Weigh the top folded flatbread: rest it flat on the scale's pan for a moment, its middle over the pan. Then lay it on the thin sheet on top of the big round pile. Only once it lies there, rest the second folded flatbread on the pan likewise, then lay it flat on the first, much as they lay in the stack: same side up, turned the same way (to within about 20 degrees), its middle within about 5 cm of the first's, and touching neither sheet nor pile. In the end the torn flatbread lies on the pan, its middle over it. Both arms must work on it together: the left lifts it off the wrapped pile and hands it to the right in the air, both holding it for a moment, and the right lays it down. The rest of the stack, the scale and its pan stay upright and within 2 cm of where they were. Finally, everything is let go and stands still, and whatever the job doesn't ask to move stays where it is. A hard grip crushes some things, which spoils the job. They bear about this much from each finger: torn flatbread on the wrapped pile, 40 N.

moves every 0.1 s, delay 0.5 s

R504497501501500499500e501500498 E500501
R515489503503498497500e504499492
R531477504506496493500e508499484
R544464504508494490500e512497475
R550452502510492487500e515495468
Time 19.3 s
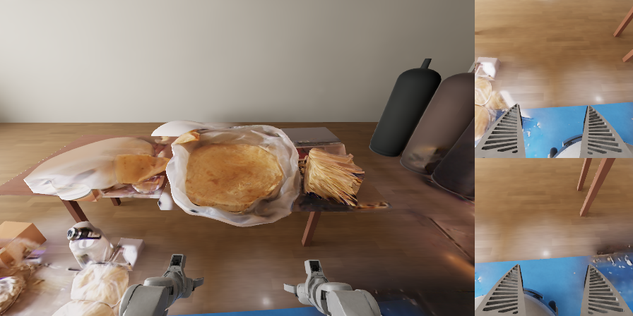C533 R569716345503588547600499497119e554608229 L451713350499586552600502499119e439608232 E500533

R552439500511489484500e518492462
R548428496510485481500e520488459
R541418493509483479500e522485457
R530412489507481477500e523481456
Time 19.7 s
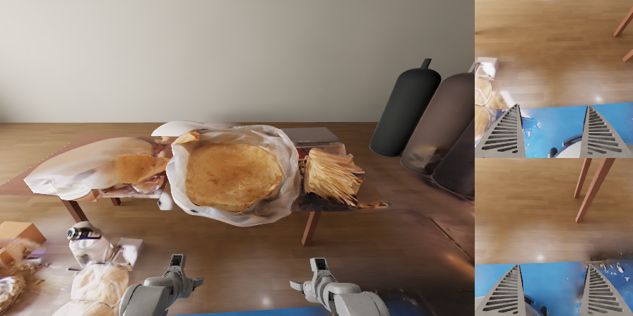C533 R575711347505586551600494500119e555608227 L451713350499586552600502499119e439608232 E500533

R518410485505479476500e524477457
R506412482503479476500e523474458
R496417480501480476500e522472462
R489423479500481477500e521471466
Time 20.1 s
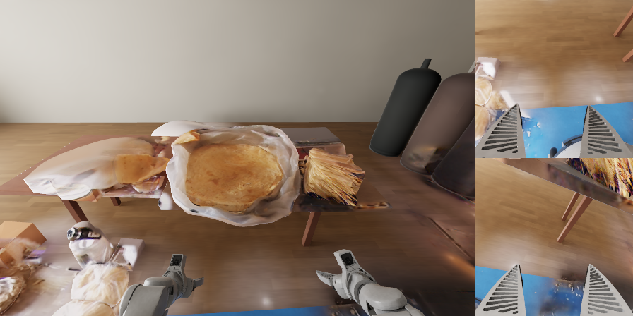C533 R598681348516573567593466515119e563604211 L451713350499586552600502499119e439608232 E500533

R486431478499483479500e520471470
R484443479498485482500e517473475
R485454482498488485500e514477481
R488467486498491489500e510482486
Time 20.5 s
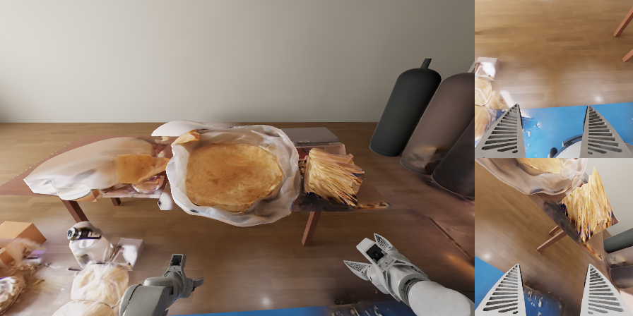C533 R605643343519562576568436535119e572595195 L451713350499586552600502499119e439608232 E500533

R492481491499495493500e506489492
R496493496500498497500e502494496
R497500498
hold
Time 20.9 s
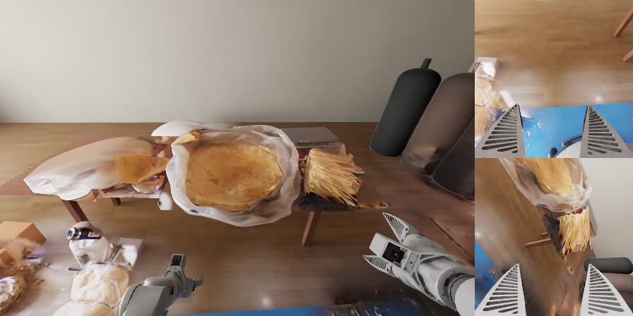C533 R600616335519557580538421548119e579586184 L451713350499585552600502499119e439608232 E500533

hold
hold
L500500501e500500500
L500498503501499499500e499500500
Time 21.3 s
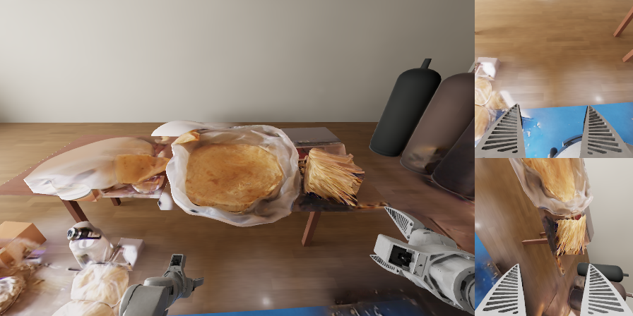C533 R598609332519557580528419551119e581581180 L451713350499585552600502499119e439608232 E500533

L499495506502497497500e498500499
L496491510503495496500e498499499
L495489512504493495500e497499498
L495486515505492493500e496499498
L492483517505491492500e496499497
L489480519506490492500e495499497
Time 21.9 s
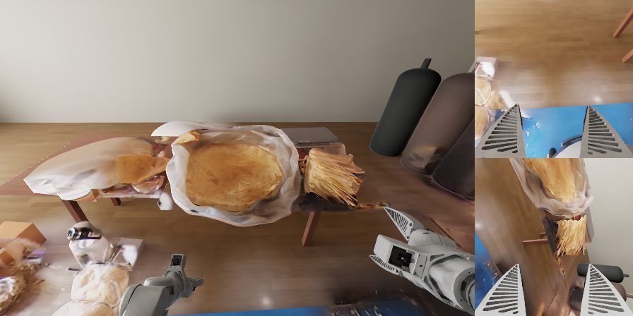C533 R597609332519557580528419551119e581581180 L451712351500585552600500500119e439608232 E500533

L487476521507489491500e495499496
L484473522507487490500e494498496
L481471522507486489500e494498496
L478469521508486488500e494498495
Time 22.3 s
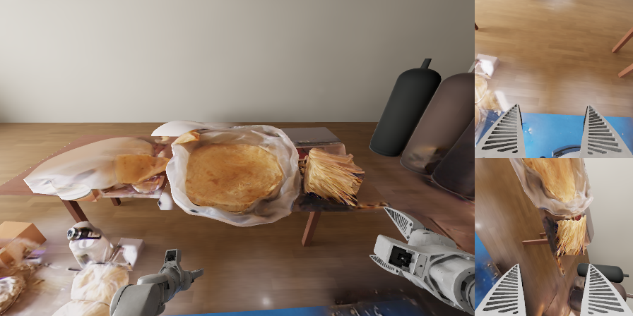C533 R597609332519557580528419551119e581581180 L450708356502582557599491511119e437608231 E500533

L475466520508485488500e494498494
L472465519508484487500e494498495
L470463518507484487500e493498495
L467462515507484486500e493497495
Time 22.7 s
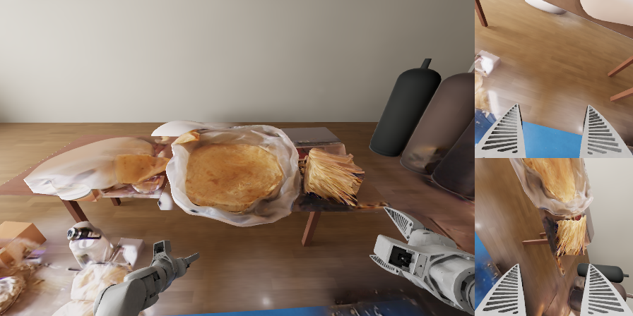C533 R597609332519557580528419551119e581581180 L445698364503576565593474526119e435607229 E500533

L467461513507484485500e494497495
L466462510506484485500e494497494
L467462508506485485500e494497495
L467463506506486485500e494497494
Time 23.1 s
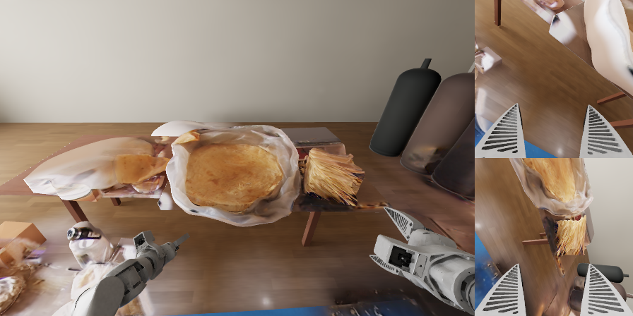C533 R597609332519557580528419551119e581581180 L436684372502568573578453541119e433606227 E500533

L469465503506487485500e494497494
L471465501505488484500e494497494
L473467499504489484500e495497495
L476468498504490485500e495497495
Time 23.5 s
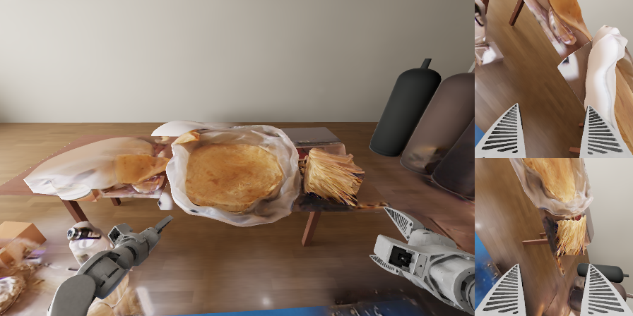C533 R597609332519557580528419551119e581581180 L423668377500561579554434551119e430605225 E500533

L480469498504491485500e496497495
L482472496504493486500e496497495
L485474496504494487500e496497495
L488477495503495488500e497497495
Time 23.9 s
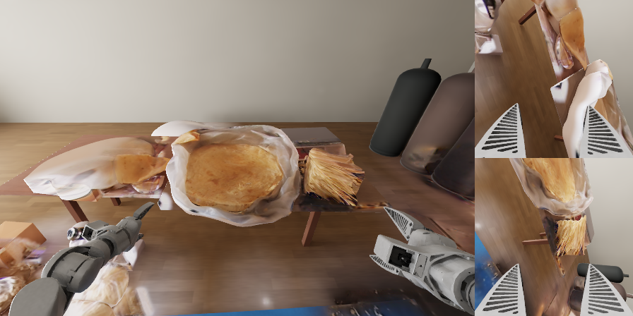C533 R597609332519557580528419551119e581581180 L412653378499555584527420553119e428604223 E500533

L490479495502496489500e497498496
L492482496502497491500e497498497
L494484496502498492500e498498497
L495488496501498493500e498499498
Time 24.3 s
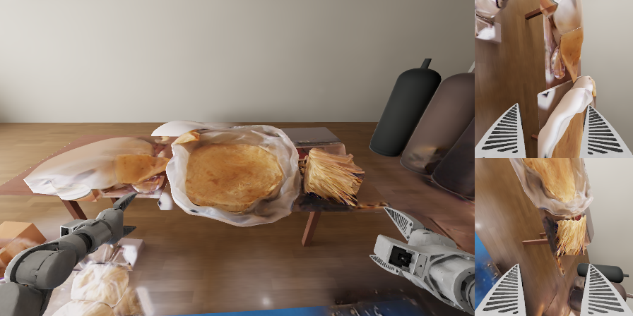C533 R597609332519557580528419551119e581581180 L405640377501550587502413550119e426603221 E500533

L496492498501498496500e499499498
L498495499e499499499
L498498499e499500500
hold
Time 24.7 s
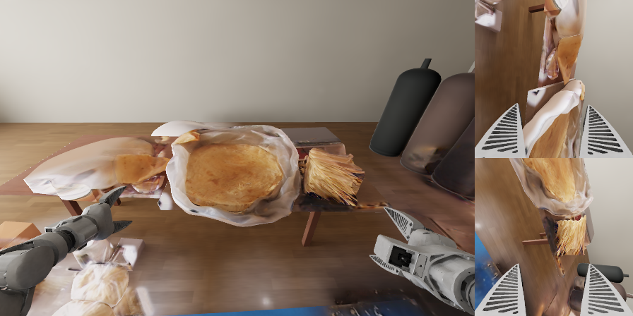C533 R597609332519557580528419551119e581581180 L402632375504546589487412546119e425602220 E500533

hold
hold
hold
B505501499
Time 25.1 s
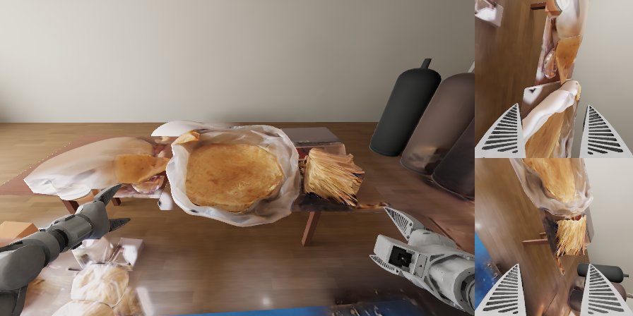C533 R597609332519557580528419551119e581581180 L401629375505545589482413545119e425602219 E500533

B510501499
B514502500
B518502500
B520503500
B521503500
B521503500
B521503500
B521503500
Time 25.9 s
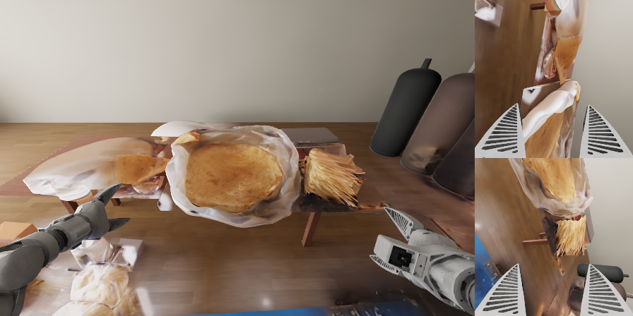C533 R591607334517557581527419551119e577579182 L393627373503545589481412544119e420600218 E500533

B521503500
B521504500
B521504500
B521504500
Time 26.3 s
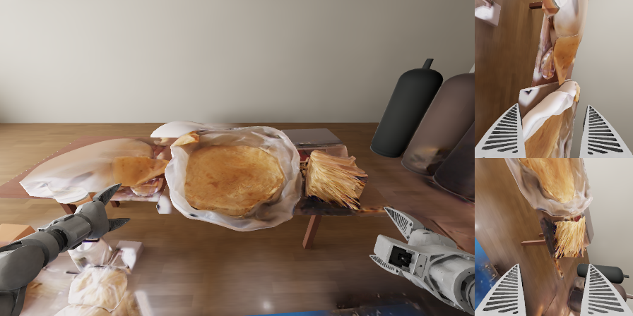C533 R595610331518557580528419551119e579582179 L398630373504545589481412545119e423603218 E500533

B521503500
B521503500
B521503500
B521503500
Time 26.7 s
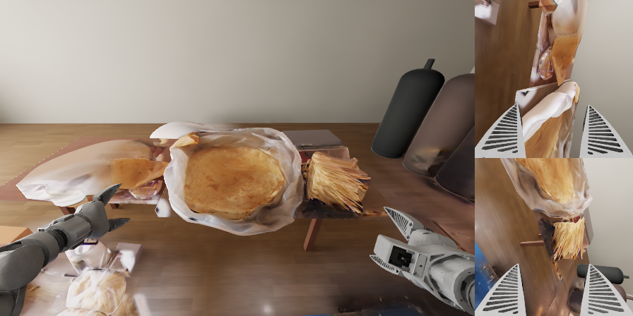C534 R596609330518557581527419551119e581581179 L399629371504545589481413545119e425602216 E500533

B521503500
B521504500
B521504500
B521504500
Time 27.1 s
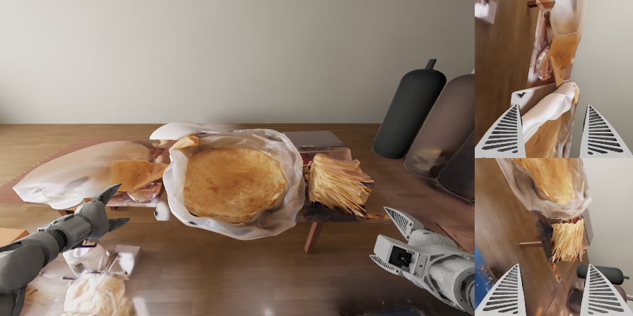C532 R593605333517557581527419551119e579577181 L396625373503545589481413545119e422598218 E500533

B521503500
B521503500
B521503500
B522503500
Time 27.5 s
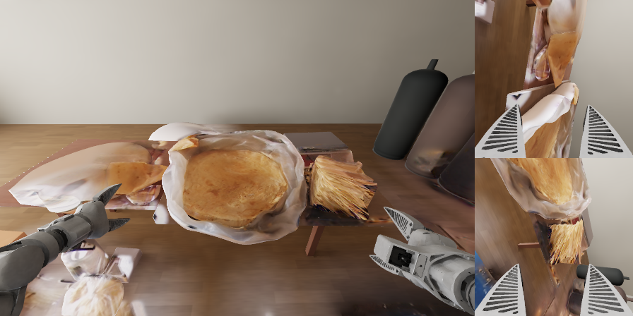C533 R595607332518557580527419551119e580579180 L398627373504545589481413545119e423600218 E500533

B522504499
B522504500
B521504500
B521503500
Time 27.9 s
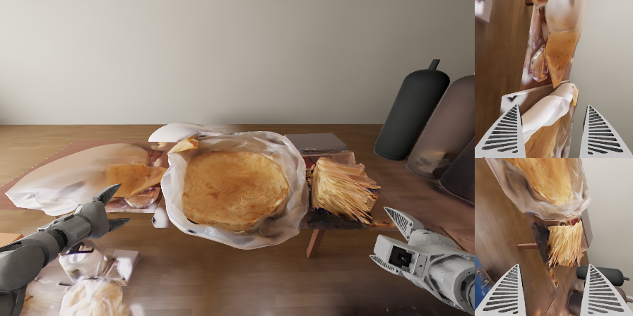C532 R598609335518557580527419551119e583581183 L401628376504545589481413545119e427602220 E500533

B521503500
B521503500
B521503500
B521504500
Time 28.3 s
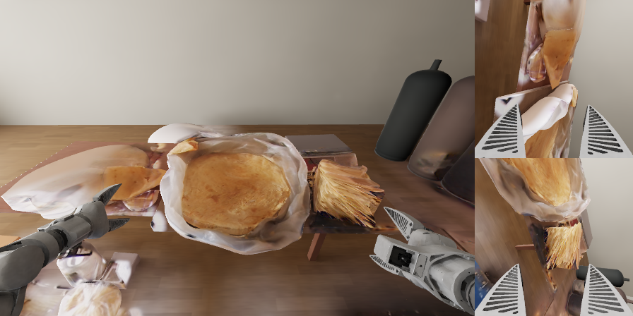C533 R598609332518557580528419551119e582581180 L401629374504545589481413545119e425602219 E500533

B521504500
B521504500
B521503500
B521503500
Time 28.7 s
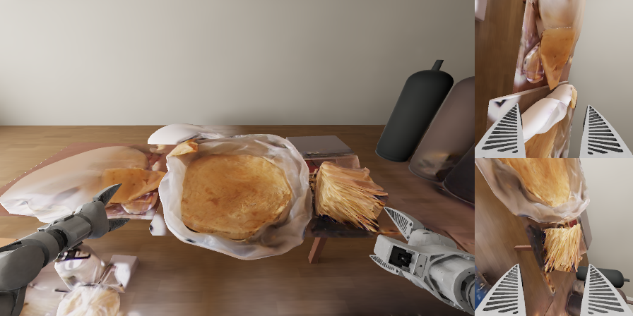C534 R596611329518557581527419551119e582583177 L399631369503545589481413545119e425604214 E500533

B521503500
B521503500
B521503500
B521504499
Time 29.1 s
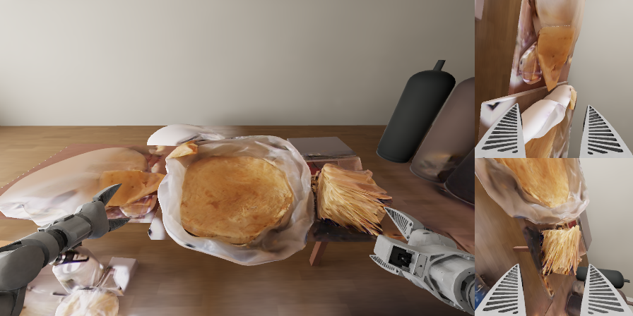C533 R596610331519557580528419551119e580582179 L399629374505545589482413545119e424603218 E500533

B521504500
B521504500
B521503500
B521503500
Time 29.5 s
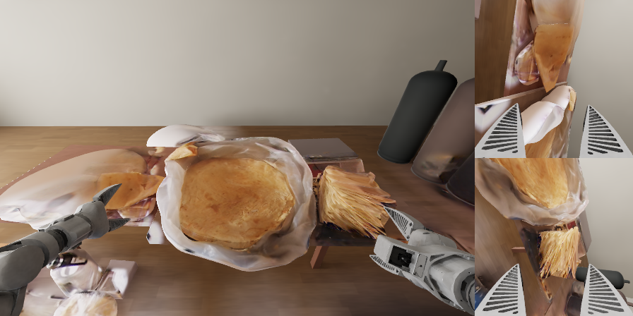C532 R595607333517557581527419551119e582579181 L398626373503545589481413545119e425600218 E500533

B521503500
B521503500
B521504500
B521504500
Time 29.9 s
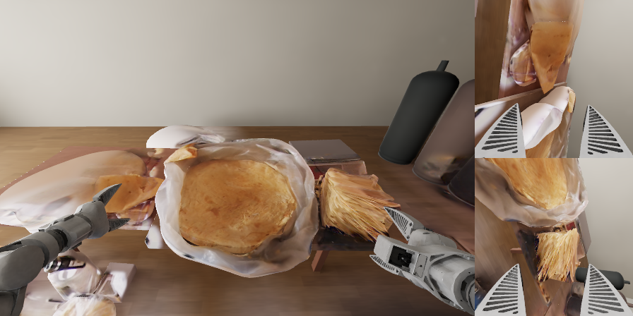C533 R595610331518557580528419551119e579581179 L398629373504545589481413545119e423602218 E500533

B521504500
B521503500
B521503500
B521503500
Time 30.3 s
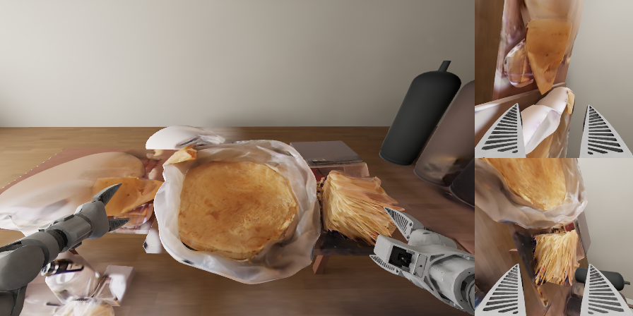C534 R595607330518557580527419551119e580579178 L398626371504545589481413545119e423600216 E500533

B521503500
B522504500
B522504500
B522504500
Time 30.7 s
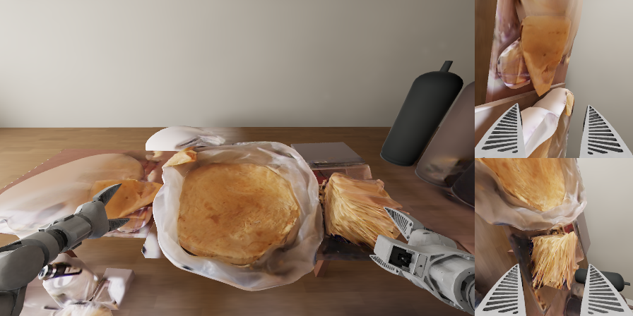C533 R596608332517557581527419551119e582580181 L399628373503545589481413545119e426601217 E500533

B521503500
B521503500
B521503500
B521503500
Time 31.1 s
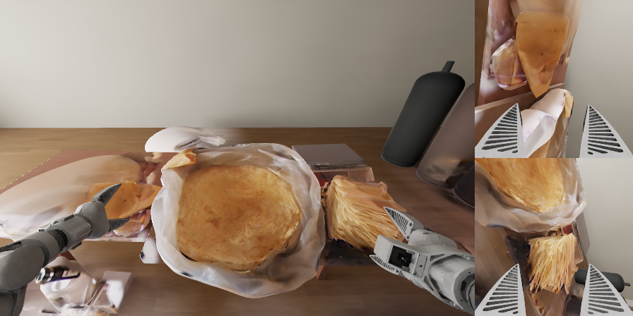C533 R594610331518557580527419551119e579582179 L397629373504545589481413545119e422603217 E500533

B516503500
B511503500
B506502500
hold
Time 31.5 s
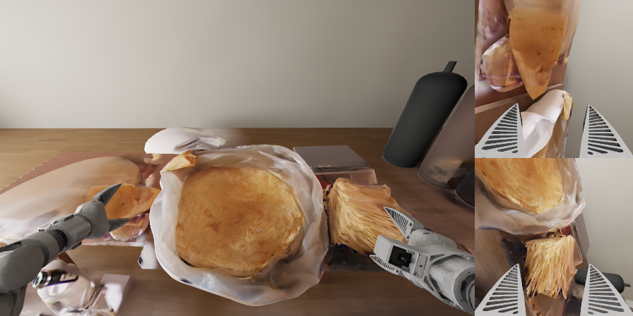C533 R596610332518557580527419551119e580582180 L399630374504545589481413545119e424603218 E500533

hold
hold
R500501504e501505505
R499503514501499501500e502514514
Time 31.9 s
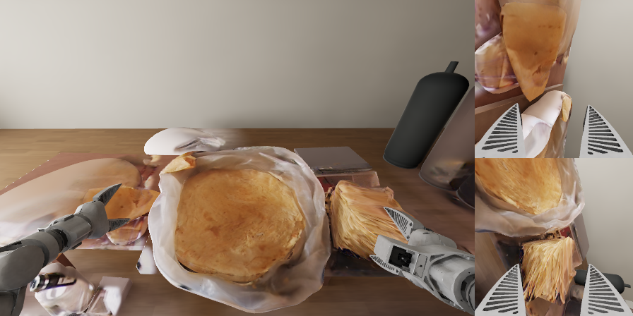C533 R595608332519557580528419551119e579580180 L398628374505545589482413545119e422601219 E500533

R498506528503499501500e504526527
R496506542504498501500e505534541
R496502554505498501500e507539554
R495495564506497500500e507539564
R496489569506497499500e507535570
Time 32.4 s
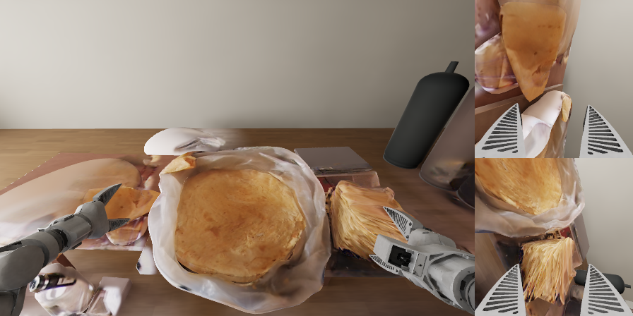C533 R593609333518557580528419551119e578582183 L397628375505545589482413545119e421601220 E500533

R497482570506498499500e507528571
R499476566506498498500e507520568
R502474557506499498500e506512559
R501478544505499498500e505506546
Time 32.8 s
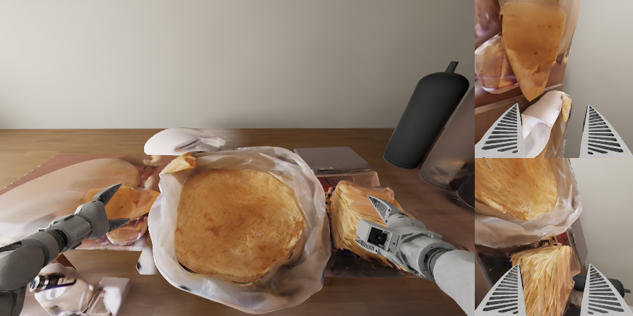C533 R592612350515553583528417548119e580594198 L397628375505545589482413545119e421601220 E500533

R501485528503499498500e503503530
R500492513e502501515
R499497504
hold
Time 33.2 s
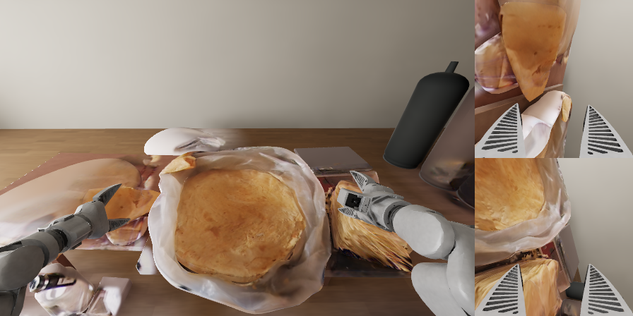C533 R591607375513548587525414544119e582604223 L397628375505545589482413545119e421601220 E500533

hold
hold
hold
hold
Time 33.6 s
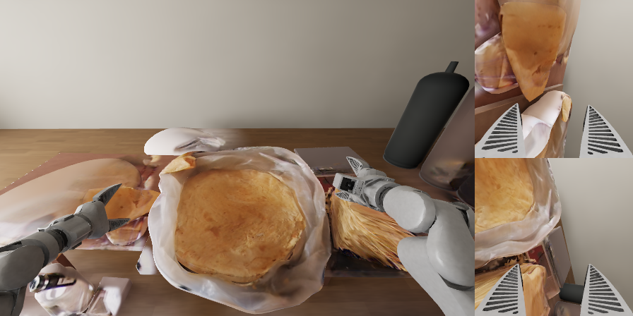C533 R591602384513544589523412540119e584605233 L397628375505545589482413545119e421601220 E500533

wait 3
R499507500 L500500500500500499460
R499512499 L500500500500500499460
R499516497499500501500 L500500500500500500460
R499518496 L500499500500500500463e490494496
R503515496 L500499501500500500473e488493495
R507513495 L500500500500501500494
R513508495
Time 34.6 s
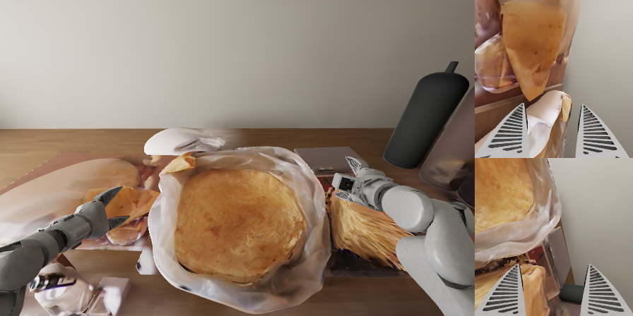C533 R591603385513544589523411540119e584605233 L397628375505545589481413545087e421601220 E500533

R515507496
R510505497
R510504497 Le490494495
R513503497 Le490493495
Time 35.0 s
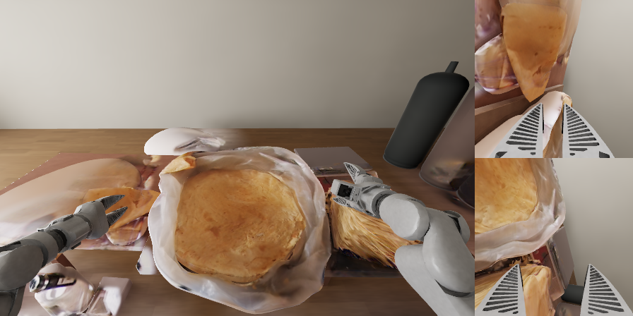C533 R591608384512544589524412541119e583605230 L397628375505545589481413545036e419600219 E500533

R510503497 L498502499
R510505497
R514505496
R512505496
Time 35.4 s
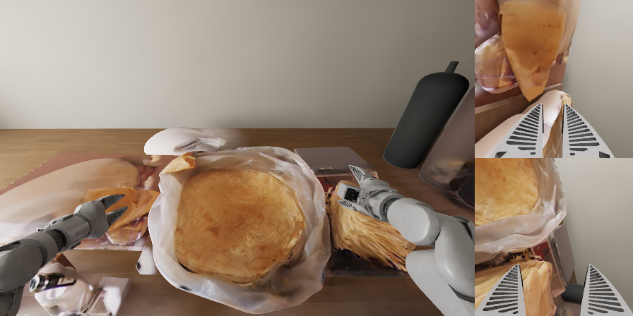C533 R595610383512545589524412541119e584604228 L397627375505545589481413545037e418599219 E500533

R511505496 Le492495496
R514506496 Le492494496
R512505497
R511506497
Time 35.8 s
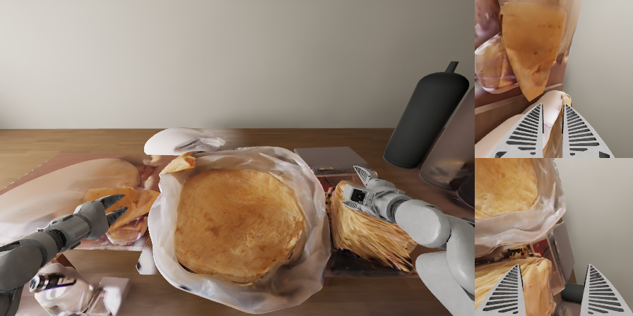C533 R600610382512544589524412541119e585604226 L397628375506545589481413545037e416598218 E500533

R514506496
R512505496
R511505496
R512506496
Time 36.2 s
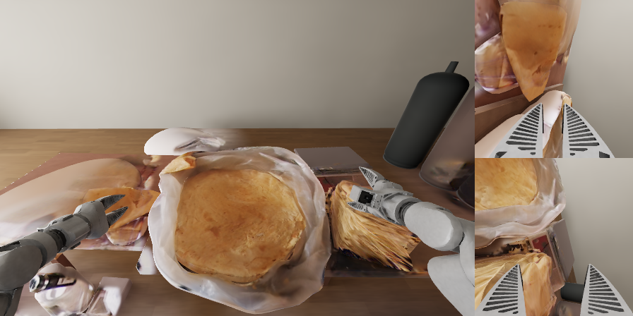C533 R604611381512544589524412541119e586603225 L397628375506545589481413545037e414597217 E500533

R513506496 Le494495497
R509505497 Le494495497
R508505497
R509505496
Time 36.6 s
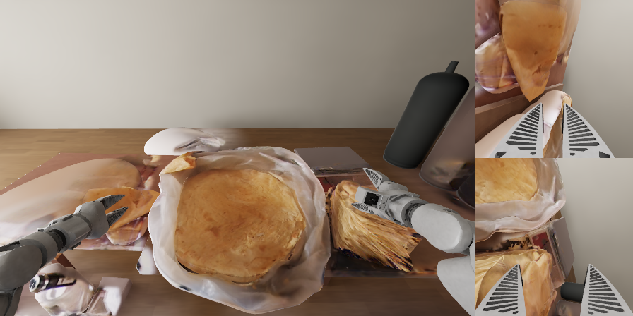C533 R608611381512544589524412541119e587602224 L397628375506545589481413545037e414597217 E500533

R511505496
R510505496
R509505497
R508504497
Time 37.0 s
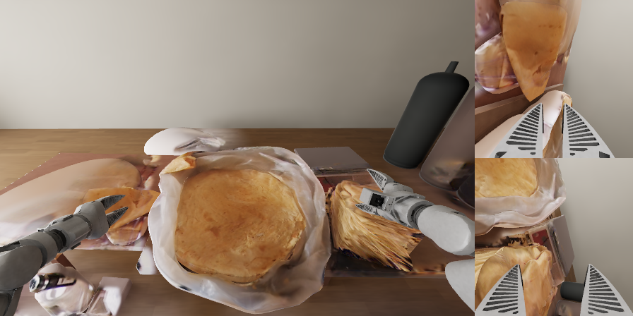C533 R611612380512544589523412541119e588602224 L397628375506545589481413545037e412596216 E500533

R508503497
R508502497
R507501498 Le495496498
R506501498 Le495496498
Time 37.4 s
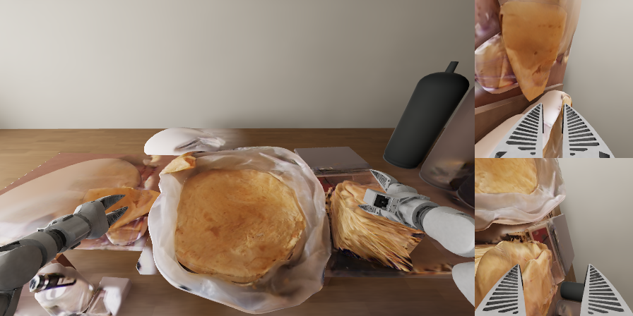C533 R613612380512544589523412541119e589602223 L397628375506545589481413545037e412596216 E500533

R504500499
R503499499
R502498499
R502497500
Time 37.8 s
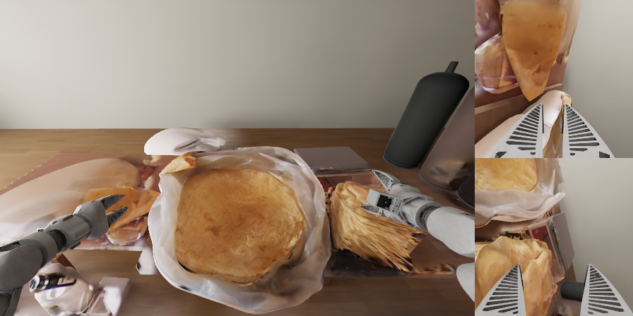C533 R615612380512544589524412541119e589601223 L397628375506545589481413545037e412595216 E500533

R502496500
R502495501
R502495501
R501495501
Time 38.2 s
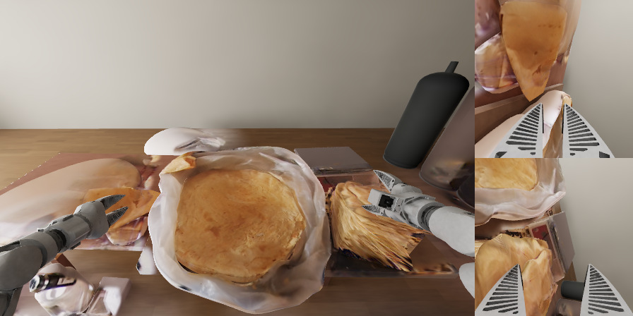C533 R616612379512545589523412541119e590601223 L397628375506545589481413545037e411595216 E500533

R501494501
R501494501
R501494501
R502494501
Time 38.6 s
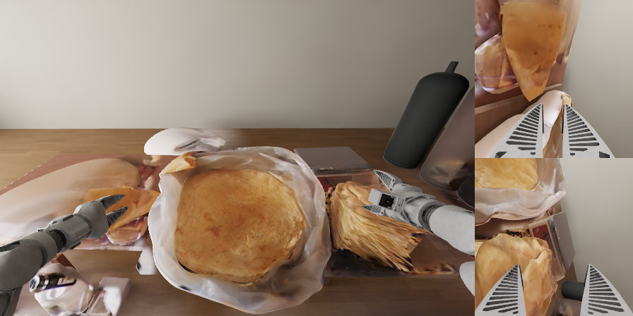C533 R616612379512545588523412542119e590601224 L397628375506545589481413545037e411594216 E500533

R502495501
R501496500
R501497500
R501497500
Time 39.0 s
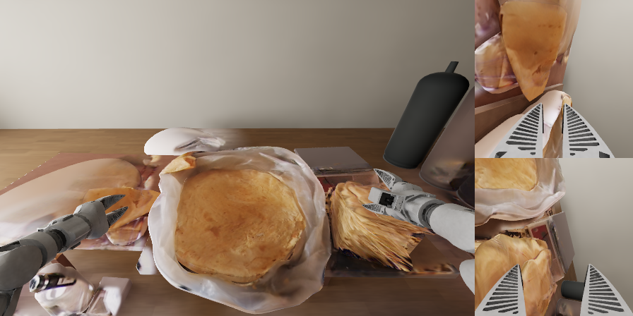C533 R616611380512545588523412542119e590601224 L397628375506545589481413545037e411594216 E500533

hold
hold
R501494500500500500460
R500488500500500500460
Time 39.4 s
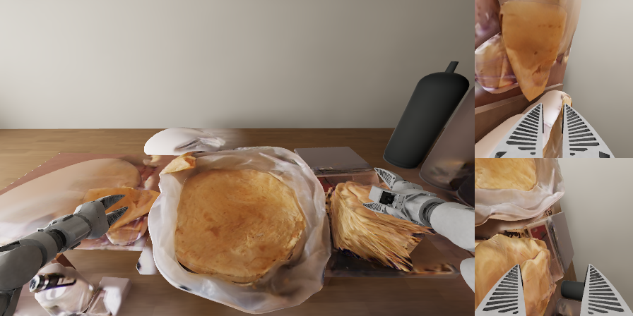C533 R616610380512545588523412542119e591601225 L397628375506545589481413545037e411594216 E500533

R500484501500500500460
R500484501500500500470
R500483501501500500479
R499484501
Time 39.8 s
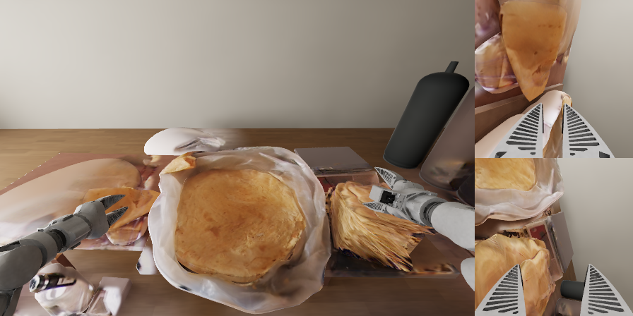C533 R616609380512545588524412541109e591601225 L397628375506545589481413545037e411594216 E500533

R500484501
R500487501
R500493501
R500497501
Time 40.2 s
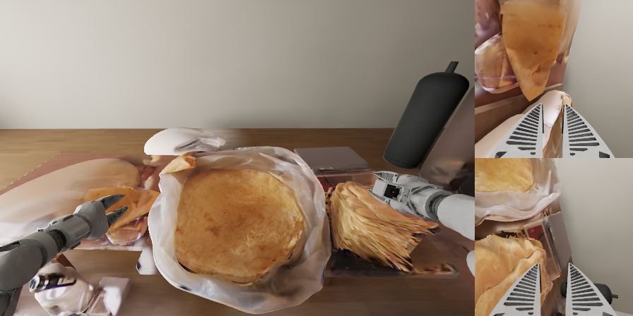C533 R617604380512545588524412542046e592601227 L397628375506545589481413545037e411594216 E500533

R500499500
hold
hold
R500492500e496503508
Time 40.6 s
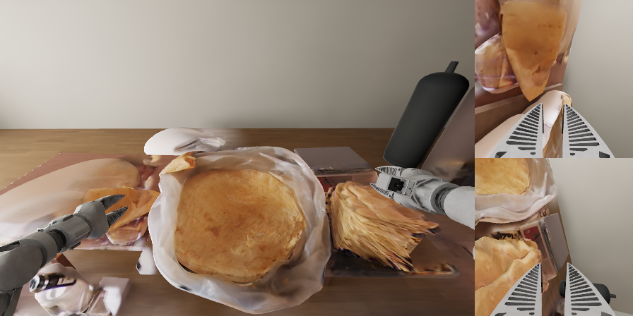C533 R617599380512545589524412541044e594600229 L397628375506545589481413545037e411594216 E500533

R501477500e488508521
R501472500e485509525
R499482502e490506515
R499494502
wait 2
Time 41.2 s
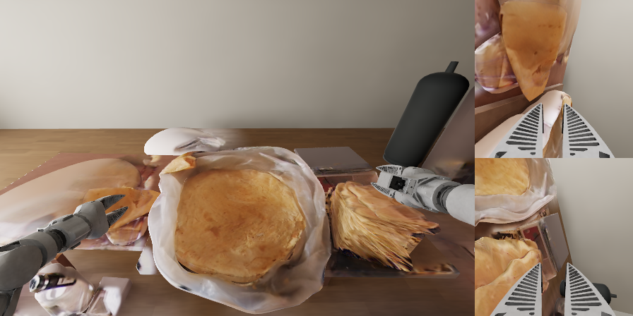C533 R617597379512546588524413542044e593601230 L397628375506545589481413545037e411594216 E500533

hold
R503505500499500499500e501499499
R514520497496499498500e506497494
R529539491493497497500e512494487
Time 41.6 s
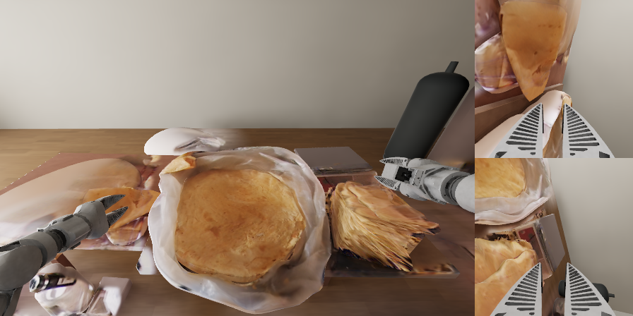C533 R617591379512545589524412541044e590603236 L397628375506545589481413545037e411594216 E500533

R540554483491496497500e517490480
R548560474490495499500e521486476
R553557465491494500500e523483475
R556546458494495501500e524480474
R554531454497496503500e524478474
R551514454500497504500e523476477
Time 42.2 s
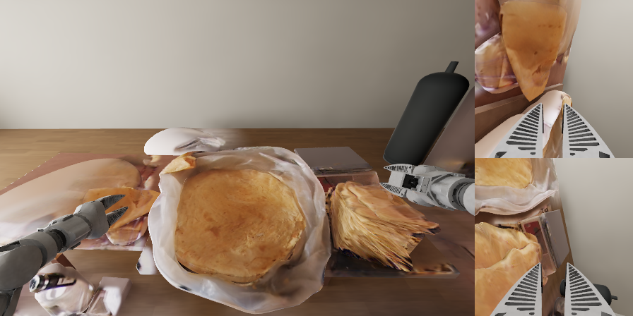C533 R625600377511549586521414546044e593601233 L397628375506545589481413545037e411594216 E500533

R546499458503497503500e520477481
R538490465504498502500e517480485
R528487473504499502500e512484488
R516491483e507490492
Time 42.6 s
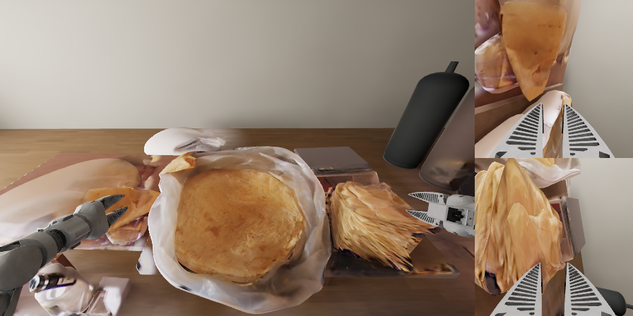C533 R647617364505556583518418554044e602594224 L397628375506545589481413545037e411594216 E500533

R506499492e503495496
R501501498
R500501499
hold
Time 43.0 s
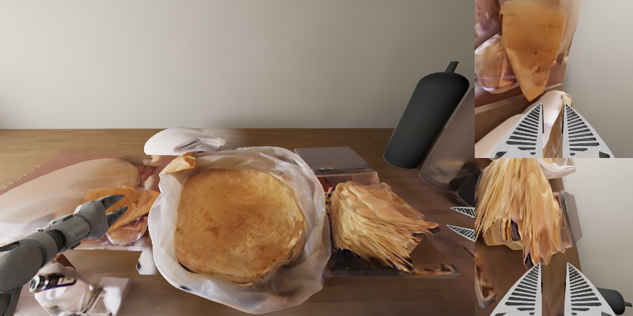C533 R664614349500551586520416550044e609586217 L397628375506545589481413545037e411594216 E500533

R500502499
R500502499
hold
hold
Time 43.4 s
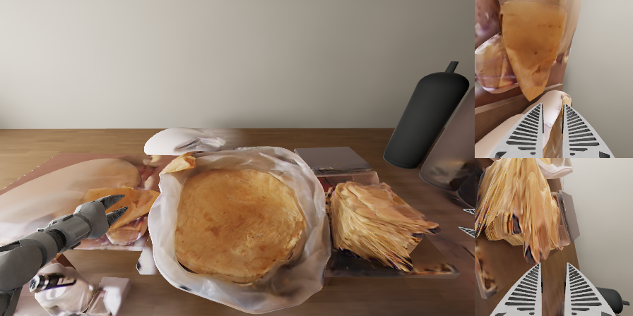C533 R667612346499550587521415549044e611584216 L397628375506545589481413545037e411594216 E500533

hold
R504502499502501499500e497503500
R513506498506503497500e491510502
R519514496510505496500e483518506
R515521496512505496500e477525511
R503530497513503498500e472527515
R486534500513501501500e470527518
R473535502512500503500e470524518
R469529505510499504500e474519516
R476519505506499504500e484511512
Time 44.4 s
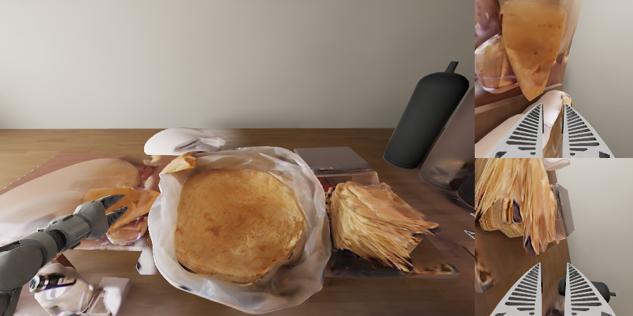C533 R673616344506541591518410540044e606589217 L397628375506545589481413545037e411594216 E500533

R488507504503499502500e493505507
R496501503
R499500502
hold
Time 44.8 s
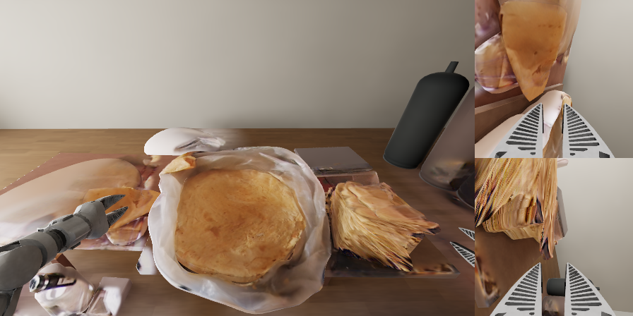C533 R668629343508526596518405524044e596598222 L397628375506545589481413545037e411594216 E500533

hold
hold
hold
hold
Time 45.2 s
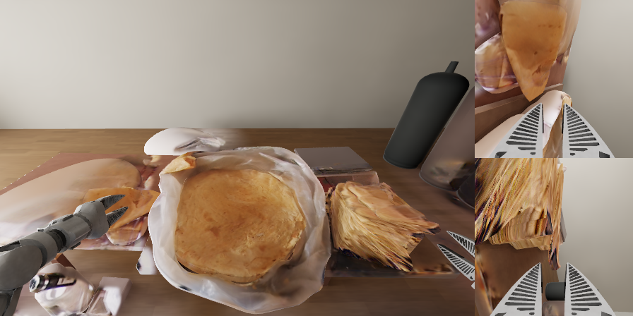C533 R663633344506522597520404520044e592600225 L397628375506545589481413545037e411594216 E500533

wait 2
R501505517e502501513
R503512548e508501536
R504509556e509500543
R506498533e505499525
R504496511
R502500501
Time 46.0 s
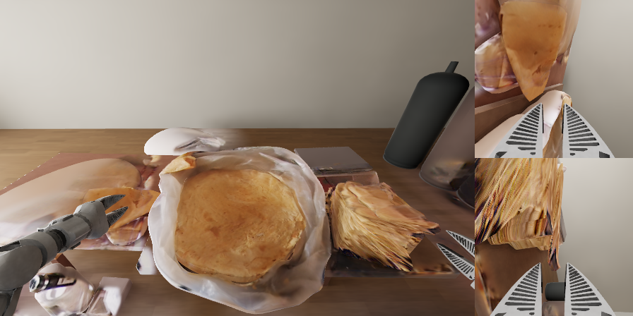C533 R663633345506522597520404521044e593600226 L397628375506545589481413545037e411594216 E500533

hold
hold
R501501500499500500460
R501500500499500500460
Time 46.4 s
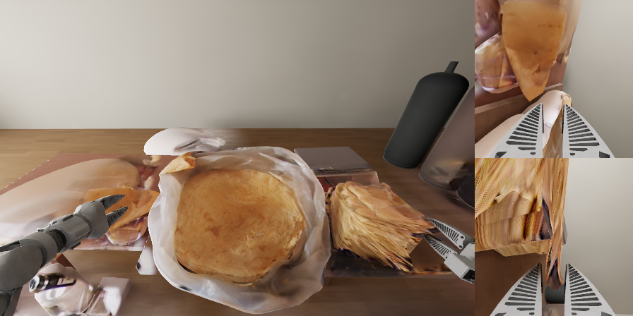C533 R664637360506522597520404520044e595600237 L397628375506545589481413545037e411594216 E500533

R500499500500500500476
R500500500500500500493
R500500500500500500493
R500500500500500500493
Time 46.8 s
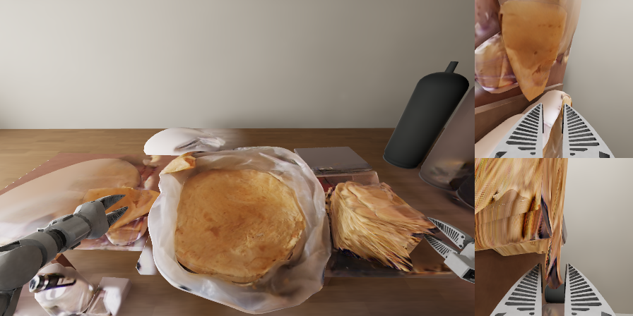C533 R664637360506522597520404520034e595600237 L397628375506545589481413545037e411594216 E500533

hold
hold
hold
hold
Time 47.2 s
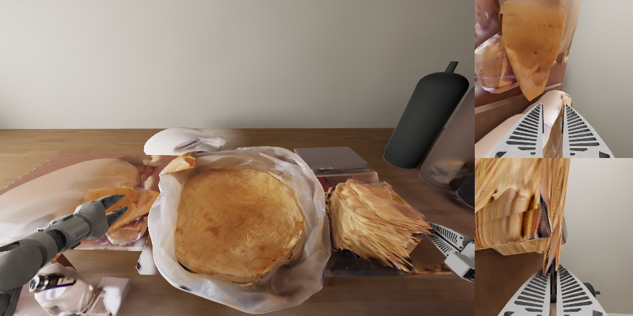C533 R664636360506522597520404521008e595600237 L397628375506545589481413545037e411594216 E500533

R500498506e498501502
R501491520499502498493e494503509
R503479540499504495493e489506519
R505462556500506494493e486506529
R500500500500500500493 B500500500
R500500500
R499491507
R500496501
R501497501
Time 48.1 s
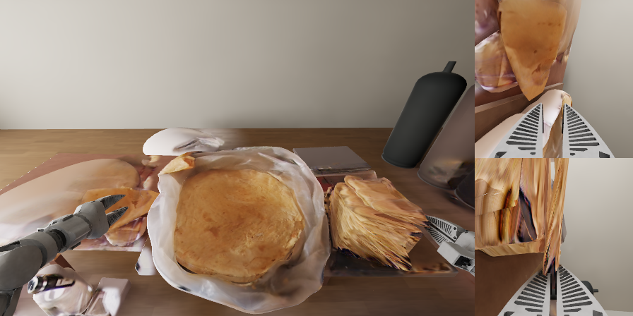C533 R664633366508523597518404521008e594601239 L397628375506545589481413545037e411594216 E500533

R501497501
R503489500e501500500
R505471499e499500496
R505452496501501500493e498501492
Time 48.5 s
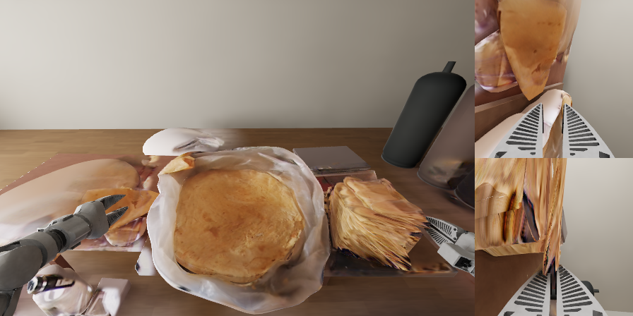C533 R664634365508524597518404522008e593601239 L397628375506545589481413545037e411594216 E500533

R500445491e496502488
R494451489499500499493e496501488
R493468491e497501491
R496487495e499500496
R500499497
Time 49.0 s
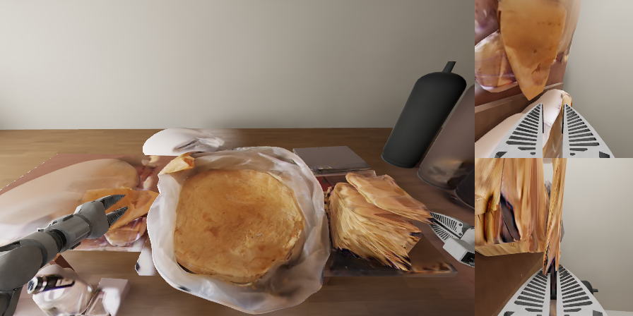C533 R665626365508523597518404521008e593601238 L397628375506545589481413545037e411594216 E500533

R501501498
R501500498
R501500498
R502500498
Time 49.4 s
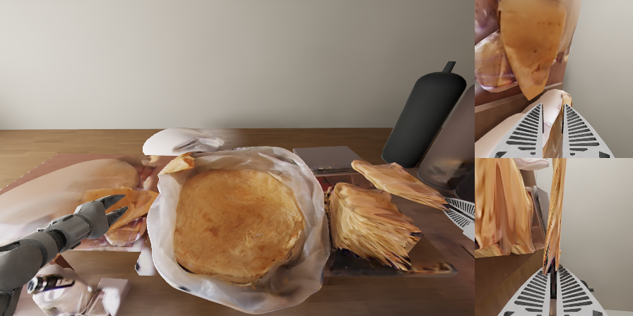C533 R663609362508524597518404522008e592602235 L397628375506545589481413545037e411594216 E500533

hold
hold
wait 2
R497501505499499500493e500500505
R487501520496500499493e493504516
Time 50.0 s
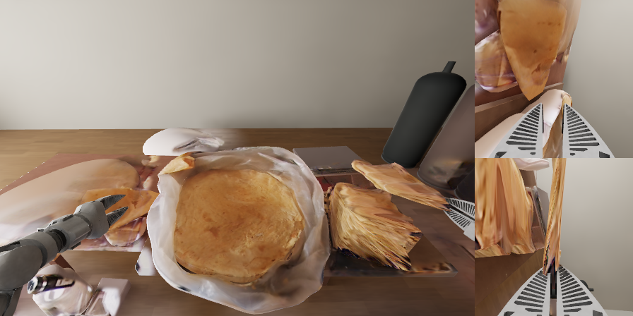C533 R663609362509524597518404522008e591602234 L397628375506545589481413545037e411594216 E500533

R476494539494501497493e482508532
R470477550494503496493e474509546
R470457552496506496493e469506555
R472438546500508497493e467501558
R476428534503508500493e469496555
R481433521504507502493e476493545
R488452512504505501493e484494529
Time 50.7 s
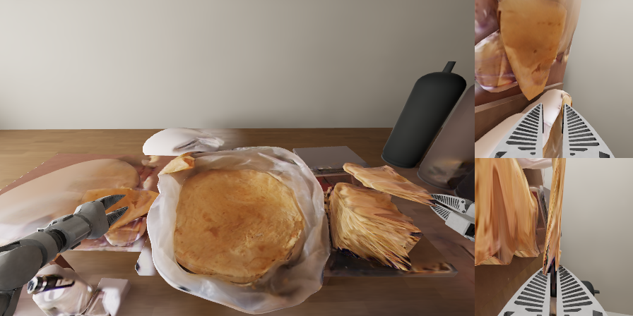C533 R657611371510533594515406531008e587604242 L397628375506545589481413545037e411594216 E500533

R494476506502503500493e492497513
R498492502
R499496501
R499497501
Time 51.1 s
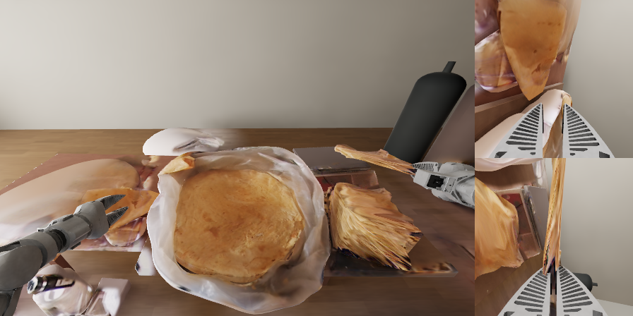C533 R647591385521536591516407533008e576605261 L397628375506545589481413545037e411594216 E500533

R500497502
R500497502
R499498501
hold
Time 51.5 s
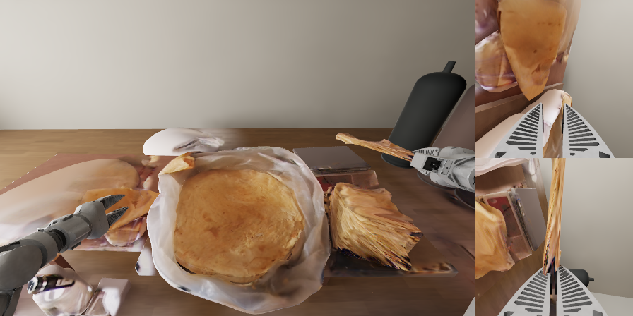C533 R645583387524534591518406531008e573603267 L397628375506545589481413545037e411594216 E500533

hold
R497498505501499501493e500500501
R489495517504498503493e500499503
R477490532507496506493e498498506
R467488545509495509493e497497510
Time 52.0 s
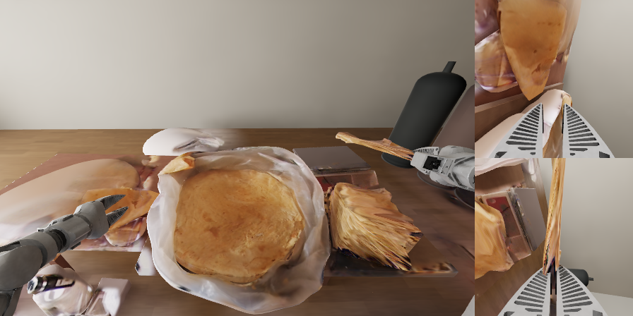C533 R645582387524534591518406530008e573603268 L397628375506545589481413545037e411594216 E500533

R460486555510496512493e497496512
R455489561510496514493e496495513
R453495563509498514493e496494515
R452505563507500514493e495494515
R454516559504502513493e495494515
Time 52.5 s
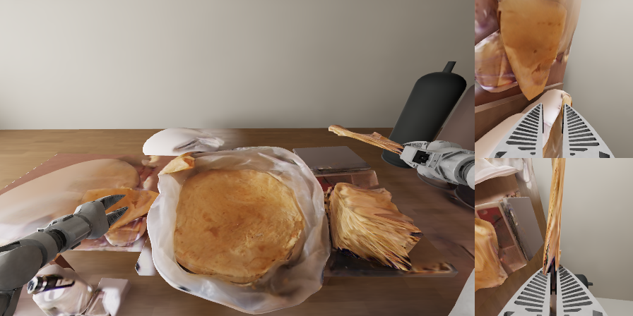C533 R638579397518529594522406525008e572603270 L397628375506545589481413545037e411594216 E500533

R460529553501505510493e496493514
R466540544499507507493e496494513
R476550533497510502493e497494511
R488556522495512497493e498495510
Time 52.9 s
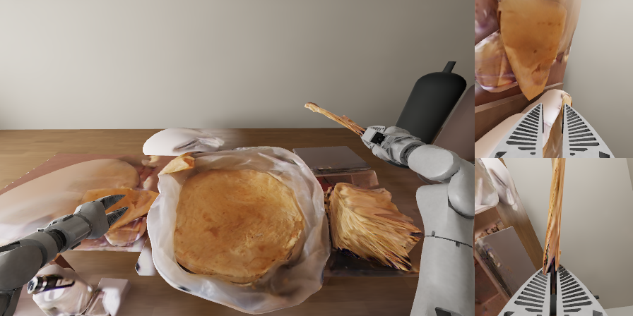C533 R617576423509518598538409513008e570601275 L397628375506545589481413545037e411594216 E500533

R501557509494514492493e500495509
R514552498495515487493e501496508
R524543489495515483493e502496507
R532532483496514481493e503496506
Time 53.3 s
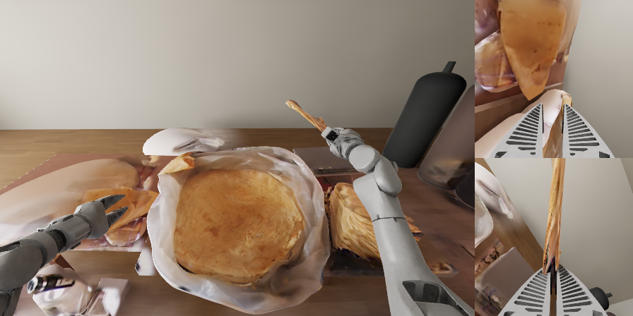C533 R598589444513518598550414509008e568599280 L397628375506545589481413545037e411594216 E500533

R535518481498512480493e503497505
R533509480498510481493e503497504
R528502482499509484493e503498503
R523498486500507487493e503498503
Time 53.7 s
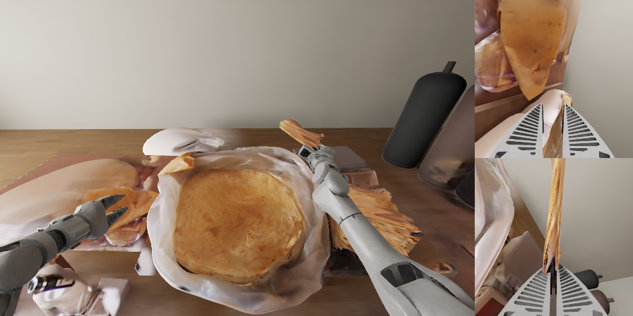C533 R596612446533521592539408507007e567597282 L397628375506545589481413545037e411594216 E500533

R515496492500504492493e502499502
R508497497500501497493e501500500
R503498500
R501502499
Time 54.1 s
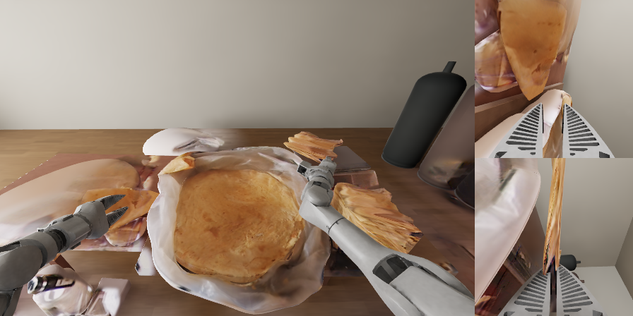C533 R606620439552513585514401507007e568596284 L397628375506545589481413545037e411594216 E500533

R500503499
R501503499
R501502499
hold
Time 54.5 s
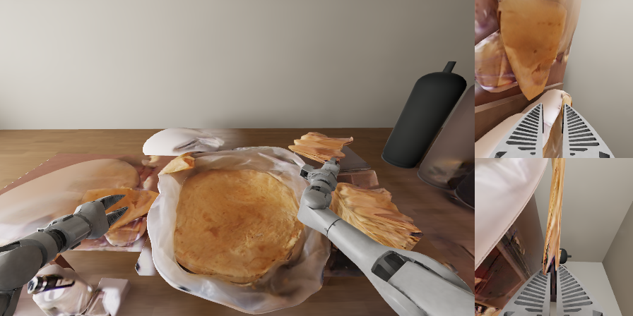C533 R611619436556508582504400506007e568596285 L397628375506545589481413545037e411594216 E500533

hold
hold
hold
hold
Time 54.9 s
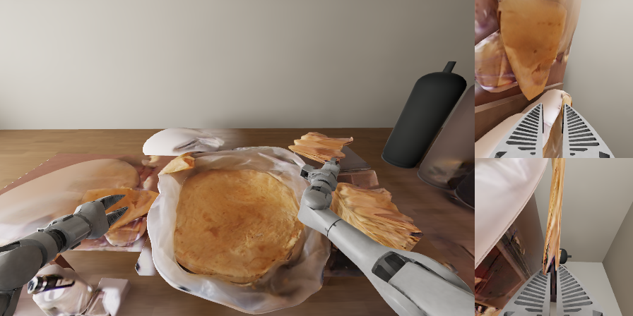C533 R611619436556508582505400506007e568596284 L397628375506545589481413545037e411594216 E500533

R500504501e495499502
R501515503e489497505
R501529503e482496509
R499535501e478494511
R496532499e479493511
R495523499e485494508
R497509500e493496506
R499499502
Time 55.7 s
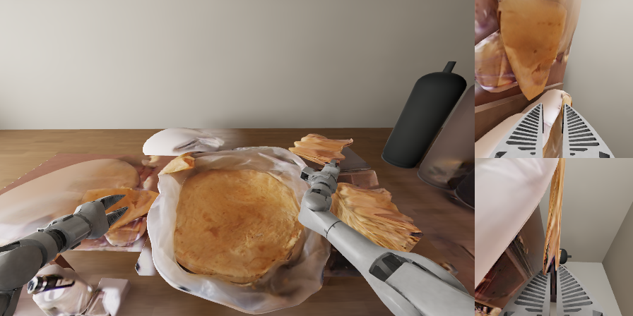C533 R612623436556508582504400506007e566596285 L397628375506545589481413545037e411594216 E500533

R500498502
R500498502
R500497501
R500497501
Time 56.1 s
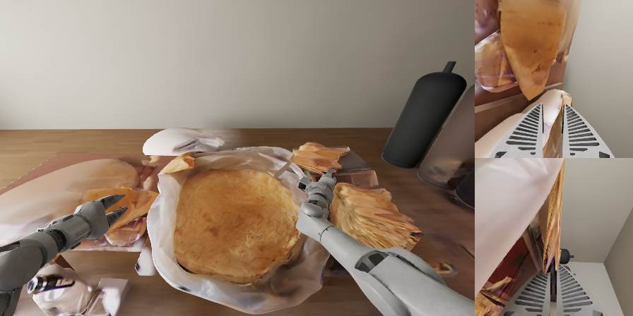C533 R611635435556508582504400507007e560594287 L397628375506545589481413545037e411594216 E500533

R500498501
hold
hold
R500500500500501500540
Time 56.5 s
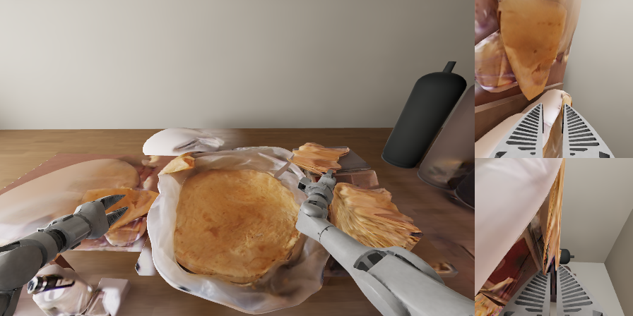C533 R611635435556508582505400507007e559594288 L397628375506545589481413545037e411594216 E500533

R500500500500501500540
R500501499500500500540
R501501499500500500540
R501503499500500500540
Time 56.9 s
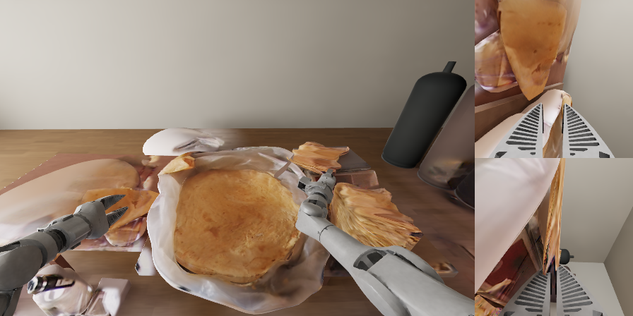C533 R611634436556508582505400507007e559594288 L397628375506545589481413545037e411594216 E500533

R500503499499500500531
R499501500500500500515
R499500500500500500506
hold
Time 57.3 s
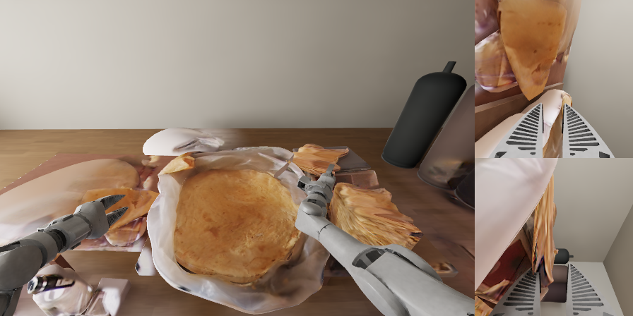C533 R611634436556507582504400506051e558594288 L397628375506545589481413545037e411594216 E500533

hold
hold
hold
hold
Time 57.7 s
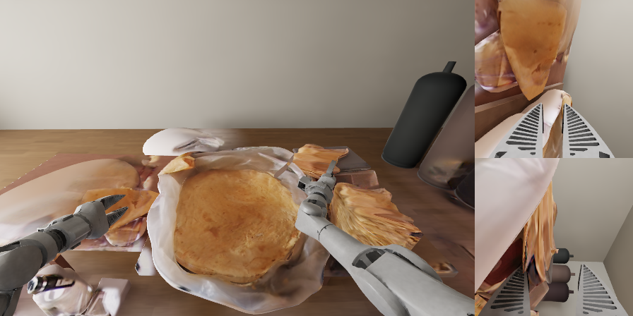C533 R611634436557508582504400506097e558594288 L397628375506545589481413545037e411594216 E500533

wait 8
R500500500500500500460
R500500500500500500460
R500500500500500500460
R500499500500500500460
R500499500500500500460
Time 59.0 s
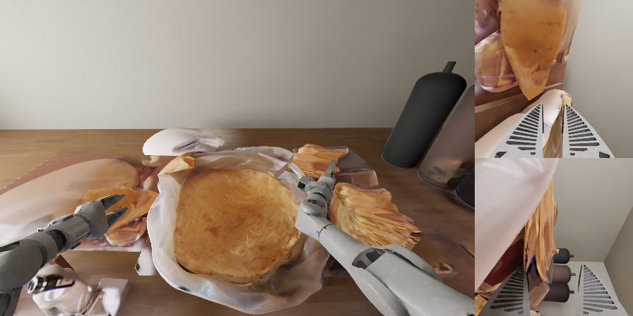C533 R611634436557508582505400507098e558594288 L397628375506545589481413545037e411594216 E500533

R500500500500500500479
R500501499500500500493
R500501499500500500493
R500501500500500500493
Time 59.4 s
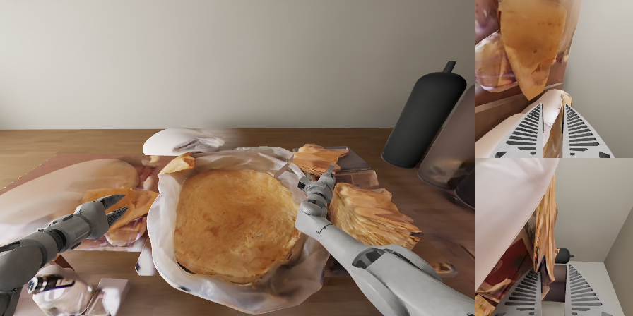C533 R611634436557508582505400507033e558594288 L397628375506545589481413545037e411594216 E500533

hold
hold
hold
hold
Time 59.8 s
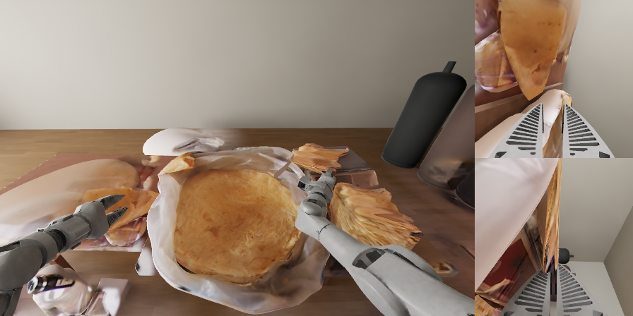C533 R611634436557508582505400506008e559594288 L397628375506545589481413545037e411594216 E500533

R499497502e501501499
R496489505499499500493e504502497
R494477508499498500493e507505494
R496466506e509506491
R500460501e511507490
R504454497e512507489
R508455492e511507489
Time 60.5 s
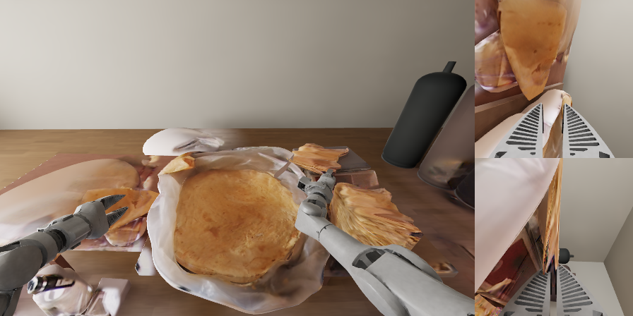C533 R610634436556508582505400507007e559594288 L397628375506545589481413545037e411594216 E500533

R508464489501502500493e508505491
R506478491e505503495
R504491495e502501498
R504497497
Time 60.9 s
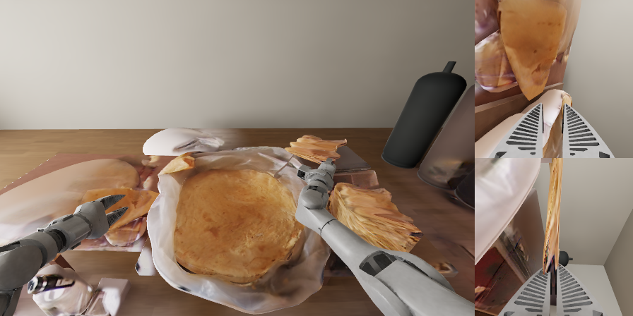C533 R608622439555509583504400508007e562595286 L397628375506545589481413545037e411594216 E500533

R503499498
R503498498
R503499498
R503499499
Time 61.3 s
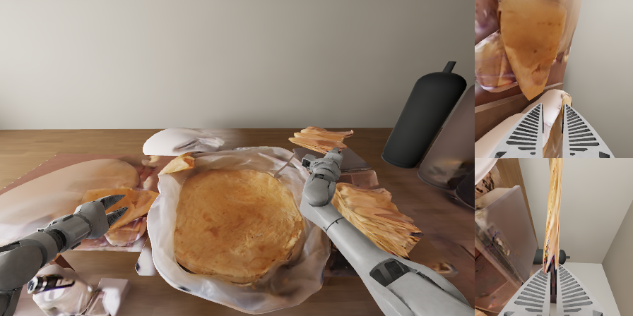C533 R610607436556508583504400507007e565597282 L397628375506545589481413545037e411594216 E500533

R502499499
hold
hold
hold
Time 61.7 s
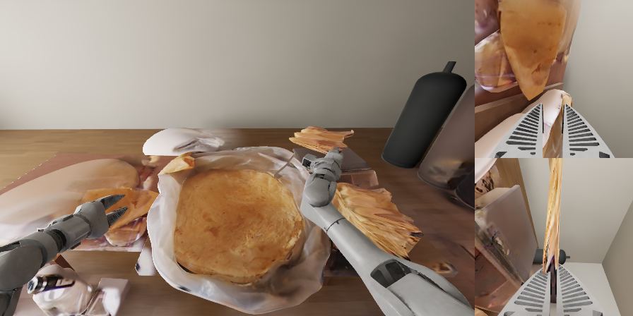C533 R610606436556508583505400507007e565598282 L397628375506545589481413545037e411594216 E500533

hold
R498502498e499501498
R492509494500497499493e504506488
R482517487500492498493e511513474
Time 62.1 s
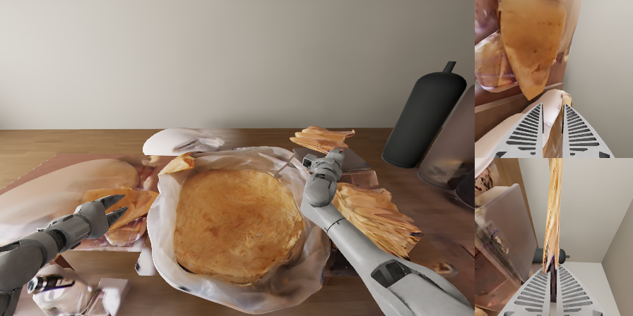C533 R611606436556508582504400507007e565598281 L397628375506545589481413545037e411594216 E500533

R471527479499487497493e518518459
R461534469497484496493e522519447
R449538458497481496493e526516438
R437538448497479497493e528511431
R426537438495477498493e529504427
R417533430495475500493e530496426
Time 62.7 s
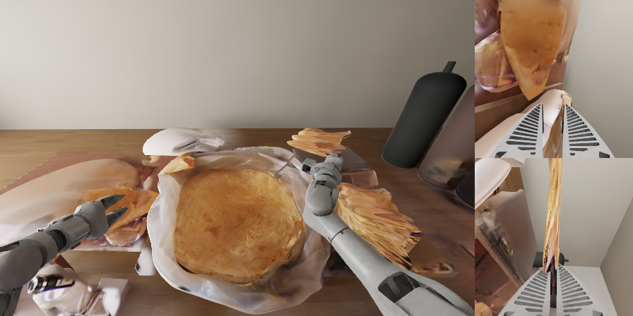C533 R608608433553507585503400506007e567600277 L397628375506545589481413545037e411594216 E500533

R414527423495475501493e529489429
R415522420494476503493e527483435
R421514422495478504493e523480444
R433507431496482504493e519479455
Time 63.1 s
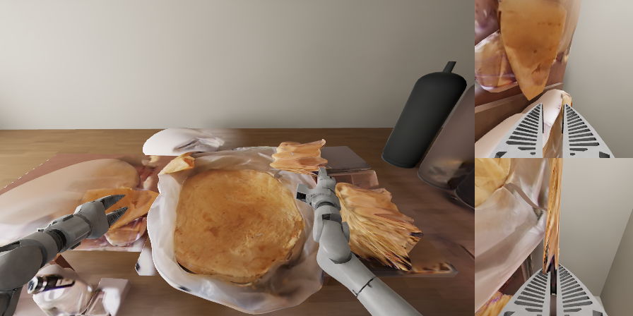C533 R588619419530506595495400508007e577606254 L397628375506545589481413545037e411594216 E500533

R449503445496486504493e515482468
R467501465497491503493e509488481
R486501485499496501493e503495492
R496501496
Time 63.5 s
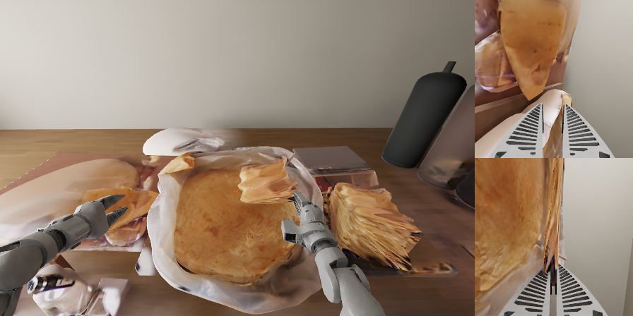C533 R551628387493513599494401512007e588602225 L397628375506545589481413545037e411594216 E500533

R498500499
hold
hold
hold
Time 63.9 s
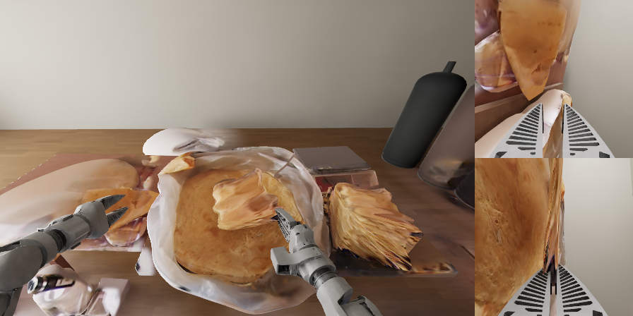C533 R534629369477516596496401515007e594596213 L397628375506545589481413545037e411594216 E500533

hold
hold
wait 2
R500513500e496503501
R500537500e489507504
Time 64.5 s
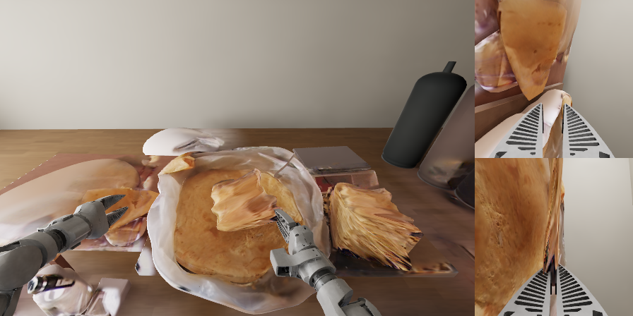C533 R533629368476516596496401515007e593596213 L397628375506545589481413545037e411594216 E500533

R499544500e488508506
R500523502e493505505
R499503503
R498498502
R499499502
R499499501
R498498501
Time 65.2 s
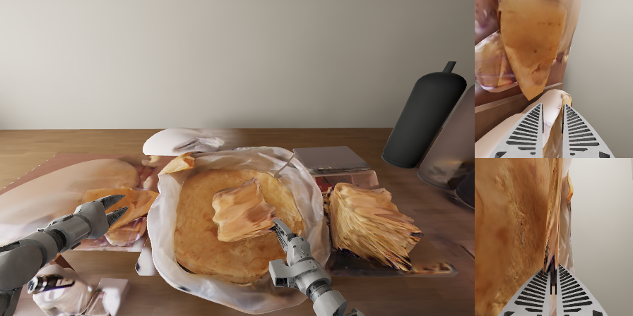C533 R533641367476516596495401515007e591598213 L397628375506545589481413545037e411594216 E500533

R499499501
hold
R500499500500500501540
R500500500500500501540
R500500500500500500540
R500500500500500500540
R500500500500500500531
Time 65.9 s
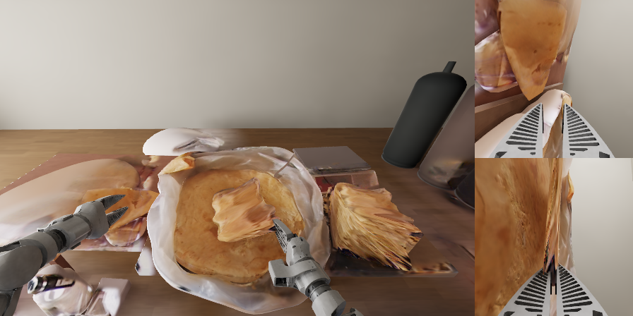C533 R533642368476516596496401515007e590598214 L397628375506545589481413545037e411594216 E500533

R500500500500500500514
hold
hold
hold
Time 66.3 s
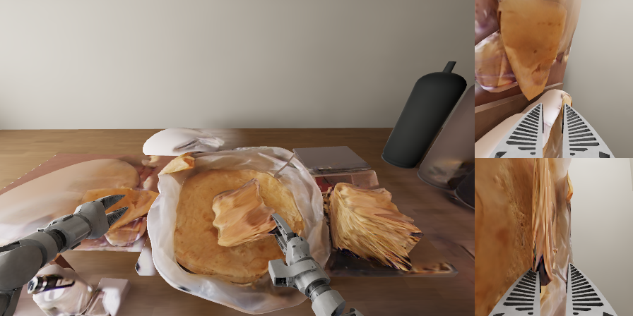C533 R533641368475515596496401515059e590598214 L397628375506545589481413545037e411594216 E500533

hold
hold
hold
hold
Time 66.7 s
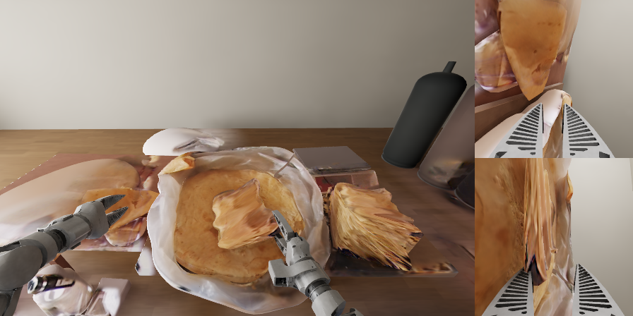C533 R533641368475515596496401515080e590598214 L397628375506545589481413545037e411594216 E500533

hold
R504500489e504495492
R511496466e513482474
R514494447e520470462
R510497452e517472467
R505502474e509485483
R503502492
R502501498
R502500499
R502501499
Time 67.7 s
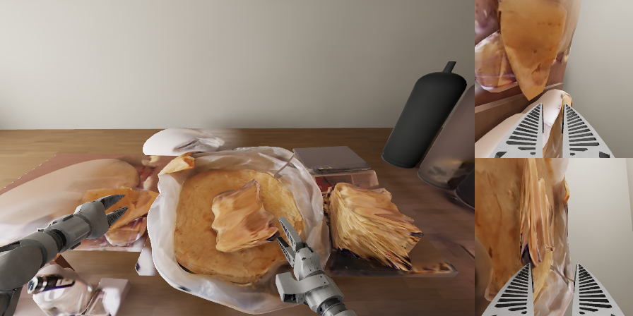C533 R536638356475514596497401514080e594592205 L397628375506545589481413545037e411594216 E500533

R502501499
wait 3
R502499503499501500500e499501501
R507497510499502499500e498503503
R513493521498504499500e496507507
R520488531498506499500e494510511
R526482539498507499500e492513514
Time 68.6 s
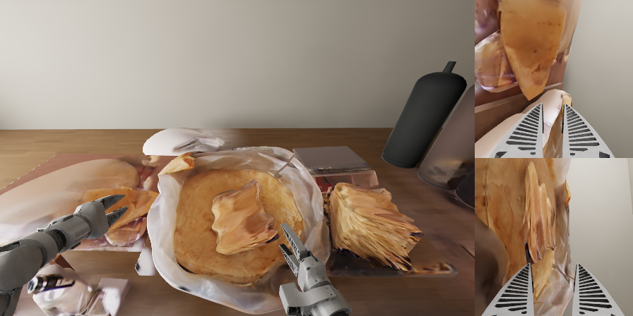C533 R537638351475515596496401515080e596589202 L397628375506545589481413545037e411594216 E500533

R531478542497508499500e491515517
R534473542496509500500e490515520
R537469541496510501500e489516522
R540466538496510502500e488516524
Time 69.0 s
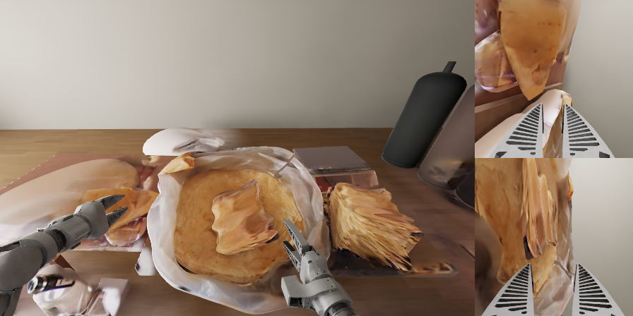C533 R540639355478518596496402518080e596590202 L397628375506545589481413545037e411594216 E500533

R541465532496510504500e488515525
R538464526495510505500e488513526
R536466519495509506500e489512527
R534465514496509506500e489511526
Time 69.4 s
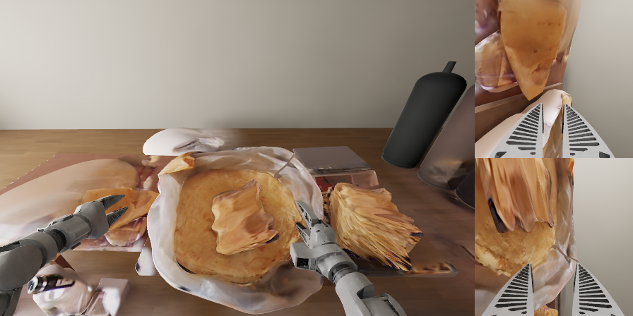C533 R556631372492526596497403526080e592596210 L397628375506545589481413545037e411594216 E500533

R528470508495508506500e490509525
R524471504496506506500e491508523
R520475502497505506500e492506519
R512481500498504505500e493504516
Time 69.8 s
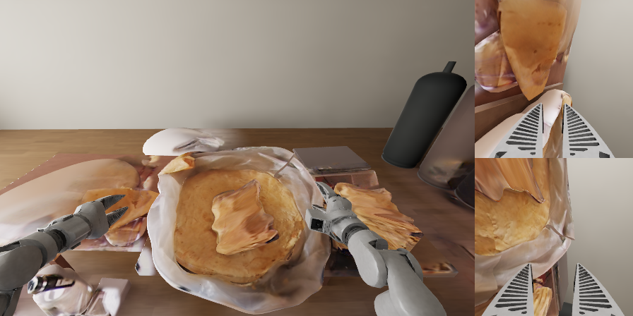C533 R571621382503533594504406533080e588601218 L397628375506545589481413545037e411594216 E500533

R508485499499503504500e495503512
R506489500499501503500e497502508
R502494501e498501505
R497497501
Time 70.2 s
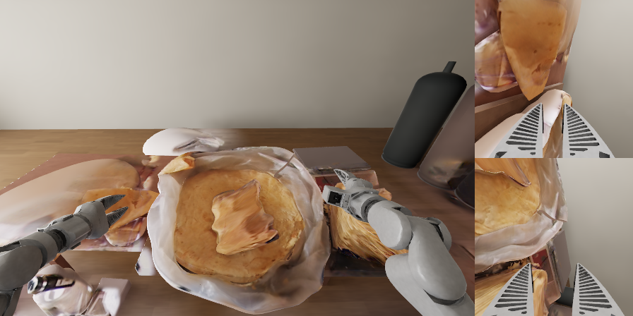C533 R587609385512542590517410540080e584604228 L397628375506545589481413545037e411594216 E500533

R496498501
R497498501
R497498501
R498499501
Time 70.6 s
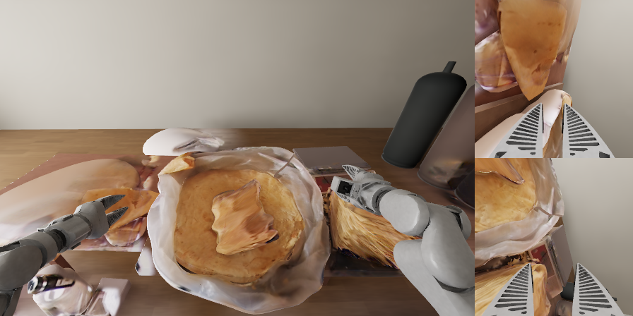C533 R591605384513545588523412541080e583605232 L397628375506545589481413545037e411594216 E500533

hold
hold
hold
hold
R500506499500500500539
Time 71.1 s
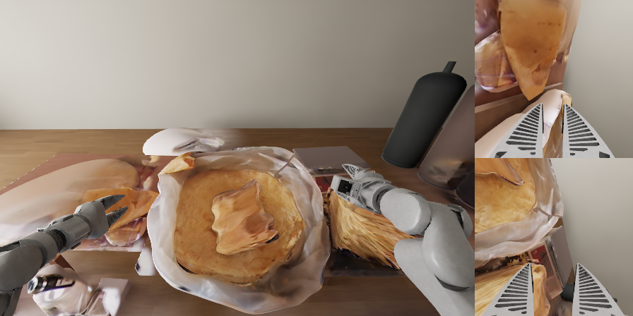C533 R590604384513545588523412541080e583605233 L397628375506545589481413545037e411594216 E500533

R500511497500501500539
R500518495500501500521
R501519494
R505518493
R509515494
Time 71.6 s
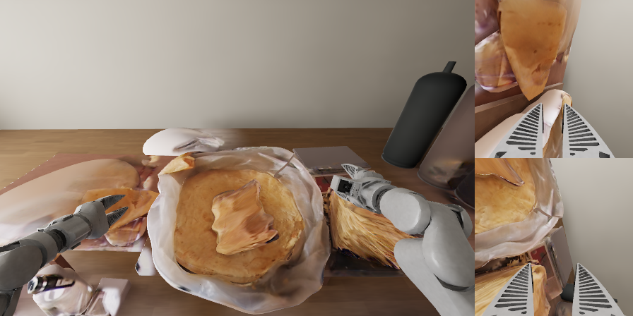C533 R590604384512545589523412541080e582605233 L397628375506545589481413545037e411594216 E500533

R514511495
R515509495
R510506496
R510506496
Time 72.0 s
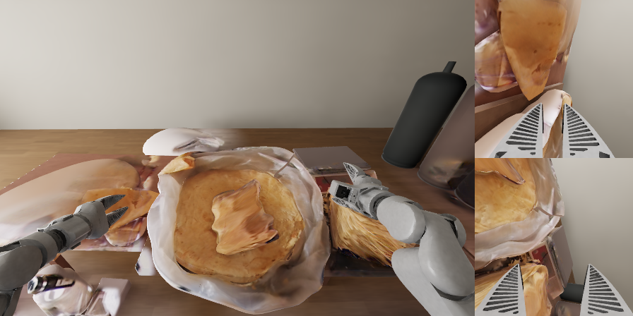C533 R590607384513543589523411539118e581606229 L397628375506545589481413545037e411594216 E500533

R514506497
R511506497
R511507496
R515507495
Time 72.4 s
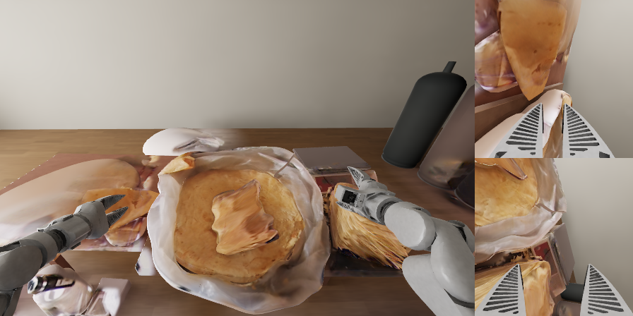C533 R594611382513543589524411540118e582605226 L397628375506545589481413545037e411594216 E500533

R512507496
R510507496
R514507496
R512507496
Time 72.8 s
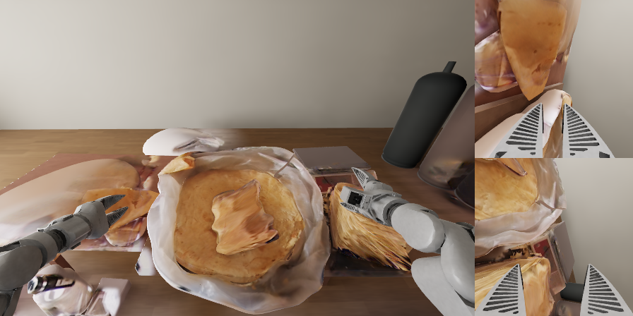C533 R598611382513543589524411540118e583604225 L397628375506545589481413545037e411594216 E500533

R511507496
R513508496
R512507496
R511507496
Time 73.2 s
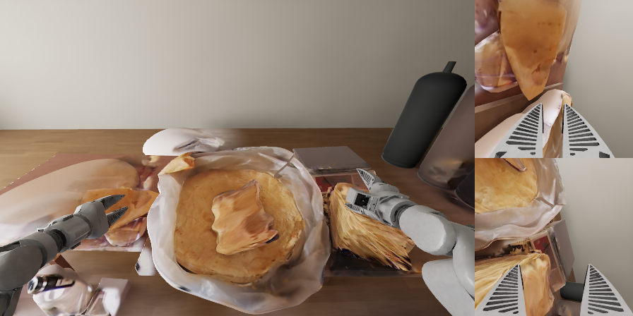C533 R603612381513543589524411540118e584603224 L397628375506545589481413545037e411594216 E500533

R512508496
R512508496
R508507496
R508507496
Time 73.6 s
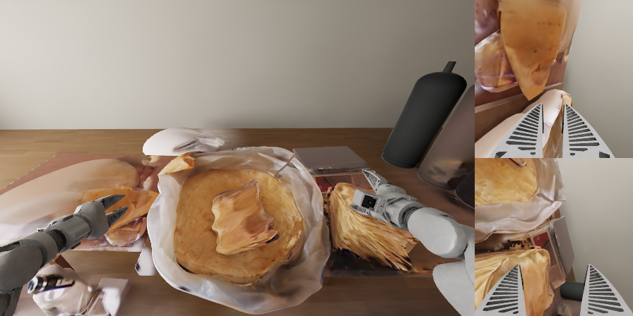C533 R606612380513543589524411540118e585603223 L397628375506545589481413545037e411594216 E500533

R510507496
R511507496
R510507496
R508507496
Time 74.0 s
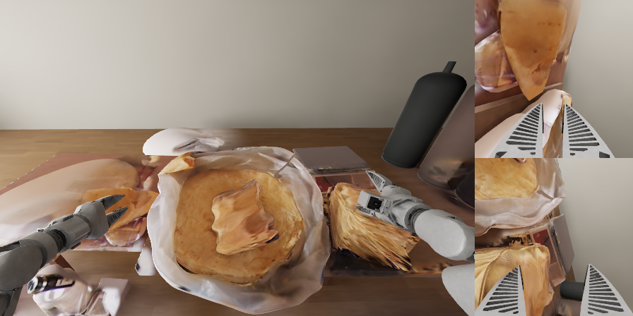C533 R610613380512543589523411539118e586602222 L397628375506545589481413545037e411594216 E500533

R507506496
R508504497
R508504497
R506503498
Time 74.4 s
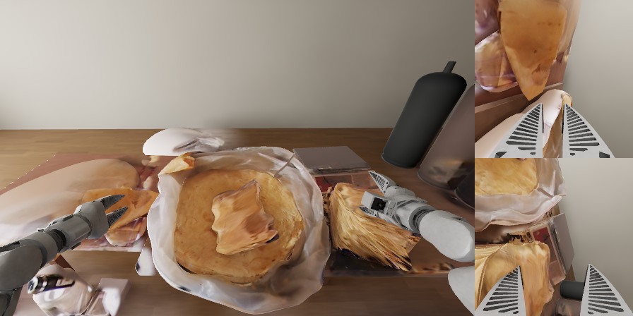C533 R612614379512543589523411540118e587602222 L397628375506545589481413545037e411594216 E500533

R504503498
R503497499
R502491501
R501491502
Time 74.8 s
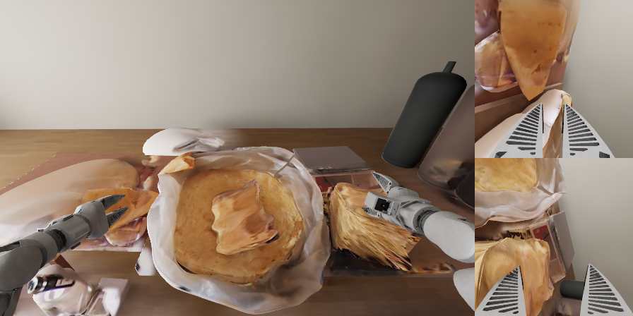C533 R615614379513543589524411540118e588602222 L397628375506545589481413545037e411594216 E500533

R502495502
R502499500
R502500499
R502500499
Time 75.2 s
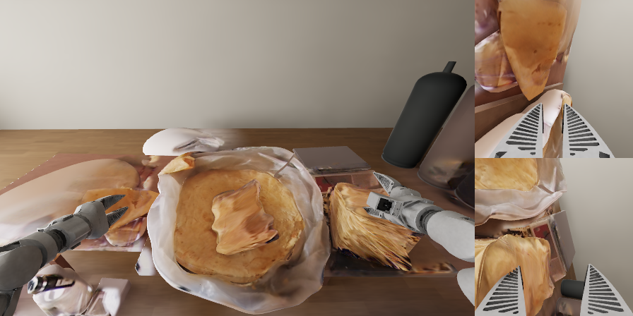C533 R616614379513544589524412541118e588601222 L397628375506545589481413545037e411594216 E500533

R502500499
hold
R501494500500500499460
R501488500500500499460
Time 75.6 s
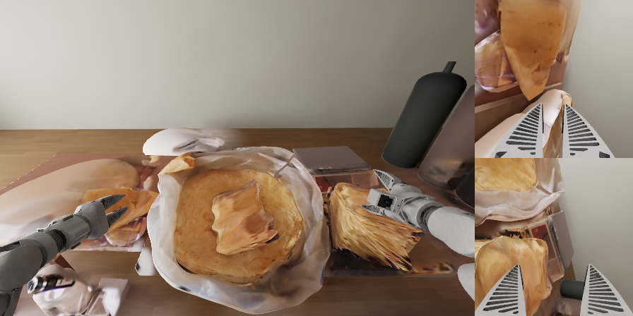C533 R615612379513544589523412540118e589601223 L397628375506545589481413545037e411594216 E500533

R501484500500500500460
R500483501500500500470
R500483501500500500479
R500483501
R500483501
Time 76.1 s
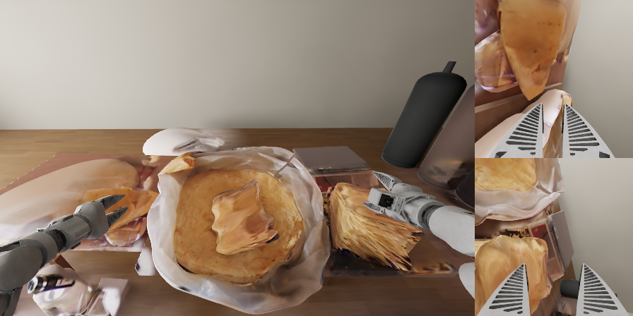C533 R616611379513544589523412541100e590601223 L397628375506545589481413545037e411594216 E500533

R500487502
R500493502
R500497501
hold
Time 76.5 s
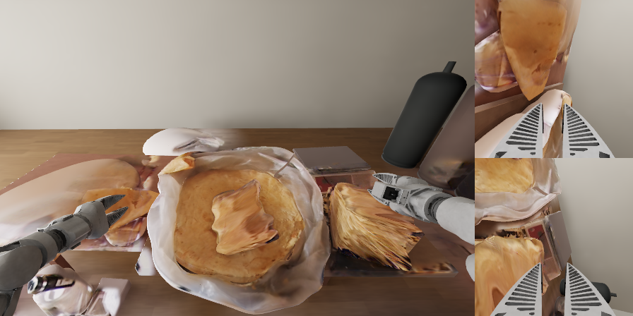C533 R616604379513545588523412541043e592601225 L397628375506545589481413545037e411594216 E500533

hold
hold
R499491501e495504507
R499477500e487509521
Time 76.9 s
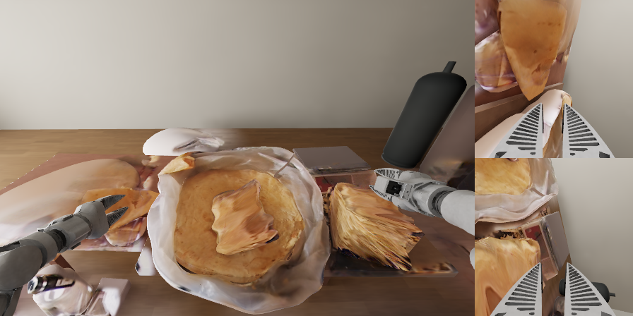C533 R616601379513545588523412541043e593601228 L397628375506545589481413545037e411594216 E500533

R500473501e484510525
R499483502e490506515
R499494502
hold
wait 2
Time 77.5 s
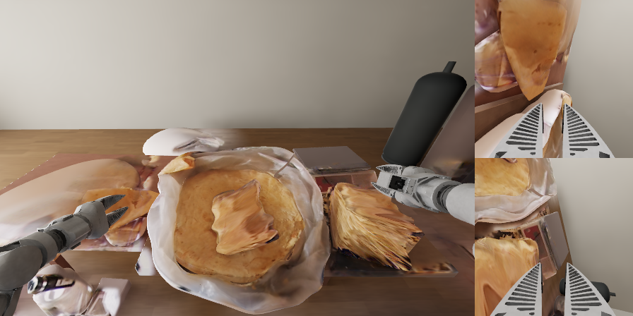C533 R616596379513546588523412542043e591602231 L397628375506545589481413545037e411594216 E500533

R504506499499499499500e502499498
R514520496496498498500e506497494
R528540491493497497500e512494488
R539555483490496497500e517490482
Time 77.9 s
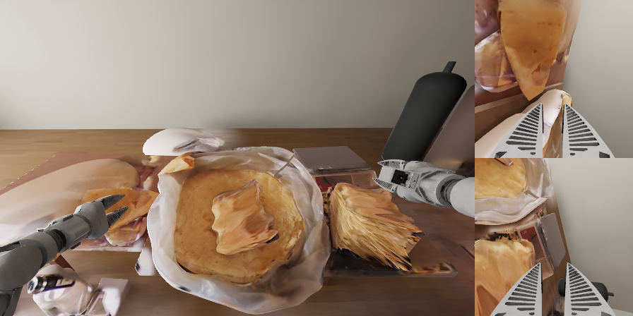C533 R616593379513545589524412541043e588603235 L397628375506545589481413545037e411594216 E500533

R547561474489495499500e521486478
R553557466491495501500e524483476
R556546459494495502500e524480474
R555531454497496503500e524478475
R552514454500497503500e522477477
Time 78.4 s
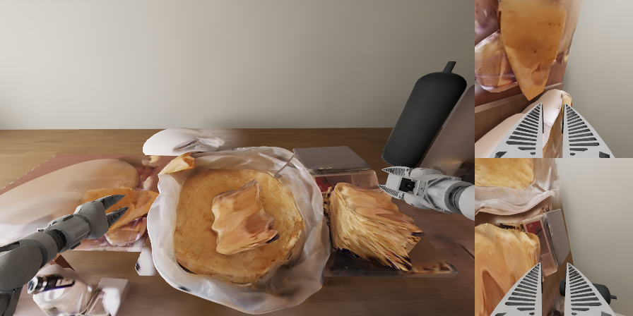C533 R624602377511549586520414547043e592602232 L397628375506545589481413545037e411594216 E500533

R546499458503498503500e520478481
R538489465505498503500e517480485
R529487473505499502500e513484489
R517491483503499501500e508490493
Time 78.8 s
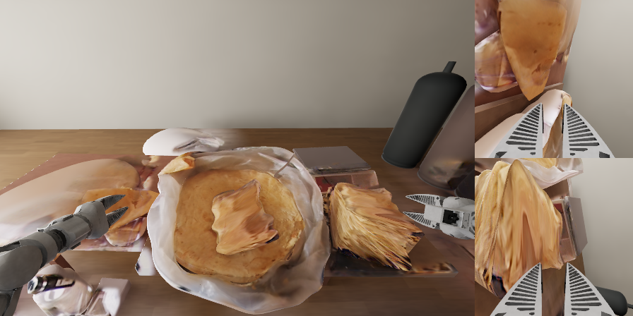C533 R646619364505556583518418555043e601595223 L397628375506545589481413545037e411594216 E500533

R506498492e503495497
R502501497
R501501498
hold
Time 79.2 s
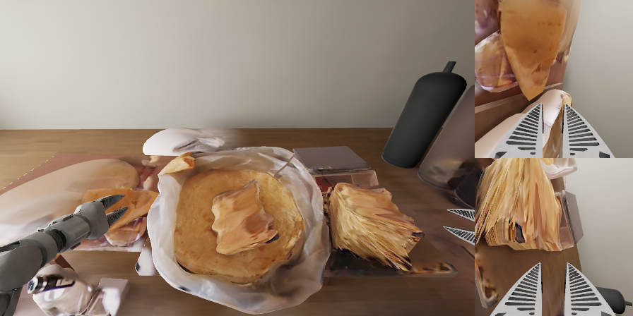C533 R663616349500551586520416550043e608587217 L397628375506545589481413545037e411594216 E500533

hold
R497502501e498501499
R489504506498500500500e494506501
R477506513497500499500e488513504
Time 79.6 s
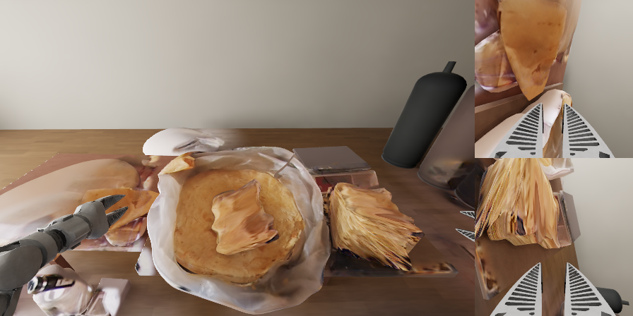C533 R666614346499549587520415548043e610585216 L397628375506545589481413545037e411594216 E500533

R467502521497501499500e482519508
R459494525498501499500e478522511
R455484528500501499500e475524515
R454474528502502499500e473524518
R454464526504503499500e472522519
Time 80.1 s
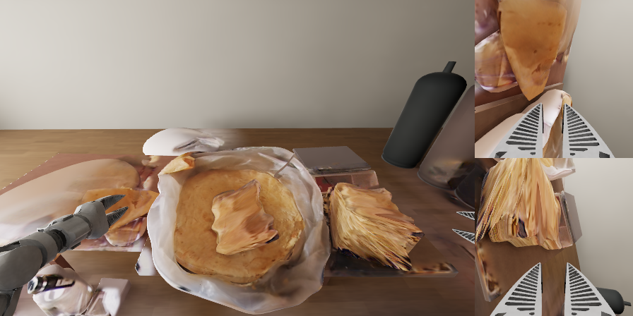C533 R663616347499551586520416550043e608587216 L397628375506545589481413545037e411594216 E500533

R457459522506504500500e473519519
R463459517506503502500e476516518
R472464511505503502500e482511516
R483476507504502501500e488507510
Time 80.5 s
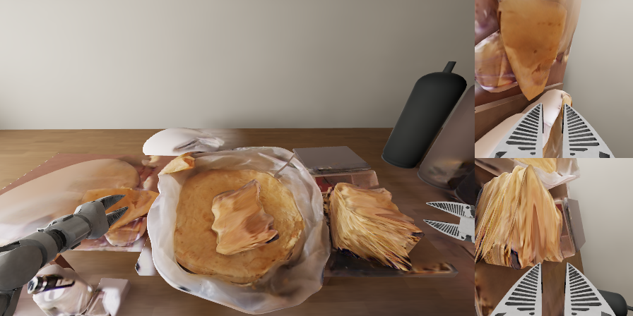C533 R647614357501554584518417553043e600595220 L397628375506545589481413545037e411594216 E500533

R492489503e495503504
R498497501
hold
hold
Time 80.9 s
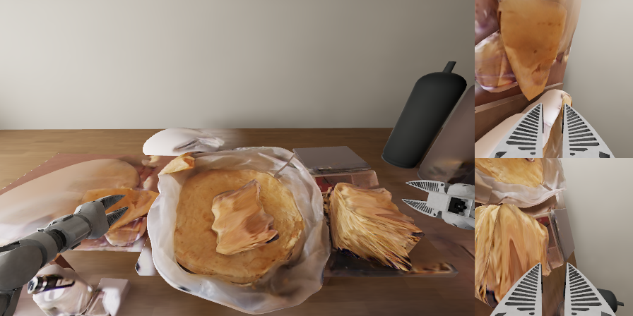C533 R631599364505549587521414547043e591601227 L397628375506545589481413545037e411594216 E500533

hold
R496504503e497501502
R487516509498501500500e489505504
R475526517497502500500e480508507
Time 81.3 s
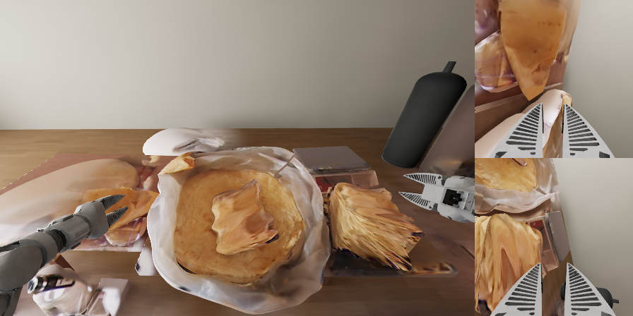C533 R628595365506547588522413545043e588603229 L397628375506545589481413545037e411594216 E500533

R463527524498503501500e471510509
R453522527500503500500e465510509
R447512528502503500500e462509509
R446500526504503500500e463507508
R451489522506503500500e467504507
R461484516506502500500e474502505
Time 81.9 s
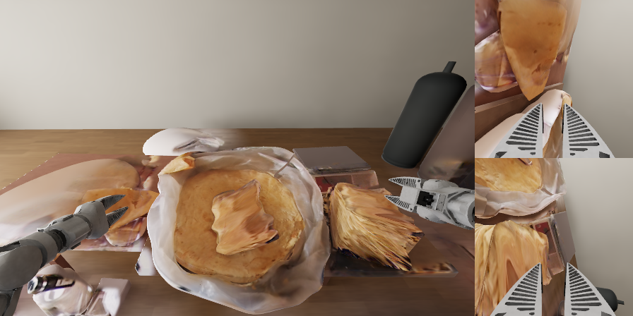C533 R620604370507550586522415548043e582605231 L397628375506545589481413545037e411594216 E500533

R477487509504502501500e484501504
R492493504e493500503
R500497501
R501498501
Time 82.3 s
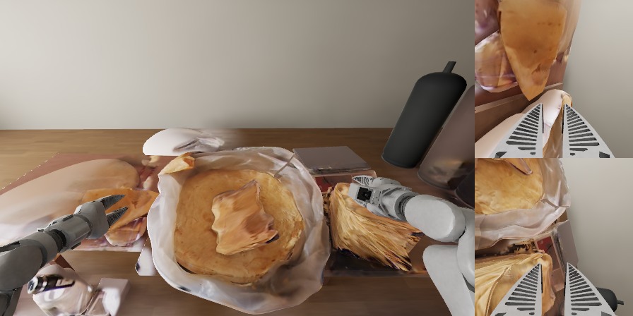C533 R598609381511548587522414545043e568608234 L397628375506545589481413545037e411594216 E500533

hold
hold
hold
hold
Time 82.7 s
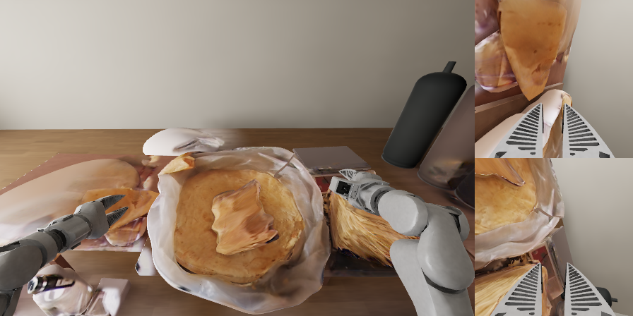C533 R590605384513545588524412541043e562609235 L397628375506545589481413545037e411594216 E500533

R501505498500500499540
R501511497500500499540
R500518495499499500540
R499521494498499500540
R505517494499500500529
R509514495499500500511
R512511495
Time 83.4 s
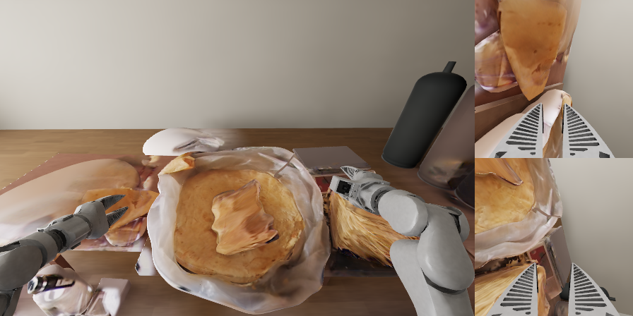C533 R590605384513543589523411540071e562609235 L397628375506545589481413545037e411594216 E500533

R512508495
R507506496
R508507497
R511507497
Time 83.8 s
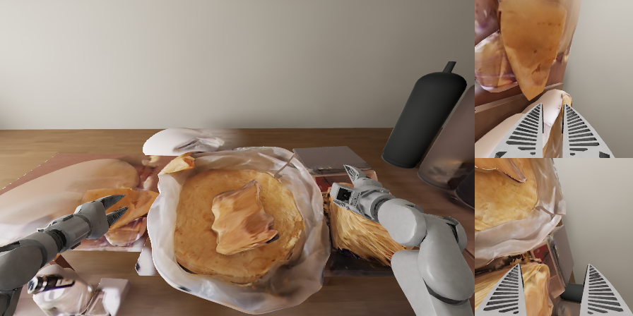C533 R592610383513543589523411540118e562608231 L397628375506545589481413545037e411594216 E500533

R508506497
R509507496
R512508496
R509508496
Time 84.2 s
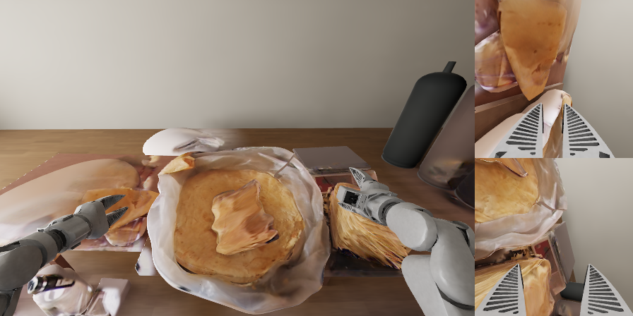C533 R596611382513544589523411540118e564608230 L397628375506545589481413545037e411594216 E500533

R509508496
R513508496
R510508496
R509508496
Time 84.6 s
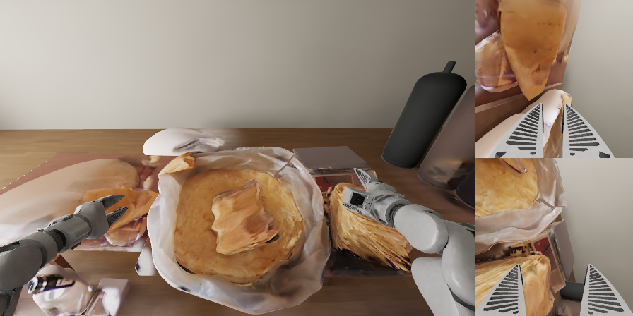C533 R600612381513543589523411540118e566608229 L397628375506545589481413545037e411594216 E500533

R511508495
R509508496
R508508496
R510508496
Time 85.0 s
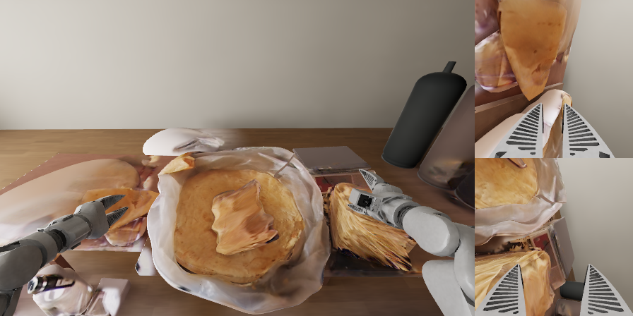C533 R604612381513543589523411540118e568608229 L397628375506545589481413545037e411594216 E500533

R511509496
R506508496
R506508496
R507508496
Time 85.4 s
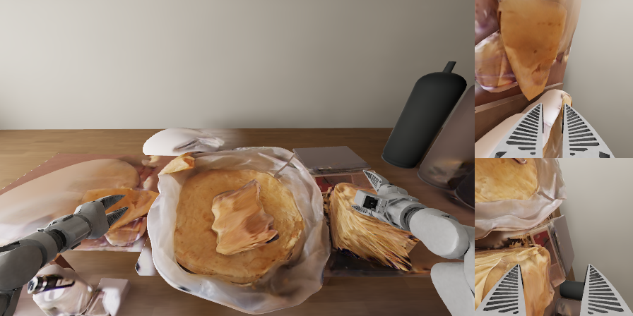C533 R608613380513543589523411540118e570608229 L397628375506545589481413545037e411594216 E500533

R509508496
R508508496
R506508496
R505506496
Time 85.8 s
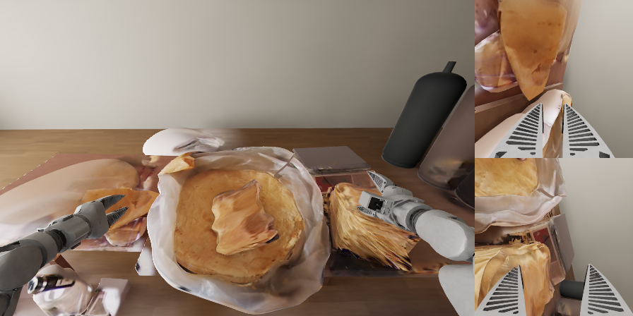C533 R611613380513543589523411540118e571607228 L397628375506545589481413545037e411594216 E500533

R505505496
R504505497
R503504498
R503503498
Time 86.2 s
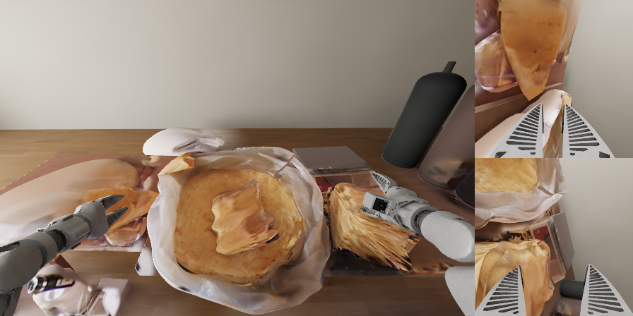C533 R614614379513543589523411540118e572607228 L397628375506545589481413545037e411594216 E500533

R502498500
R500492502
R500492502
R500495501
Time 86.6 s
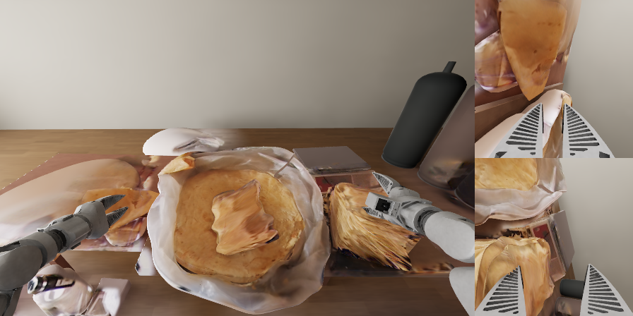C533 R615614379513543589523411540118e573607229 L397628375506545589481413545037e411594216 E500533

hold
hold
hold
R500493500500500500460
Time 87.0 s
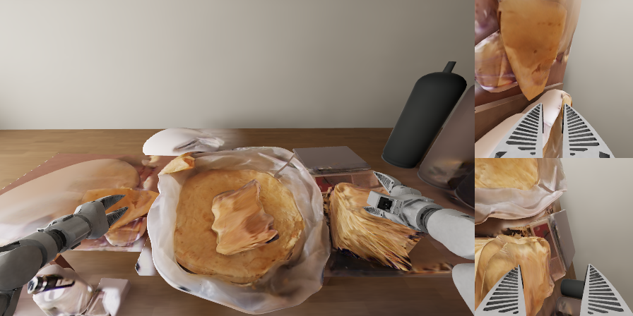C533 R616613379513545589523412541118e574607230 L397628375506545589481413545037e411594216 E500533

R500487500500500500460
R500484500500500500460
R500484500500499500470
R500484501501499500480
R500485501
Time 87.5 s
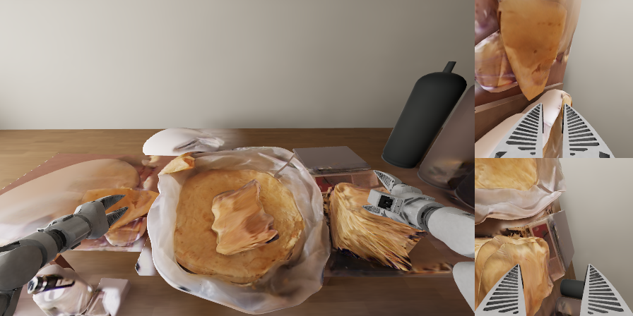C533 R616612379513545589523412541118e575607230 L397628375506545589481413545037e411594216 E500533

R500485500
R500487501
R500493501e509498500
R500498500e508498497
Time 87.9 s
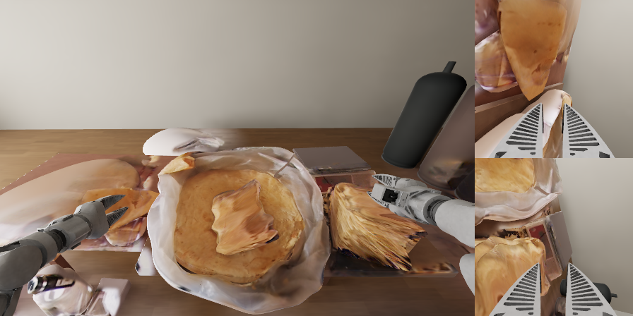C533 R616607379513545588523412542049e576607232 L397628375506545589481413545037e411594216 E500533

R499502499
R497503500
R497502500
R498502499
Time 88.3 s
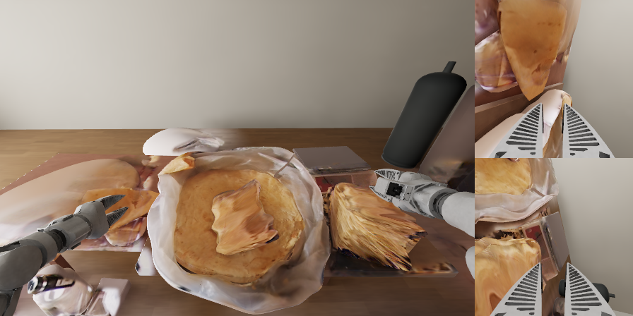C533 R616601379512544589523412541044e578607234 L397628375506545589481413545037e411594216 E500533

R499502499
hold
hold
hold
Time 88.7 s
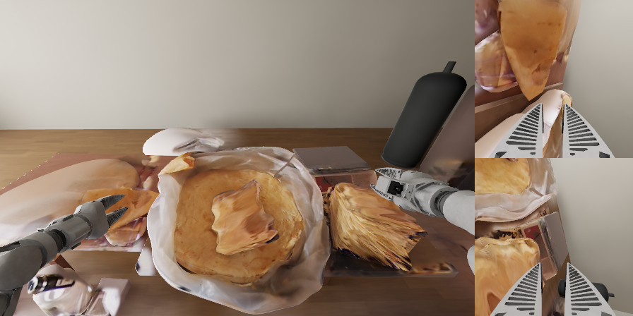C533 R617600379513544589523411541044e580606234 L397628375506545589481413545037e411594216 E500533

R500492501e499501508
R500477501e497502519
R502470501e496502523
R502480502e497501514
R502492501
R502497500
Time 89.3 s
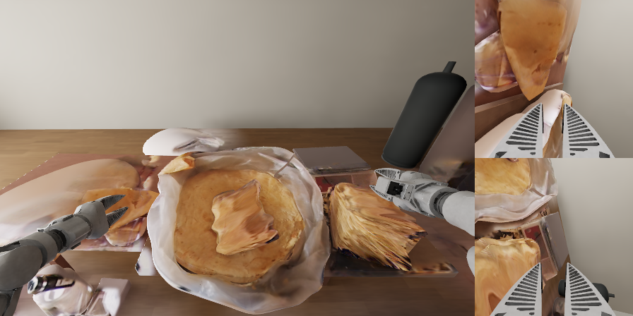C533 R616601379512545589523412541044e580606234 L397628375506545589481413545037e411594216 E500533

R502497500
R502497500
R502497500
R502498500
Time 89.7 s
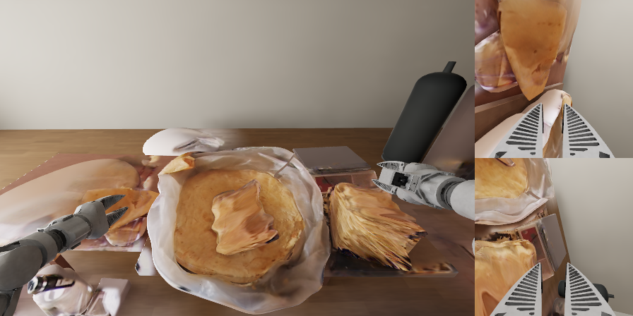C533 R616594379512544589523412541044e579607239 L397628375506545589481413545037e411594216 E500533

hold
R504505499499500500500e502500499
R513520496496499499500e508498495
R525539491493497498500e515495490
R537554483491495498500e522493484
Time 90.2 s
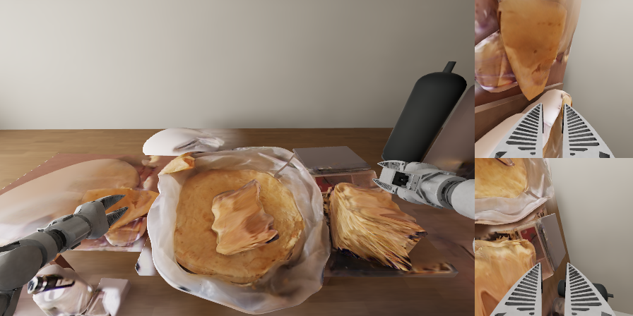C533 R616593379512544589523412541044e579607240 L397628375506545589481413545037e411594216 E500533

R546559474490494499500e527489481
R552555466491495501500e531486479
R555544460494495502500e532483478
R555529456497496503500e531481479
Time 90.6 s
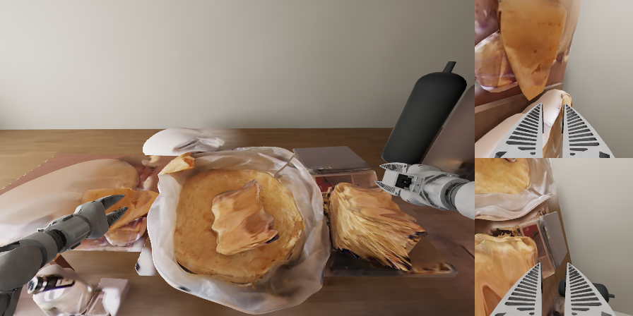C533 R620597378512547588521413544044e581606239 L397628375506545589481413545037e411594216 E500533

R552512457500497503500e529480481
R547497461503498503500e526480483
R540488466505499503500e522482486
R530486474504500502500e516485489
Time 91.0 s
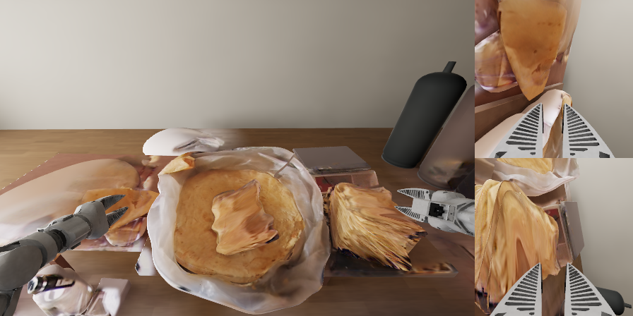C533 R636615370506555583518417553044e590603233 L397628375506545589481413545037e411594216 E500533

R517491484503500501500e510491493
R506497493e504496496
R501501497
hold
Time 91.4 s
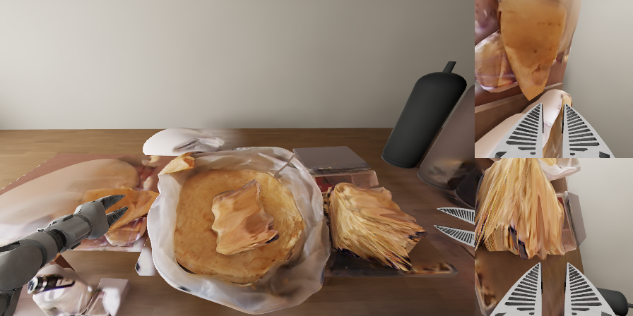C533 R660618352500552585520417551044e602595225 L397628375506545589481413545037e411594216 E500533

hold
hold
hold
hold
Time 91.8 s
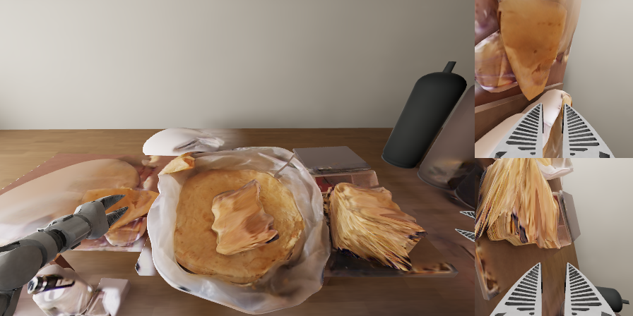C533 R666615346500549587521415548044e606591223 L397628375506545589481413545037e411594216 E500533

hold
R497500502499500499500e500501501
R489500509e495504502
R477500518497501499500e489509503
R465494526498501499500e484514505
R457483530500502498500e479516507
R454475529501503499500e477517508
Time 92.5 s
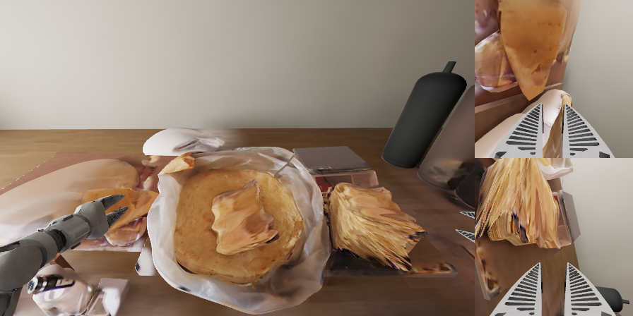C533 R666614346499549587521415548044e605591222 L397628375506545589481413545037e411594216 E500533

R453467526503503500500e477515509
R457464521505503500500e479513508
R465467515505503501500e482510506
R478477508503502501500e489506505
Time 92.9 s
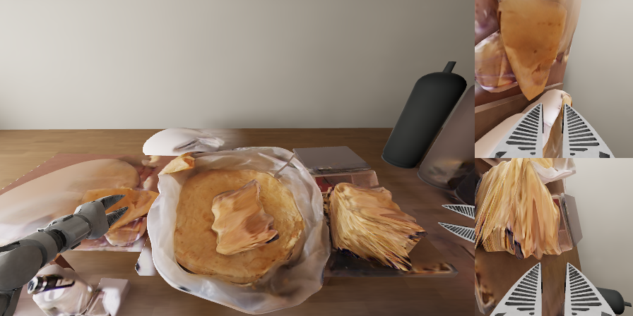C533 R656613353501552585519416551044e601595223 L397628375506545589481413545037e411594216 E500533

R491489504e495503503
R497497502
hold
hold
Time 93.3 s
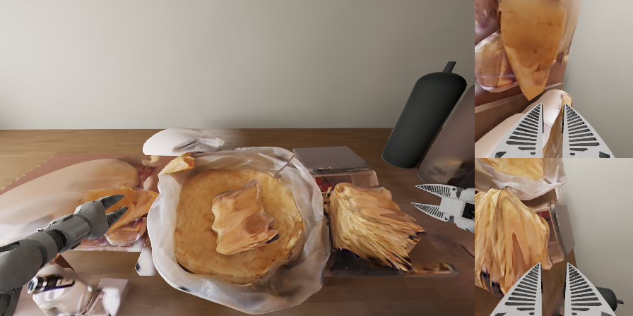C533 R638602362505549587521414547044e593600226 L397628375506545589481413545037e411594216 E500533

hold
R495503504e497502502
R485512512499501501500e492504503
R472520522499502501500e487506504
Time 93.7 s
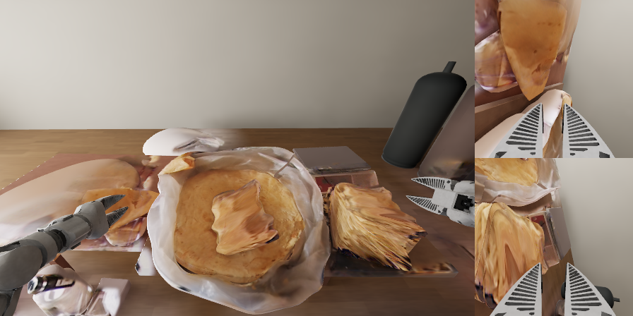C533 R634598364506547588522413545044e591601227 L397628375506545589481413545037e411594216 E500533

R461521528499503500500e483508505
R454516529501504499500e480508505
R452506528503504499500e480507504
R455499522504503499500e482506504
R465493516505502499500e485504502
R478492509504502500500e490503501
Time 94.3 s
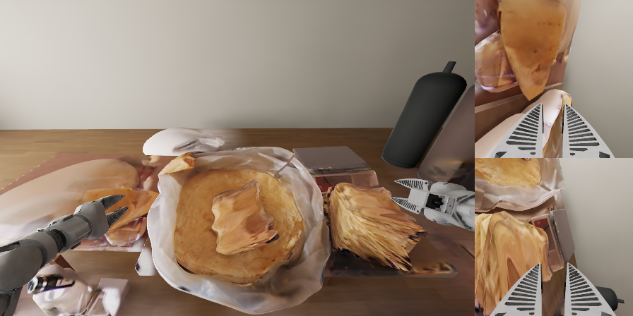C533 R625605370507550587523415547044e587603228 L397628375506545589481413545037e411594216 E500533

R492494504e496501501
R499496502
R501498501
R500498501
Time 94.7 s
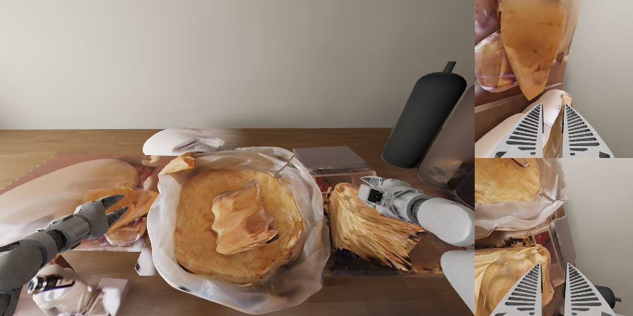C533 R606609380512547588522413544044e580606229 L397628375506545589481413545037e411594216 E500533

hold
R500501500500500500540
R500504499500500500540
R499506499500500500540
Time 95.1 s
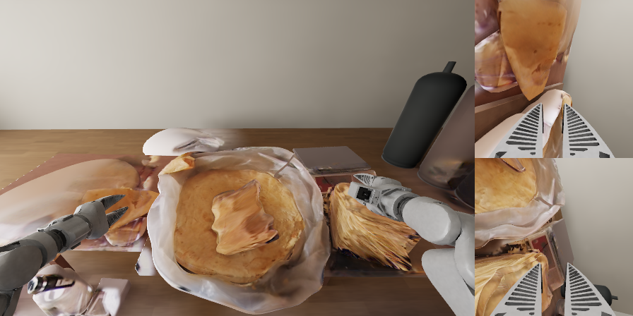C533 R602608382513545588523412541044e578606230 L397628375506545589481413545037e411594216 E500533

R499509498500499500540
R499508497499499500528
R500508497499500500511
R500507497
R500508497
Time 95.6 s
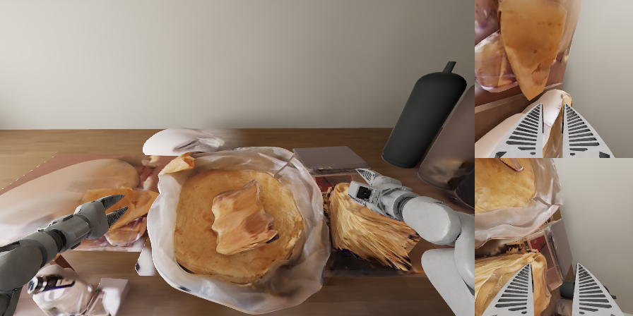C533 R602607382513544589523412540086e578606229 L397628375506545589481413545037e411594216 E500533

R499508498
R499508498
R499507498
R499507498
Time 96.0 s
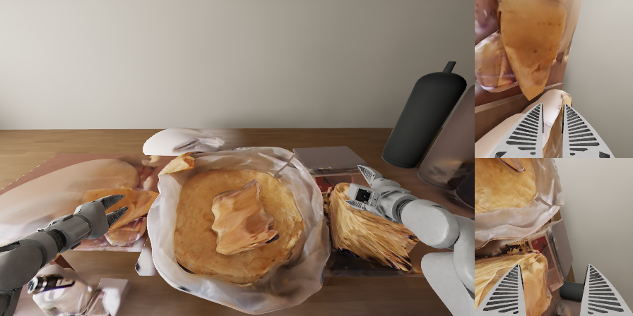C533 R602609382513544589523411540118e577606228 L397628375506545589481413545037e411594216 E500533

R499506498
R499507498
R499507498
R499507498
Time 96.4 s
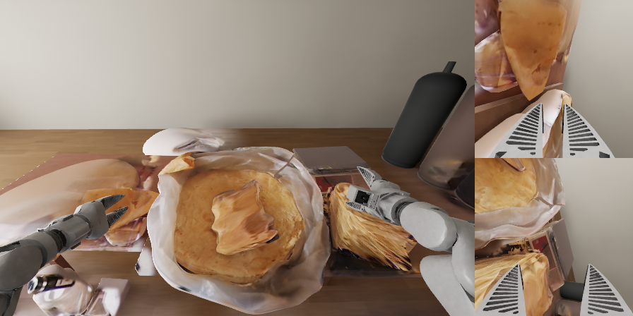C533 R602610382513544589523411540118e577606227 L397628375506545589481413545037e411594216 E500533

R499507498
R499507497
R499507497
R500507498
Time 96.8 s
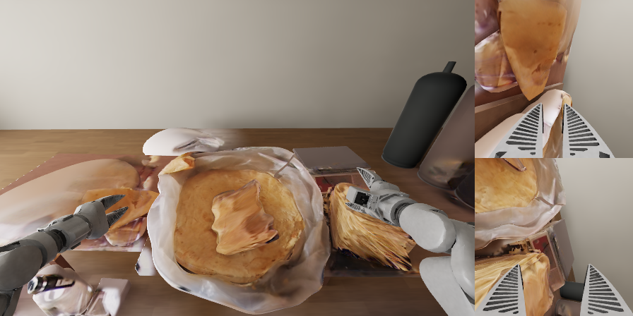C533 R602611381513544589523411540118e576606227 L397628375506545589481413545037e411594216 E500533

R500507498
R499507498
R499507497
R500507497
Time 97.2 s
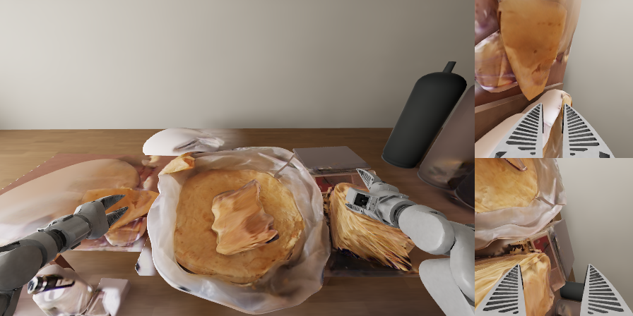C533 R602612381513543589523411540118e576606226 L397628375506545589481413545037e411594216 E500533

R500506498
R500506498
R500506498
R500506498
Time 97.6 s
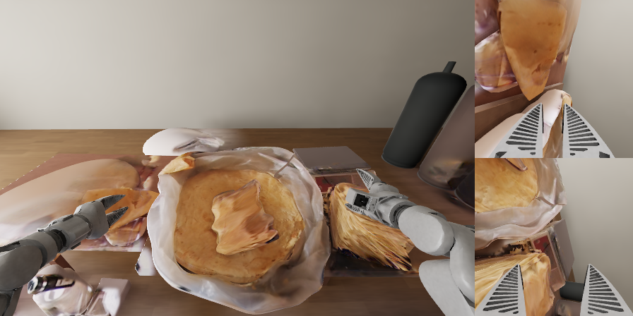C533 R602612381513543589523411540118e576606226 L397628375506545589481413545037e411594216 E500533

R500505498
R500504498
R500504498
R500504499
R500504499
R500504499
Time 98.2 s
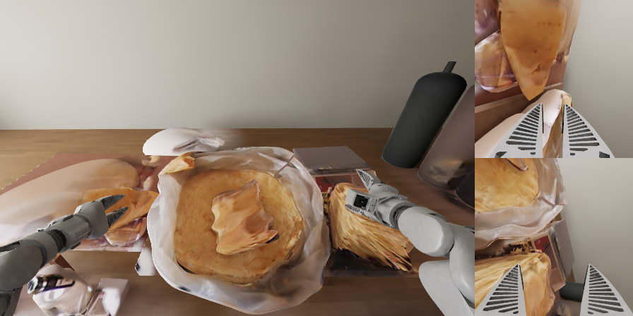C533 R602612381513543589523411540118e576606226 L397628375506545589481413545037e411594216 E500533

R500503499
R500503499
R500504499
R500504499
R500503499
R500499500
R500496501
R498496501
R497496501
R496497501
R495497501
R494497502
R494497502
R494498501
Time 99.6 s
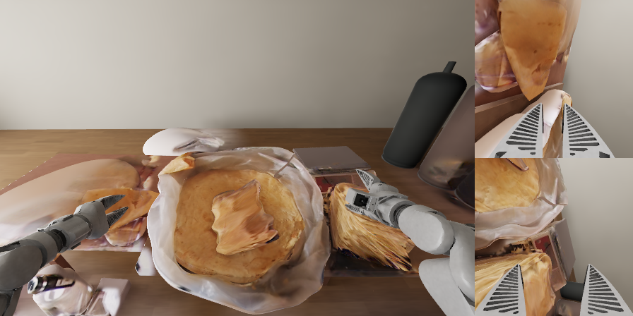C533 R602612381513544589523412541118e576606226 L397628375506545589481413545037e411594216 E500533

R498497501
R498497501
R498498501
R499499501
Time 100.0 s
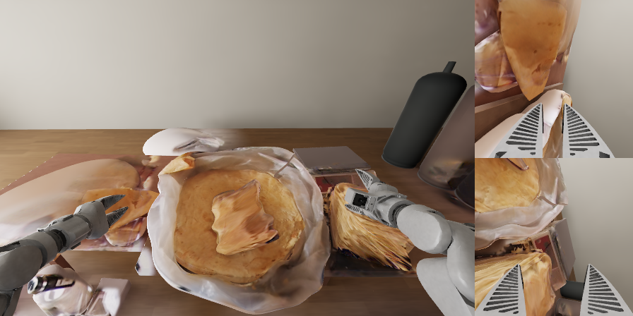C533 R601612381514544589523412541118e576606226 L397628375506545589481413545037e411594216 E500533

R499499501
R499500500
R499500500
hold
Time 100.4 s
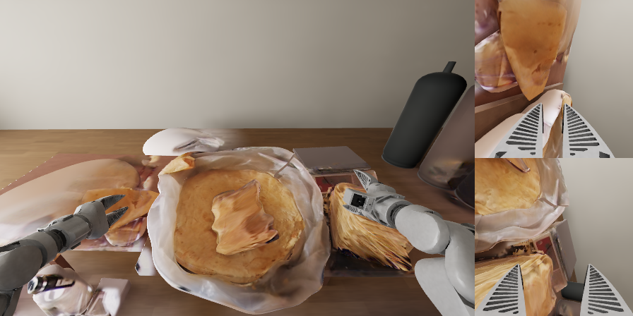C533 R600613381513545588523412541118e575606226 L397628375506545589481413545037e411594216 E500533

hold
hold
hold
R501500500
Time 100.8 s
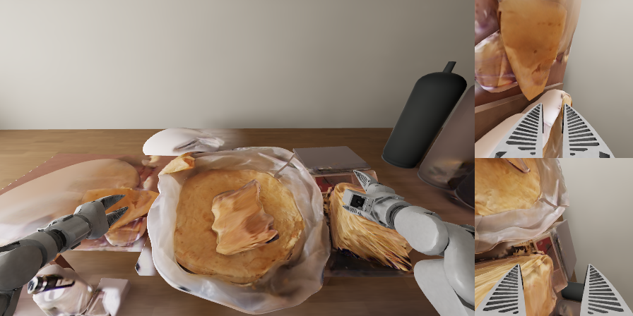C533 R600613381513545589523412541118e575606226 L397628375506545589481413545037e411594216 E500533

R503501500
R505501499
R506502499
R505502499
R505501499
R506501499
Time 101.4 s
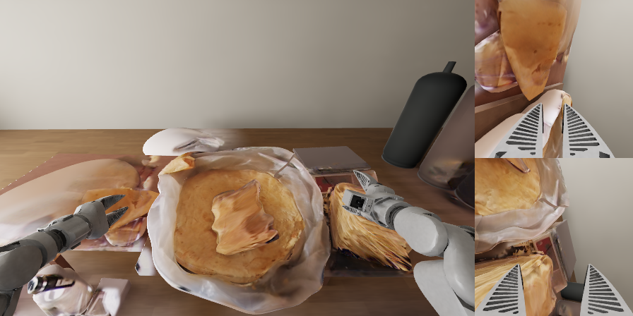C533 R599613381513544589523412541118e575606225 L397628375506545589481413545037e411594216 E500533

R506501499
R505501499
R505501499
R504501499
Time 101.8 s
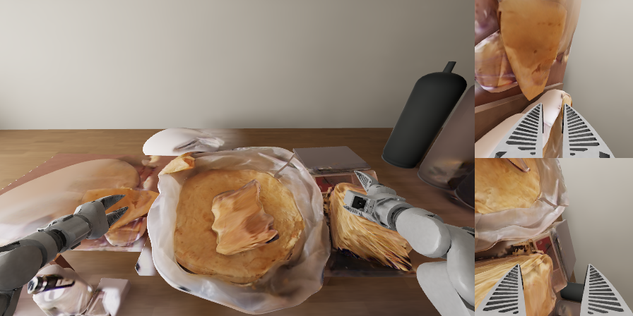C533 R601614381512544589523411540118e575606225 L397628375506545589481413545037e411594216 E500533

R505501499
R505501499
R505501499
R505501499
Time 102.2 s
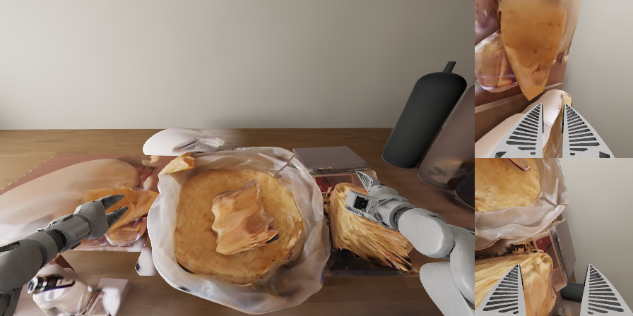C533 R602614381512544589523411541118e576606225 L397628375506545589481413545037e411594216 E500533

R506501499
R506501499
R505501499
R504501499
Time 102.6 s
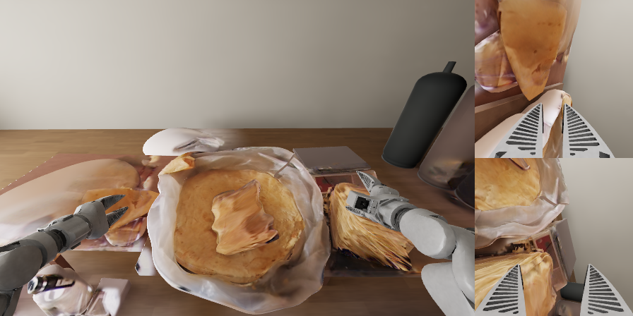C533 R602614380512544589523411541119e576606225 L397628375506545589481413545037e411594216 E500533

R503501499
R503501499
R502501499
R502501499
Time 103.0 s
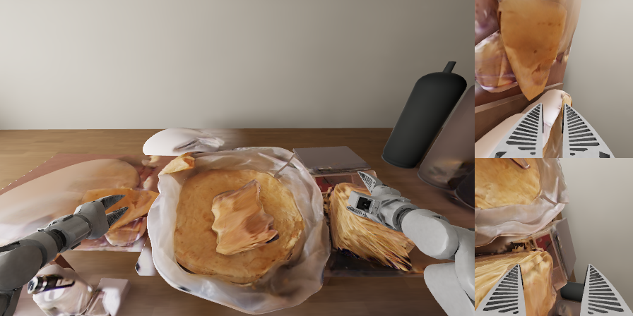C533 R603614380512544589523411541119e577606225 L397628375506545589481413545037e411594216 E500533

hold
hold
hold
R504500499
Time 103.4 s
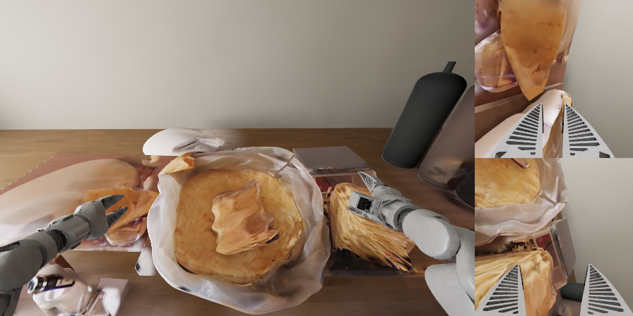C533 R604614380513544589523411541119e577606225 L397628375506545589481413545037e411594216 E500533

R507501497
R507501497
R506501497
R507501497
R507501497
R507501497
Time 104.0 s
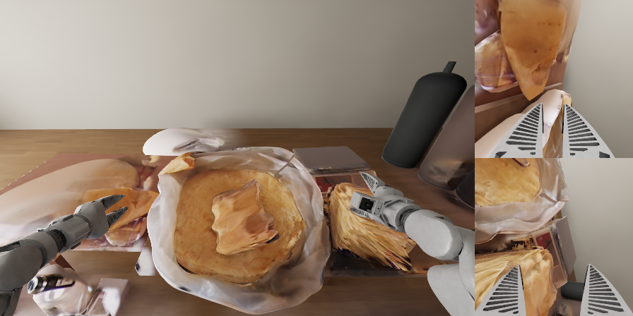C533 R605614380513544589523412541119e577606224 L397628375506545589481413545037e411594216 E500533

R506501497
R507501497
R508501497
R508501497
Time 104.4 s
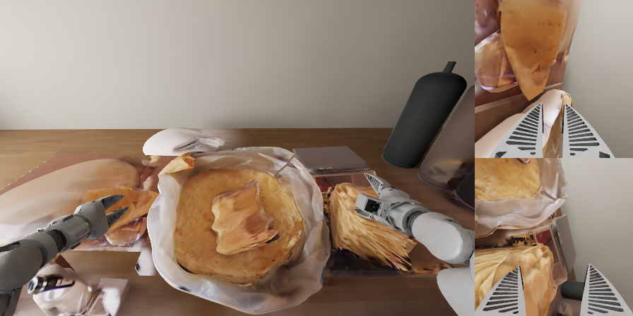C533 R609615378513544589523412541119e578605223 L397628375506545589481413545037e411594216 E500533

R507501497
R504501498
R500495501
R499489503
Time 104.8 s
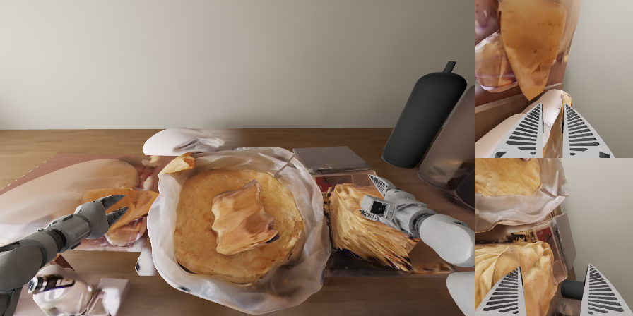C533 R612615377513544589523412541119e579604222 L397628375506545589481413545037e411594216 E500533

R499489503
R500484505
R500481506
R500480506
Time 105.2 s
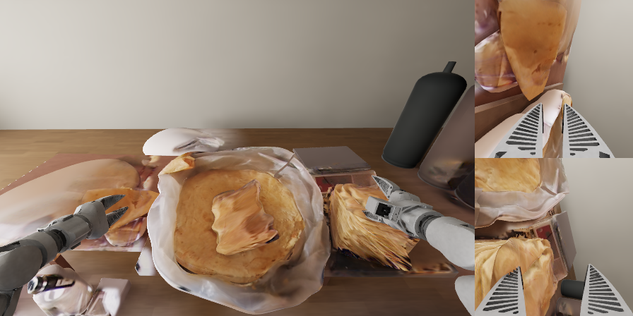C533 R614615376513544589523412541119e580604221 L397628375506545589481413545037e411594216 E500533

R499485505
R498490504
R497493503
R497493503
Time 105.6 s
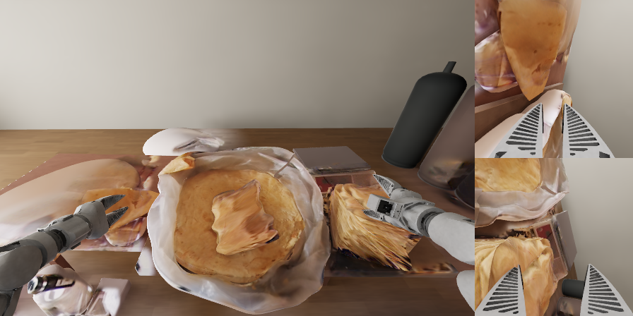C533 R614614376513546588523412542119e581604223 L397628375506545589481413545037e411594216 E500533

R497493503
R498496502
R498498501
hold
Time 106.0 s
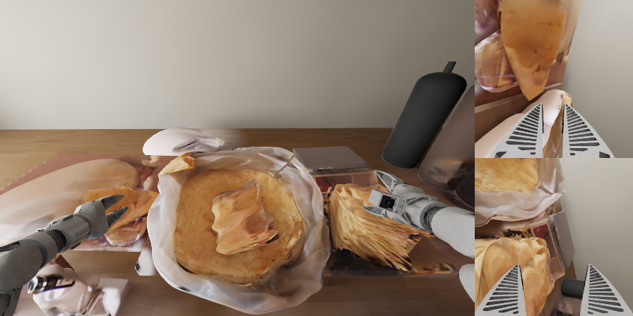C533 R615611377513545588523412542119e582604225 L397628375506545589481413545037e411594216 E500533

hold
hold
hold
hold
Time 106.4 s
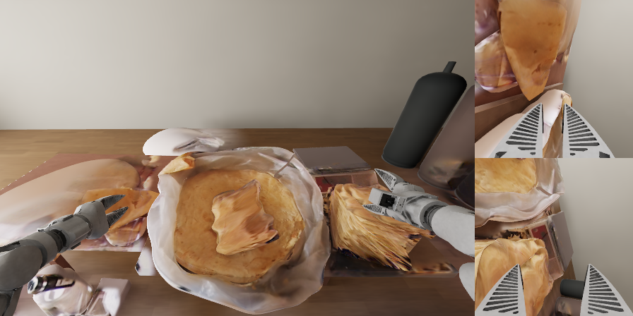C533 R615609377513544589523412541119e582604225 L397628375506545589481413545037e411594216 E500533

R500494500500500500460
R500488500500500500460
R502484500500500500460
R503483500500500500470
R502483501501500500479
R502484501
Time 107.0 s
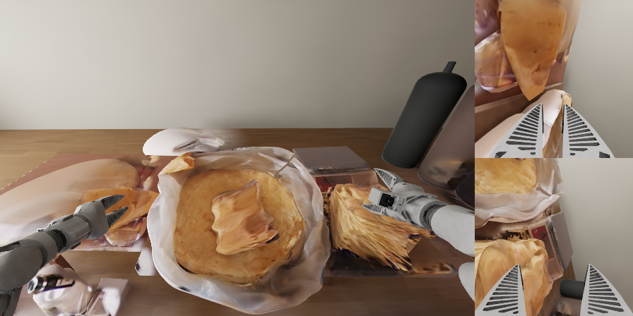C533 R614609378513544589523412541109e583604225 L397628375506545589481413545037e411594216 E500533

R502484500
R502487500
R502492500
R503497500e506498500
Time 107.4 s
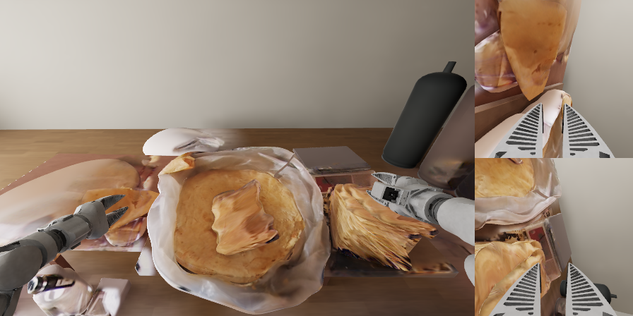C533 R614603378512545589523412541046e584604228 L397628375506545589481413545037e411594216 E500533

R503499499e506498499
R503500499
R502501499
R502501499
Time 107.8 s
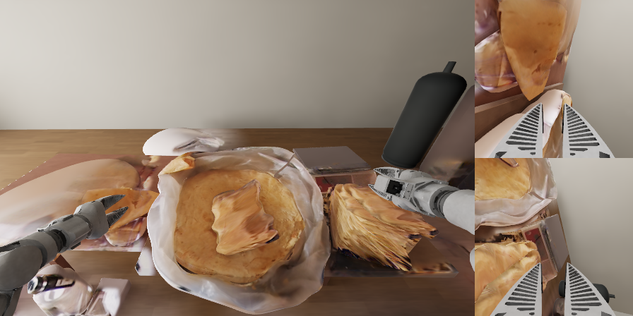C533 R614598378512544589523412541043e586604230 L397628375506545589481413545037e411594216 E500533

R502501499
R502500499
hold
hold
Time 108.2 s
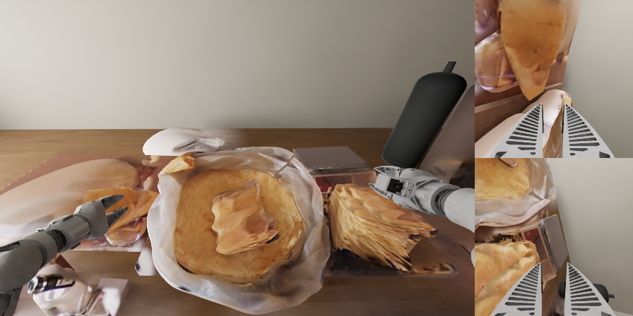C533 R614598378512544589523412541043e587604230 L397628375506545589481413545037e411594216 E500533

hold
R500492500e502500506
R500477500e505500515
R499472502e506500518
R499481503e503500512
R499492502
R499497501
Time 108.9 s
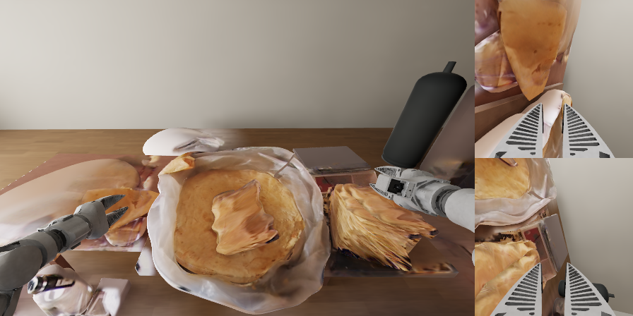C533 R614597378512544589523412541043e587603230 L397628375506545589481413545037e411594216 E500533

R499498501
hold
hold
hold
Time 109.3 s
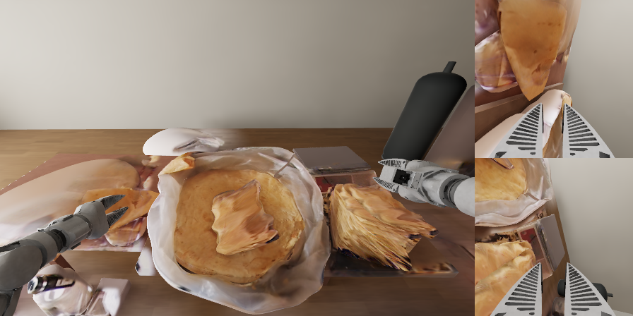C533 R614591378512544589523412541043e589603234 L397628375506545589481413545037e411594216 E500533

R502504500499499500500e501499499
R511516499497499499500e505498496
R522533496494498497500e510495491
R531547491492496497500e514492486
R539555484491495497500e517489483
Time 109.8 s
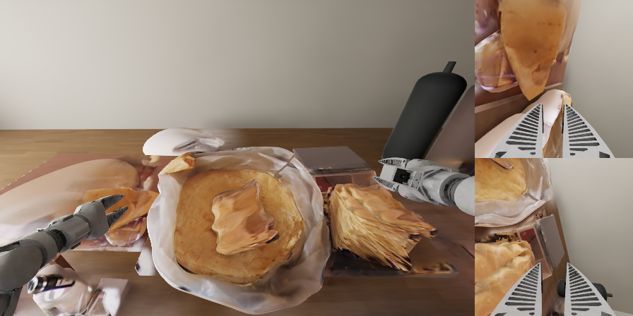C533 R614590378512544589523412541043e589603234 L397628375506545589481413545037e411594216 E500533

R546556477491495498500e520487481
R548552471492495500500e522484481
R550543466494495502500e523482481
R549530463497495503500e523480482
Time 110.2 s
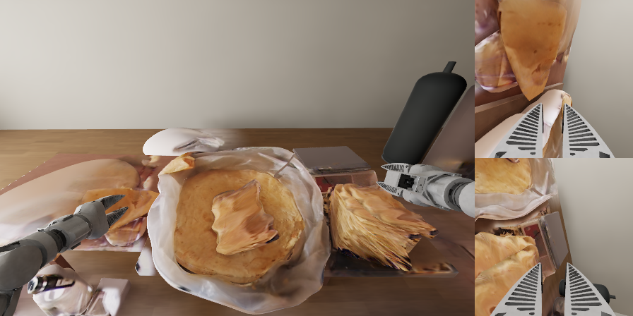C533 R620598377511548587521413545043e591602232 L397628375506545589481413545037e411594216 E500533

R547516462500497503500e521480483
R543504463502498503500e519480484
R538495467504498503500e517481487
R531489472504498503500e514484490
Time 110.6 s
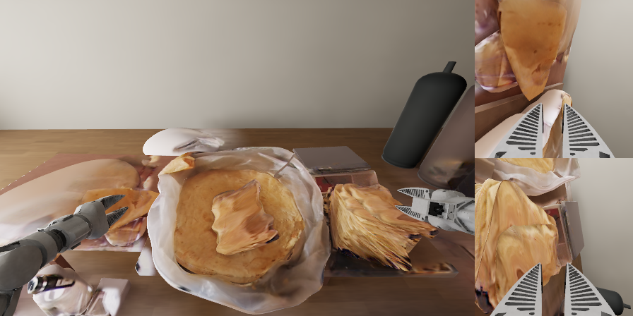C533 R637615370507555583517417554043e598598226 L397628375506545589481413545037e411594216 E500533

R523488479504499502500e510487493
R513492487e505492495
R504499493e502497497
R501500498
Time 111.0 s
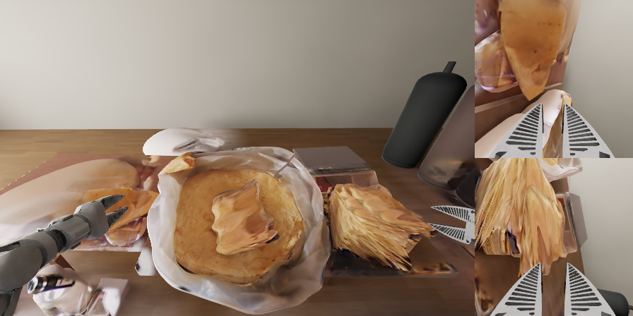C533 R656620356501554584519418553043e606590220 L397628375506545589481413545037e411594216 E500533

hold
hold
R499501498
R499501498
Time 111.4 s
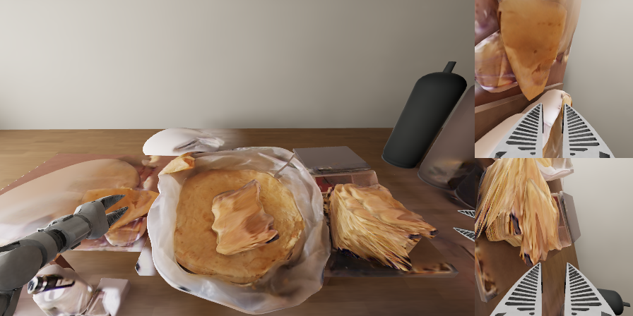C533 R666615347498549587520415549043e611585217 L397628375506545589481413545037e411594216 E500533

hold
hold
hold
R504501500502501499500e498502500
R512504499505502498500e493507502
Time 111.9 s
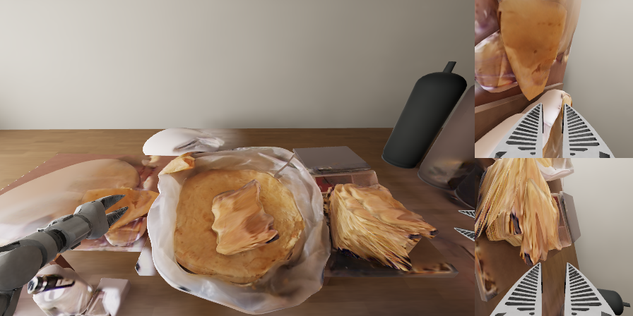C533 R666615347498549587520415549043e611585217 L397628375506545589481413545037e411594216 E500533

R519510497508504496500e488514506
R519514496511505496500e482519509
R510521495513504497500e479522512
R496528495512502499500e477523516
R482532497511500502500e477521518
R473529501511498504500e479518518
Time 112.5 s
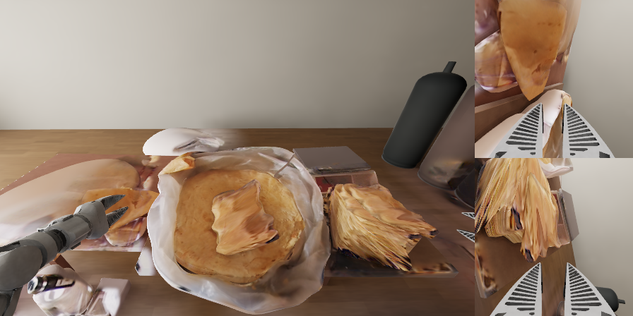C533 R668616346500547588519413546043e610586217 L397628375506545589481413545037e411594216 E500533

R472523502509498505500e483514516
R479514503505499504500e488509510
R491504503e494504505
R498499503
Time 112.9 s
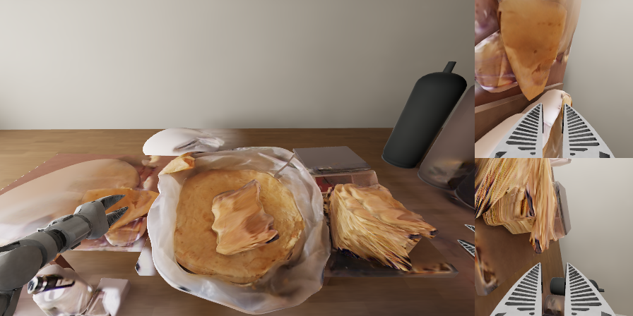C533 R672626343507531595516406530043e601594221 L397628375506545589481413545037e411594216 E500533

R500498503
R499499502
R499499502
R499499502
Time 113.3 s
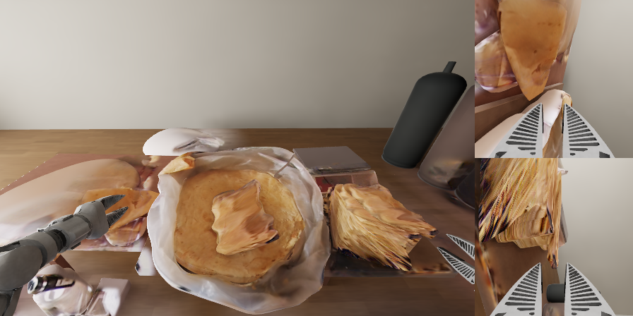C533 R663635343503523597520404521043e595599226 L397628375506545589481413545037e411594216 E500533

hold
hold
hold
hold
R501505517e504500514
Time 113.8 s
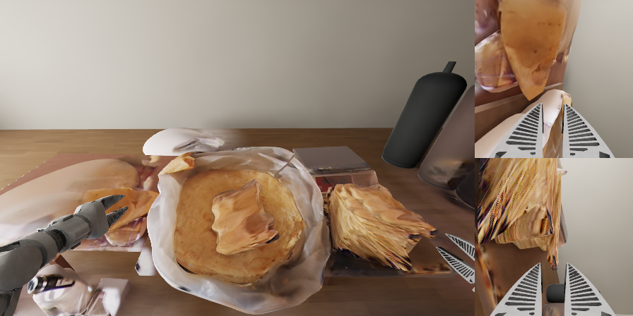C533 R663635343503522597520404521044e594600226 L397628375506545589481413545037e411594216 E500533

R501512548e508500537
R502509556e509499543
R505498533e507498525
R504496510
R502500501
hold
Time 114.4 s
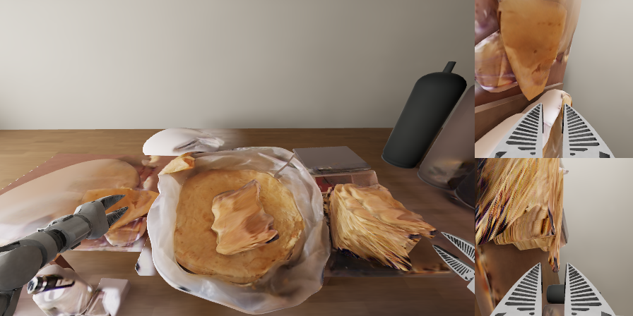C533 R662637348503523597520405522044e595600229 L397628375506545589481413545037e411594216 E500533

hold
R501501500500500500460
R501500500500500500460
R500500500500500500476
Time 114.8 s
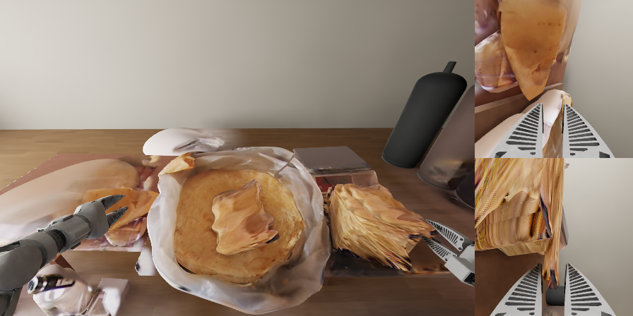C533 R663638359503522597520404521044e597600239 L397628375506545589481413545037e411594216 E500533

R499501500500500500493
R499501500500500500493
R499500500500500500493
hold
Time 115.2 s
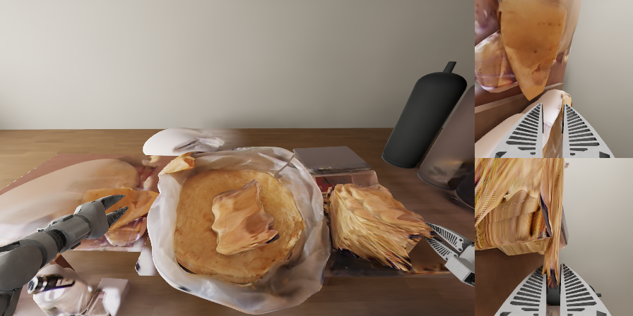C533 R663638359503522598520404521016e597600239 L397628375506545589481413545037e411594216 E500533

hold
hold
hold
R501495499e500500499
R504480498e498501494
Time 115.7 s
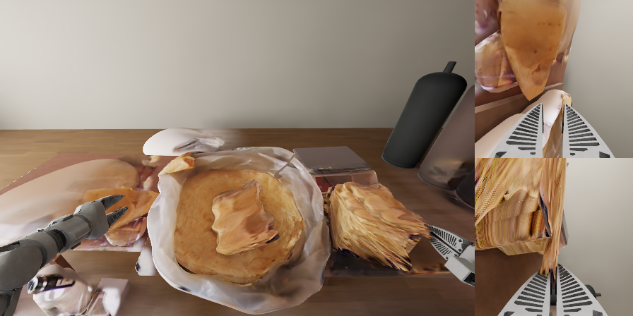C533 R663638359503522598520404521008e597600238 L397628375506545589481413545037e411594216 E500533

R506461494501501500493e495502487
R504451489e492503482
R498452485e490504480
R493459485e491503482
R494474488e494502487
R498490493e498500494
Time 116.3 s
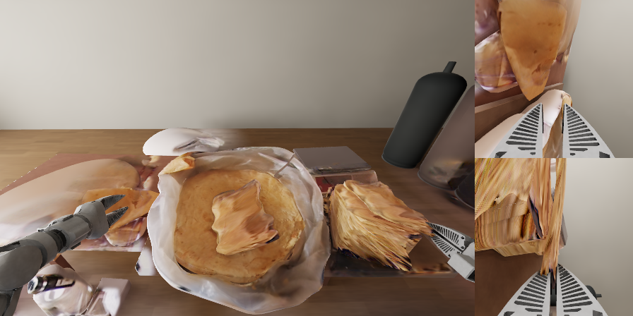C533 R663635360503522597520404521008e597600238 L397628375506545589481413545037e411594216 E500533

R501497497
R502498498
R503498498
R503498498
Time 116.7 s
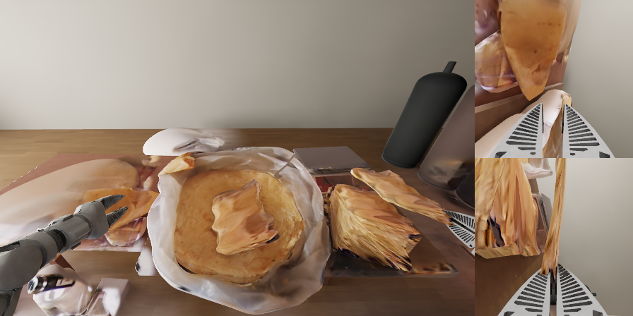C533 R662615355503522598520404520008e593601231 L397628375506545589481413545037e411594216 E500533

R503498498
R502499499
hold
hold
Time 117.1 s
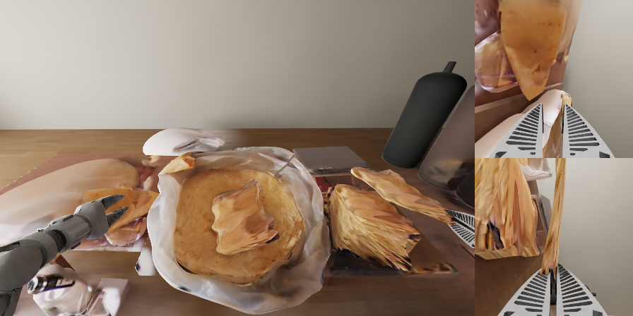C533 R661614354504522598520404521008e592601230 L397628375506545589481413545037e411594216 E500533

R499501505e502499502
R494505520499500500493e499502509
R486510541498501500493e494505518
R479503560500502499493e489507527
R474494572501503498493e485508533
R471481578503504497493e483507537
R469465579506505495493e482505538
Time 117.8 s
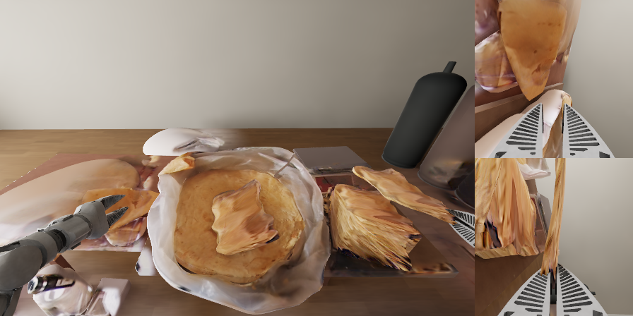C533 R662613354504521598520404520008e592601230 L397628375506545589481413545037e411594216 E500533

R468452574508505494493e482503536
R470443565509505493493e483501534
R474440552510505494493e485500529
R478446537509504496493e488499522
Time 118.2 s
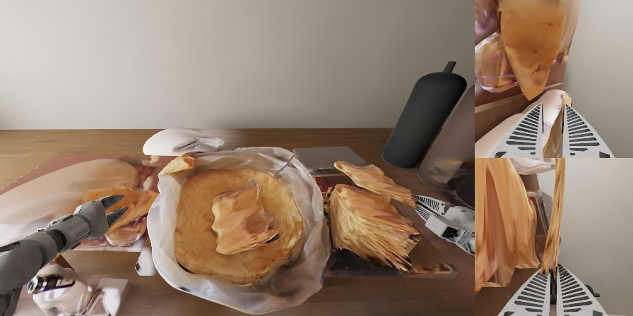C533 R652618379507525597519405523008e588604240 L397628375506545589481413545037e411594216 E500533

R487463522506503497493e492499514
R495480510504502498493e497499507
R498491503
R498496502
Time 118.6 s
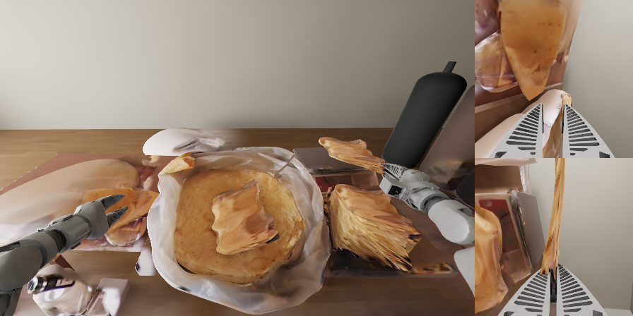C533 R639602406516516598512402514008e581605253 L397628375506545589481413545037e411594216 E500533

R497497502
R497498501
R498498501
R498497501
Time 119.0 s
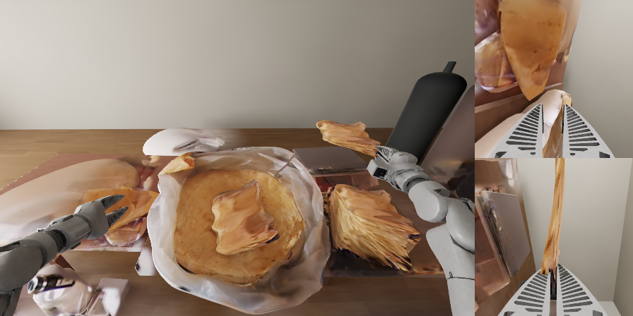C533 R635591414520508598509401506008e579605258 L397628375506545589481413545037e411594216 E500533

R499498501
hold
R499501503500500501493e500499502
R495507510500501504493e497499506
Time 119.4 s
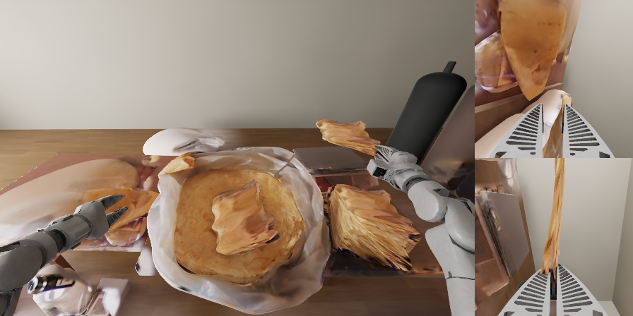C533 R635591414520508598509401506008e578605258 L397628375506545589481413545037e411594216 E500533

R491515520501503507493e493499511
R488522528501505509493e490498516
R485530532500507510493e487497520
R482535533499508509493e485496523
R479538531498510507493e483494524
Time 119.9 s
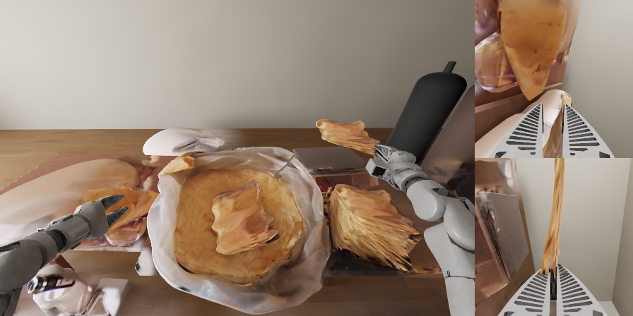C533 R634591415520508598510401506008e578605259 L397628375506545589481413545037e411594216 E500533

R478538526497511504493e483493525
R480534519497511500493e483492524
R484528513496511496493e484491523
R488520507496511493493e485490522
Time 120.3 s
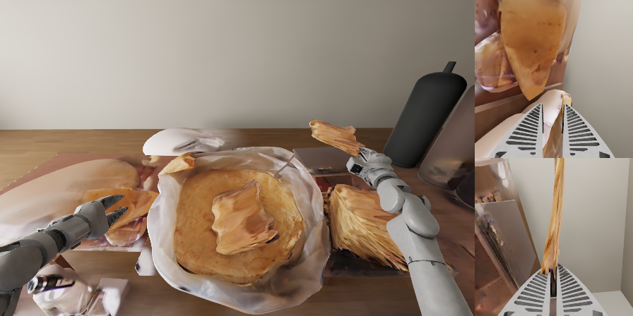C533 R627602427526510596521402504008e574604265 L397628375506545589481413545037e411594216 E500533

R493509501498511490493e487491520
R496501497498510489493e489491517
R500496496499508490493e491492514
R502492496500506492493e494494510
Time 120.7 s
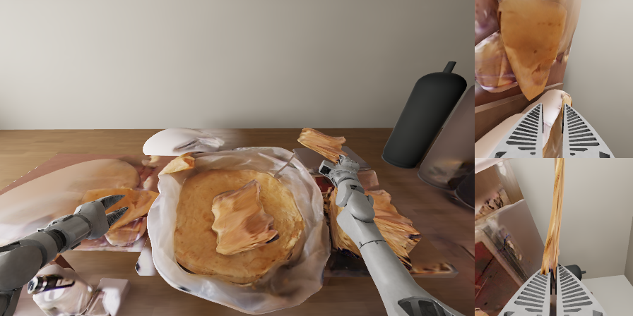C533 R617616436537514592525403505008e567602273 L397628375506545589481413545037e411594216 E500533

R502495497499504495493e497496506
R503498499e499498503
R502500500
hold
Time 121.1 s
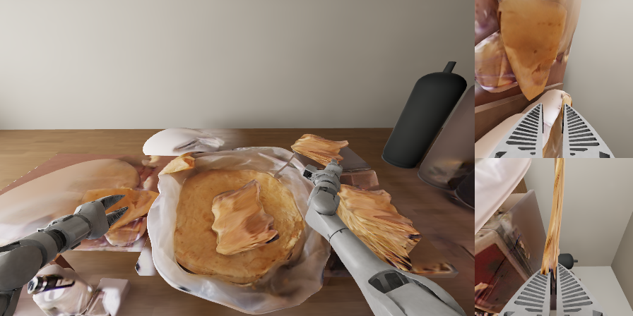C533 R611622437551512585512401507008e562599280 L397628375506545589481413545037e411594216 E500533

R501502499
R501502499
R501502499
hold
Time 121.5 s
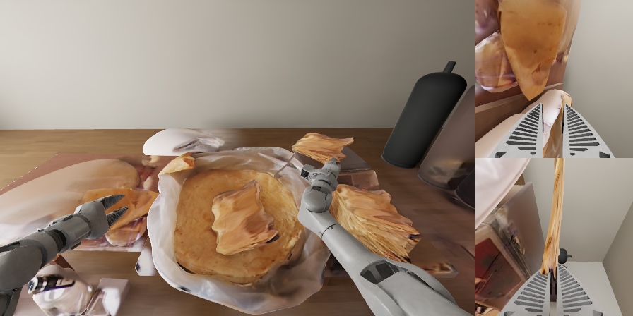C533 R611619436557508582505400507008e560597283 L397628375506545589481413545037e411594216 E500533

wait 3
R500505501e498499501
R501516502e493496505
R501527504500499499493e488493510
R499532503e485490513
R495531500e486490513
R494520500e490492510
R497507502e495495506
R498500502
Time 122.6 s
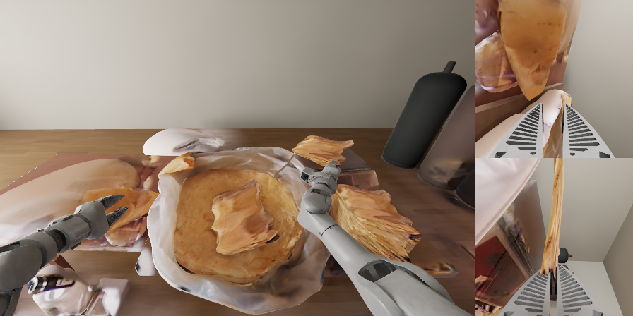C533 R612623436557508582505400507008e559597284 L397628375506545589481413545037e411594216 E500533

R499498502
R499498502
R499498502
R500498502
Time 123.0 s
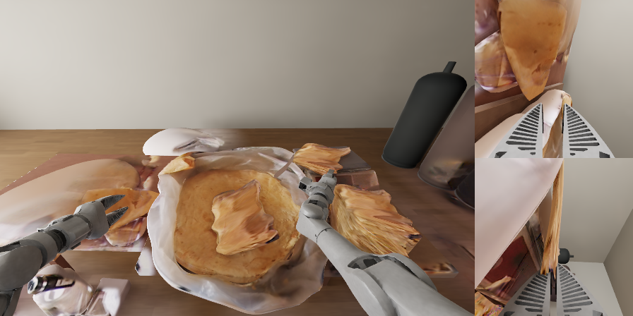C533 R612635435557508582504400508008e554594288 L397628375506545589481413545037e411594216 E500533

R500498501
hold
R500499500501500501540
R500500500500500501540
R499501500500500500540
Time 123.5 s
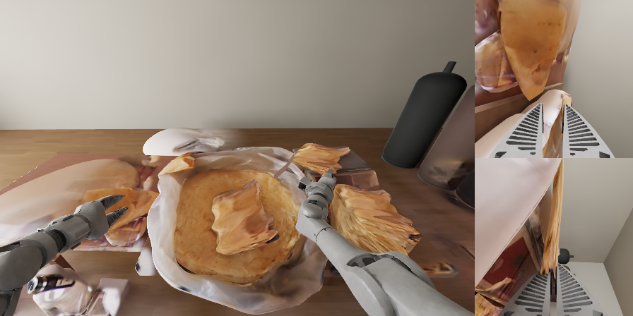C533 R612635436556508582504400507007e554593288 L397628375506545589481413545037e411594216 E500533

R500502499500500500540
R500502499500500500540
R499500500500500500531
R500501500500500500516
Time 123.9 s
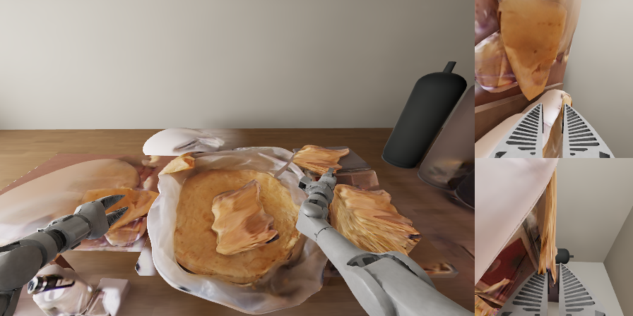C533 R612634436556508582504400506018e554593289 L397628375506545589481413545037e411594216 E500533

R500501500500500500506
hold
hold
hold
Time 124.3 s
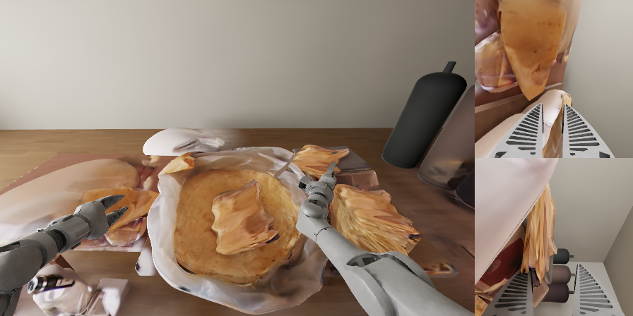C533 R612634436556508582504400506088e554593289 L397628375506545589481413545037e411594216 E500533

hold
hold
hold
hold
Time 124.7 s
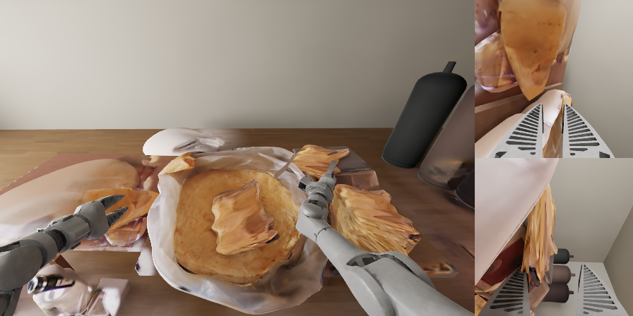C533 R612635436556508582504400506098e554593289 L397628375506545589481413545037e411594216 E500533

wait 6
R500500500500500500460
R500500500500500500460
R500500500500500500460
R500499500500500500460
R500500500500500500460
R500500500500500500479
R500500500500500500493
R500500500500500500493
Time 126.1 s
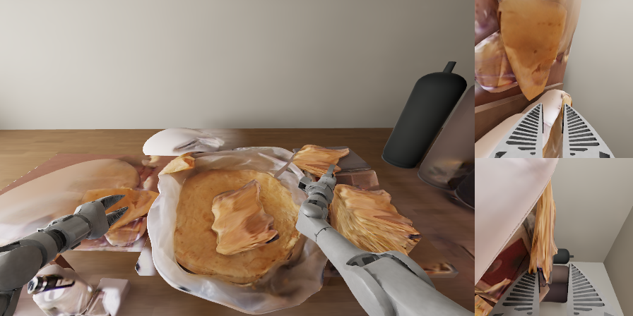C533 R612635436556508582504400506050e554593289 L397628375506545589481413545037e411594216 E500533

R500500500500500500493
hold
hold
hold
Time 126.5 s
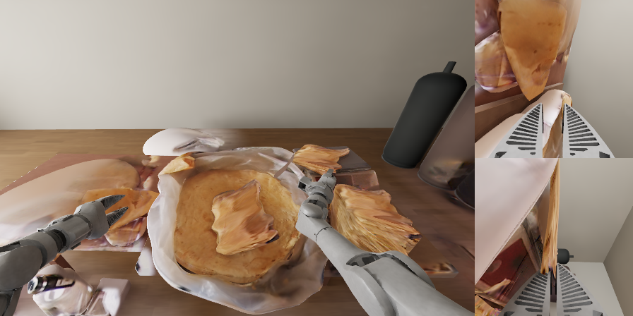C533 R612634436556508582504400506008e554593289 L397628375506545589481413545037e411594216 E500533

hold
R500497501e501501499
R498488504e503503497
R497475507499499500493e506506493
R498463506e508508490
R501459500e509509488
R503456496e510509487
R504458492e509508488
R504465490501501499493e508507490
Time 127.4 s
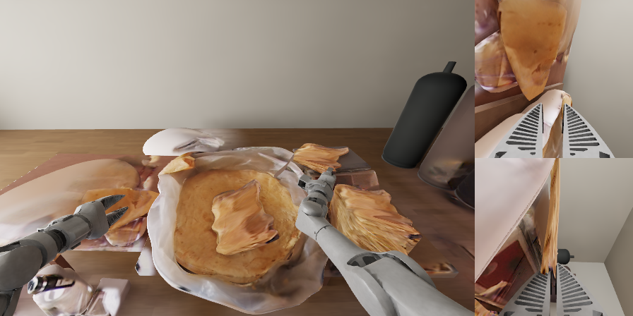C533 R611631438556509583505400507007e555593288 L397628375506545589481413545037e411594216 E500533

R503479491e505504493
R502492495e502502497
R501500497
R501501498
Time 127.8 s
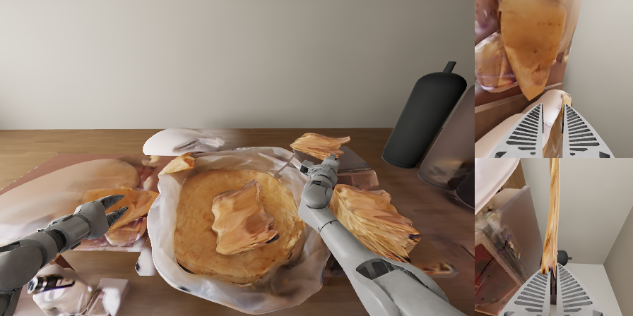C533 R610614439555509583505400508007e558596284 L397628375506545589481413545037e411594216 E500533

hold
hold
hold
R500501497e500502497
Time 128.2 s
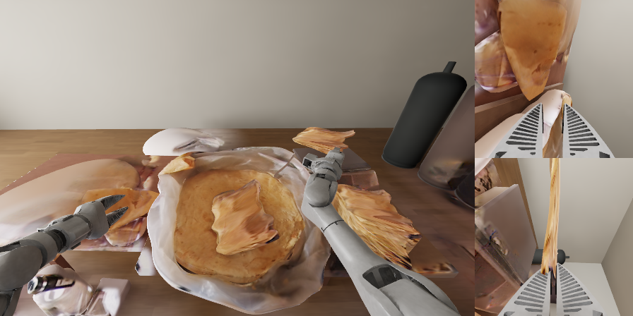C533 R611606437556508583504400507007e559598282 L397628375506545589481413545037e411594216 E500533

R496505493501497499493e505507488
R488511486501493497493e513514474
R478519477499490495493e521518460
R465524469498486495493e527519448
R453527461498482495493e531517438
R438531451498479495493e534512430
R424534441496476497493e535504426
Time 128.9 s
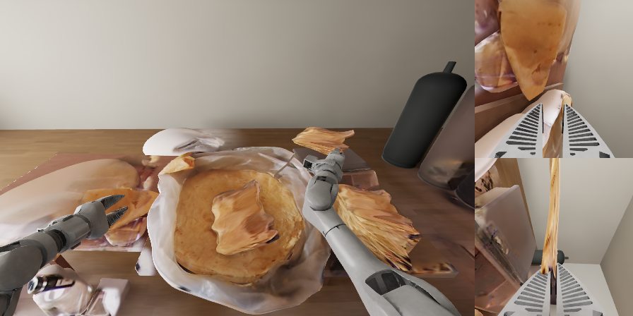C533 R610607434554506584503400506007e561600278 L397628375506545589481413545037e411594216 E500533

R416532431495475499493e536496426
R410529424494475501493e534488429
R411525420493476503493e531482436
R417518421493478505493e528478445
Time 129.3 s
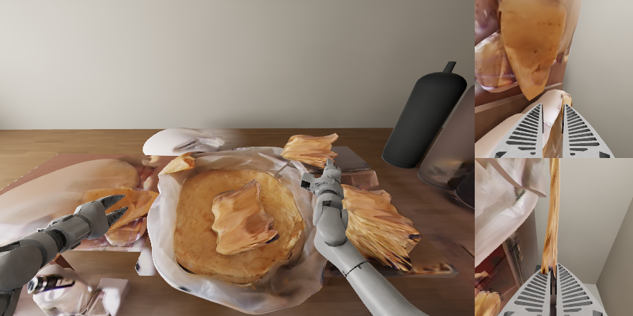C533 R594614422535504593495400506007e571606257 L397628375506545589481413545037e411594216 E500533

R429512428494481505493e524478455
R446507443495485505493e517481468
R466505464496491504493e510488481
R485503484498496502493e504495492
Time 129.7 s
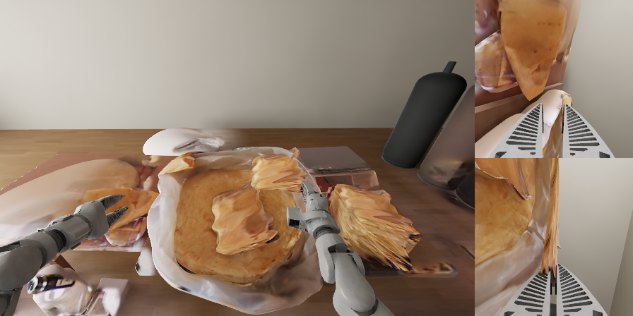C533 R560623395502509600492401509007e584604230 L397628375506545589481413545037e411594216 E500533

R495501495
R498500498
hold
R498500499
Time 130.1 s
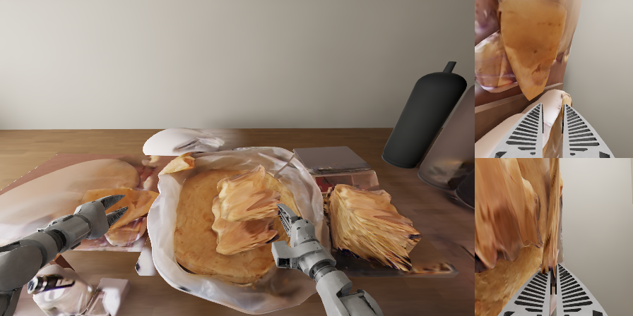C533 R535626371478515596496401515007e593597214 L397628375506545589481413545037e411594216 E500533

R498500499
hold
hold
hold
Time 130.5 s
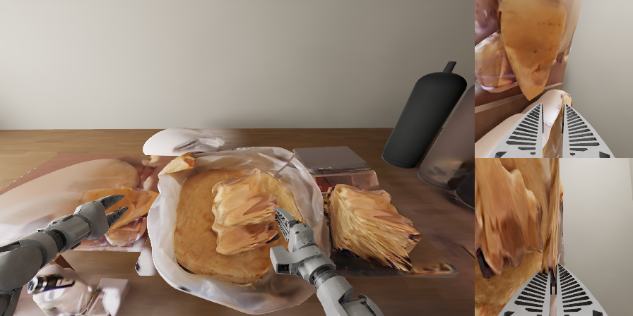C533 R532627368476516596496401516007e593596212 L397628375506545589481413545037e411594216 E500533

hold
R500513500e495503501
R500538500e489507503
R500546500e487508505
R501524502e493505505
R500504503
R499500502
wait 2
R500500501500500499540
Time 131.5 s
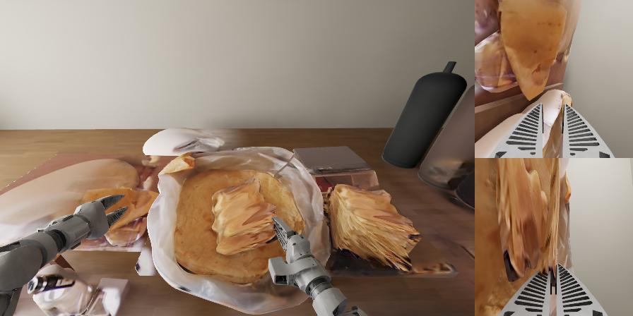C533 R532639368476516596497401516007e590598213 L397628375506545589481413545037e411594216 E500533

R500500501500500499540
R500500501500501500540
R501500500500501500540
R501500500500500499531
R501501500500500499514
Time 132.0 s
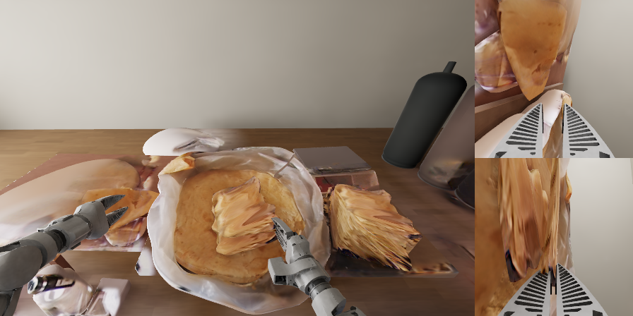C533 R532639368476516596497401516013e590598213 L397628375506545589481413545037e411594216 E500533

hold
hold
hold
hold
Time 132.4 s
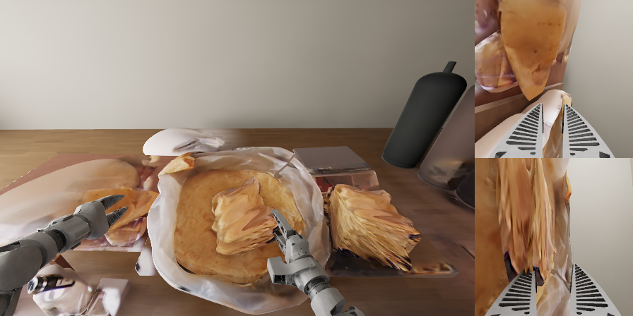C533 R532639368476516596497401516073e590598213 L397628375506545589481413545037e411594216 E500533

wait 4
R504499489e504495491
R510496466e513482474
R514492448e520470461
R510495452e518472467
R504500474e509484483
R502501492
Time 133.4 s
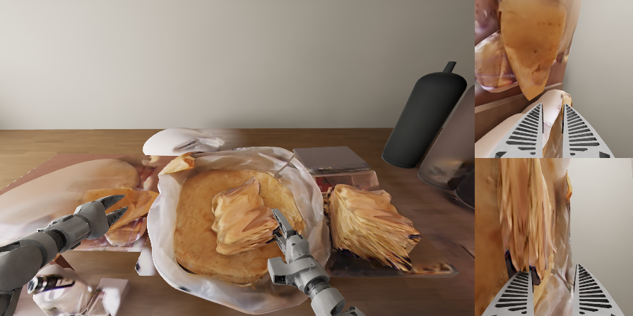C533 R532639368476516596496401516080e590597212 L397628375506545589481413545037e411594216 E500533

R501499499
R501498499
hold
hold
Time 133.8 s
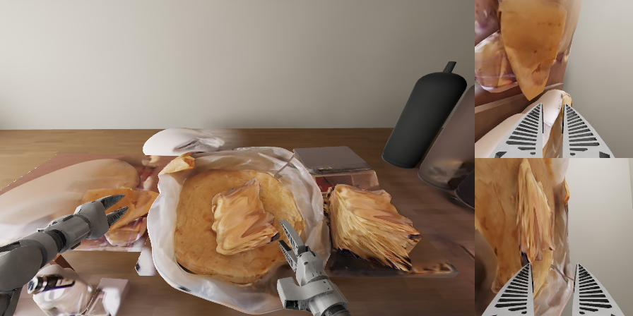C533 R536636353476516596496401515080e595590202 L397628375506545589481413545037e411594216 E500533

hold
hold
R504495503e504498501
R512483511501499501500e513494505
R517467519501497501500e525488511
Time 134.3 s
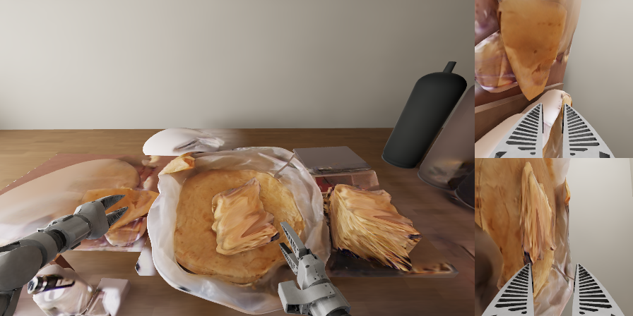C533 R536637351476516596496401516080e596589201 L397628375506545589481413545037e411594216 E500533

R509449521501493501500e535481516
R493436517501489501500e539476520
R473432508502485501500e537473523
R459437497502483500500e533473524
R457451490501484499500e525477521
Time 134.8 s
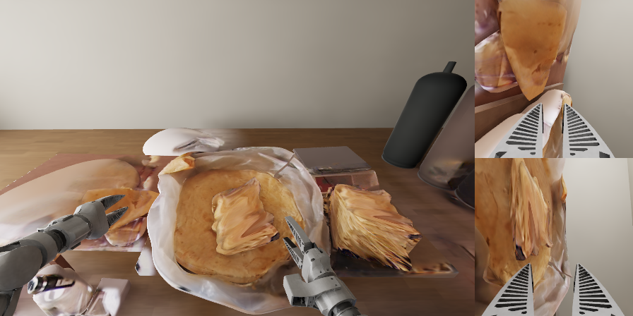C533 R541631355476515596497401514080e600587203 L397628375506545589481413545037e411594216 E500533

R467472488499489500500e515485513
R484491492499495500500e506494505
R494500497
R498502499
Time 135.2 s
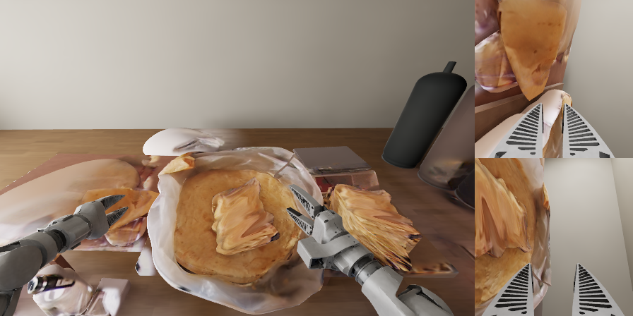C533 R539603363462511592496401510080e614578211 L397628375506545589481413545037e411594216 E500533

R498502499
R498501499
R498501499
hold
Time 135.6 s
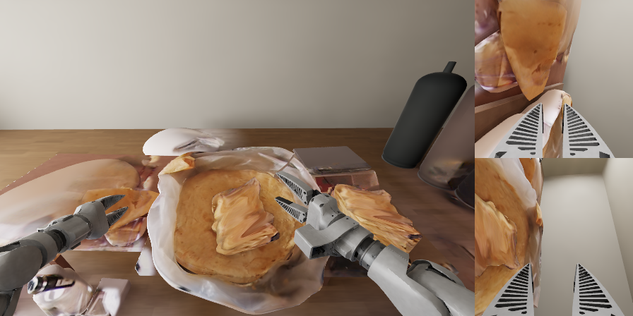C533 R529593360452510587495401509080e620573216 L397628375506545589481413545037e411594216 E500533

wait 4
L497501501500499501500e502501500
L488504503502497502500e504503501
L478507506505496503500e506505503
L471513507507495503500e508507505
L469517506508495504500e510508507
L473524504508496504500e512509508
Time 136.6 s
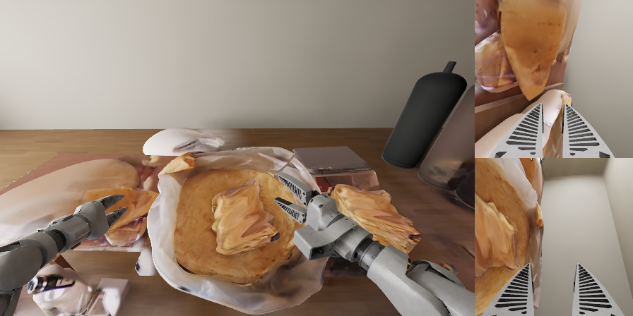C533 R528593360451511587495401509080e620573216 L397628375505545589481413545037e411595216 E500533

L481529501509497503500e514510509
L492533499508499502500e515510510
L504536496507500500500e515510510
L515535495508501498500e515509510
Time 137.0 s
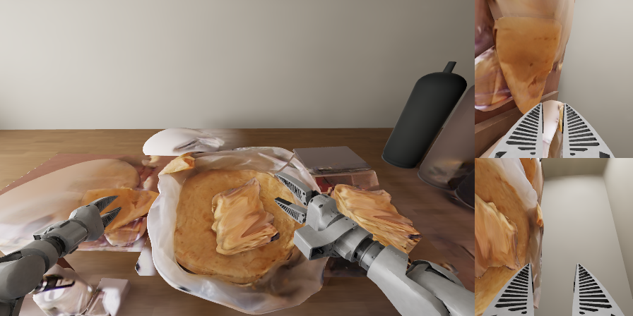C533 R528593360451511587495401509080e620573216 L387632377497538593483409537037e413596217 E500533

L523534493507503496500e514508510
L527531492506503495500e512507510
L528524494505503494500e511506508
L525518495503503495500e508504507
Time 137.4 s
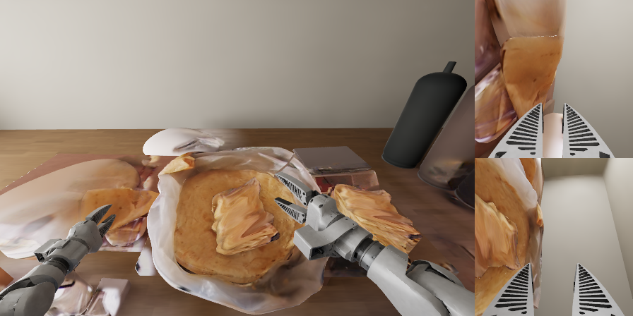C533 R528593360451511587495401509080e620573216 L380643378492526596487404525037e419600220 E500533

L516509498502502497500e505503504
L507504499e502501502
hold
hold
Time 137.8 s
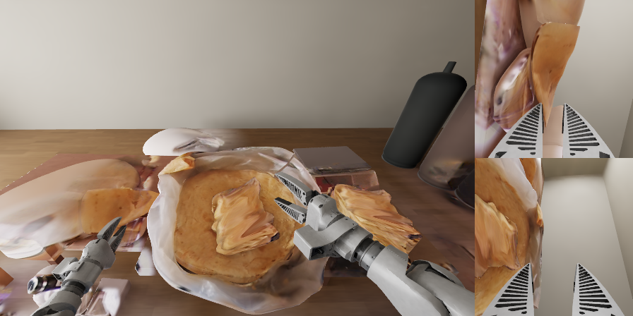C533 R528593360451511587495401509080e620573216 L388656374496517599483403516037e424603224 E500533

hold
hold
hold
hold
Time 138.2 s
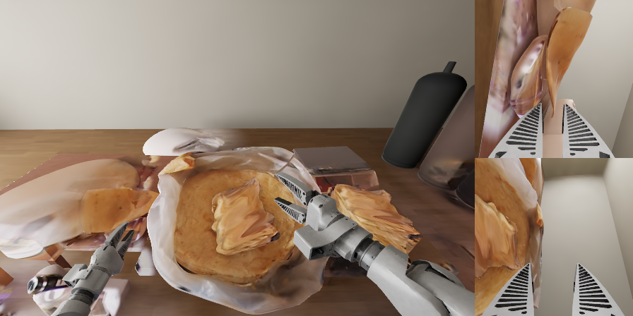C533 R528593360451511587495401509080e620573216 L393660373499515599480403514037e426604225 E500533

hold
L500502514e497502513
L500507545e489503542
L499505568e482500563
L495498560e484496556
L494496530e492497528
L496496509
L497499502
L498500501
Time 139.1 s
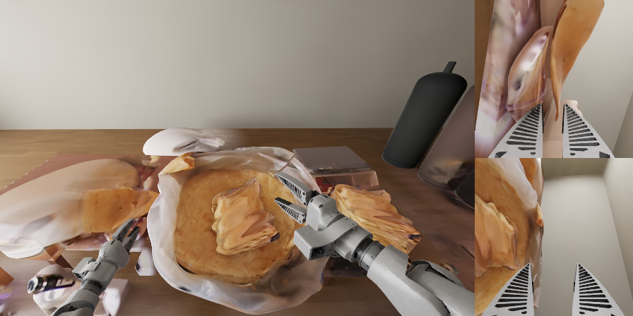C533 R528593360451511587495401509080e620573216 L395663384500515599480403515037e424605234 E500533

L498501500
L498501500
hold
R500500500500500500495 L499499500500500500495
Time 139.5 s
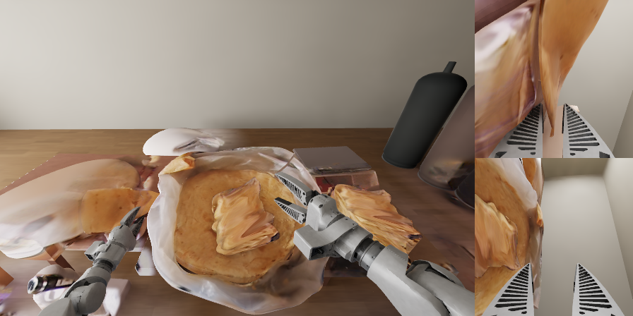C533 R528593360451511587495401509080e620573216 L394662395500514599480403514037e420604245 E500533

R500500500500500500495 L500497500500500500495
R500500500500500500492 L500496500500500500492
R500500500500500500492 L499496499500500500492
R500500500500500500492 L499496499501499499492
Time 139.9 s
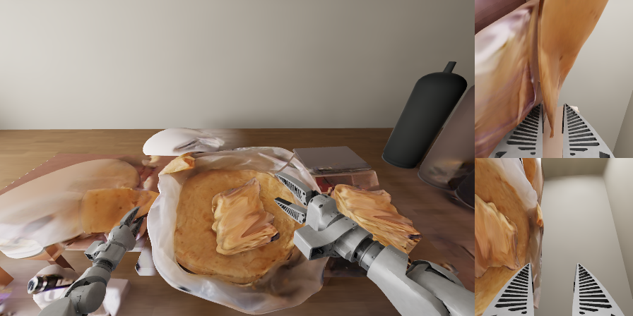C533 R528593360451511587495401509080e620573216 L394662395499514599480403514037e420604246 E500533

R500500500500500500492 L499496499501499499492
R500500500500500500492 L499496499500500500492
R500500500500500500492 L498496499500500500492
R500500500500500500492 L499495499500500499493
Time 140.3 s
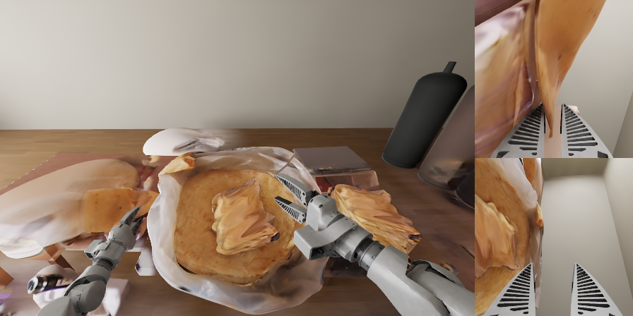C533 R528593360451511587495401509073e620573216 L394662396500515599480403514030e421604245 E500533

R500500500500500500492 L500495498500500499495
R500500500500500500492 L501493498
R500500500500500500495 L502492498
L502491498
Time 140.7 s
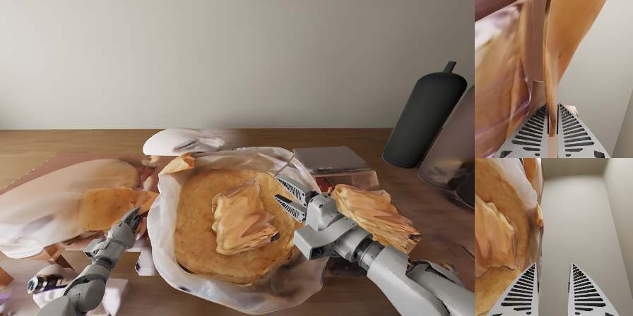C533 R528593360451511587495401509058e620573216 L394660396499514599480403514015e421604245 E500533

L502492499
L501492499
L501492499
L502493499
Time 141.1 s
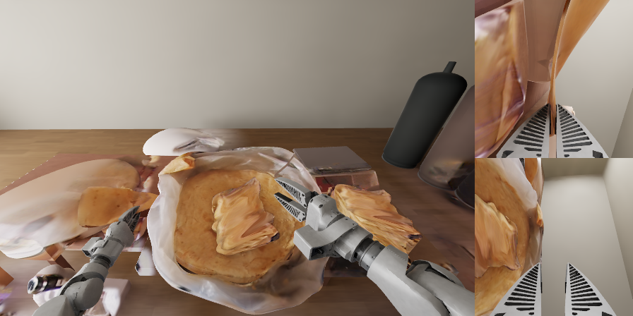C533 R528593360451511587495401509045e620573216 L393657396499514599480403514009e422605243 E500533

L502493499
L501494498
L501495498
L501495499
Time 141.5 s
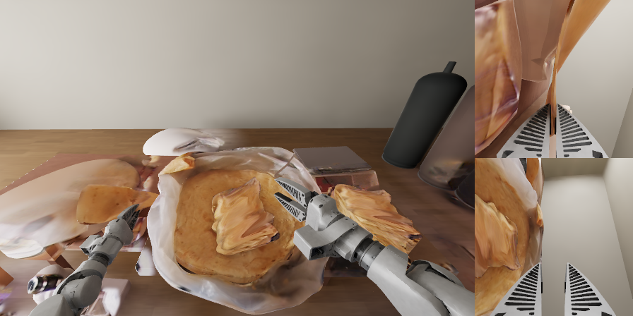C533 R528593360451511587495401509045e620573216 L393654396499515599480403514008e423605242 E500533

L501495499
L501496499
L502496499
L502496499
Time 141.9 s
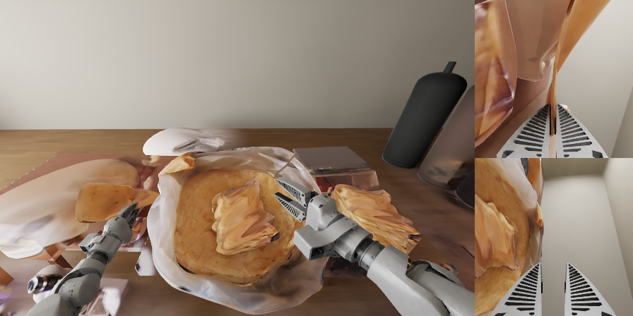C533 R528593360451511587495401509045e620573216 L393652395499515599480403514008e424605241 E500533

L501497499
L501497498
L501496499
L501496499
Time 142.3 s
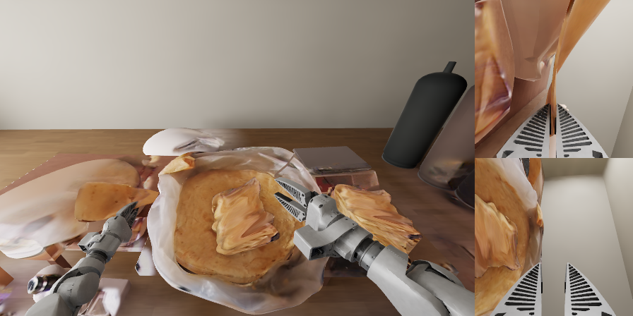C533 R528593360451511587495401509045e620573216 L393651396499515599480403514008e425605240 E500533

L501496499
L501497499
L501497499
L501496499
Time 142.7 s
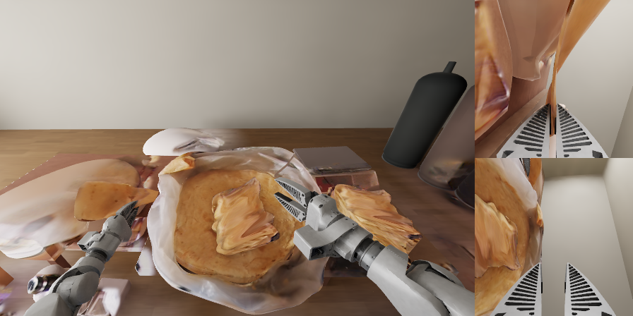C533 R528593360451511587495401509045e620573216 L393650395499515599480403514008e425606240 E500533

L501496498
L501498498
L502499499
L502499499
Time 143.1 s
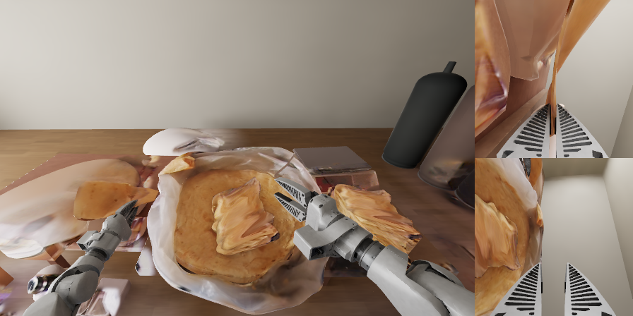C533 R528593360451511587495401509045e620573216 L393649396499515599480403514008e425606240 E500533

hold
hold
hold
hold
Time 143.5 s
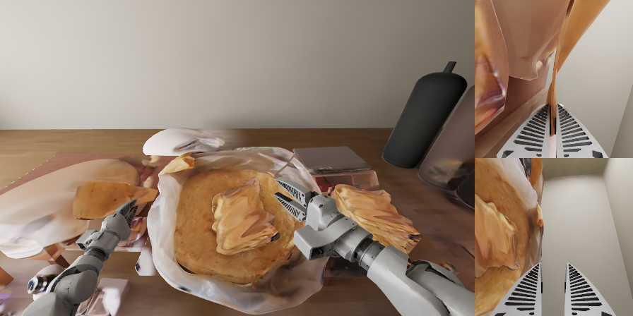C533 R528593360451511587495401509045e620573216 L393648395499515599480403514008e426606239 E500533

hold
L511492505502502500500e499500501
L543471516505510499500e494498505
L585446525508521497500e487496509
L622430519510530496500e481493513
L648424500511536496500e479491514
L657428474510539495500e479490514
L649439449508539495500e481490513
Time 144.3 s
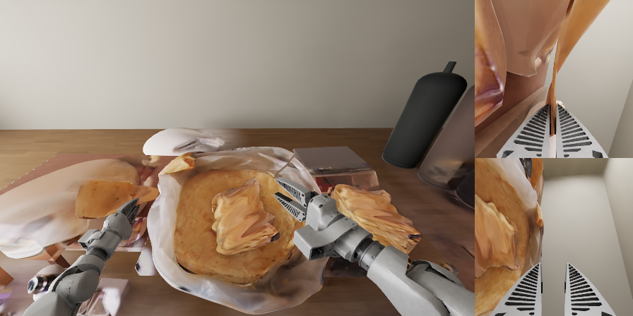C533 R528593360451511587495401509044e620573216 L398645397503512599479403513008e425606240 E500533

L625453435505535495500e484491511
L592467437503528496500e487493508
L553482457502517498500e492495505
L519493483501506500500e496498502
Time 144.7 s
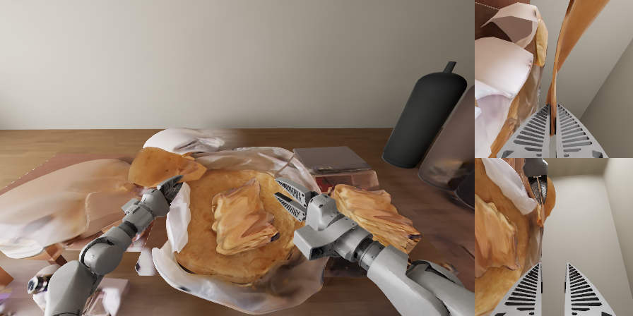C533 R528593360451511587495401509044e620573216 L452617400546496588476403509008e419603245 E500533

L503498497
hold
L499502501
L499502502
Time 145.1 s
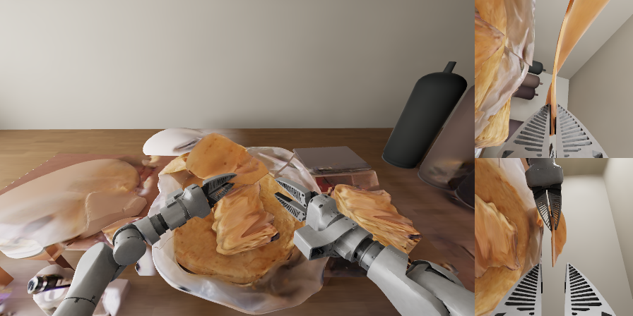C533 R528593360451511587495401509044e620573216 L499599376580486559473405515008e413600249 E500533

L500501501
hold
hold
hold
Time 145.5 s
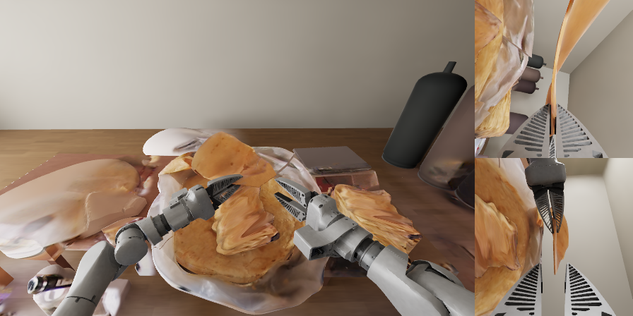C533 R528593360451511587495401509044e620573216 L502598373582486556474405515008e413600249 E500533

hold
R500501503e499502502
R498503510e497509509
R496504519500501501500e495516517
R492501528500500501500e493521526
R490497535e492523534
R486494536502499501500e492521537
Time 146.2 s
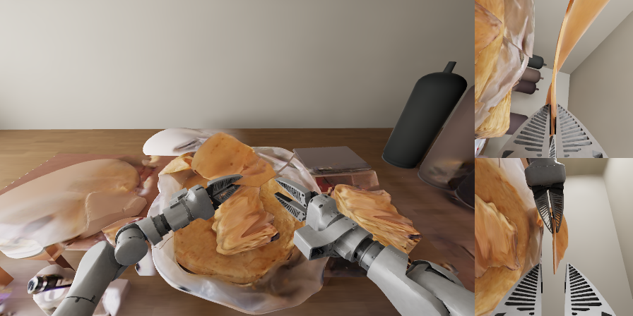C533 R528593360451511587495401509044e619573216 L502598373582486556474405515008e412600249 E500533

R486491535e492517537
R487491529502499500500e494512532
R493490521e496506522
R499494511e498502510
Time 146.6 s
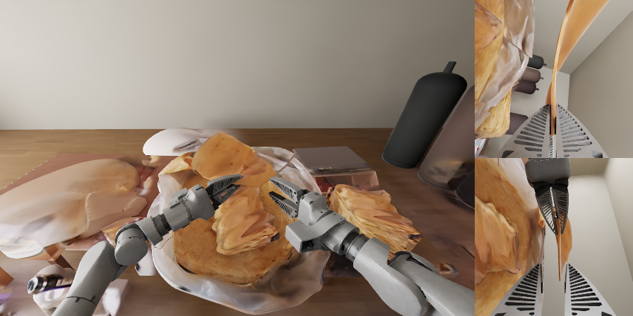C533 R524597366450512586496401512044e618579223 L502598373582486556474405515008e412600249 E500533

R502498504
R503501502
R503501502
R503501502
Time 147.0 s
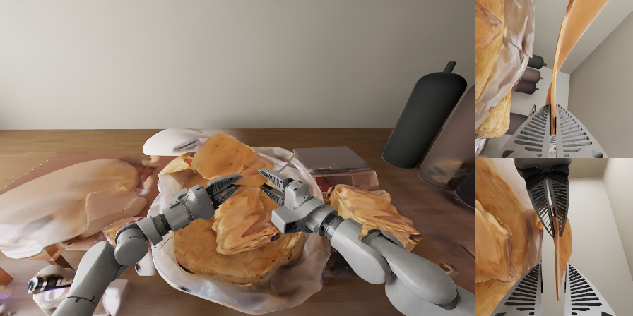C533 R517596377448511585496401510044e615585235 L502598373582486556474405515008e412600249 E500533

R503501502
R502500502
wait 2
R501500500500500500495
R501500500500500500495
R500500500500499500492
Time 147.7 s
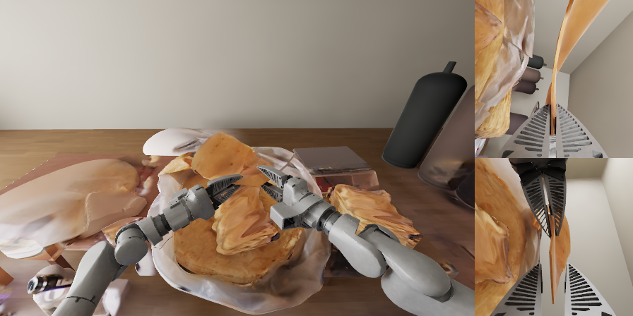C533 R517595378448511585496401510044e615585237 L502598373582486556474405515008e412600249 E500533

R499500500500499500492
R499500499501500500492
R499500499500500500492
R499501499500500500492
R500500500500500500492
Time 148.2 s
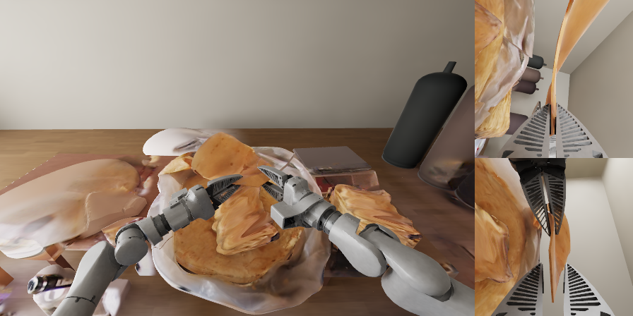C533 R518595379448511585496401510038e615585237 L502598373582486556474405515008e412600249 E500533

R500500500500500500492
R500500500500500500492
R500500500500500500493
R500500500500500500495
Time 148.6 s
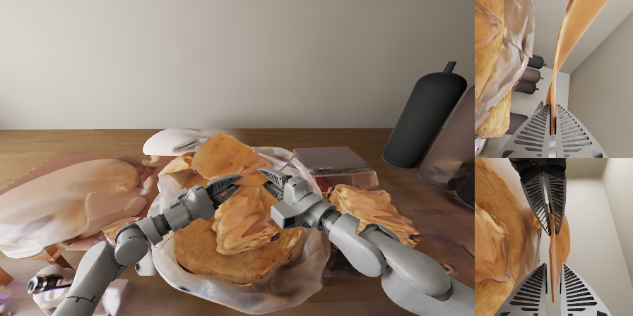C533 R518595378448510585496401510024e615585237 L502598373582486556474405515008e412600249 E500533

hold
hold
hold
hold
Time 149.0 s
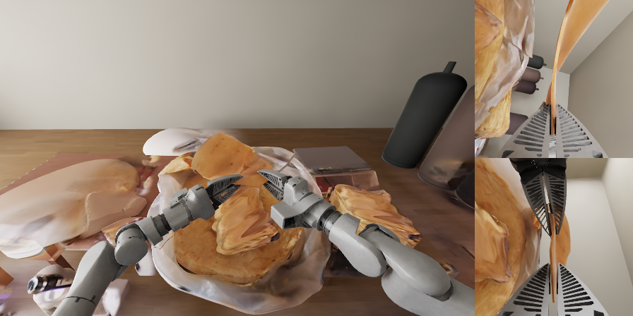C533 R518595378448510585496401510011e615585237 L502598373582486556474405515008e412600249 E500533

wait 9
L500500500500500500540
L500500500500500500540
L500500500500500500540
L500500500500500500528
L500500500500500500517
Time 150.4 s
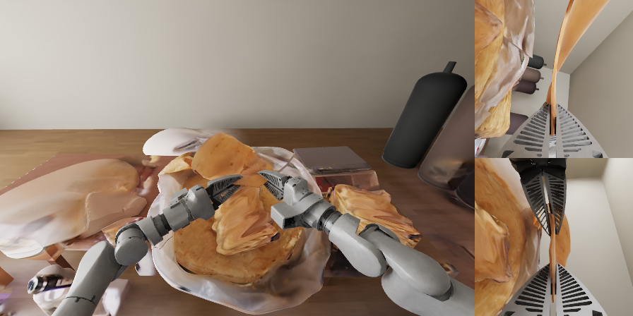C533 R518595378448510585496401510006e615585237 L502598373582486556474405515008e412600249 E500533

L500500500500500500506
hold
hold
hold
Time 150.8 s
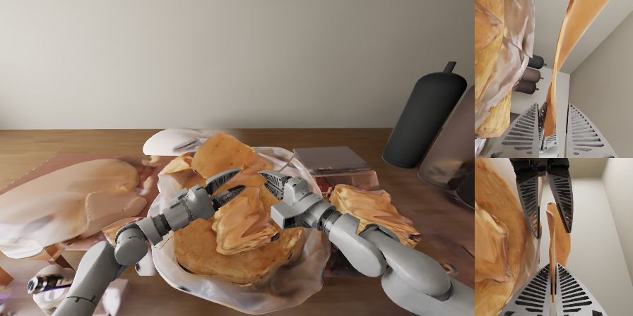C533 R518595378448510585496401510006e615585237 L502598373582486556474405515059e412600249 E500533

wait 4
R504502504500501500500e500500502
R515508518498504501500e498502507
R531516536496509502500e495505515
R547520553495513502500e493507523
R561523565494516503500e491507530
R572524573493519505500e489507536
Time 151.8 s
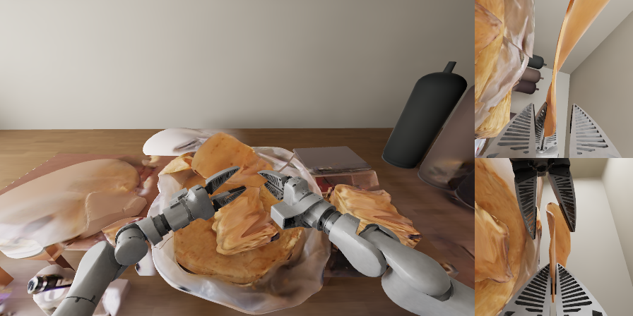C533 R518595379448510585496401510006e615586238 L502598373582486556474405515069e412600249 E500533

R581524576493522505500e487505542
R587520576494523505500e487501547
R590515572494524506500e486497550
R591509566494524506500e485492552
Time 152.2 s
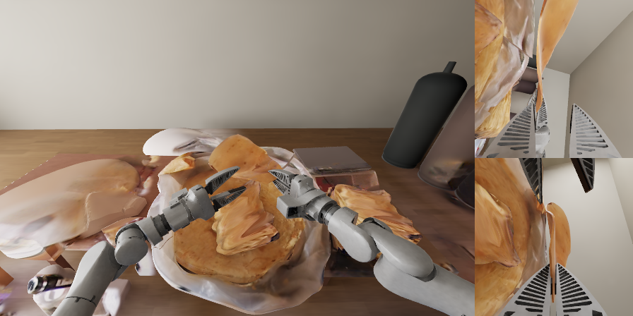C533 R532604394460516590501402518006e613587244 L502598373582486556474405515069e412600249 E500533

R588503558494523506500e485487552
R583496549495523506500e486483550
R577490540496522506500e486480547
R569484532497519505500e487478542
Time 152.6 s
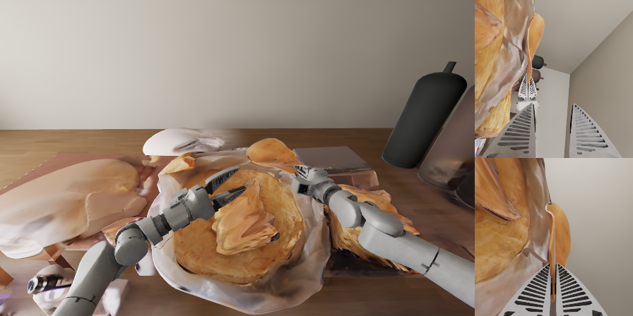C533 R565619421487526596516405528006e608589260 L502598373582486556474405515069e412600249 E500533

R559481524498517504500e489478536
R547481516498514504500e490480529
R534482511499510503500e493484522
R519489506499506502500e496490513
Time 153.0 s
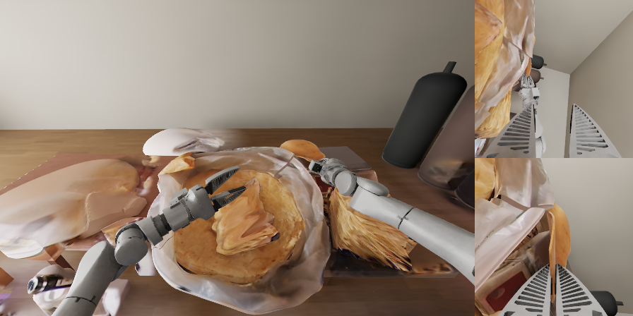C533 R600626441515537592534411531006e603584279 L502598373582486556474405515069e412600249 E500533

R507494504e497495506
R501497502
hold
hold
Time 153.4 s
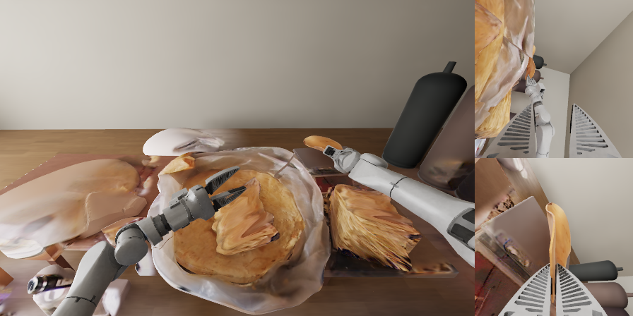C533 R622622448531542585545415526006e599577291 L502598373582486556474405515069e412600249 E500533

hold
R500513501e494504500
R500537501e484511501
R498544500e482514500
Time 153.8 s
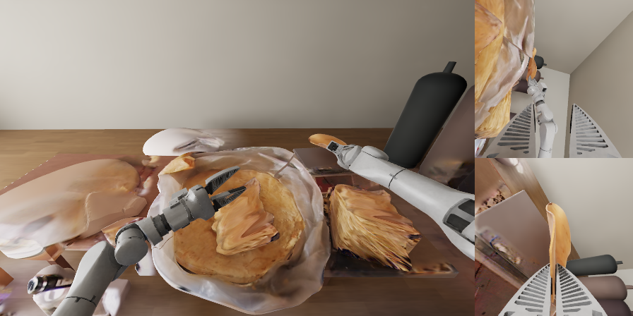C533 R627619450535544583548416524006e598575295 L502598373582486556474405515069e412600249 E500533

R496529498e489509499
R497509499
hold
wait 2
R500501500501500499539
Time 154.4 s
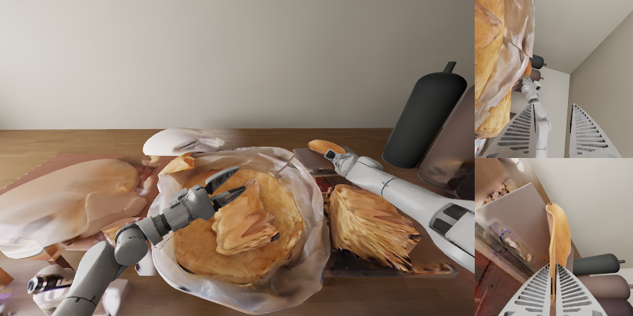C533 R627630450535544583548416524006e593578296 L502598373582486556474405515069e412600249 E500533

R500500500501500499539
R500501499500500500521
hold
hold
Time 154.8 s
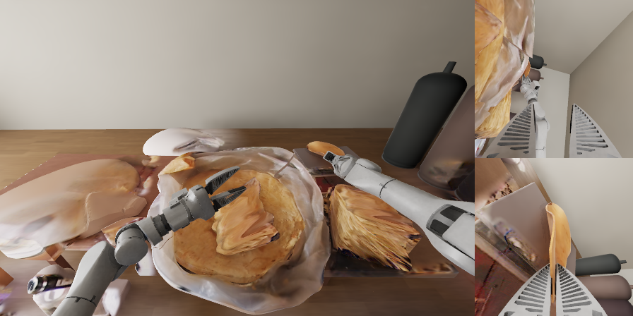C533 R626632450535544583548416524006e593578296 L502598373582486556474405515069e412600249 E500533

hold
hold
hold
hold
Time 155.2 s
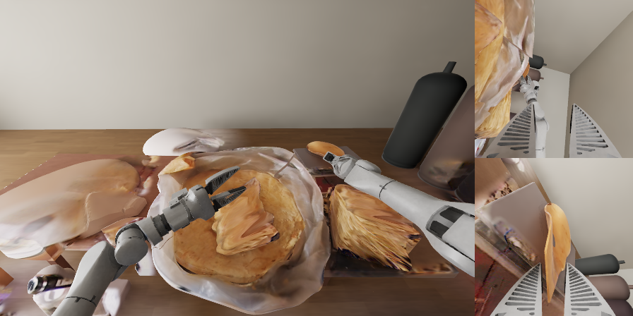C533 R627631450535543583548415524043e593579295 L502598373582486556474405515069e412600249 E500533

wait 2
R500500499e502500499
R498498494e506502495
R496495488500501501500e512503489
R495492482e517504484
R494490477e520504480
R492490473e521503478
R491490472e520502478
R491490473e518500480
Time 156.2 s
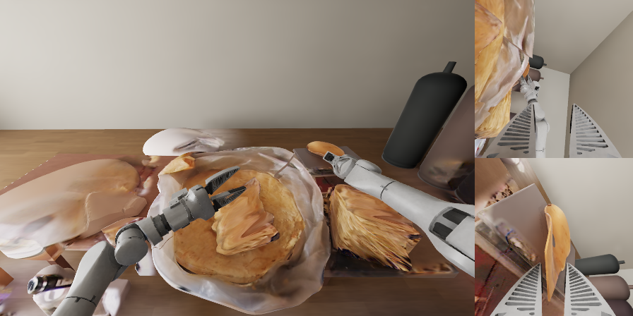C533 R625630448535543583548416524043e594579293 L502598373582486556474405515069e412600249 E500533

R492492477499499499500e514500484
R496496485e509500489
R499501493e504500495
R500501498
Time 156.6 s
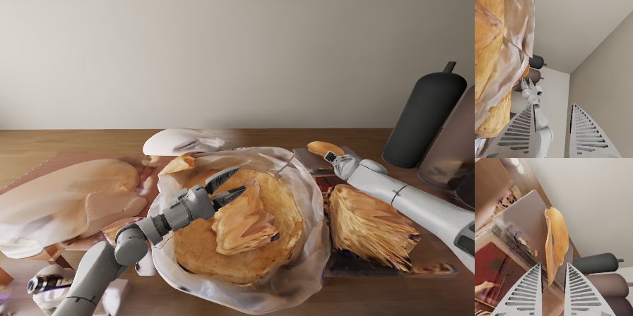C533 R622625440535543583549416523043e601580287 L502598373582486556474405515069e412600249 E500533

hold
hold
hold
hold
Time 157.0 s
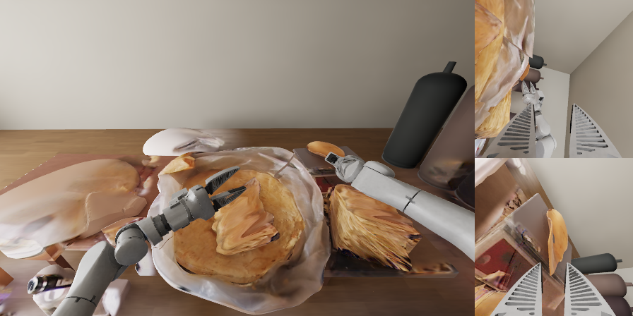C533 R619622432535543583548416524043e606580281 L502598373582486556474405515069e412600249 E500533

hold
hold
hold
hold
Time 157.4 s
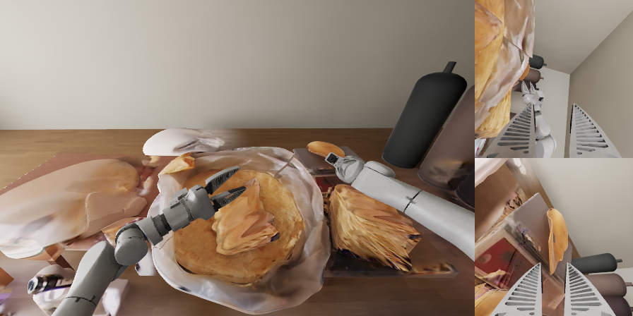C533 R619622432535544583548416524043e606580281 L502598373582486556474405515069e412600249 E500533

hold
hold
hold
hold
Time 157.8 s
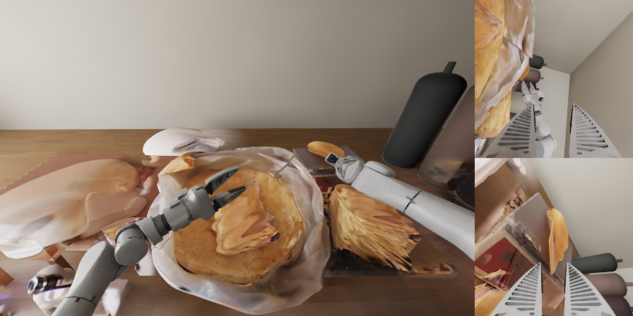C533 R619622432535544583548416524043e606580281 L502598373582486556474405515069e412600249 E500533

hold
hold
hold
hold
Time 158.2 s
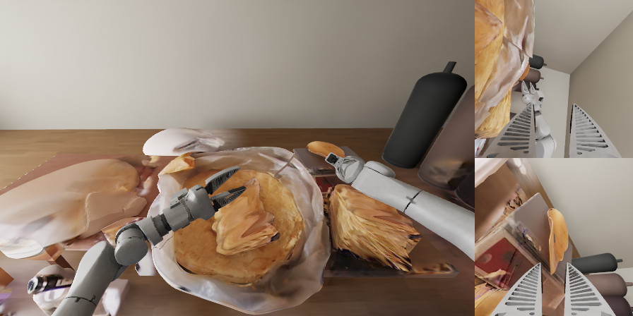C533 R619622432535544583548416524043e606580281 L502598373582486556474405515069e412600249 E500533

done
